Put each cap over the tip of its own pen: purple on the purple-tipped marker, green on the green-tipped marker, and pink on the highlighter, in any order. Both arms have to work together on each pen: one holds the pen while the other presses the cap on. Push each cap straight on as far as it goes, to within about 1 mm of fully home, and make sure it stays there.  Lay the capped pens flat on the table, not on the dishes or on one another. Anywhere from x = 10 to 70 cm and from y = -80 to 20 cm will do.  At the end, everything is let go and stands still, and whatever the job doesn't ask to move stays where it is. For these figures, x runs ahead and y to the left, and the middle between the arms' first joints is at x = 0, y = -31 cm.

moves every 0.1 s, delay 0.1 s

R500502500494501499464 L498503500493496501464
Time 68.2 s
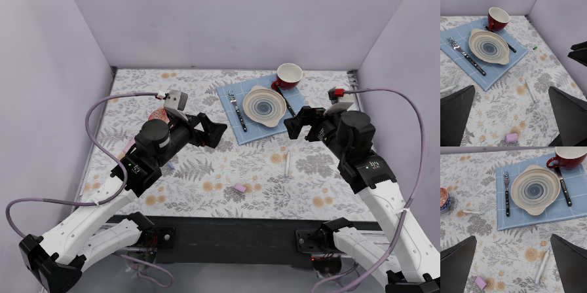C562 R558658364464528589592524530092 L494650358559512580576459450093

R501505500489502497464 L496505500486493502464
R501508500484503496474 L491510500480489503474
R503505500483504496500 L488509500478487503500
R504510498482505496500 L482516499477486503500
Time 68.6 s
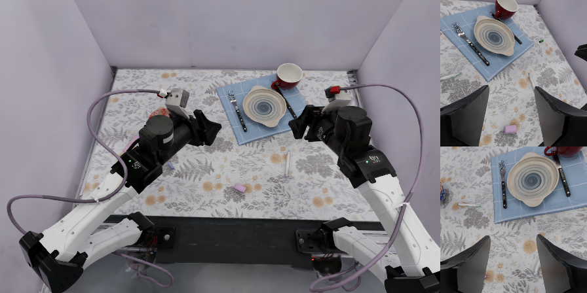C562 R558662365466541585594525525057 L492654358553526581581455462057

R505516496481505495500 L478525498476485504500
R506519495482505495500 L473532498475485504500
R505522496482505495500 L469534498475484504500
R505525496482505496500 L467534498476484504500
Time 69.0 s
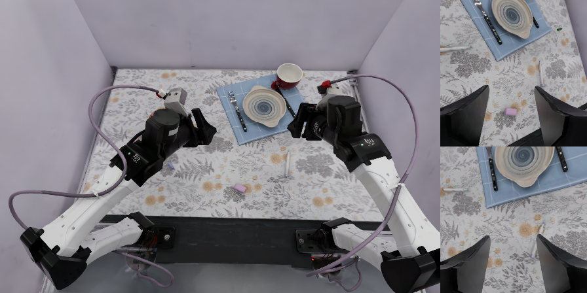C562 R559670364472559576596524517057 L486664357541548577587453484057

R505525497483505496500 L468534497477485503500
R504515498488504497500 L477523497483489502500
R505514499489504497500 L478523497484491502500
R505514500490504497500 L479525496484492501500
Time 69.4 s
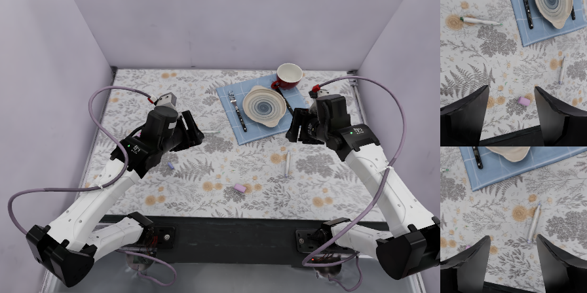C562 R560680362476573564597522510057 L477674357527565571590457505057

R504511502492504498500 L481523497486493501500
R504516502490505497500 L479528497484492501500
R505519502489505497500 L479533495482492502500
R506516502490505497500 L481533494483493502500
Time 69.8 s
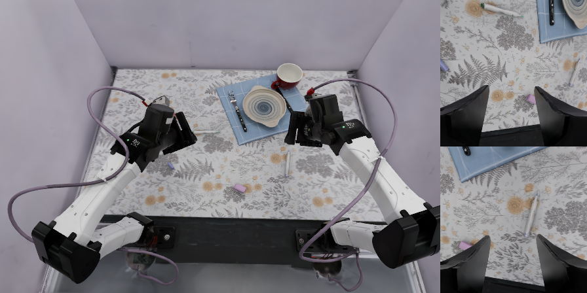C562 R560688362480581555598520506057 L471681357521575563590460519057

R506519502489505497500 L478538493481492502500
R507519503489505497500 L478539491481492502500
R506515503490505497500 L481533493483492501500
R506518503489505497500 L480536492481492502500
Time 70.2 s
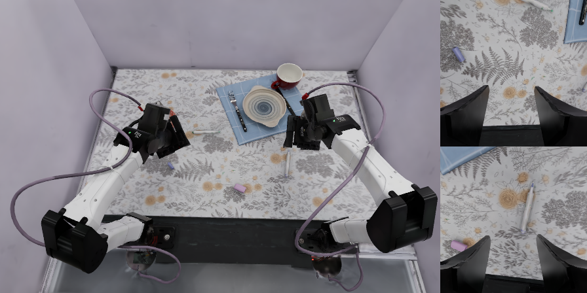C562 R562697361484588544598517501057 L463691357512585551588467534057

R506519503488505496500 L480537492480491502500
R505513504491505497500 L483530492483493502500
R505515503489505496500 L483531491482492502500
R505514502489505496500 L486528490482492502500
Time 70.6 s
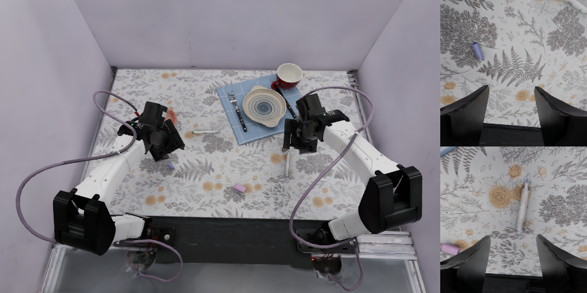C562 R562705361488594533599514496057 L458700356506592538586476545057

R505511503490504497500 L488525492484492502500
R506511502489505496500 L488524492483492502500
R506509501490504496500 L491517494486492502500
R505506502491504497500 L492513495487492501500
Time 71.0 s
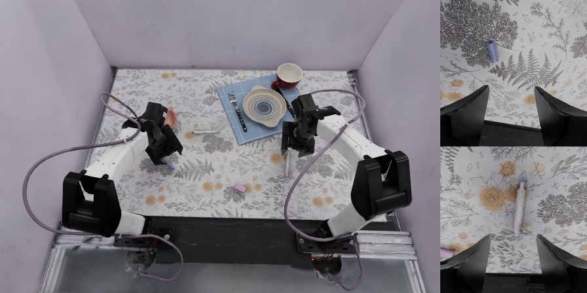C562 R563710361491597522599511493057 L454709354501597523583486554057

R505505501492504497500 L493508498489493501500
R505501500494504498500 L495502500492495501500
R504500500493504498500 L496500500492495501500
R503500500493503497500 L497501499491495502500
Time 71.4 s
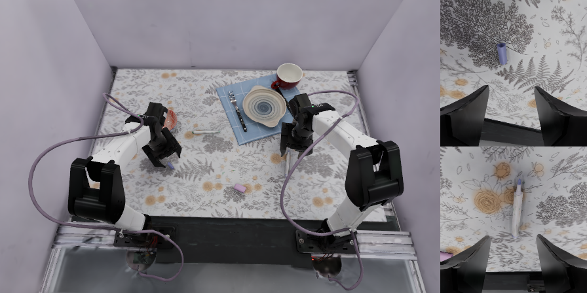C562 R563713361493599516599508490057 L453713354500599514580492559057

R503502501492503497500 L496503498489494502500
R504503499491504497500 L495505497488493502500
R504502498491504497500 L495504496489493503500
R504498498493503497500 L496500496492495502500
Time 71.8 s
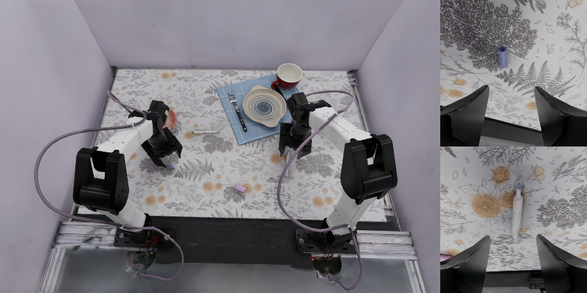C562 R563716362495599510599506489057 L453715355498600506577498563057

R504496499496503498500 L497496496495496502500
R504494499497502498500 L497494497497498502500
R504494499498502499500 L497494498498498502500
R504494500498502499500 L497494499498498502500
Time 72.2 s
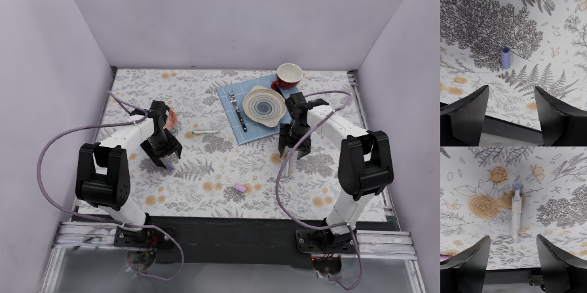C562 R563716361496600507599505488057 L453716354498600503576500565057

R503494500 L497495499
R503495500 L497498498
R502497499 L498500497
R501499498 L498501498
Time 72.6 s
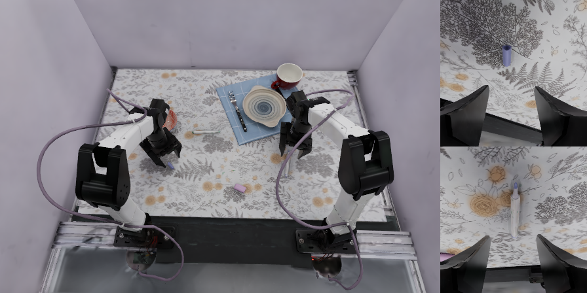C562 R564715362496600506599505486057 L452714354496600502575502566057

hold
hold
hold
hold
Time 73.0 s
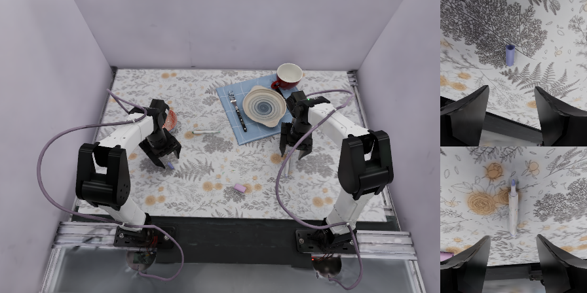C562 R564715361497600505599504486057 L452714353496600501575503566057

hold
R499510498501500500492 L497510502500504499491
R499517495501500500492 L494518503500506499491
R499520493501500500493 L494521503500507500493
R499524492500500500490 L496524501501506499491
R498521495500499500491 L499523498501506499491
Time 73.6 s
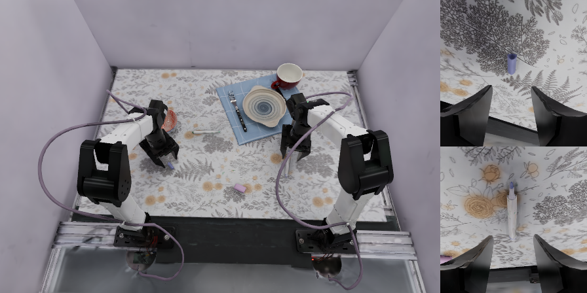C562 R564718360497600505599503485046 L450718355496600500576503565047

R498520498501499500494 L500521498501504499493
R499517497 L500516498500504499500
R499516495 L501514499500503499500
R499515494 L501514498
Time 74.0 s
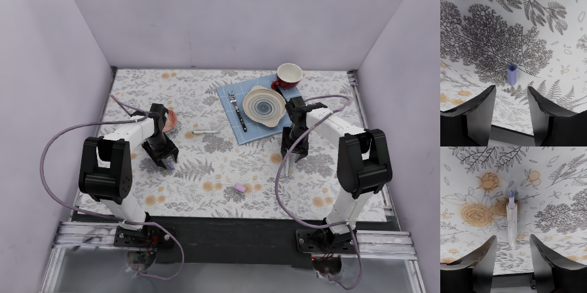C562 R564721361497600506599504485040 L450722355496600501577503563040

R499516494 L501515496
R500515493 L500513495
R500515493 L500513495
R500515494 L501513496
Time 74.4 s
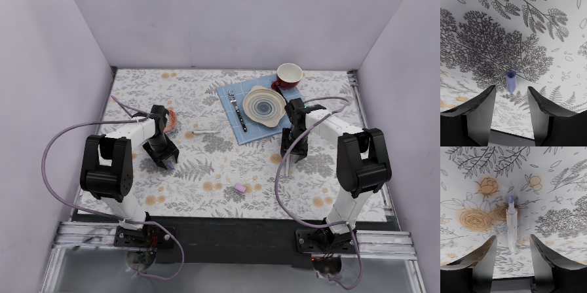C562 R564723361497600506599504485040 L450724355496600501577503563040

R500513494 L501512495
R500512493 L501510494
R500510493 L501507494
R499509493 L501506495
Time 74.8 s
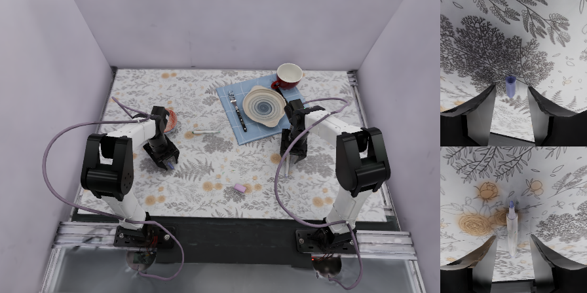C562 R564725361497600507599504485040 L450726355496600501577503563040

R500508493 L501506494
R500508492 L501504495
R500507493 L501502497
R499504496 L501501498
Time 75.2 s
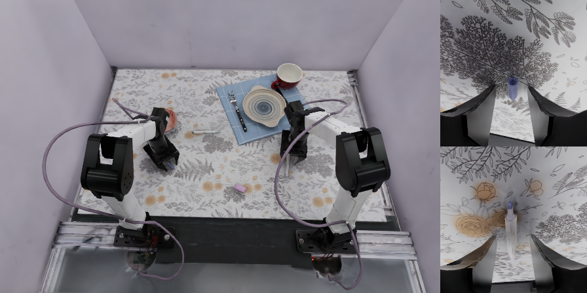C562 R565726359497600505599504485040 L450727354496600500578503562040

R498501499 L501501498
L501501498
L501501498
L501501498
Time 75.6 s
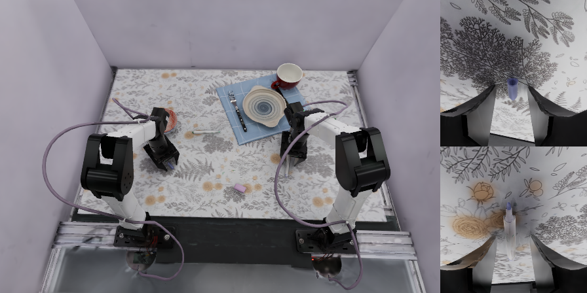C562 R564727359497600506599504485040 L450727354496600501579503561040

L501501498
L501501498
R501501500 L501501498
R501503500 L501501498
R500503500 L501501498
R500502500 L501501498
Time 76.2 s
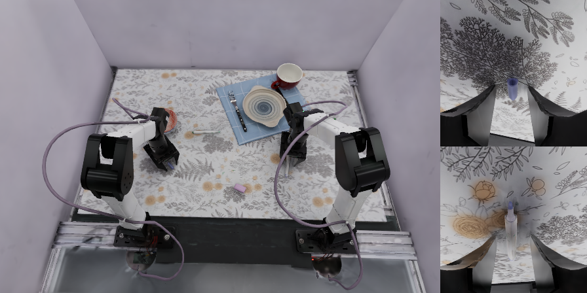C562 R564727359497600505599504485040 L450727355496600501579503561040

L501501498
L501501498
L501501498
L501501498
L501501498
L501501498
R501502500 L501501498
R500504500 L501501498
R500504500 L501501498
R500504500 L501501498
R501504500 L501501498
R500504500 L501501498
R500504500 L501501498
R500504500 L501501498
R500504500 L501501498
R500504500 L501501498
R500504500500500500460 L501501498500500500460
R500504500500500500460 L501501498500500500460
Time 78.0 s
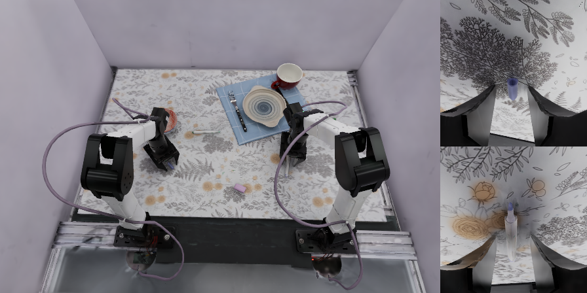C562 R564727359497600506599504485028 L450727355497600502579501561027

R500504500500500500473 L500501497499500501473
R500504500500500500490 L499500496499499501489
R500504500500500500490 L499500496499499501489
R500504500500500500490 L499500496499499501489
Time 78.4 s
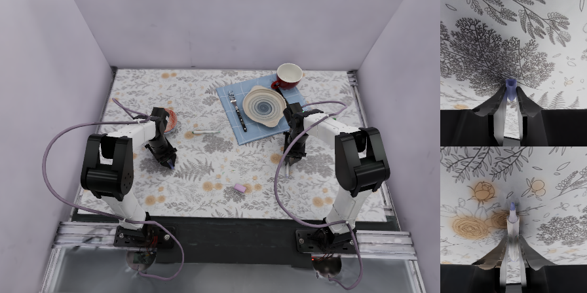C562 R564727359497600506599504485011 L450727355497600502579501561011

R499490506500499501490 L500495496
R497476512501498502490 L500490496
R497470515501497502490 L500487496
R495466519506491506490 L502481497
R494467518508485509490 L504475496
R494470515510480511490 L506470498
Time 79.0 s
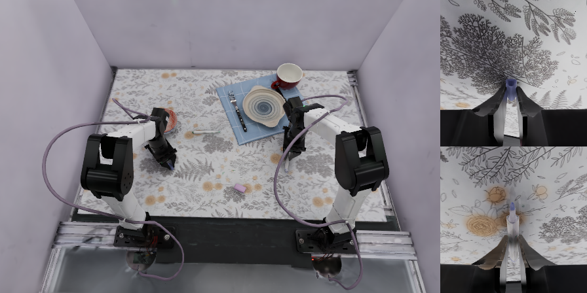C562 R563723363496600508599505490011 L450726353497600499579503561011

R491466519514477513490 L509465501504500501490
R490462525518476515490 L510465503506501500490
R489461528520476515490 L511466502507502500490
R488462530521475515490 L511468500508502500490
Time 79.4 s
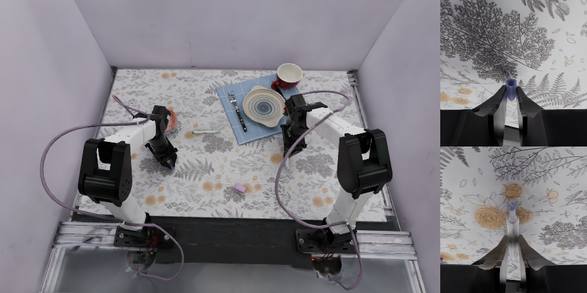C562 R561719366484598514598515510011 L452720352497600501581502559011

R486464529521475514490 L512468500508502500490
R484463530521475514490 L512469500508503500490
R483461531523475513490 L512470499508502500490
R482458532524475513490 L512470499508502500490
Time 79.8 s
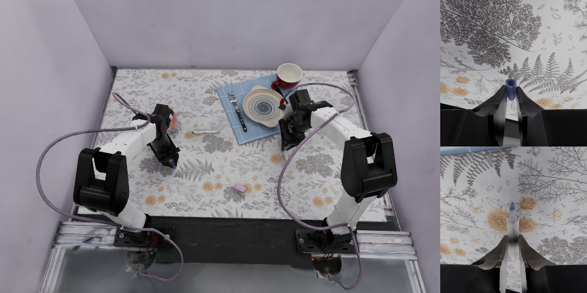C562 R558716370472594520593521531011 L455715351498600507584498554011

R481455534526475513490 L513470499508502500490
R480452535527475513490 L513470499508502500490
R478449536528475513490 L513470500508502500490
R477446536529475512490 L514470500509502500490
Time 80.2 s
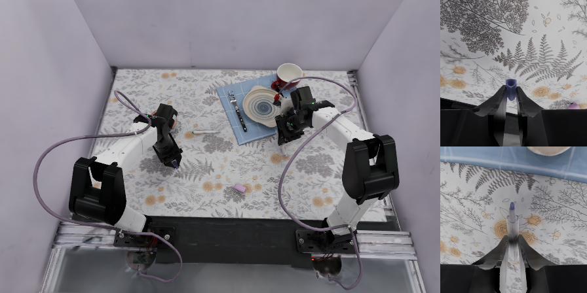C562 R554712375460588526582522552011 L459710349499599511587495549011

R475443536530475512490 L514470501509501500490
R474441534531475512490 L514470500509501500490
R472439532531475512490 L514470500509501500490
R471437530532475512490 L514470500509501500490
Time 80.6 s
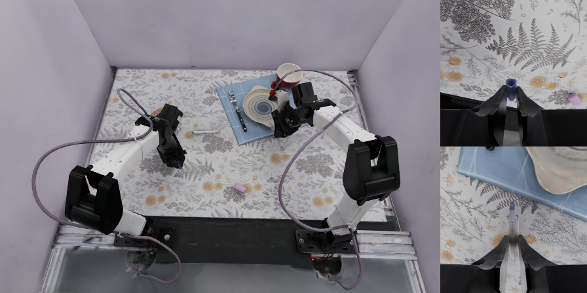C562 R550707381449580531569517570011 L463705347500599516589493544011

R470435529532476511490 L514470500509501500490
R469434527533476511490 L514470500509501500490
R467432524534476511490 L514470500509500499490
R465431520535475511490 L515471499509500499490
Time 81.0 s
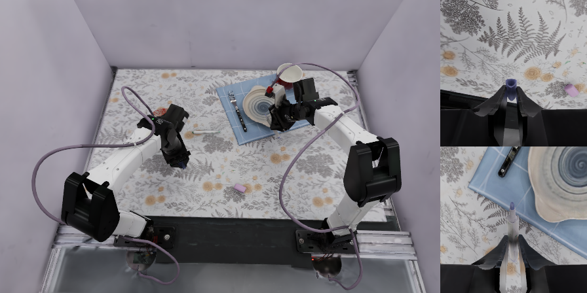C562 R545701386439571535555507583011 L467701345501598520591491539011

R465429517535475510490 L515470499509500499490
R466429513535476510490 L515470499509501499490
R467430510535476510490 L515470499509501499490
R467430507536477510490 L514471499509500499490
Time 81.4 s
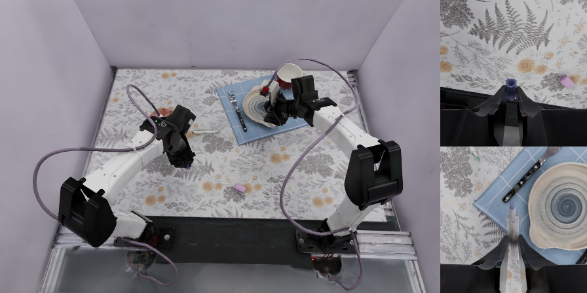C562 R538693390429560537539490591011 L472696344502597525593489535011

R468431503536477509490 L515471498509500499490
R469434498535477508490 L515471499509500498490
R471439493534478508490 L515470499510500498490
R473442490534478507490 L515470499510500498490
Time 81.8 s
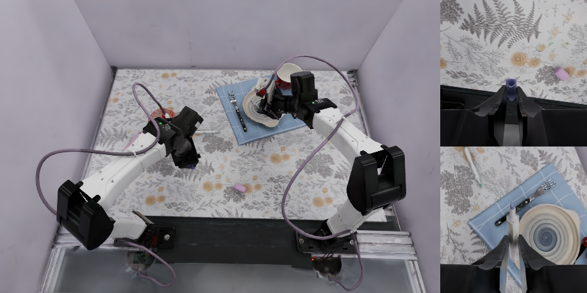C562 R531683391420548537524469592011 L476692342504596529595487530011

R474444487534479507490 L515470499510500498490
R474443485535479507490 L515470499510500498490
R475442483536480508490 L514470499510500497490
R476443481536480508490 L514470499510501497490
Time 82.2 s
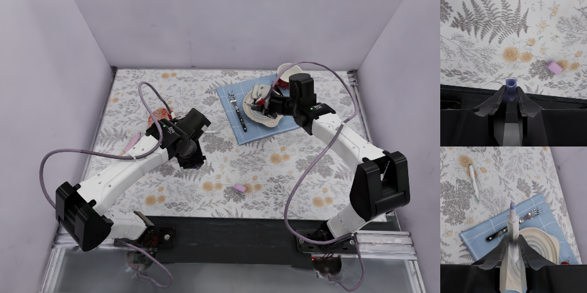C562 R525677388414538534511450586011 L481688340505594533596486524011

R478444480536481508490 L515470499510501497490
R479445478536481508490 L515470500510501497490
R480447476537482508490 L516470500510501497490
R481449474537482508490 L515471500510501497490
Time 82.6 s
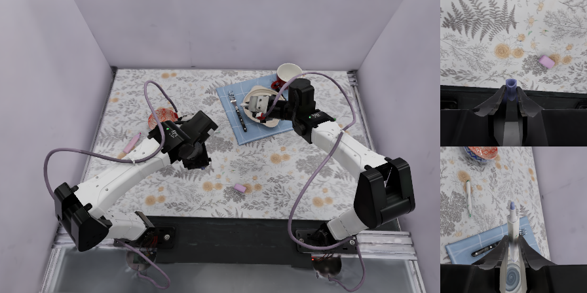C562 R519671384408528529502432573011 L486684339508592538597484518011

R482451473538482508490 L515471500510501497490
R484452472538483508490 L515473500510501497490
R485453471538484508490 L515473501510501497490
R486455470538484508490 L515474502510501497490
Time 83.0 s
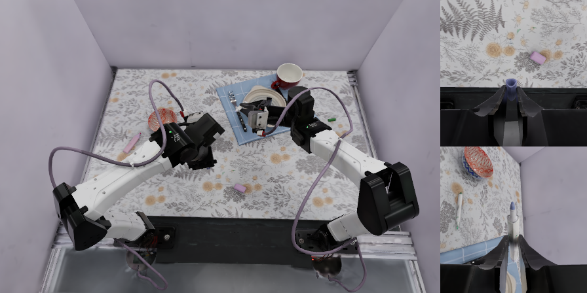C562 R515668379404519522496416554011 L490680337512590543598482512011

R487456470538485508490 L515475502510501498490
R489458470538485509490 L514476503510501498490
R490461470538486509490 L514477504510501498490
R491462470539486509490 L513478505509501497490
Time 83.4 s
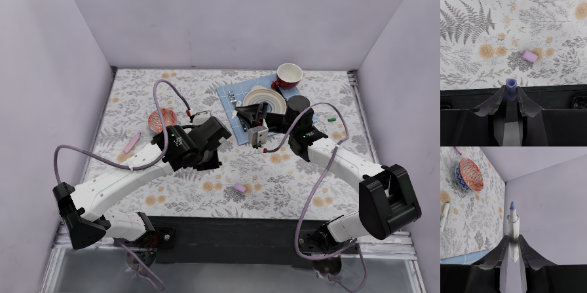C562 R511665373402511515494405531011 L494676336514587548598481505011

R492464470539486509490 L513478505510501497490
R492466471539487509490 L513478506510501497490
R493470472538487509490 L514478507510502497490
R493476473537488509490 L515477509511503496490
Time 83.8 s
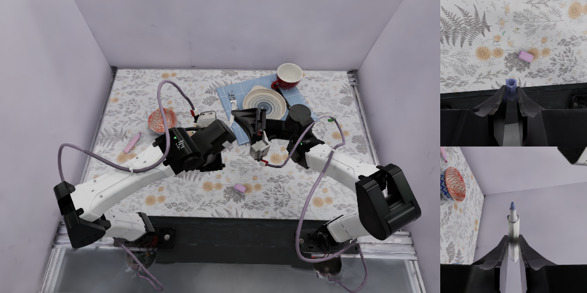C562 R508661367400503506497400502011 L497674335516585551598481501011

R494481475536488509490 L515478510511503496490
R496483481528491507490 L512479509510503496490
R497482482528491507490 L512479509510503495490
R498481482528492507490 L511479510510503495490
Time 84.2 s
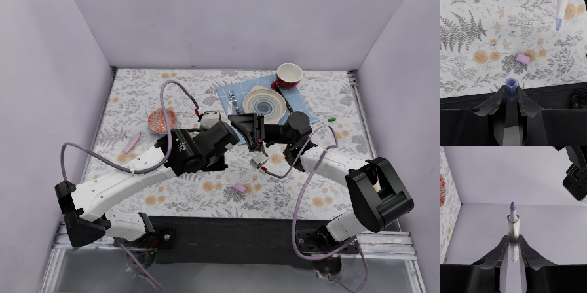C562 R506660364400498498502402480011 L498673336518583553598481497011

R498484483526493507490 L511479509510502495490
R497488483526493506490 L511479509510503495490
R497488483527492507490 L510479509511503495490
R499487485524493506490 L509480509510503495490
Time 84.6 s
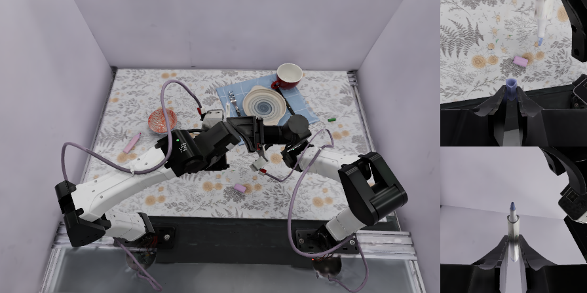C562 R504659361400495492507408462011 L500672337520581556598481493011

R499488486526493507490 L508480510510503495490
R499487486529492508490 L507481510510504495490
R500486488525494507490 L505482509509503495490
R500485491519495506490 L503484507508501495490
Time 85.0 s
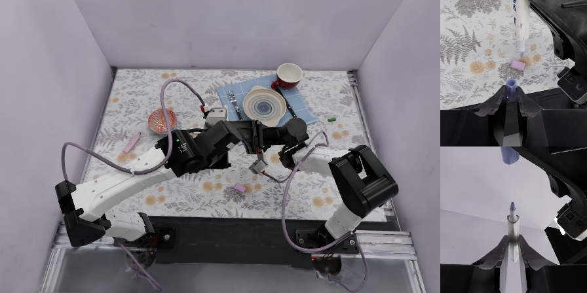C562 R503662359401494485513415449011 L502671339523578558597480487011

R501479493515497505490 L502485506507500496490
R501478495512498505490 L502485505506499496490
R501480497510499504490 L501485505506499496490
R501481498509499503490 L501486504505499496490
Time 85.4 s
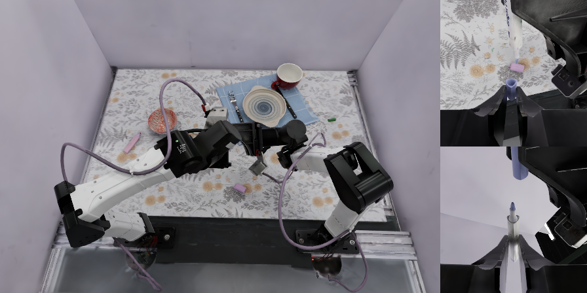C562 R504660357402493483515419443011 L502670339524576560597480486011

R500484499507499503490 L501488503504499496490
R501487499505499502490 L501493502502499498490
R501491499503500501490 L502497501
R501495499 L502500500
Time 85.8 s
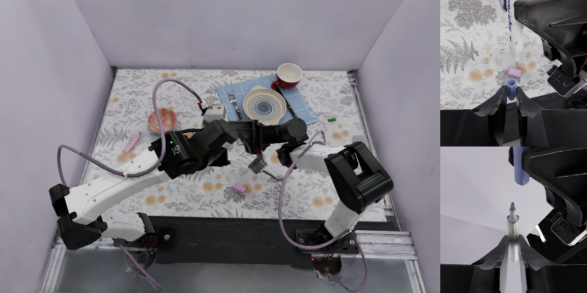C562 R503657357402493481518423439011 L502667340526573563596477486011

R502497500 L502500500
R501497501 L502500500
R501500501 L502500499
L502500499
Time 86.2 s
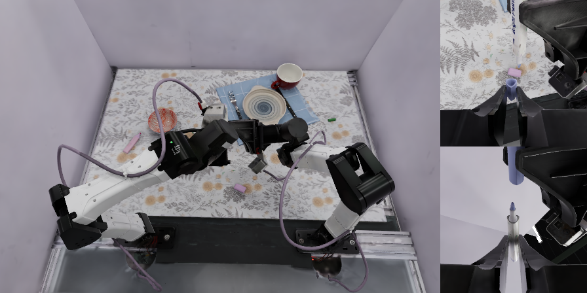C562 R503656357402492481518424438011 L502666340526573563596477486011

R500502501 L502501499
L501503500
L499503500
L499502499
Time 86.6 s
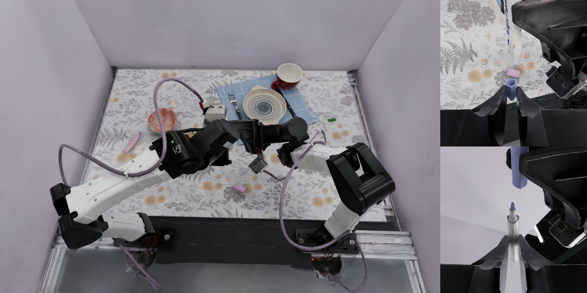C562 R503656357402493481518423438011 L503667340526573563596477486011

L498501499
L498501499
L499501499
hold
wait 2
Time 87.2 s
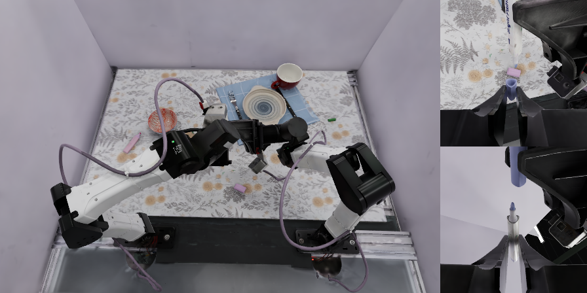C562 R503656357402493481518423438011 L502667340526574563597478486011

L502501502
L504502504499500499490
L506502506
L508502507499499498490
L508500506
L507495508499499497490
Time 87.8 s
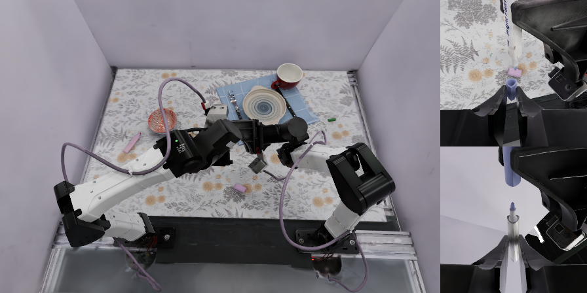C562 R503656357402493481518423438011 L503668341524575562597479487011

L506492510500500497490
L505492509500500497490
L503496505
L502499501
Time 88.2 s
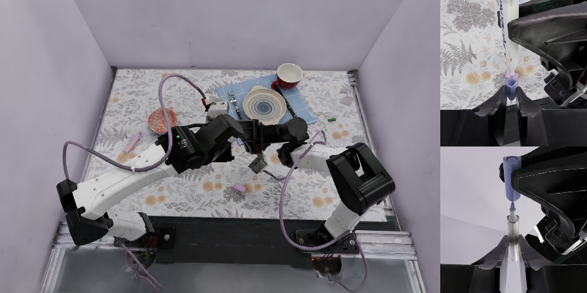C562 R503656357402493481518423438011 L504667343525574562597477489011

L503499501
L503499501
L503499501
L502499501
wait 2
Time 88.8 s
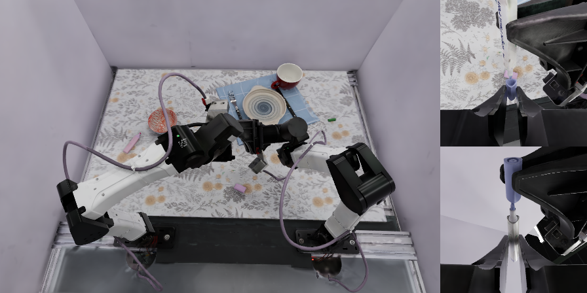C562 R503656357402493481518423438011 L504667343526575562596476488011

hold
hold
L500500502
L500500503500499500490
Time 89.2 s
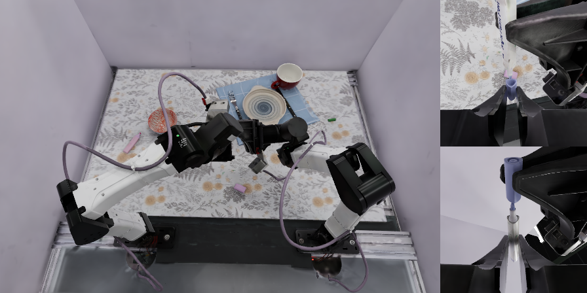C562 R503656357402493481518423438011 L504667343526575561596477488011

L500499504
L500498504
L500497504
L499497503
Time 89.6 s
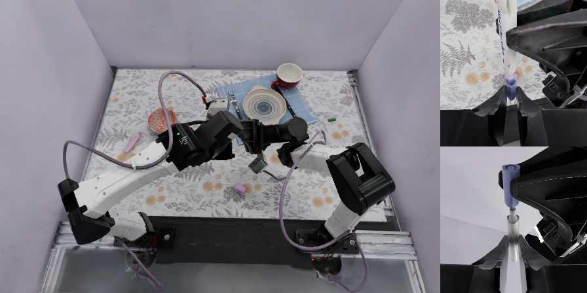C562 R503656357402493481518423438011 L504666344526574562596476489011

L499498503
L498499502
L498499502
L498499502
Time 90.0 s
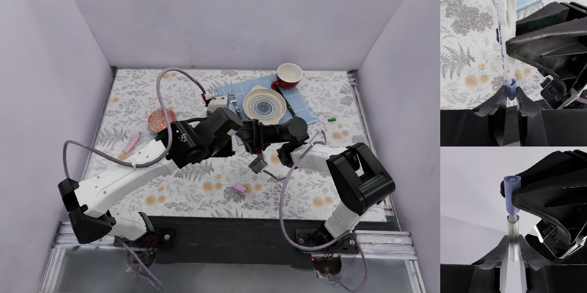C562 R503656357402493481518423438011 L505665346526574562596476489011

L498499502
L498498503
L498497503
L498496504
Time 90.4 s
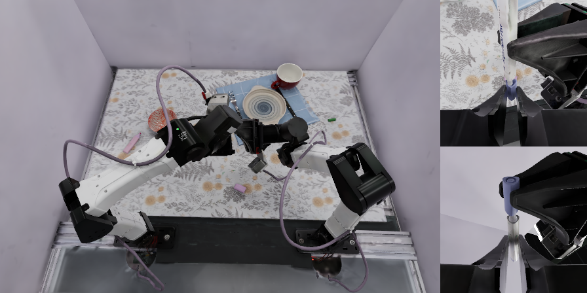C562 R503656357402492482517423438011 L504665346526575561596476488011

L499497503
L500499502
hold
hold
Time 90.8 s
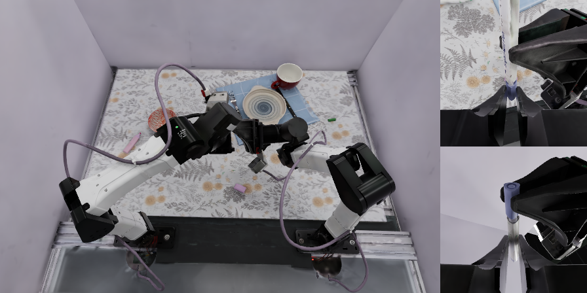C562 R503656357402492482517423438011 L504664347526575561596476489011

L500499501
L499498502
L499497503
L499496504
L499495505
L499494506
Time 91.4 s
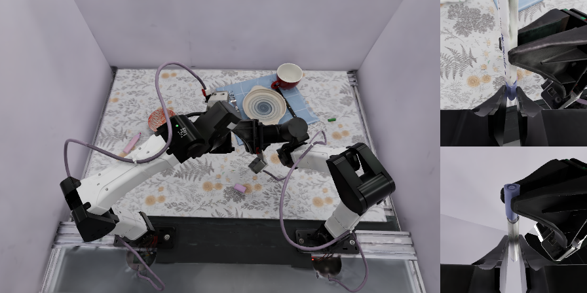C562 R503656357402492482517423438011 L504664347526576560597477488011

L499493508
L499493509
R499504496499497499490 L500488513505497497490
R498507492499495498490 L500483517508496496490
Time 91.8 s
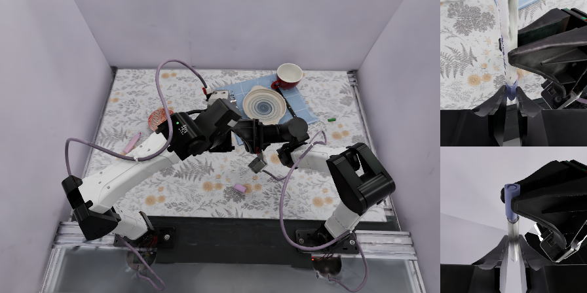C562 R504656357402492482517423438011 L504664348526577559597477488011

R497510488499493497490 L500478521511494495490
R496514485498491495490 L500474525513493493490
R496515485497491495490 L500475525513493493490
R496517482497489494490 L500471528514492492490
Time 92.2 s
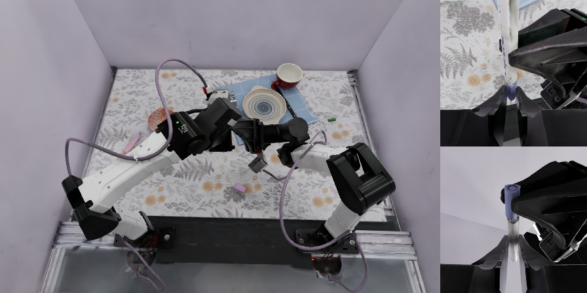C562 R504656357402492482517424438011 L504663348526576559596477487011

R496519480497488494490 L500468530516491492490
R496521478496487493490 L500465532517490491490
R495521477496487493490 L500465532517490491490
R495522476496486492490 L500463534518490490490
R495523476496486492490 L500463534518489490490
R495524474496485492490 L500460536519489490490
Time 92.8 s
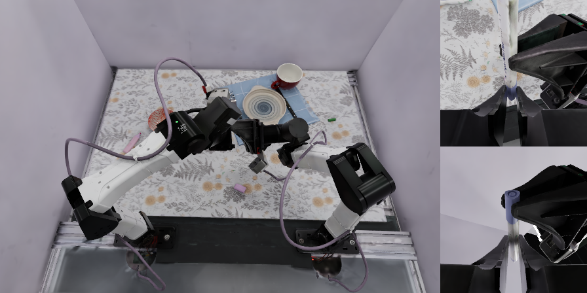C562 R504656357402492482518424438011 L504663348526576560596476488011

R495526472496484491490 L500458538520488489490
R495526472496484491490 L500458538520488489490
R495526472496484491490 L500458537520488489490
R495526472496484491490 L500458537520488489490
R495526472496484491490 L500458537520488489490
R495526472496484491490 L500458538520488489490
R495526472496484491490 L500458537520488489490
R495525472496484491490 L500458537520488489490
R495526472496484491490 L500458537520488489490
R495526472496484491490 L500458538520488489490
R495526472496484491490 L500458537520488489490
R496519479497488494490 L500468528515491492529
R497513486498492496490 L500479519510494494529
R498507493499496498490 L500489510505497497526
R499495506500503502490 L502506493497502501500
R499495506500503502490 L502502490497502500500
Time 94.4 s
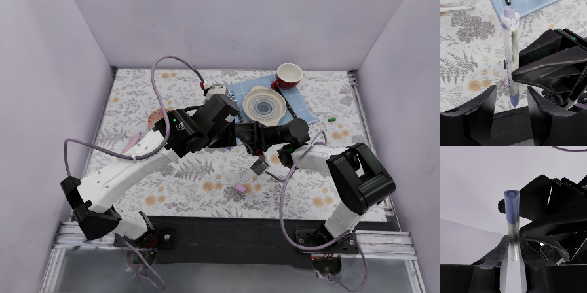C562 R504657355403494478518423439011 L504661350526574562596476489039

R498496505 L500498488
R499496505493505500490 L496491484
R500496506485507498490 L493484480
R502496508478509496490 L482488482497505503500
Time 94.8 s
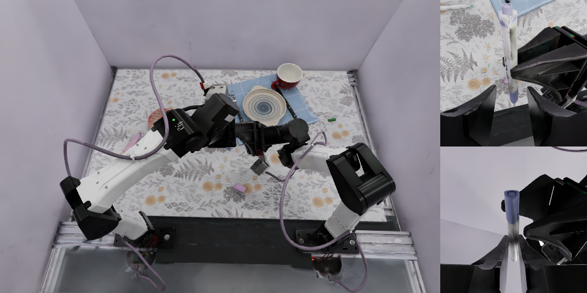C562 R504657355402494479517422441011 L504659349527574561596476487039

R502497510473510495490 L470494488497510506500
R501501514470511494490 L463506496495516510518
R501507516467511494490 L460512503495521512518
R502509517466512494490 L462524507494525515513
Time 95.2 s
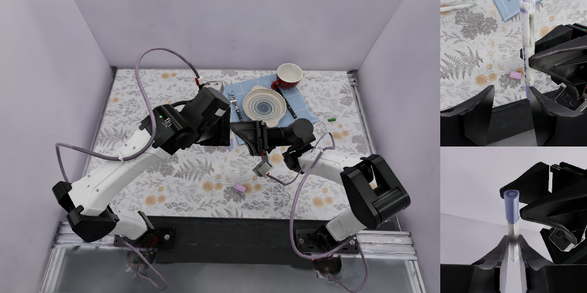C562 R506655355401494487511411456011 L496656350529576558596479480056

R503509518465512494490 L468533509492528515500
R501509516473510495490 L479529502493524512500
R502509516474510496490 L484532505493524511500
R502510517474510496490 L486536508493524511500
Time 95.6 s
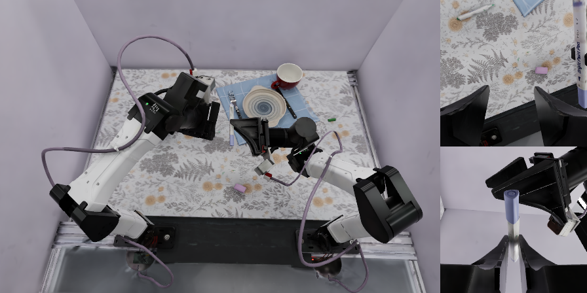C562 R508655357400496495505403477011 L487661356530581550592489463056

R502509515477509497490 L487534507493521510500
R503506515477509497490 L486537514493520510500
R504504516476509498490 L489537516494522510500
R504504515478509498490 L491534514494520508500
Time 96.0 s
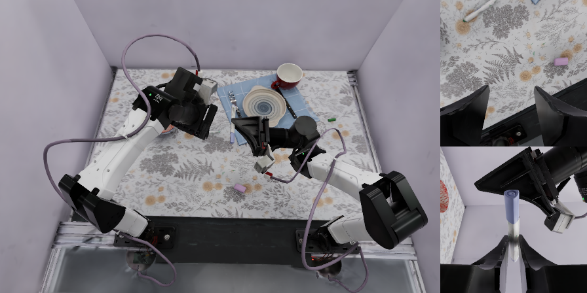C562 R509658359400499502501400497011 L483669362529587541585496448056

R506500517478510499490 L492536518494520508500
R507498519478510499490 L494536519495521508500
R506496519480510500490 L496531518496520506500
R506494520480510500490 L498531521496521506500
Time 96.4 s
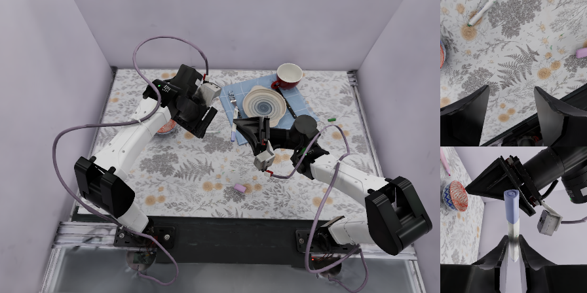C562 R510661360400503507499401517011 L479681369526592530576500434056

R508492522480511500490 L500529524497521506500
R508491521482511500490 L502524522498519505500
R510491522481511501490 L503528522497520506500
R511493523479512501490 L504531521496521507500
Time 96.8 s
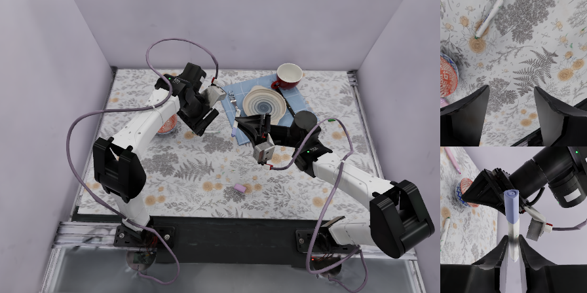C562 R512662363401506513499406533011 L479690378524594523563503423056

R510493522481511501490 L504525518496518505500
R511493523480512501490 L505529517495519507500
R511492523480512502490 L505531515494520508500
R510491520483511502490 L504524511495517507500
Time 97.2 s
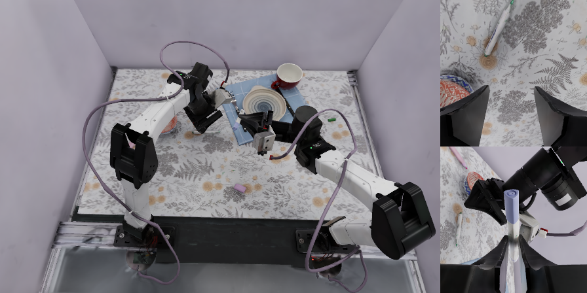C562 R514663367402510519501414551011 L482698387522596518549505413057

R512492522482512502490 L504528509493519509500
R513493524479513502490 L504530507492520511500
R515494527476514503490 L507529508492523513500
R517495529475516503490 L508532504491525514500
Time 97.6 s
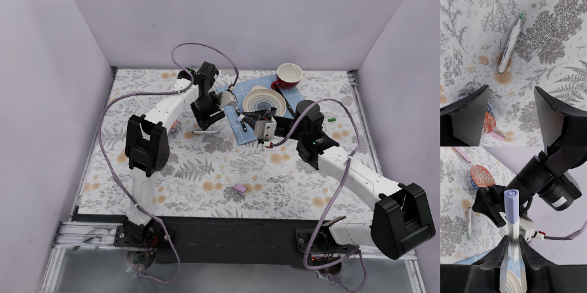C562 R518663370404513526507424565011 L484707396518597513533507406057

R517501529473516503490 L505529495490526516500
R517506529472516502490 L501523490490527516500
R517509530471516502490 L497513487491519513500
R518509530472517503490 L494506485493512509500
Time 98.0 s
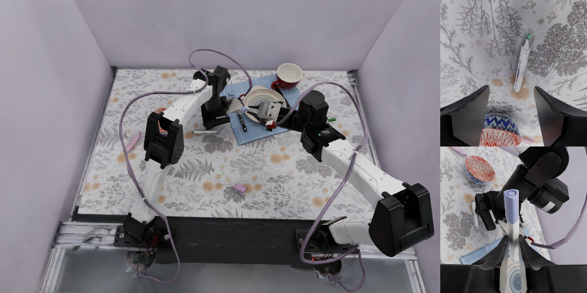C562 R523664376408519534518442579011 L488715399509599507510506401057

R519509529472517503490 L493501484493506506500
R519509528473517504490 L494500484494504505500
R519508528473518504490 L495500484494502504500
R520509528474518504490 L496500485495502504500
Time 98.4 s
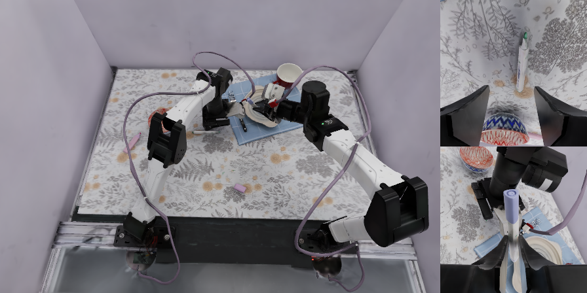C562 R528667382413526541531464588011 L487716399506600505505505400057

R520509528474518504490 L497500487495501503500
R521510528475519504490 L498500489496501502500
R522510527475519504490 L499500492
R522511526475519505490 L499500496
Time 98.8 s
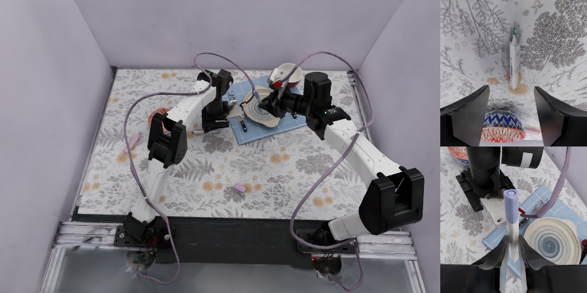C562 R533670387419534547545486588011 L487715396504600501504501400057

R522510524477519505490
R520508522480517504490
R517507519483515503490
R511502516489511503490
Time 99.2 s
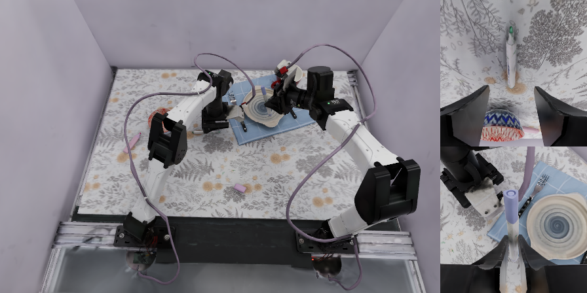C562 R539674391425542550558506581011 L486716395503600500504500400057

R510501515491510502490
R509500514493509502490
R510500516493510502490
R511500517493510502490
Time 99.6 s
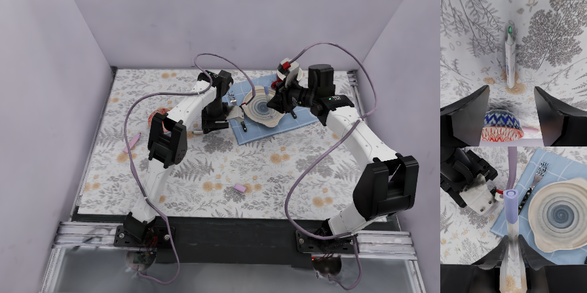C562 R541676392427545551563514577011 L486716395503600500504500400057

R511500517493510502490
R510499517494509502490
R507498515497507501490
R505496514499505501490
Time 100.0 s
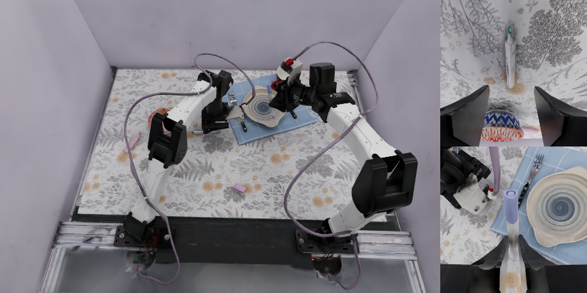C562 R543677393430548552567520571011 L486716395503600500504500400057

R504495513500504501490
R503494513501504501490
R503494513501503501490
R503494513502503500490
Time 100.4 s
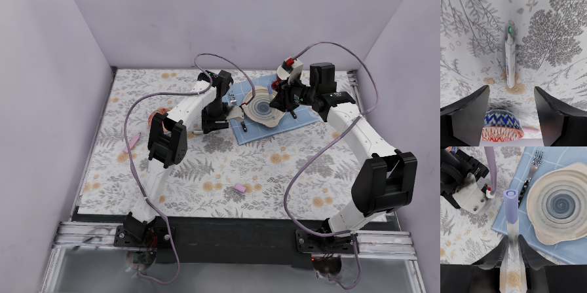C562 R543677393430549552568521570011 L486716395503600500504500400057

R503495512502503500490
R502497508
R501498504
R500498503
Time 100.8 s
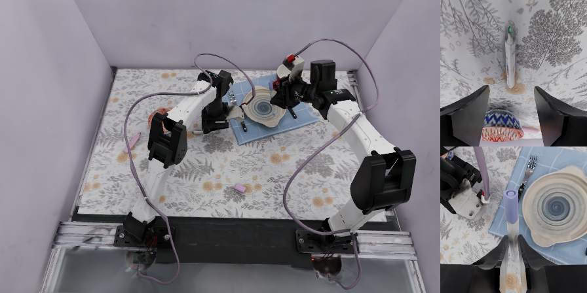C562 R544676396432549554570521569011 L486716395503600500504500400057

R500498502
R500498501
R499498501
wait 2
R506504505494505501490
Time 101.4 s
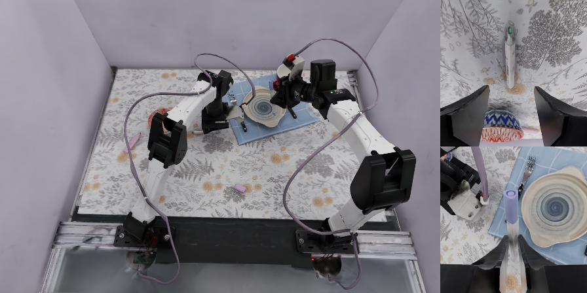C562 R544676396432548555570521569011 L486716395503600500504500400057

R513509509488510503490
R520514511482515504490
R524520508478518504490
R524524503475519504490
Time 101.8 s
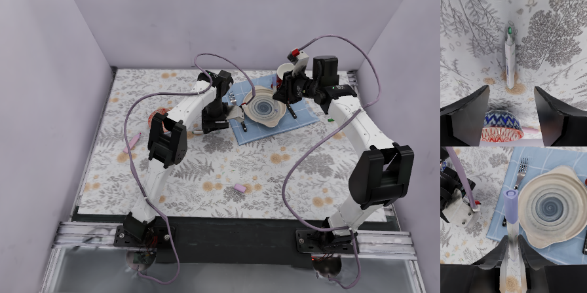C562 R548677402436551558576529558011 L486716395503600500504500400057

R522523501475519504490
R521523500475519504490
R522523499475520504490
R522523497475520504490
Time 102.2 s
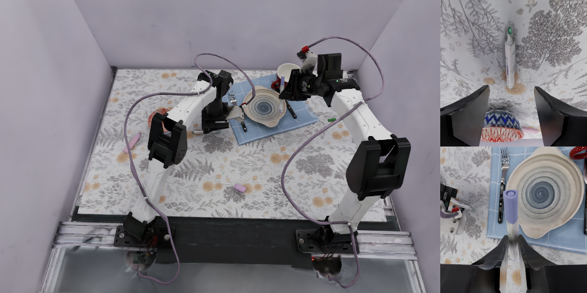C562 R555681405445559559583542537011 L486716395503600500504500400057

R523523496475521504490
R522523494475521504490
R522522494475522503490
R521523492476522503490
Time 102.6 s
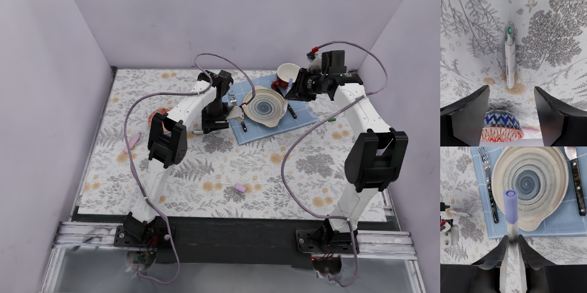C562 R561686407453568557586550511011 L486716395503600500504500400057

R521522492476522503490
R521522490476523503490
R521521490476523503490
R521521489477524502490
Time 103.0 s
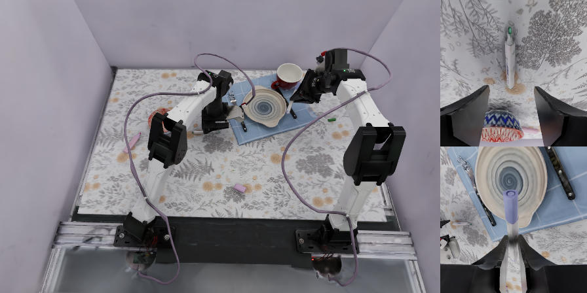C562 R567690409463576554584553484011 L486716395503600500504500400057

R520521487477524502490
R519521486477524502490
R519520486477524502490
R519520485477524501490
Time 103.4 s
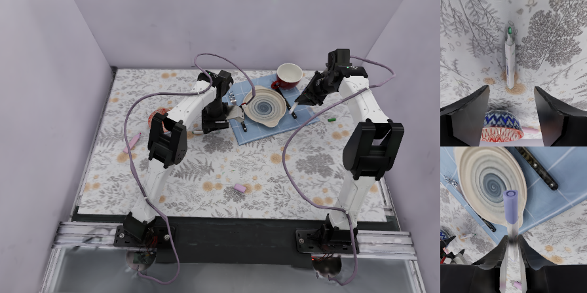C562 R573694410472583548576550458011 L486716395503600500504500400057

R519520483477525501490
R518519482477525500490
R517519481477525500490
R516518481478526499490
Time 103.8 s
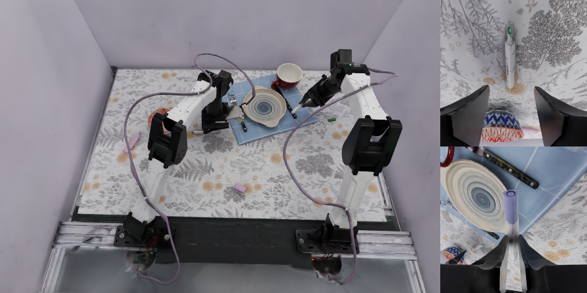C562 R578698410481589541562543435011 L486716395503600500504500400057

R516518479478526499490
R516518477478526499490
R516517477478526498490
R516517477478527498490
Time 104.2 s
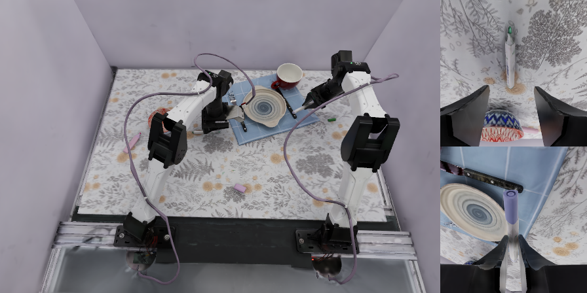C562 R583701409488594532544534417011 L486716395503600500504500400057

R515517476478527497490
R514517475478527496490
R514516473477527496490
R516518470478525495490
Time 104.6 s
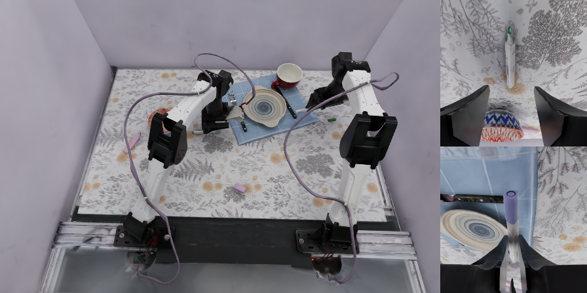C562 R587705408496598521523522405011 L486716395503600500504500400057

R519521467479524495490
R521528458482517496490
R521535452485511497490
R518537449487506498490
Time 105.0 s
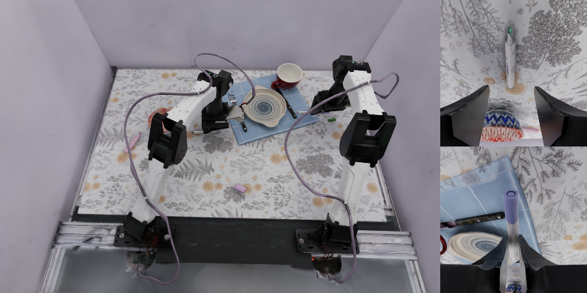C562 R592714403501600508505508400011 L486716395503600500504500400057

R513522460494502498490
R508507474
R504502479502499498490
R501503479
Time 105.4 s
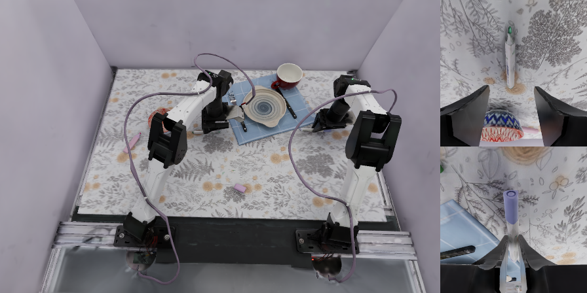C562 R595722395501600505502505400011 L486716395503600500504500400057

R500506478
R500506478497499498490
R500502479497499499490
R500500480497499499490
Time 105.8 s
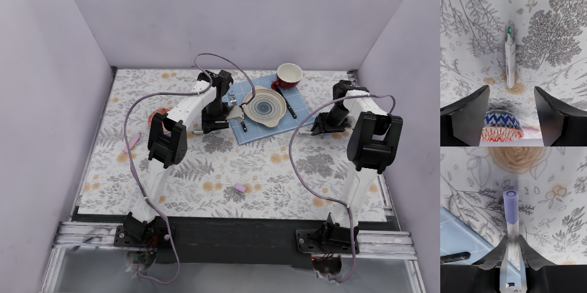C562 R595726393502600506501506400011 L486716395503600500504500400057

R500499481497498499490
R500499481496498499490
R500501480495498499490
R499503478494499499490
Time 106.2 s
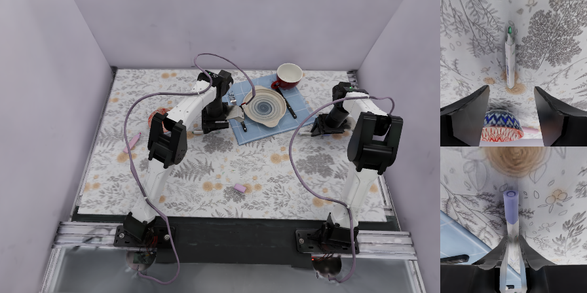C562 R595727393502600508501508400011 L486716395503600500504500400057

R499503478494499499490
R499503477494499499490
R499502477493499499490
R499502477493498499490
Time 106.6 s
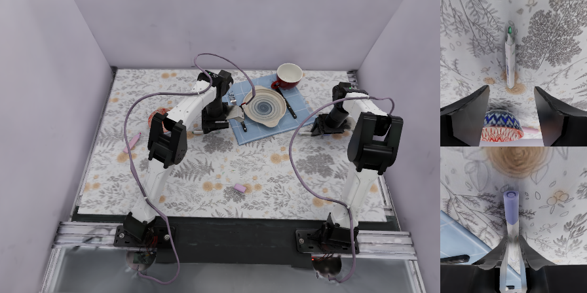C562 R595727394502600509501509400011 L486716395504600500504500400057

R499502477493498499490
R499502477493499499490
R499502479493499499490
R500502482494499499490
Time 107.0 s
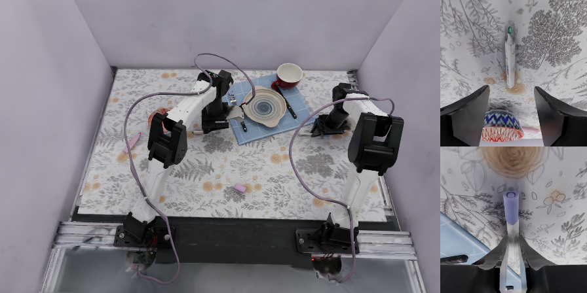C562 R595727392503600508501508400011 L486716395504600500504500400057

R500501486494499500490
R499501489495499500490
R499501492496499500490
R500501496
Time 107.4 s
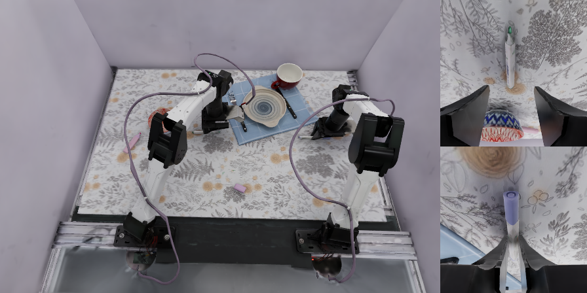C562 R595727388503600504502504400011 L486716395504600500504500400057

hold
R500501502
R500501503
R500501503
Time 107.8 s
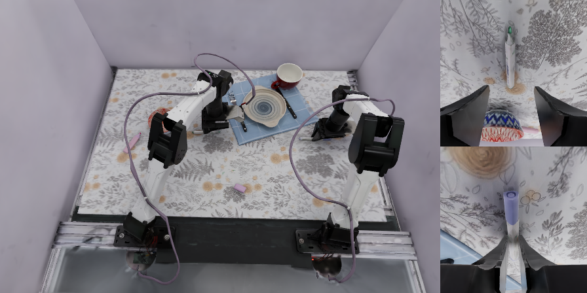C562 R595727388503600503503502400011 L486716395504600500504500400057

R500501503
R500501503
R500501503
R499501503
R500501503
R500501503
R499501503
R499501503
R499501503
R500501503
R500501503
R500501503501500500522
R500500503501500500522
R500500502501500500520
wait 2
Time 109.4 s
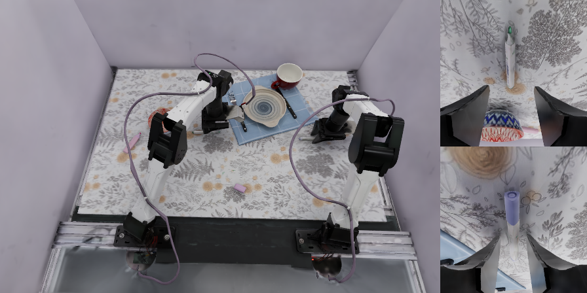C562 R595727388503600503503503400032 L486716395504600500504500400057

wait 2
R496485502
R493471504
R491457505501500499500
R490448509501498494500
R487445508500497489500
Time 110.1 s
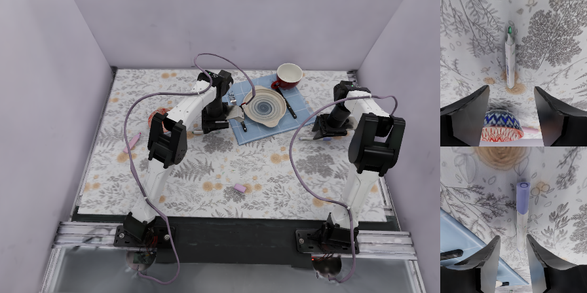C562 R595721392504600506503506400032 L486716395504600500504500400057

R486446507500496486500
R499455511499496483525
R514466513497497480525
R522480510496498481518
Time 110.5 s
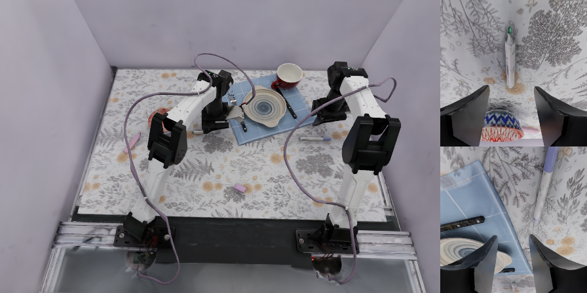C562 R591705400516598513511511401056 L486716395504600500504500400057

R532494507495498482500
R538501503494498483500
R544501509496497483500
R547504513497496483500
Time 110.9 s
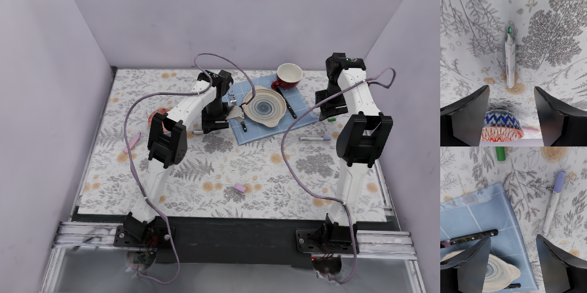C562 R598706406530595512513508401056 L486716395504600500504500400057

R551507511498497483500
R549507508498497484500
R539504507499497487500
R532503509500497487500
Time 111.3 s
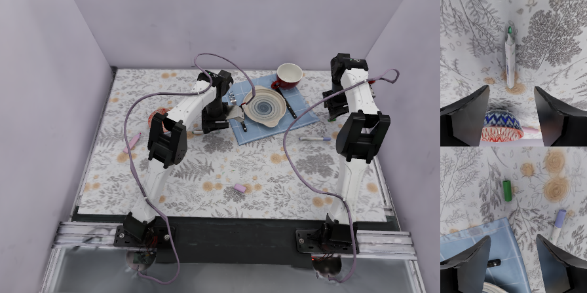C562 R611711408541591509516503401057 L486716395504600500504500400057

R526502509501497488500
R524502508501497488500
R522502506501498489500
R521503503500498490500
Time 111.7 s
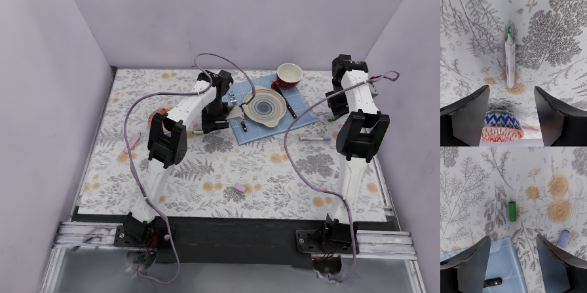C562 R615713411547587512519503402057 L486716395504600500504500400057

R519506500499499492500
R518508498498499492500
R517507498498500493500
R517507498498500493500
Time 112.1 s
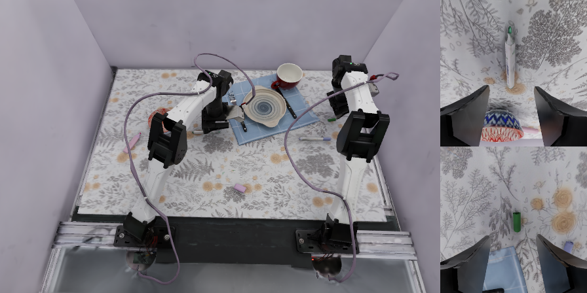C562 R618714413551585513520503402057 L486716395504600500504500400057

R515506497498500493500
R513504496498500494500
R512502495498500495500
R510500495498500496500
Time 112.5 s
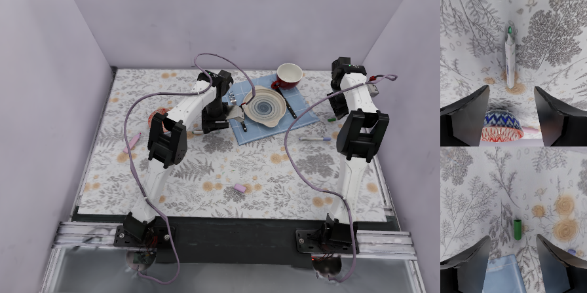C562 R619716413553583514520503402057 L486716395504600500504500400057

R510499495498500496500
R509499494498500497500
R508499495498500497500
R506497496
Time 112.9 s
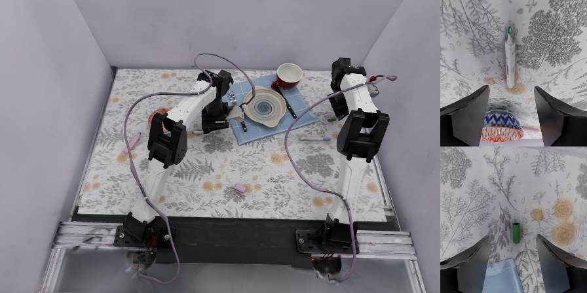C562 R621717412555583512521500402057 L486716395504600500504500400057

R503495499
R500495500
R499495501
R498495501
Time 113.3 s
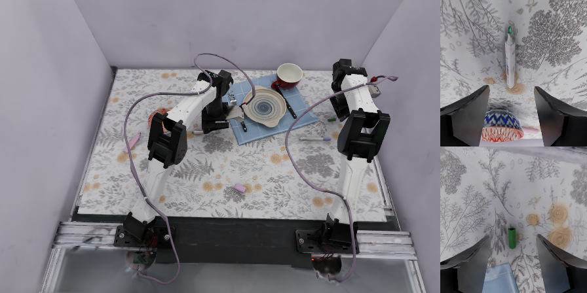C562 R622717412556582511521499402057 L486716395504600500504500400057

R498496501
R498496501
R498496501
R498496501
R499496501
R499496501
R499496501
R499496501
R499496501
R499496501
R499496501
R500497500
R500498500
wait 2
R499502500
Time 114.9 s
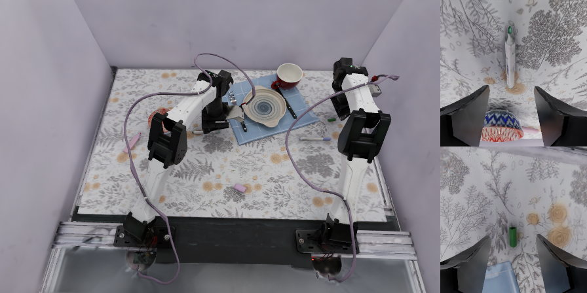C562 R622716412556582512521500402057 L486716395504600500504500400057

R499502500
R489508498499499500492 L501509501500501500492
R481513497499498500492 L502516502500502500492
R478515496499498500494 L502519502500502500493
R480517499501498500491 L503520503501502500490
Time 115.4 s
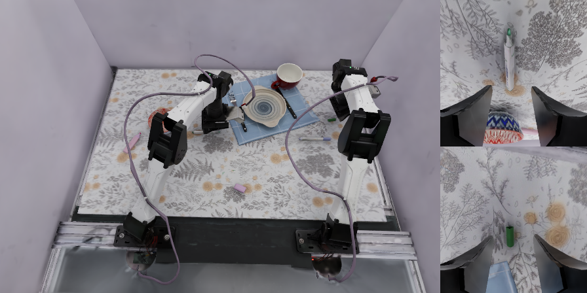C562 R620719410556582510522497402049 L486718395503600499504499400049

R485516504503499500491 L503518503501502500491
R492515505504500500493 L503517503501502500494
R496511506504501500500 L502512503
R497510505503501500500 L502512502
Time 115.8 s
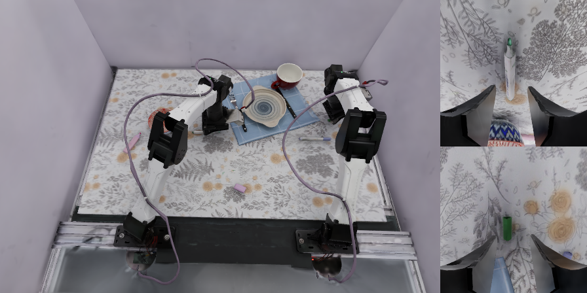C562 R617723409556582511524497403040 L487722395504600500504500400041

R497509505 L502512501
R497512503 L501512500
R497512502 L501510500
R497514501 L501511500
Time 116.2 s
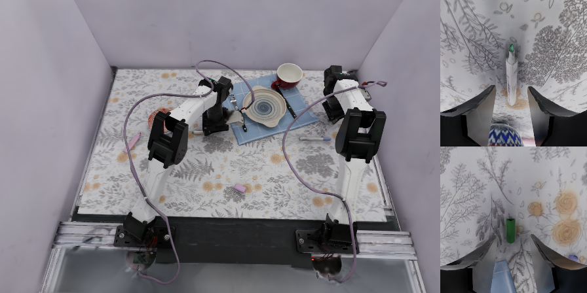C562 R617724410556582512523499403040 L487724396504600501504500400041

R497514502 L501511500
R497514501 L501510500
R497513501 L501508500
R497511501 L501507499
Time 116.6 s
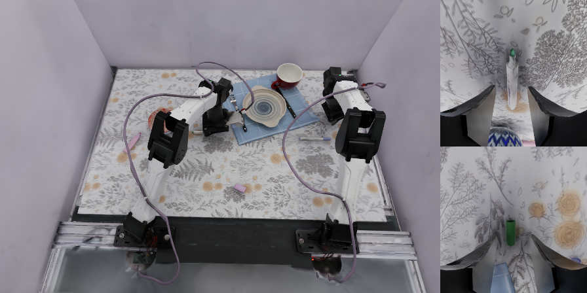C562 R617725410556582513523500403040 L487726396504600501504501400041

R497510501 L501506499
R497510500 L501506499
R497510500 L501506499
R497509500 L500506499
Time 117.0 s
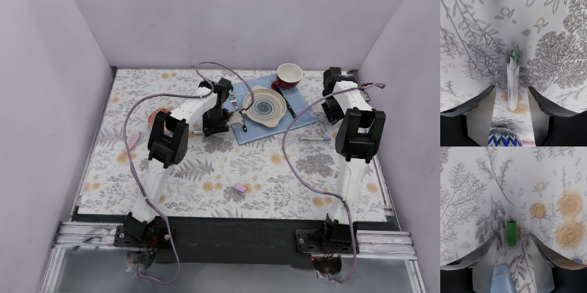C562 R617726411556582513523500403040 L487726396504600501503501400041

R497508500 L500506498
R498507500 L500506498
R498507499 L500505498
R500507498 L500504499
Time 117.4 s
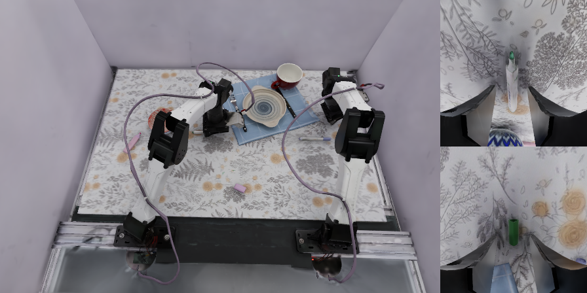C562 R616726411556582514523501403040 L487726396504600501502501400041

R501507497 L499503500
R501507497 L499503500
R501506498 L499503500
R501505498 L499503500
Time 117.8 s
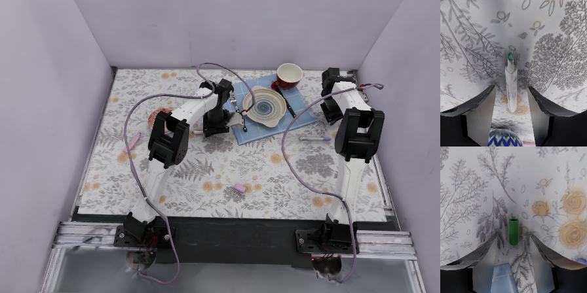C562 R616726411556582514523501403040 L487726395504600501502501400041

R501505498 L499503500
R501505498 L499502500
R501505498
R501505498
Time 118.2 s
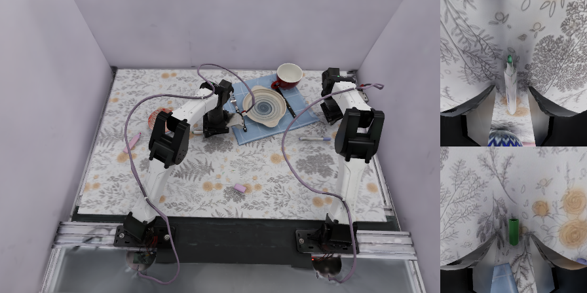C562 R616726411556582514523501403040 L487727395503600500502500400041

R500505498
R501505498499500500460 L500499501500500500460
R501505498499500500460 L500499501500500500460
R501504497498500500473 L500499501500500500473
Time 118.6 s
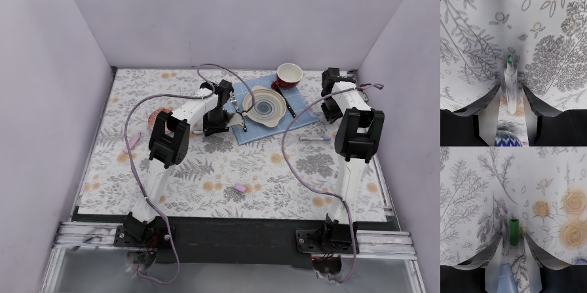C562 R616726411556581514523501403011 L487727395503600500502500400011

R499502498499500501489 L501499502500500499489
R499502498499500501489 L501499502500500499489
R499502498499500501489 L501499502500500499489
R491485491499499502490 L507481500500501497490
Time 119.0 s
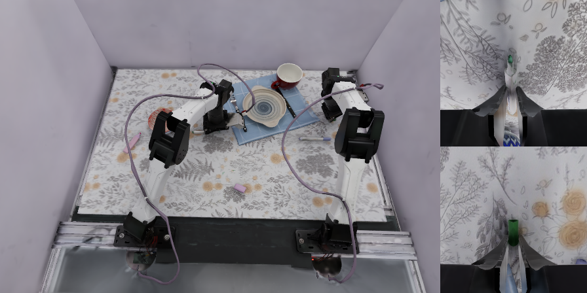C562 R616726411556581514523501403011 L487727396503600501502501400011

R483467483499498503490 L513463499500503495490
R474460475500495507490 L518459497500507490490
R466453470501492512490 L521464492498510486490
R467450476505491513490 L519477485496511486490
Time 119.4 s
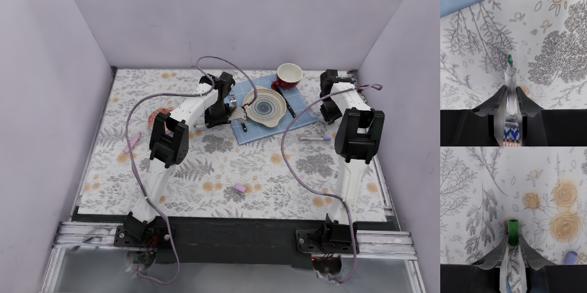C562 R611725404553584511525497403011 L491720399510599503498503400011

R467447481508490514490 L521476485497512485490
R466451480508489514490 L524471487500513483490
R463458478506488515490 L525468488501513482490
R460460479507487515490 L528467488503513480490
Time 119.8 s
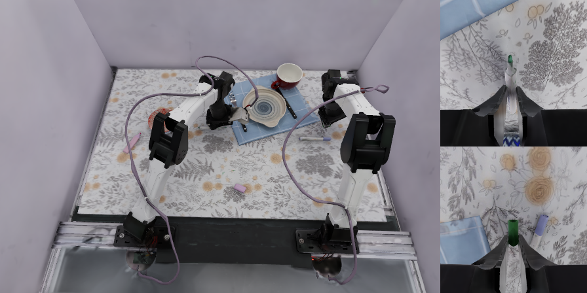C562 R603716396542590515531502405011 L495719395520598497488499401011

R459461479508487515490 L531468489504513479490
R461462479508488514490 L532471489504513479490
R460462478508488514490 L534471489505514479490
R459463479509489514490 L536472488505514479490
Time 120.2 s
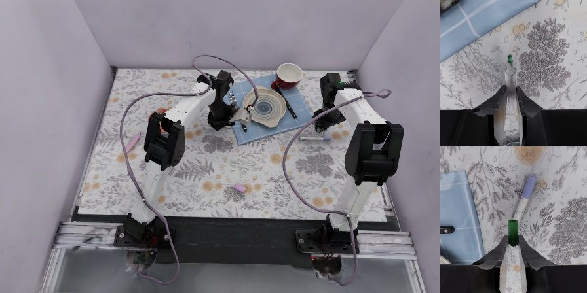C562 R593710388529593520539508408011 L501715393533594495478502402011

R460466477508489513490 L535472487505514479490
R459467476508489513490 L535472486506514478490
R459468476508489513490 L534472485507514478490
R460469476508490513490 L532472484507513478490
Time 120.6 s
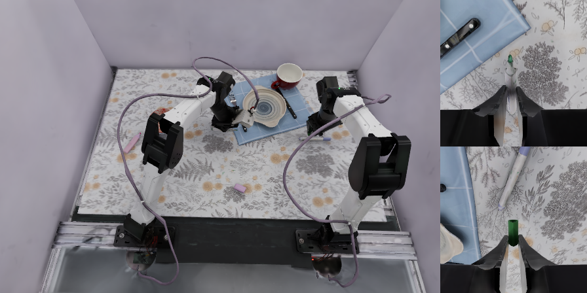C562 R582705379518595524545514412011 L508714389545589491468507405011

R459470475507490514490 L533471484508513478490
R458471475507490514490 L533471483508514477490
R459473475507491514490 L532472482508514477490
R458474473507491515490 L530473480508514477490
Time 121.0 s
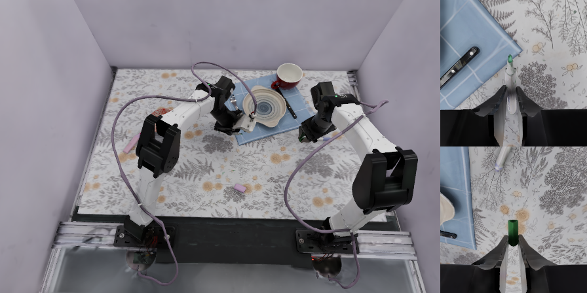C562 R571701371506596527552520417011 L514713385556582489460515410011

R458474473507492515490 L529473479508514477490
R459474475507493515490 L527473479508514477490
R458474475507492516490 L526472479509514476490
R457476475506492517490 L525473478510514476490
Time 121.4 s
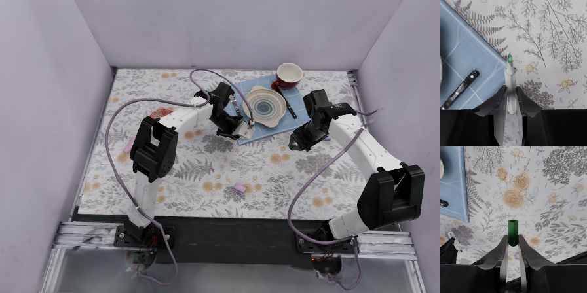C562 R560698362494596529556527422011 L518712379566574485454524415011

R458477475506492517490 L523474477510514477490
R456477475506492518490 L522473476510514476490
R455477475507491519490 L522473476510514476490
R456477476507491519490 L519474476510514476490
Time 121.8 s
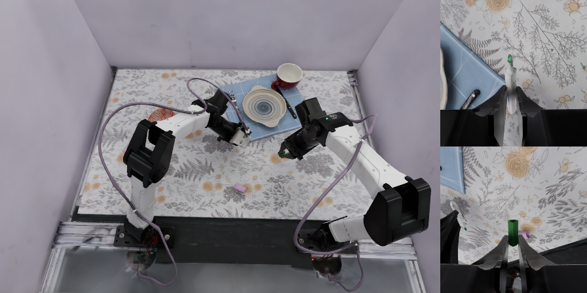C562 R549696353482594529559534427011 L521712373574564481450535421011

R456478477507490520490 L518475476510514476490
R458479480506490520490 L517475477510514476490
R461480483506491520490 L515475478510514477490
R470480490505493517490 L514474483508511481490
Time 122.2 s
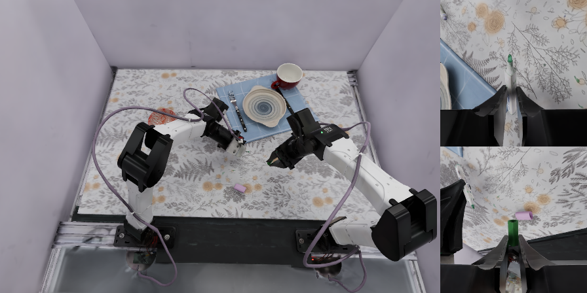C562 R539695345468590529561543433011 L523712367581554477448547428011

R473480493506493517490 L513474484508511481490
R475481495506493517490 L511474483508510481490
R475482494506492516490 L509476481507511482490
R476481494506492516490 L508477482507510483490
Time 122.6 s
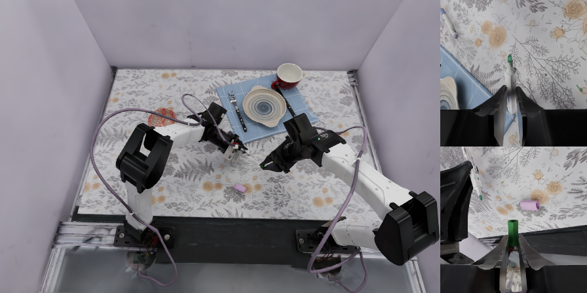C562 R534696343459587527560548436011 L525711364585546474449555434011

R478480496507493515490 L509475485507509484490
R480481498507492516490 L508477484507509483490
R481483499507491517490 L507477483507510482490
R481483501507489519490 L507476483507511481490
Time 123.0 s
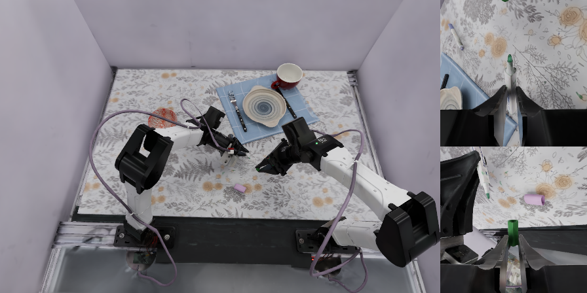C562 R531696341451583526559554439011 L526711362587540471451562439011

R483483502507489518490 L507475484507511482490
R485482502507490515490 L505476487506509485490
R489482504507493511490 L503479489504507489490
R492483503506495509490 L501483489502505491490
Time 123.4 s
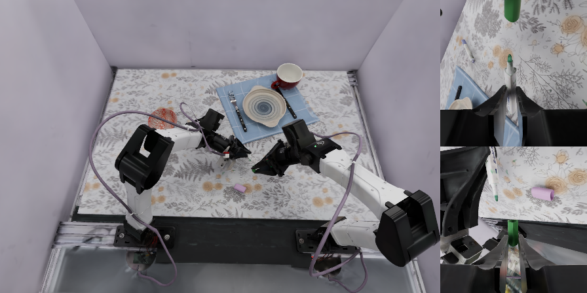C562 R527696341442578524557560444011 L528709360589533467454570446011

R494484503506496507490 L500484490500504493490
R495485502505496507490 L500485490500503494490
R496486502505496506490 L500486491500503494490
R496487502505497506490 L500487492500503495490
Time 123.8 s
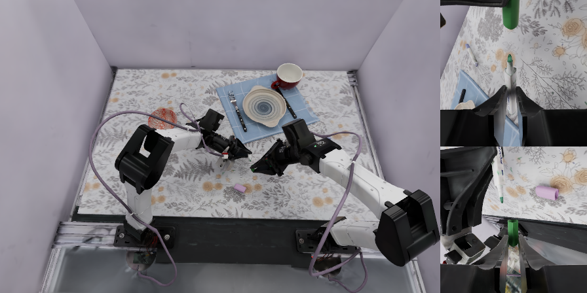C562 R527695341439576524556562445011 L528708359589531466455572447011

R497489502504498504490 L500487495500502496490
R498491501503498503490 L501491498
R500494500 L500496499
R500497500
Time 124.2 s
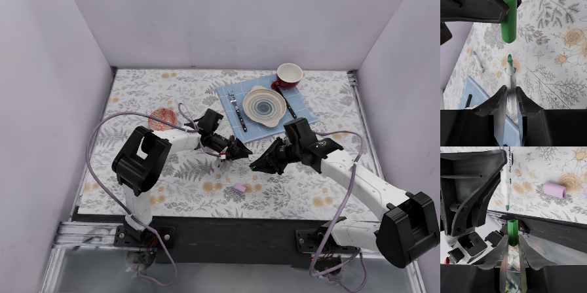C562 R526692341436573525555566449011 L528704358589527464457574448011

L499503500
L499503500
L499503500
L499503500
L499503500
L500503500
L500503500
L499503500
L499503501
L499503501
L500502500
L500502500
L500502500
L499502501
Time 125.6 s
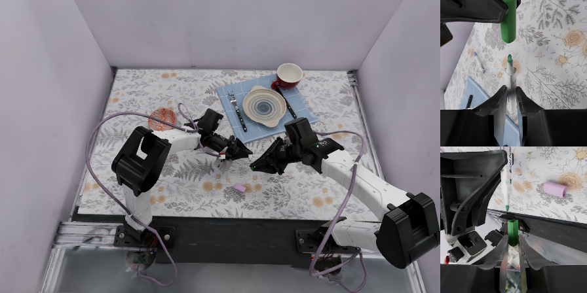C562 R526692341436573525555566449011 L528704358589527464457574448011

R498499503 L499502501
R496499504501501499490 L500502501
R494500505
R493502505
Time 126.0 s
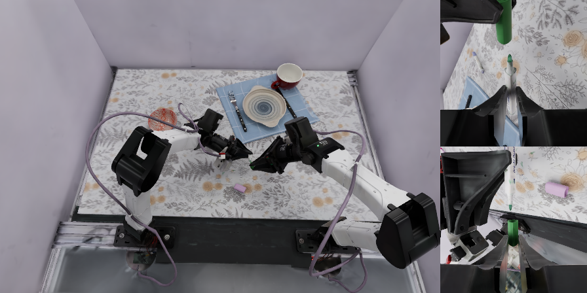C562 R526691342436572526555567450011 L528704357589527464457573448011

R494504504
R495506503
R496506503
R496504503
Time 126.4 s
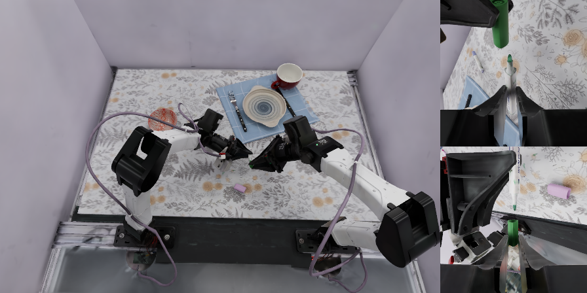C562 R525691342437573526555566450011 L528704358589527464456573448011

R496504503
R496504502
R497503502
R498501502
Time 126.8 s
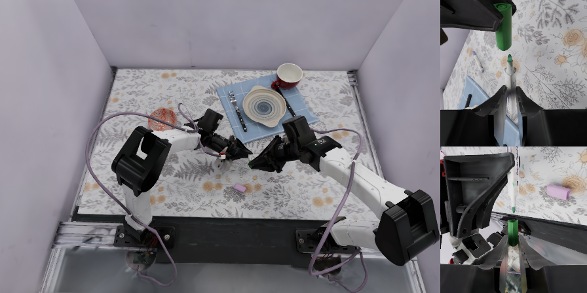C562 R525692343437573526555566449011 L528704358589527464456573448011

hold
hold
hold
hold
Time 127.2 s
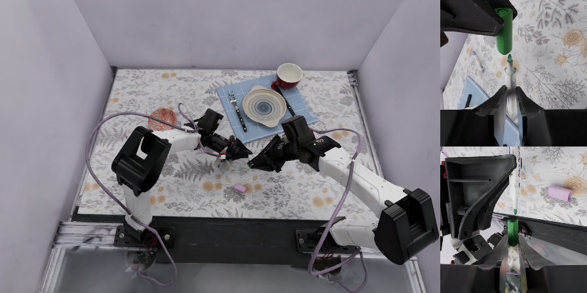C562 R524692343437573526555566449011 L528704358589527464456573448011

hold
R500502499501499500490
R500502499501498501490
R501503499
R501503499
R501504498
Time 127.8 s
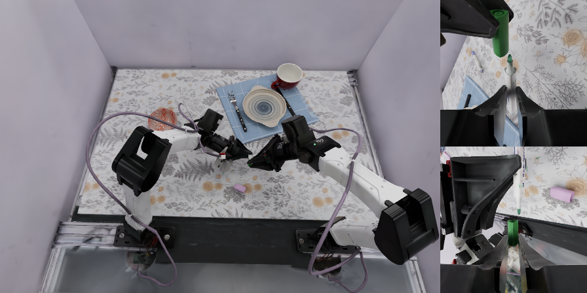C562 R524691344436572527554567450011 L528705358589527464456573448011

R502505497
R502504497
R502504496
R502504496
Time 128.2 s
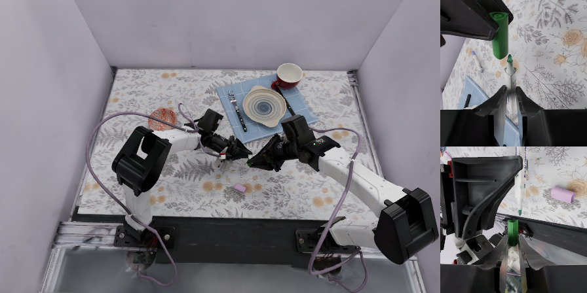C562 R524691344436572527555567450011 L528705358589527464456573448011

R502504496
R502504496
R501503497
R501502498
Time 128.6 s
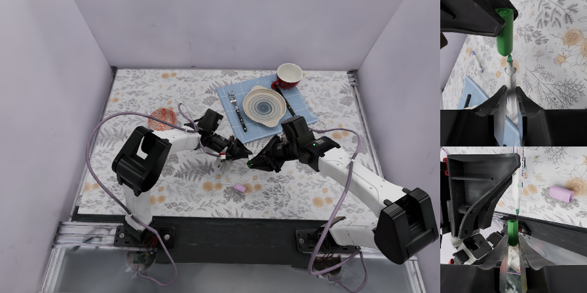C562 R524692343436572526555567451011 L528705358589527464456573448011

hold
hold
hold
hold
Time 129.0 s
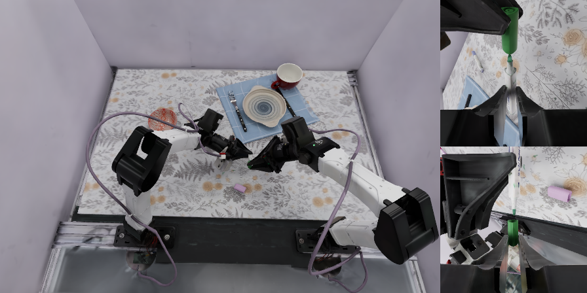C562 R524693343436572525556567451011 L528704358589527464456573448011

hold
R501499501
R502499502
R502500503
R502501504
R502502505
R502503505
R501503506
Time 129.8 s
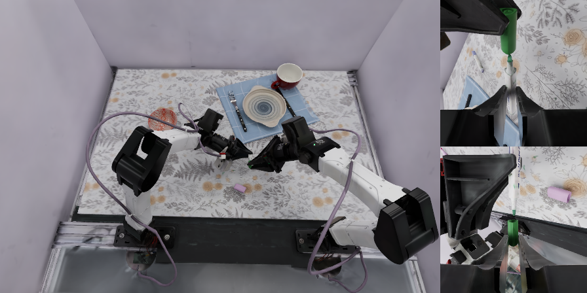C562 R524693343435572525556567451012 L528704358589527464456573448011

R501504507
R500503507
R500503507
R500502507
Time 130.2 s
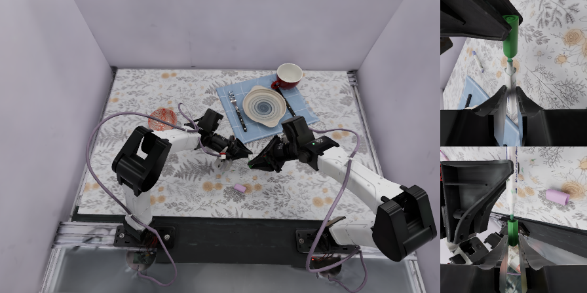C562 R525694344436573525556566450012 L528704358589527464456573448011

R500502508
R501502508
R501502508
R500501508
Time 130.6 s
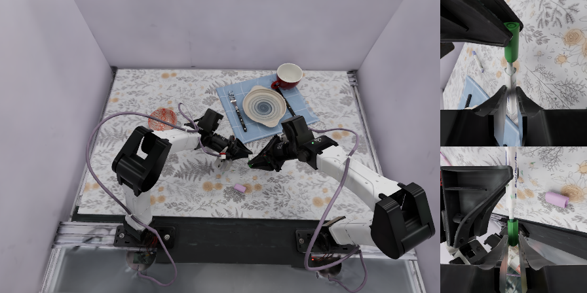C562 R525695345436572525556567450012 L528704358589527464456573448011

R500502508
R500501507
R500500506
R501500505
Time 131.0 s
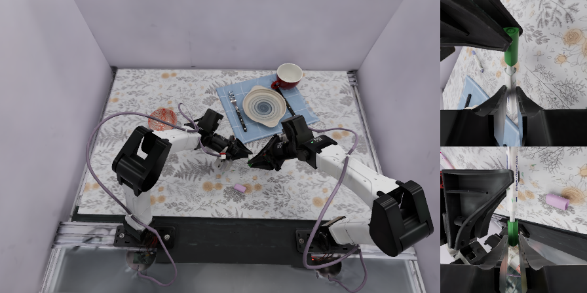C562 R525695345435572525556567451012 L528705358589527464456573448011

R501500505
R501500505
R500500505
R501500504
R501499503
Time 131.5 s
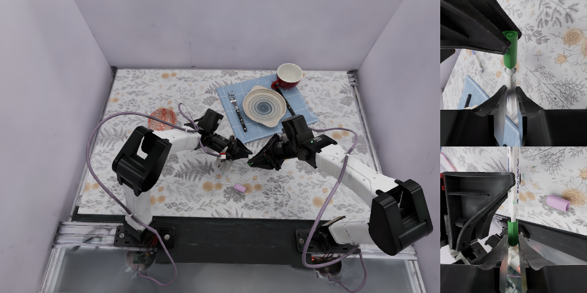C562 R525696346435572525555567451012 L528705358589527464456573448011

R500498502
R500498501
R500498501
R500498501
R500498501
hold
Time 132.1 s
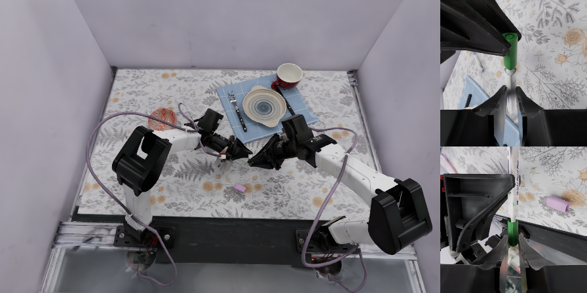C562 R525696347435572525555567450012 L528704358589527464457574448011

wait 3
R500501502
R500502504
R500503505
R500503506
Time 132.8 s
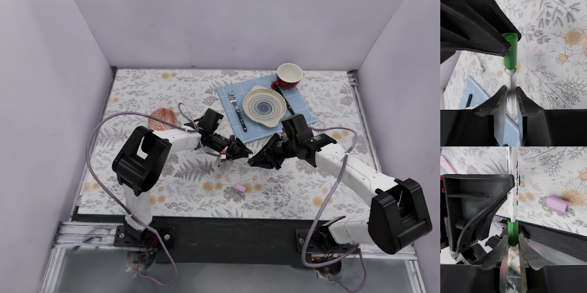C562 R525696347436572525556566450012 L528704358589527464457574448011

R500503507
R501504508
R503506511501501499490 L501497494499502498490
R505507513503503498490 L502494490497503497490
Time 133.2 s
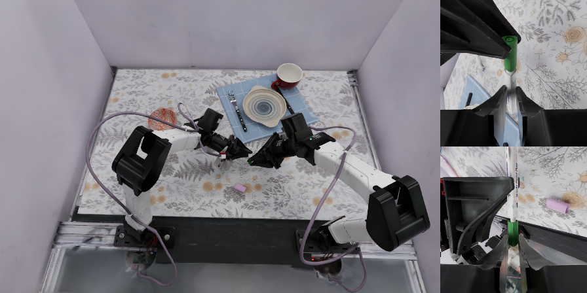C562 R525696348435572524556566450012 L528705359589528465457574448011

R506507516504504496490 L503490486496505495490
R508509518506506495490 L505487482495506494490
R508508518506506495490 L505487482496507494490
R510510521506507495490 L505485480495508493490
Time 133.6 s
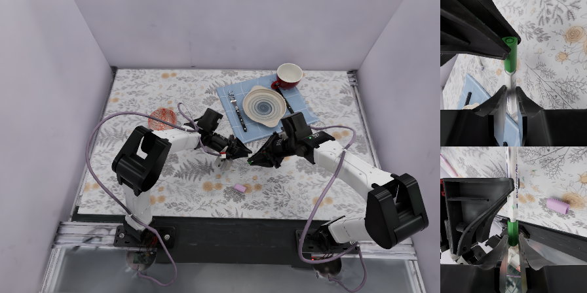C562 R525696348435572523556566450012 L528705359589528465457573447011

R511511523507508494490 L506483478495509492490
R512512525508509493490 L506481476495509491490
R514512527508509492490 L507478474494510490490
R515513529509510492490 L507477472494511489490
R516513529509510491490 L507476470493512489490
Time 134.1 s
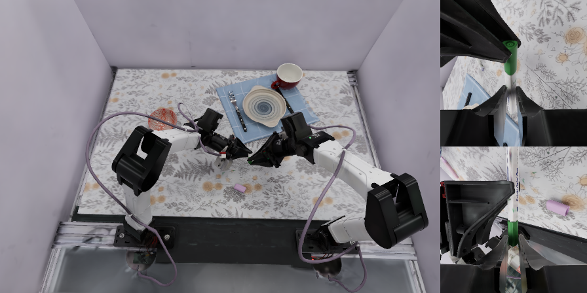C562 R525697349436573524556566450012 L528704358589527465457573447011

R515513528509510492490 L507477471493511489490
R515513528509510492490 L507477471493511489490
R515513528509510492490 L507477471493511489490
R515513528509510492490 L506477471493511489490
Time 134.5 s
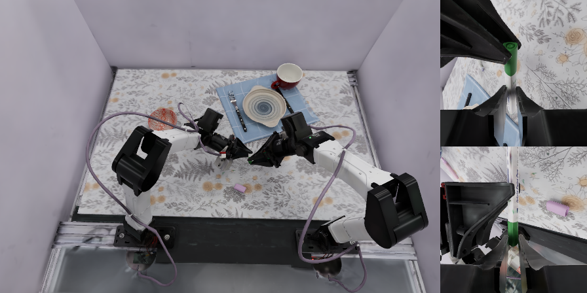C562 R525697349436573524556566450012 L528704359590527465457573447011

R515513528509510492490 L506477471494511489490
R515513527509510492490 L506477470494512490490
R515513527508510492490 L506477470494512490490
R515513527508510492490 L506477470494512490490
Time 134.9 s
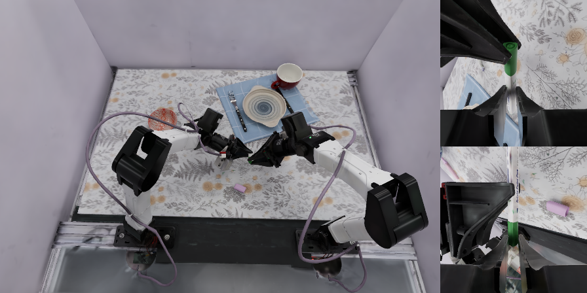C562 R525697349436573524556566450012 L528704359590527465457573447011

R515513527509510492490 L507476471493511489490
R515513527509510492490 L507476471493511490490
R511509521506507494530 L505482478495509492490
R507505514504505496530 L503488485497506495490
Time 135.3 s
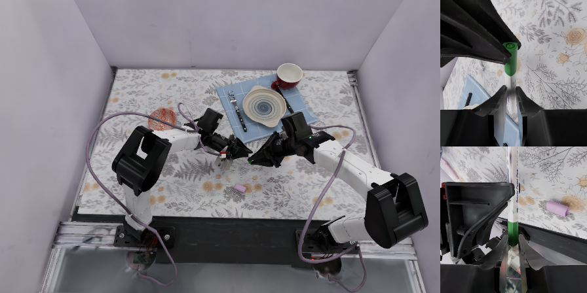C562 R525697349436573525556566450013 L528704359590527465457573447011

R504501507502503498526 L502493492499503497490
R494492492498496503500 L499502508503497502490
R495487489498495504500 L498503510504497502490
R499485488498496504500 L498502509504497502490
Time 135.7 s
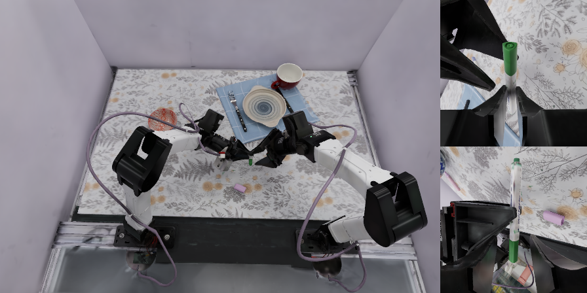C562 R527698352440575528556565449040 L528703356589524461457572445011

R506481487498497503500 L497501509501493507490
R511477485499497503500 L494500510497488512490
R519474485501493501500 L489498511494483516490
R524476484504488498500 L485494512493480518490
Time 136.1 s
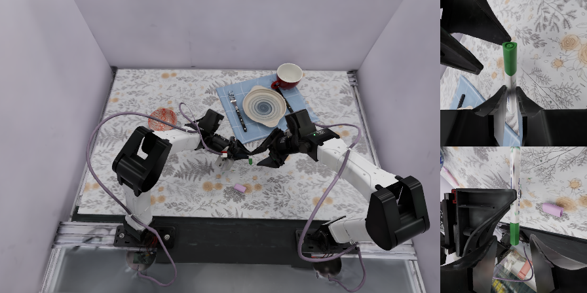C562 R530693350440575527557565449040 L528705358589530466455566440011

R521486481505482493529 L479492512492479519490
R517495479505477490529 L475497512490478520490
R512502477505474489521 L470502512488477521490
R511507479506473488500 L468501514488477521490
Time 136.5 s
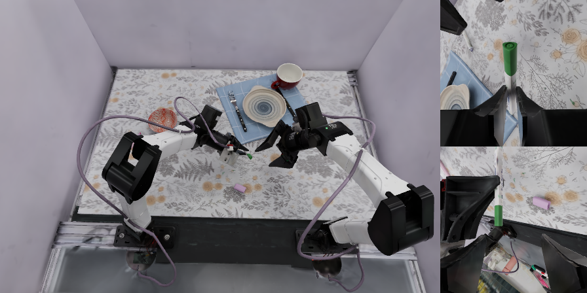C562 R536688348441577523569563464069 L523703360588542478456553427011

R510514479505473487500 L465497518489476520490
R509517480506474486500 L463492521491476519490
R505517480506473486500 L461492520491476519490
R501517481507473487500 L459493519491477519490
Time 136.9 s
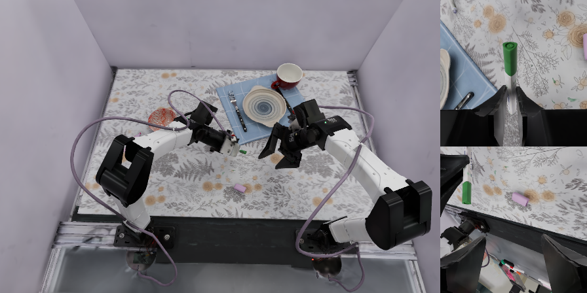C562 R539692344447583516582555485069 L514703364582556489464536414011

R498517483506473487500 L456494517491477519490
R497518484506473487500 L454495517491477519490
R494518485506473488500 L452496515491476518490
R492518485506473488500 L451495514491476518490
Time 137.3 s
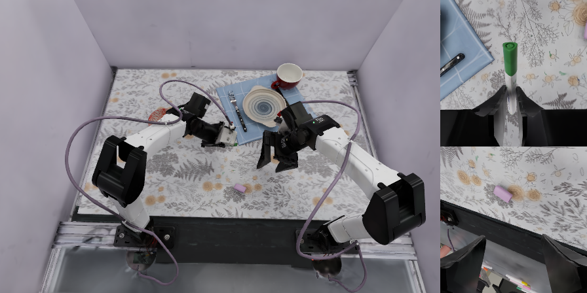C562 R537697340454589509589545510069 L502703369573568498478521405011

R489517486506474488500 L450496513491476518490
R487517487506474488500 L449495512491477518490
R485517489506474489500 L448496511492477518490
R484517489506474489500 L447499509491477518490
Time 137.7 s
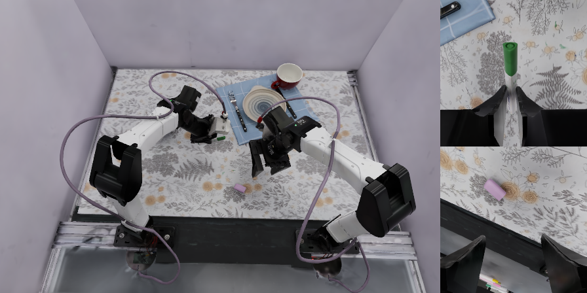C562 R533701336463593503587534535069 L489703373562578506497509400011

R483517490505474489500 L446503506491477519490
R482516491505474488500 L446505505490477519490
R481516491505474488500 L447508503490477519490
R482516491505474488500 L447510502489476519490
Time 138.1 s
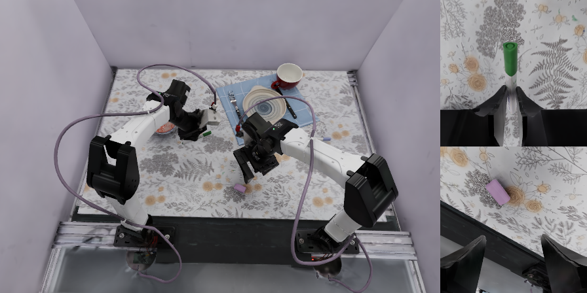C562 R526706335472596500578523558069 L475702375548587510518501402011

R484515491504474489500 L447511499489476519490
R486515491504474488500 L448511497490476519490
R488514492503474488500 L449510496491477520490
R490515492503474488500 L451510494491477520490
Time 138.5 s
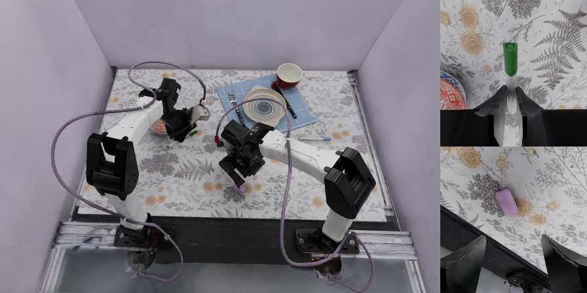C562 R519710334481598499563513577069 L462705374533594510540496408011

R495515493503473488500 L453511493491477520490
R500514493502473488500 L454511492491476520490
R503510494501480490500 L453512489492477520490
R505505495500487493500 L452513486492478520490
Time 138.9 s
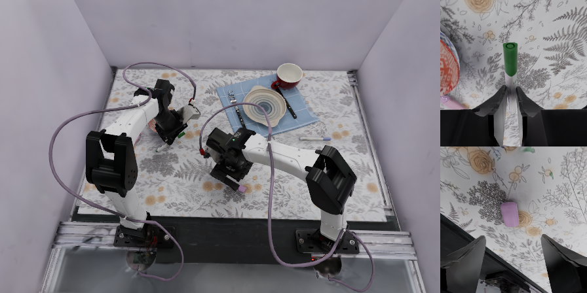C562 R516714333489599499543506590069 L451708372517598507559496419011

R506503495500493495500 L452519481494484516490
R506501494499496496500 L453526474495490512490
R505501493499498497500 L458528471496496508490
R504501493499498497500 L466525478500499506490
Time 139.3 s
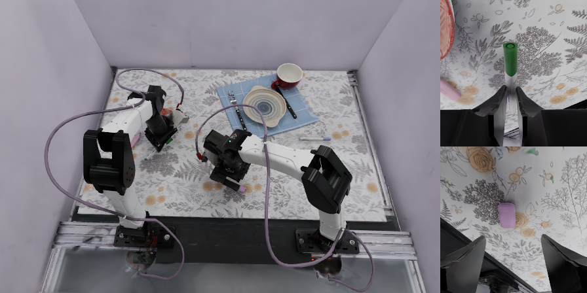C562 R517714334492600499539504592069 L438716364506600498571494430011

R503501493 L474520488505502505490
R503501494 L481519494507504505490
R502501496 L485519496506504505490
R502502499 L487516500505504505490
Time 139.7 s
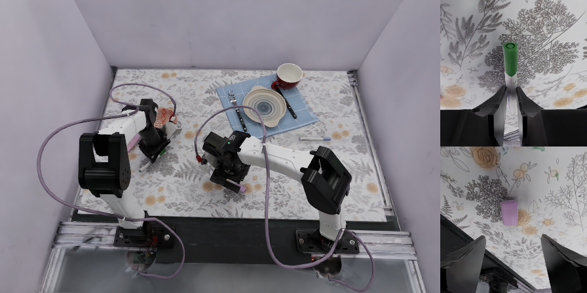C562 R517714332493600499538504593069 L434723359506600498572495431011

R502502500 L488512503505504505490
R502502500 L489509504505503504490
R502502500 L490509502504503504490
R501502500 L490506500502503504490
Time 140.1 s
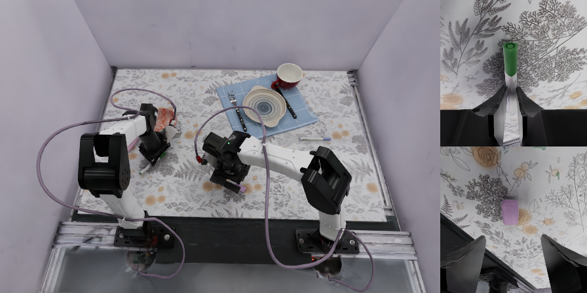C562 R517714332493600498538504593069 L433726359506600501572497430011

R502502500 L491504500502503504490
R502501500 L491502500501503504522
R501501500 L491502499501503504522
R501502500 L491502498501503504520
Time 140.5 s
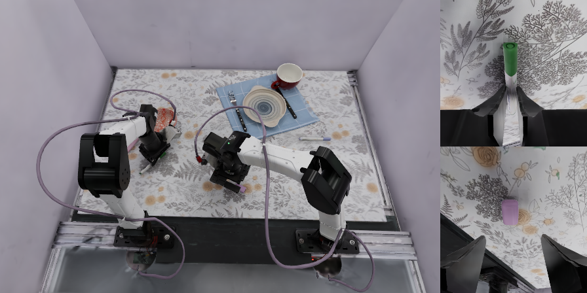C562 R517714332493600498538504593069 L433726360506600502571497430030

R501501500 L491502498501502504500
R501501500 L492502498500502504500
L494500499501501503500
L496499500
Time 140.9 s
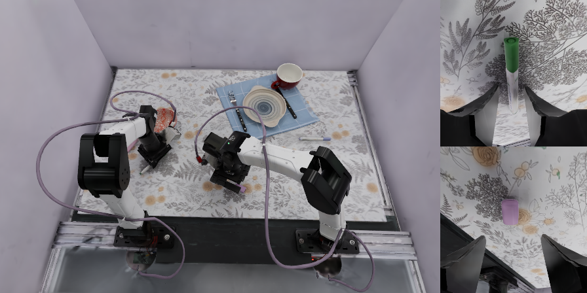C562 R518715332494600498538504593069 L432727359503600502570499429032

L496485502
L494470505
L493458509501498500500
L487452519503495499500
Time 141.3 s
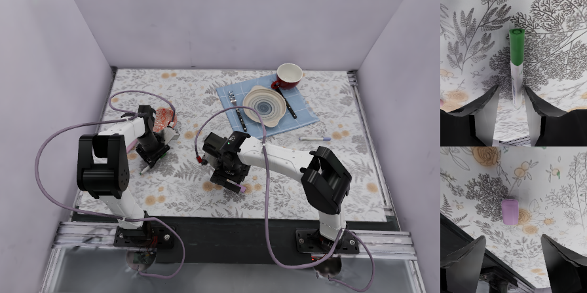C562 R518715332494600498538504593069 L430723360502600503570501429032

L482455522503492498500
L478462520501490496500
L476474521500489495536
L477487523499490494536
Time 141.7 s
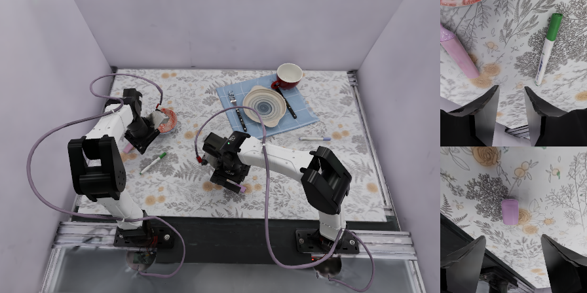C562 R518715332494600498538504593069 L421709369501599512577507436041

L481498522498491493526
L488502517498493493500
L494506515500494493500
L498508514501494494500
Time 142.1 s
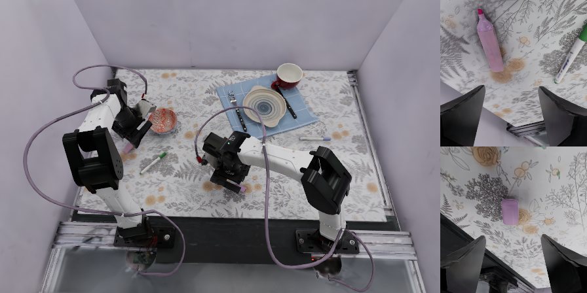C562 R518715332494600498538504593069 L413709375502599512582505443067

L499511514501493494500
L499512515502493494500
L499510517503493495500
L500507517504493495500
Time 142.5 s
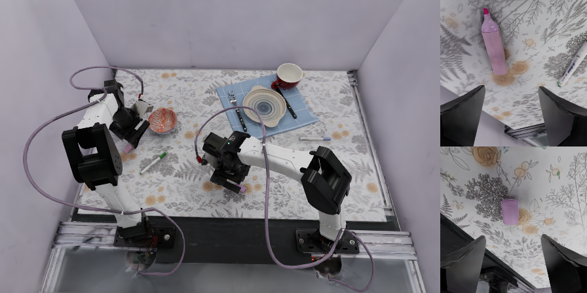C562 R518715332494600498538504593069 L411712375504599511584503447067

L501507517504493495500
L501507517504493495500
L500507517504493495500
L501506516503494495500
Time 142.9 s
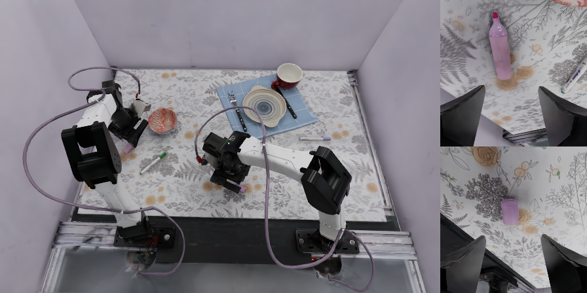C562 R518715332494600498538504593069 L410714377504599513587503450067

L503504514503496495500
L505502513503497496500
L506501512502497496500
L506501511502497496500
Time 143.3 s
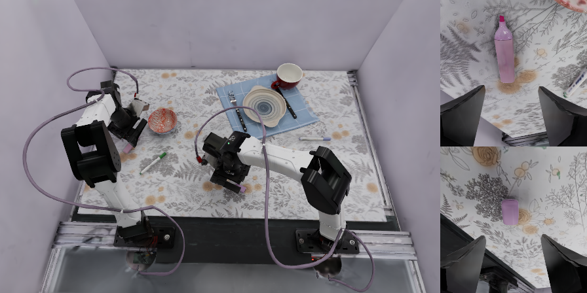C562 R518715332494600498538504593069 L409715378504599513587503451067

L506501510502497496500
L505501508501498497500
L504501505
L502500503
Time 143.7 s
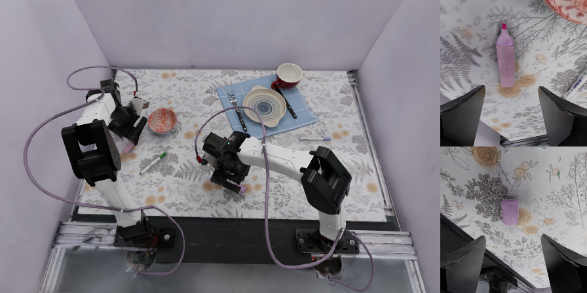C562 R518715332494600498538504593069 L410715380507599515588501453067

hold
hold
hold
hold
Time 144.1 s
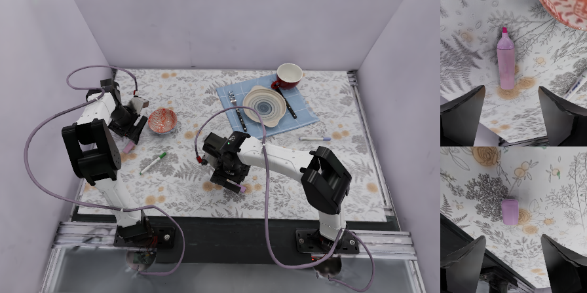C562 R518715332494600498538504593069 L410715380507599515589501454067

R500509498500500500492 L497509502500500500492
R501517497500499500491 L494516504500500500492
R501519497500499500493 L493518505500500500494
R498518499500499501491 L495520504500501500491
R494514501501499502492 L495518502501501500491
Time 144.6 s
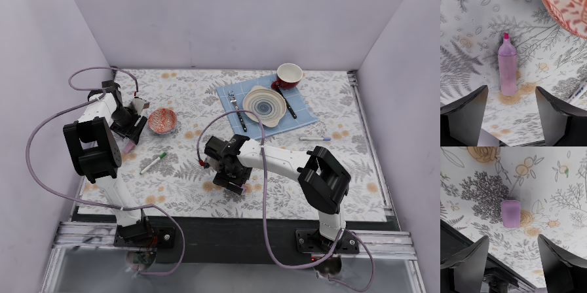C562 R520719331497600496538505593058 L410719381508599514589500454058

R493512501501499503494 L497516501501501500493
R494509501 L498514498
R495508500 L499515495
R495508500 L500516494
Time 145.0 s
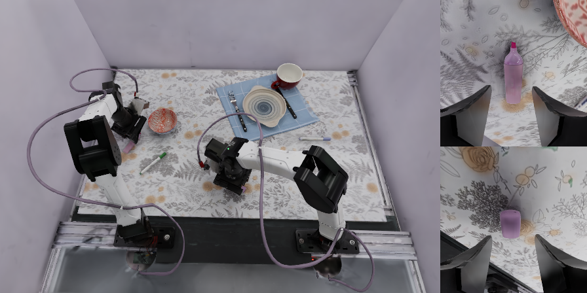C562 R519723331496600497538504593053 L409721383507598516589501455052

R496508500 L500517493
R497509500 L500517493
R496509500 L500517493
R496506500 L499514494
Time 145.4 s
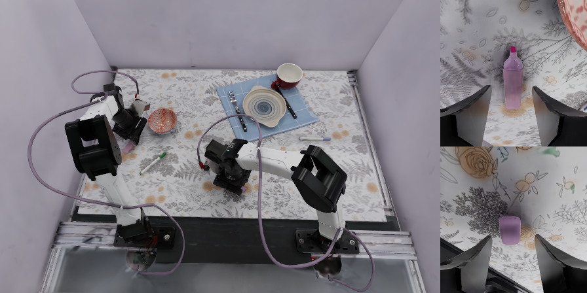C562 R519725331495600497538504593053 L409724383507598516589501455052

R496504500 L499511494
R496501500 L499509494
R497501499 L500508493
R497500499 L500508493
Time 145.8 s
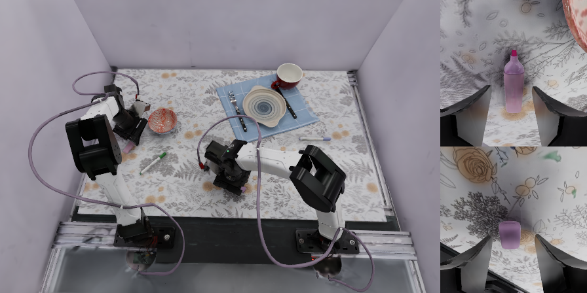C562 R519726331495600497538504593053 L409725383507598517589501455052

R497500499 L500507493
R498500499 L500504497
R498500499 L499501499
hold
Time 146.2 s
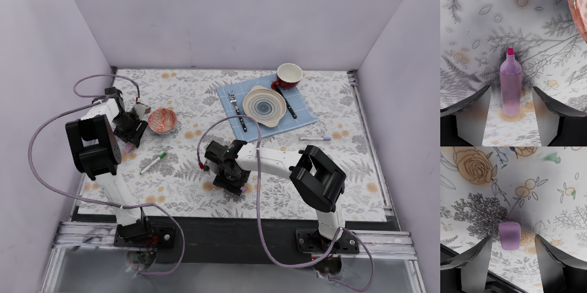C562 R519726331495600498538504593053 L409726381508599515589500454052

hold
hold
hold
hold
R500499500500500500460 L501500500500500500460
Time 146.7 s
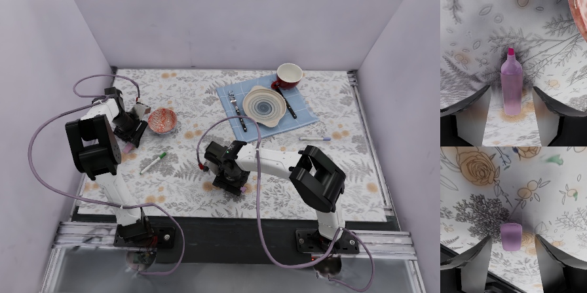C562 R518726331494600498537504593053 L409726382508599515588500453052

R500499500500500500460 L500500500500500500460
R500499500500500500460 L500500500500500500460
R500499500500500500478 L500500500500500500478
R500499500500500500478 L501500500500500500478
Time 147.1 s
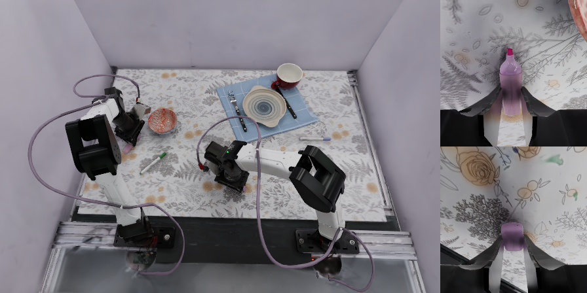C562 R518726331494600498537504593023 L409727381508599515588500453022

R500499500500500500478 L500500500500500500478
R499479503500500502490 L504482495500500498490
R498458507499500504490 L508465490501500497490
R494447511498501512490 L514456485503502490490
R490438515497502521490 L518449483506502484490
R491438517496503528490 L524448481509503479490
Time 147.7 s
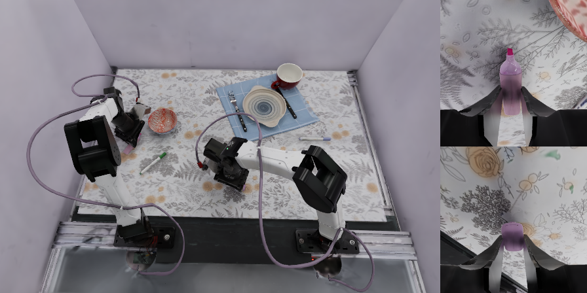C562 R517718332489599496536508593023 L411721379514598515588494453022

R492442518494504529490 L530454477509504476490
R489448516494502529490 L539461473507505475490
R487453514493501528490 L546465471506506475490
R486461510495500524490 L540471478505505480490
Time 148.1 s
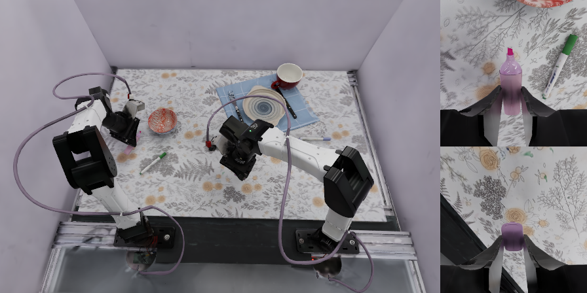C562 R518705337466594492538521590023 L418712372535591521584479450022

R483459512496500524490 L541472479506505481490
R482456515498500525490 L541472480507504482490
R481455517499500525490 L542473479506504482490
R482453520499501526490 L545472479506503482490
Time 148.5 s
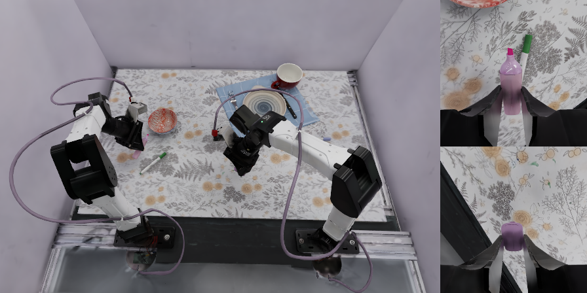C562 R516699339452587487535532588023 L428707366550584523579468447022

R482452520500501527490 L547472480507503482490
R482452519500501527490 L549474480506503482490
R482452518500501528490 L551474481506503482490
R482450519500501528490 L551474484506502481490
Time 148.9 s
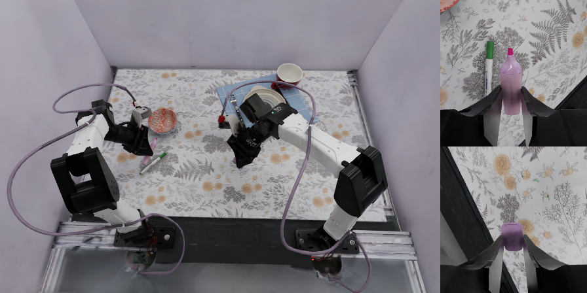C562 R514693343438577486532541585023 L439703359562575524572459443022

R482450519500501528490 L549476484505502482490
R482450519500501528490 L550476486506501482490
R482450518500501528490 L550476488506501482490
R483450516500501528490 L549476489506501482490
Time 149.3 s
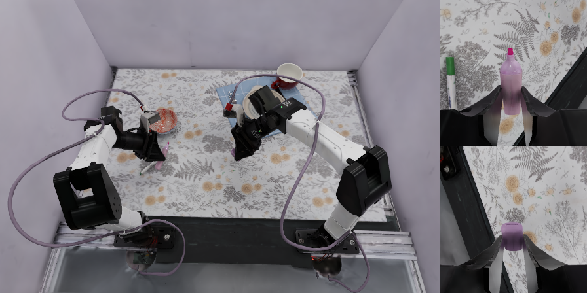C562 R512687348424564485525549583023 L453700353572565524564451440022

R484450515500501528490 L549476490506501482490
R486452514499502528490 L549476491506501481490
R488456512498501527490 L548477491506501481490
R490462510497501526490 L549476493506501481490
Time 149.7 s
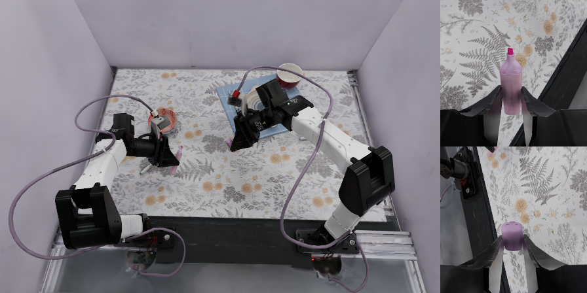C562 R508679352413547487517554582023 L466697347581554524555445437022

R490463510497501526490 L549475495506501480490
R491464509498501525490 L548474496506501481490
R491462508498501527490 L548472498507501479490
R492461508500501527490 L547470500507501479490
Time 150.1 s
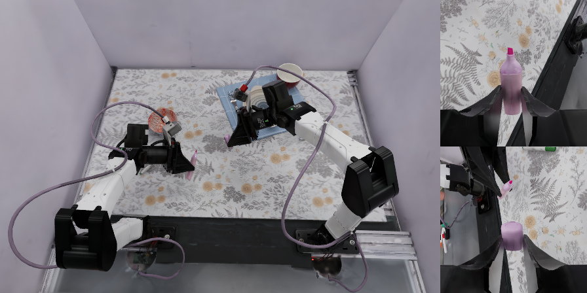C562 R506676354405530488510562578023 L480696343588541524546439435022

R493462507500500526490 L543470502508500480490
R494463507502500524490 L538469505508500480490
R496464505503500523490 L532468507509500481490
R498469504503500520490 L527470509510499483490
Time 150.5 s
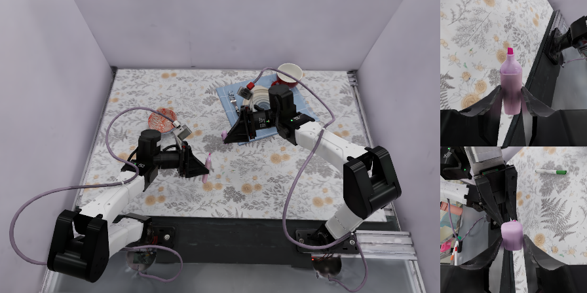C562 R503672355401511490500566576023 L491693340594526522534434433022

R500473504503500517490 L522473509509499486490
R500476505503499514490 L518477509508498488490
R501483505502500513490 L514478509508498489490
R501490504500500512490 L513480509507498489490
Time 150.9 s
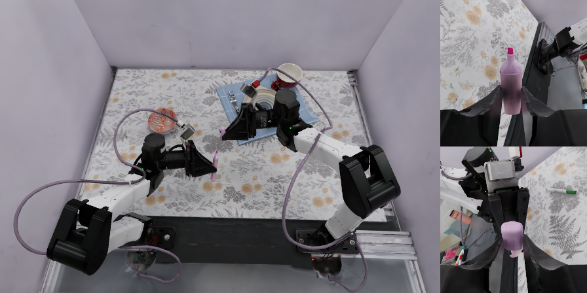C562 R502667355400498490491564577023 L497690341597515521526433431022

R502494502499501512490 L512480508507498488490
R501493502499501512490 L512480508507499487490
R501490502500502513490 L511479507508499487490
R501489502502502510490 L509479506508498490490
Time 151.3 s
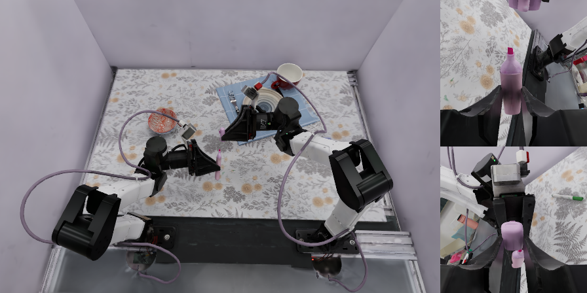C562 R501668354401489490485565574023 L499690342598507521520431431022

R502489503502502508490 L506479504508498492490
R503489504502502506490 L504480504507498494490
R502491505502502504490 L503484504505498495490
R502495506501503503490 L502488504504498497490
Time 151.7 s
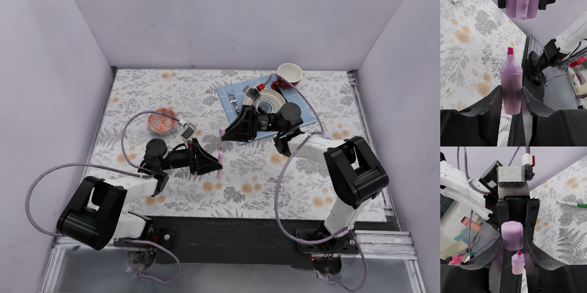C562 R501666354402484489482563575023 L501687342598502520516433428022

R501497506500503502490 L502490504503498497490
R501498506500502502490 L502492503503498498490
R501499505 L502493503502498498490
R501500504 L501496502
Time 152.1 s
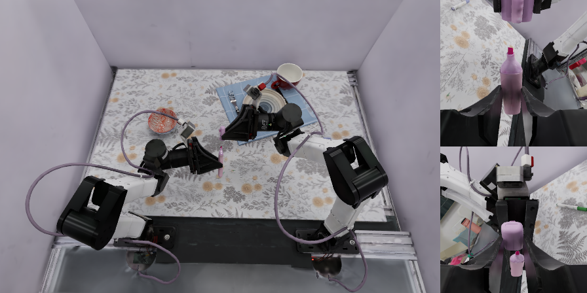C562 R501666354402483490481563575023 L501686343598500521516434427022

R501498503 L500498502
R502497502
R501498501
R501498501
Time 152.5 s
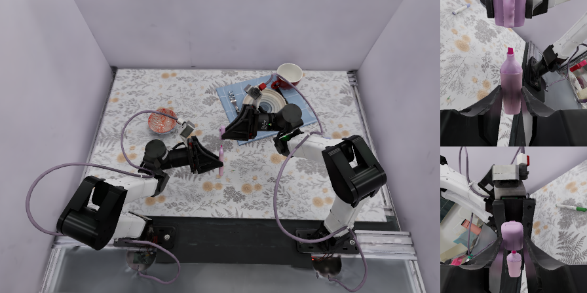C562 R502666355402483491482563575023 L501685343597499522516434426022

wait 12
L501499501500502499490
L502498503500503497490
L504496504500505496490
L505492505502506494490
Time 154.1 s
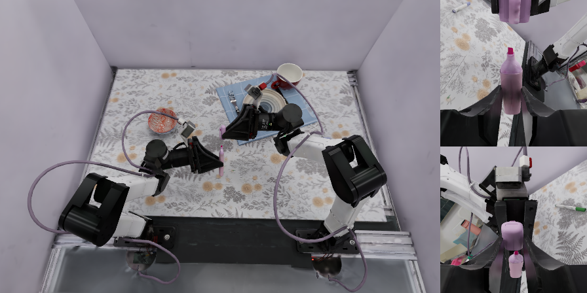C562 R502666355402483491482563575023 L502687344598499521515432429022

L503485505504505494490
L502480507506504495490
L501478507507502496490
L501480507506502497490
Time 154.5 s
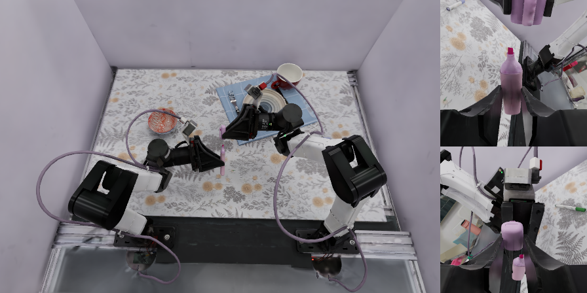C562 R502666355402483491482563576023 L503686345598496518510431428022

L500484505505501498490
L500487504504501499490
L500489503504501499490
L500489502504501499490
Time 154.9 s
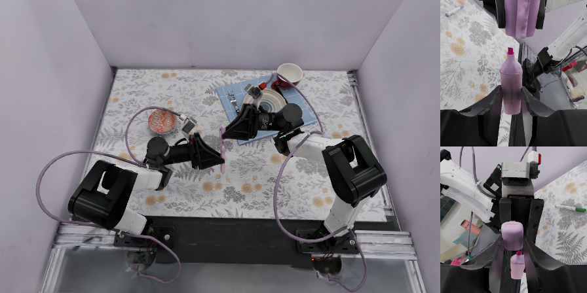C562 R502666355402483491482563576023 L503685346598495518510432428022

L500490502503501499490
L500490502503501499490
L500491502503501499490
L500493501
L500497500
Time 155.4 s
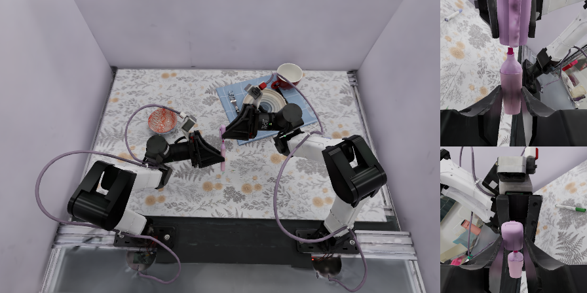C562 R502666355402483491482563576023 L503682347598493517508434425022

hold
hold
hold
hold
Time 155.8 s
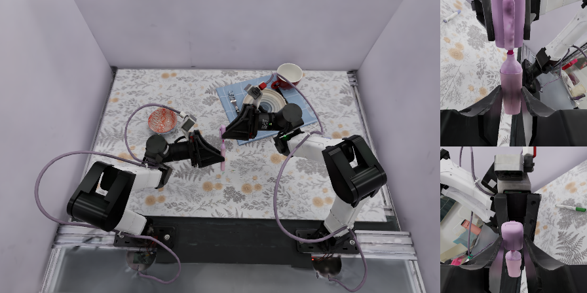C562 R502666355402483491482563575023 L503682346598493516508434425022

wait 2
L500499501
L500497502
L500495504
L500494505
L500494505
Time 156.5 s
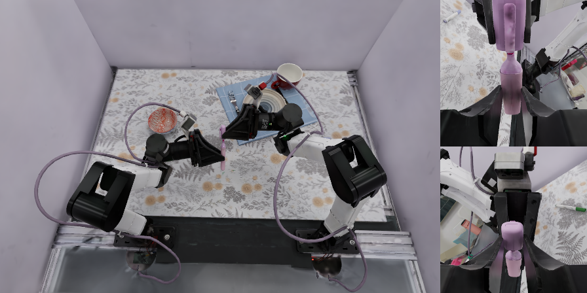C562 R502666355402483491482563575023 L503681347598493516508434425022

L500495504
L500495504
L500495504
L499494505
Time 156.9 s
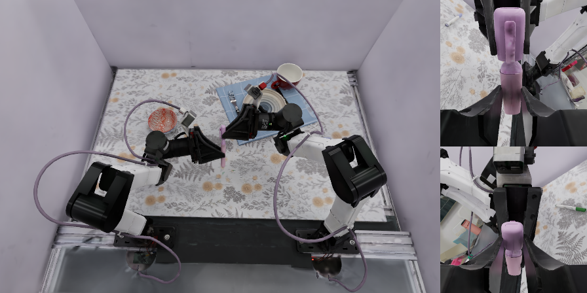C562 R502666355402483491482563575023 L503679349598493516508434425022

L499495504
L499494504
L500494504
L500493505
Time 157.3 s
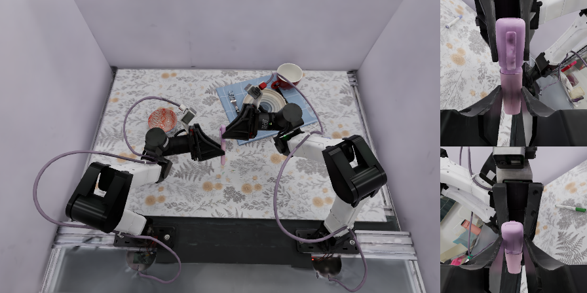C562 R502666355402483491482563576023 L503678350598494516508434426022

L500493506
L500492506
R499506495498498498490 L499489509503497499490
R498511491497496497490 L498486512505495497490
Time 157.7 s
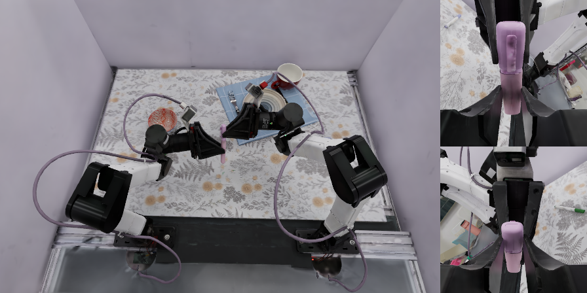C562 R502665356402482492482563576023 L503677351599494515507433426022

R499515487495494496490 L498483515507493496490
R500519485494493494490 L497480518509491496490
R500519486494493494490 L497480517509491496490
R500522483494491494490 L496477520510490495490
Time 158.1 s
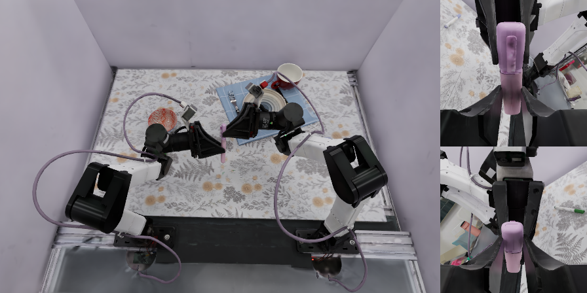C562 R502665356402482492483563576023 L503676351599494515507433426022

R500524481493490493490 L496475521511489494490
R500526479493489493490 L495472523512488494490
R500526479493489493490 L495473523512488494490
R501528477492488492490 L495470525513487493490
R501530475492487491490 L494468526514486493490
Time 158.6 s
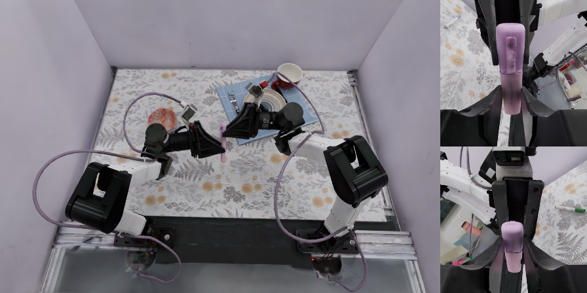C562 R502665356402482492483564575023 L503676351599494515507433426022

R501532473492486491490 L494466528515485492490
R501533472491486491490 L493465528515485492490
R501532473492486491490 L493467527514485493490
R501532474492486491490 L493468526514486493490
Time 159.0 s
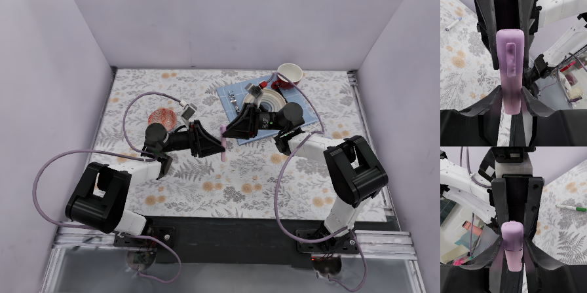C562 R502665356402483492483564575023 L503676352599494515507434426022

R501532474492486491490 L493468526514486493490
R501532474492486491490 L493468526514486493490
R501532474492486491490 L493468526514486493490
R501532474492486491490 L493468526514486493490
R501532474492486491490 L493468526514486493490
R501532474492486491490 L493468526514486493490
R501532474492486491490 L493468526514486493490
R501532474492486491490 L493468526514486493490
R501523480494490493530 L495476520510489494490
R501515487496493496530 L497483513507493496490
R500506493498497498527 L498491507504496498490
R498494505501503502500 L502506493498503501490
R503495507501504502500 L503510491496504502490
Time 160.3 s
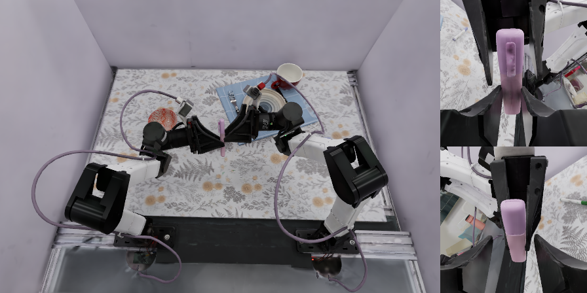C562 R502666354402485487480565573051 L502673354598491519509436423022

R508495507501504502500 L502510492496504502490
R516497506501503502500 L499510493496502509490
R523499505501503502500 L497510494496502515490
R535502500 L495510495497501521490
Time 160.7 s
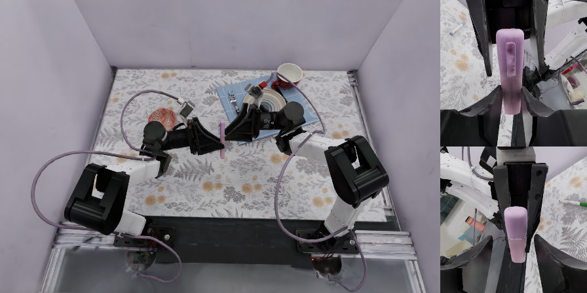C562 R505665356402484490481565574051 L502674353598497518511433426022

R543507492 L494512496499501524490
R536508488 L495523496496501522490
R528505479 L493535495492500525490
R520502471 L493539494492500527490
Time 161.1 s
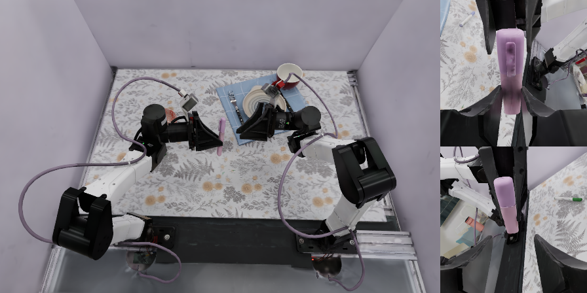C562 R516665355402483492483564575051 L500671354597513518523439424022

R514502466 L492535494494500530490
R510501469 L492533493496501531490
R506503481 L491538492495501532490
R503507490 L490544492493501533490
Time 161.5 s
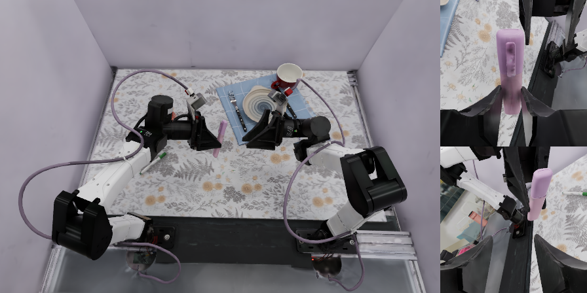C562 R519663346402482490481562576051 L499674353591537519538445425022

R501510496497500499500 L489545493493501534490
R500511497496500499500 L488543494494501533490
R500511497496500499500 L488540495496501533490
R500511498496500499500 L488539495496501533490
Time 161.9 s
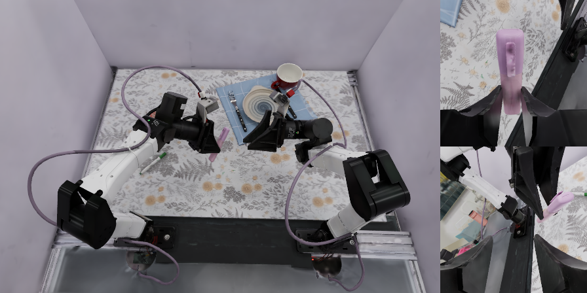C562 R519663346402482490481562576051 L497682352577562517553454428022

R500510498497500499500 L488539496496501533490
R500507500 L488538497497501532490
R500505501 L487539498497500532490
R500504502 L487538498497500532490
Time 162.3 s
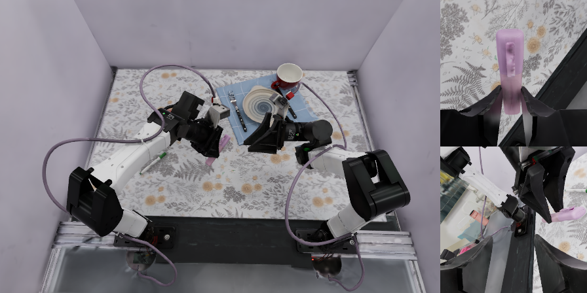C562 R520664345402483490481563575051 L496690352557581515563469429022

R500504502 L488537499497500532490
R499502501 L488536499497501532490
L487537498497500533490
L487537498497500533490
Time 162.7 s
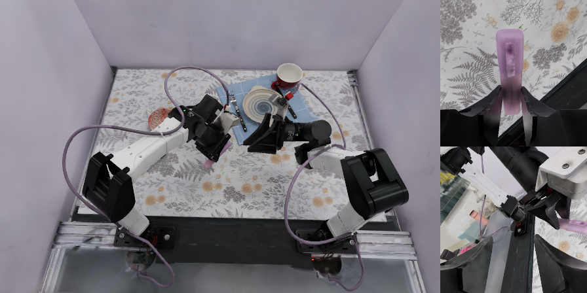C562 R520665345402483490481564574051 L495698352532594513568487428022

L487543498498499525490
L487548498498499518490
L488545497499498512490
L491547497499499508490
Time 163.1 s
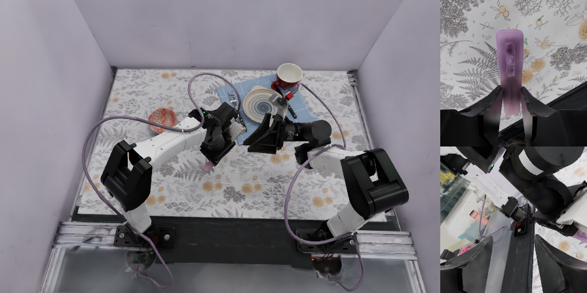C562 R520665345402483490481564574051 L493708352515598512570499428022

L495548498499500505490
L497545498499500504490
L498540498499501503490
L498533498
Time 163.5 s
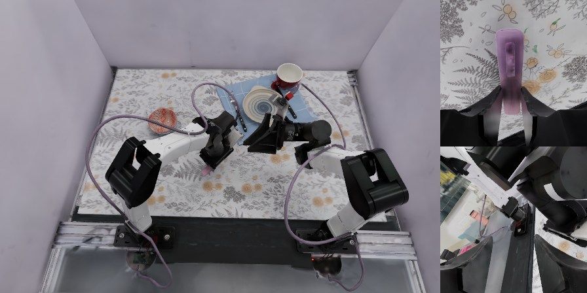C562 R520665345402483490481564574051 L492718352512599512570500429022

L498528497
L497525495499501503490
L496524494498501503490
L495522493498501504490
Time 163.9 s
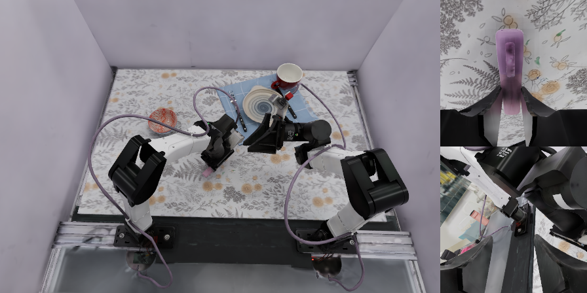C562 R520665345402483490481565574051 L493721353514598514570500429022

L495519493497501504490
L494517492497501504522
L494516492497501504522
L494515492497501504521
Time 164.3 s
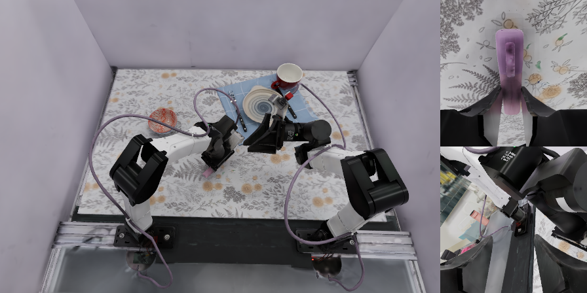C562 R520665345402483490481565574051 L493722354514598514570500429041

L493515491497501505500
L494514491497501504500
L495509493498501503500
L498503497
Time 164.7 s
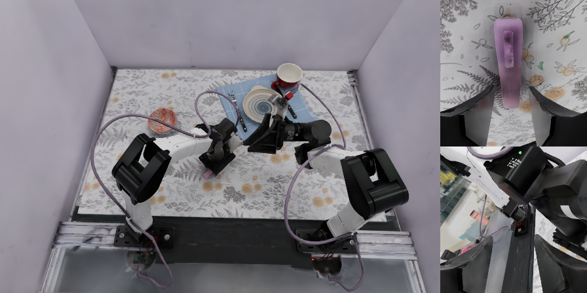C562 R520665345402483490481565574051 L491726351510599511570501429043

L499485499
L499472499
L498463498
L500463500
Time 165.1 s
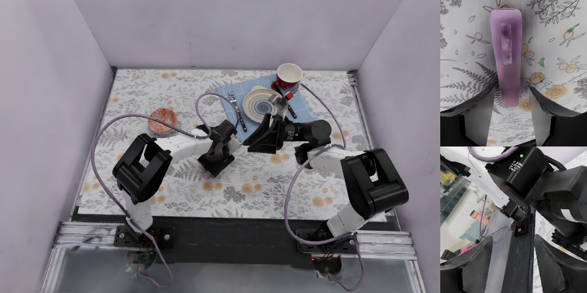C562 R520665345402483490481565574051 L490725350508599509570501429043

L500461500503500498500
L498465497
L496467495
L497468496
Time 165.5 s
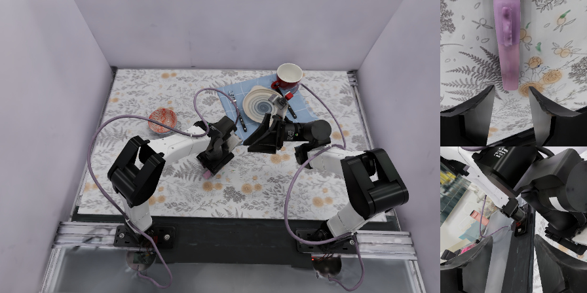C562 R520665345402483490481565574051 L489719349508599510570501429043

L498470498502500498500
L499472499502500498500
L499474499502500498500
L499474498502500498500
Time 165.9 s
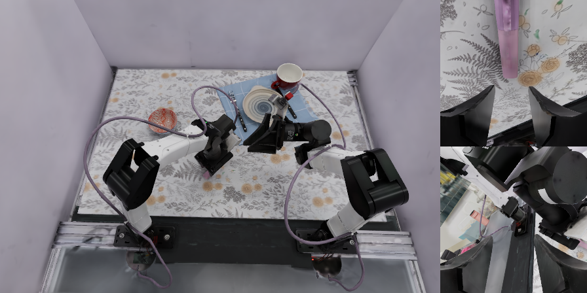C562 R520665345402483490481565574051 L488715348508599509570501428043

L499473498503500497500
L500475500503500497500
L502478501503500497500
L502481502503500497500
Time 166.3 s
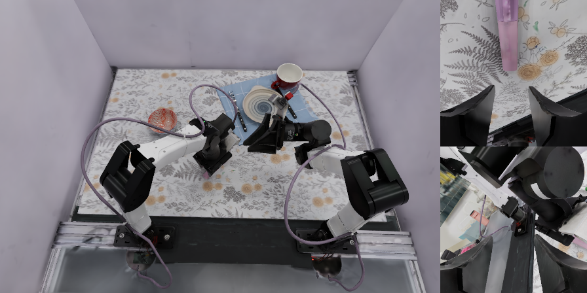C562 R520665345402483490481565574051 L488713347508599509570501428043

L502483502502500497500
L502483502502500497500
L503483502503500497500
L503485503503500497500
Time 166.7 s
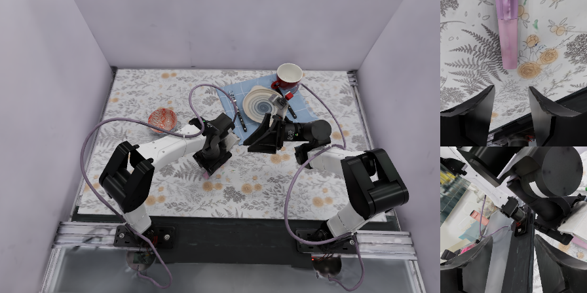C562 R520665345402483490481565574051 L488711347508599510570501428043

L502489502
L501496500
hold
L499503499
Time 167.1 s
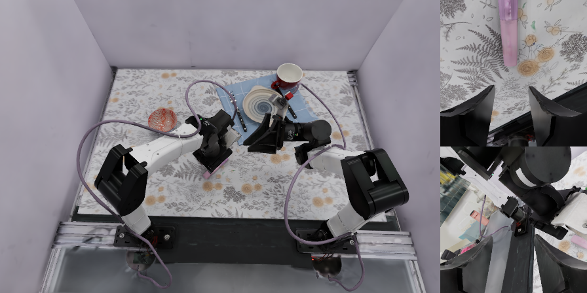C562 R520665345402483490481565574051 L488708348511599513570502429043

L500503500
L500503500
L500502500
L500502500
L500502500
L500502500
L500502500
L500502500
L500502500
L500502500
L500502500
L500502500
L500502500
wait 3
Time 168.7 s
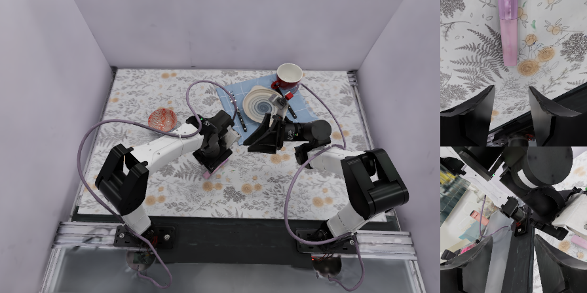C562 R520665345402483490481565574051 L488708348510599512570502429043

hold
hold
hold
hold
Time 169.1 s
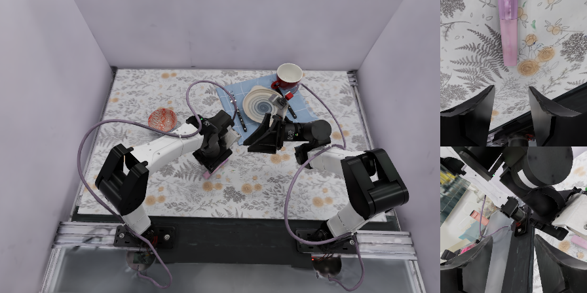C562 R520665345402483490481565574051 L488708348510599512570502429043

hold
hold
hold
hold
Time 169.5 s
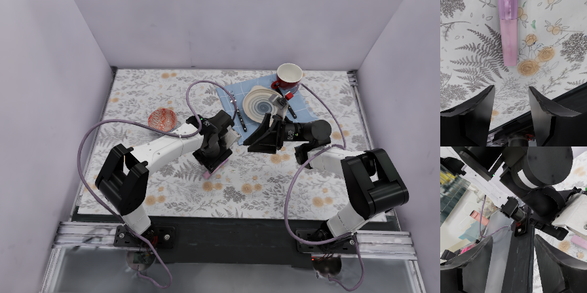C562 R520665345402483490481565574051 L488708348510599512570502429043

hold
hold
hold
hold
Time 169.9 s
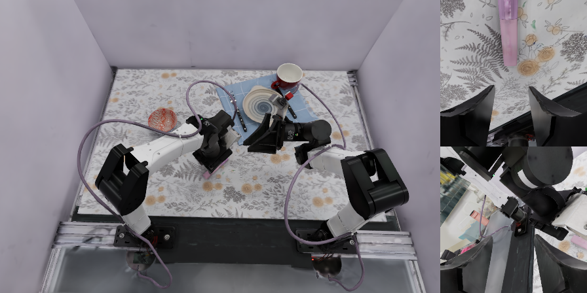C562 R520665345402483490481565574051 L488708348510599512570502429043

done
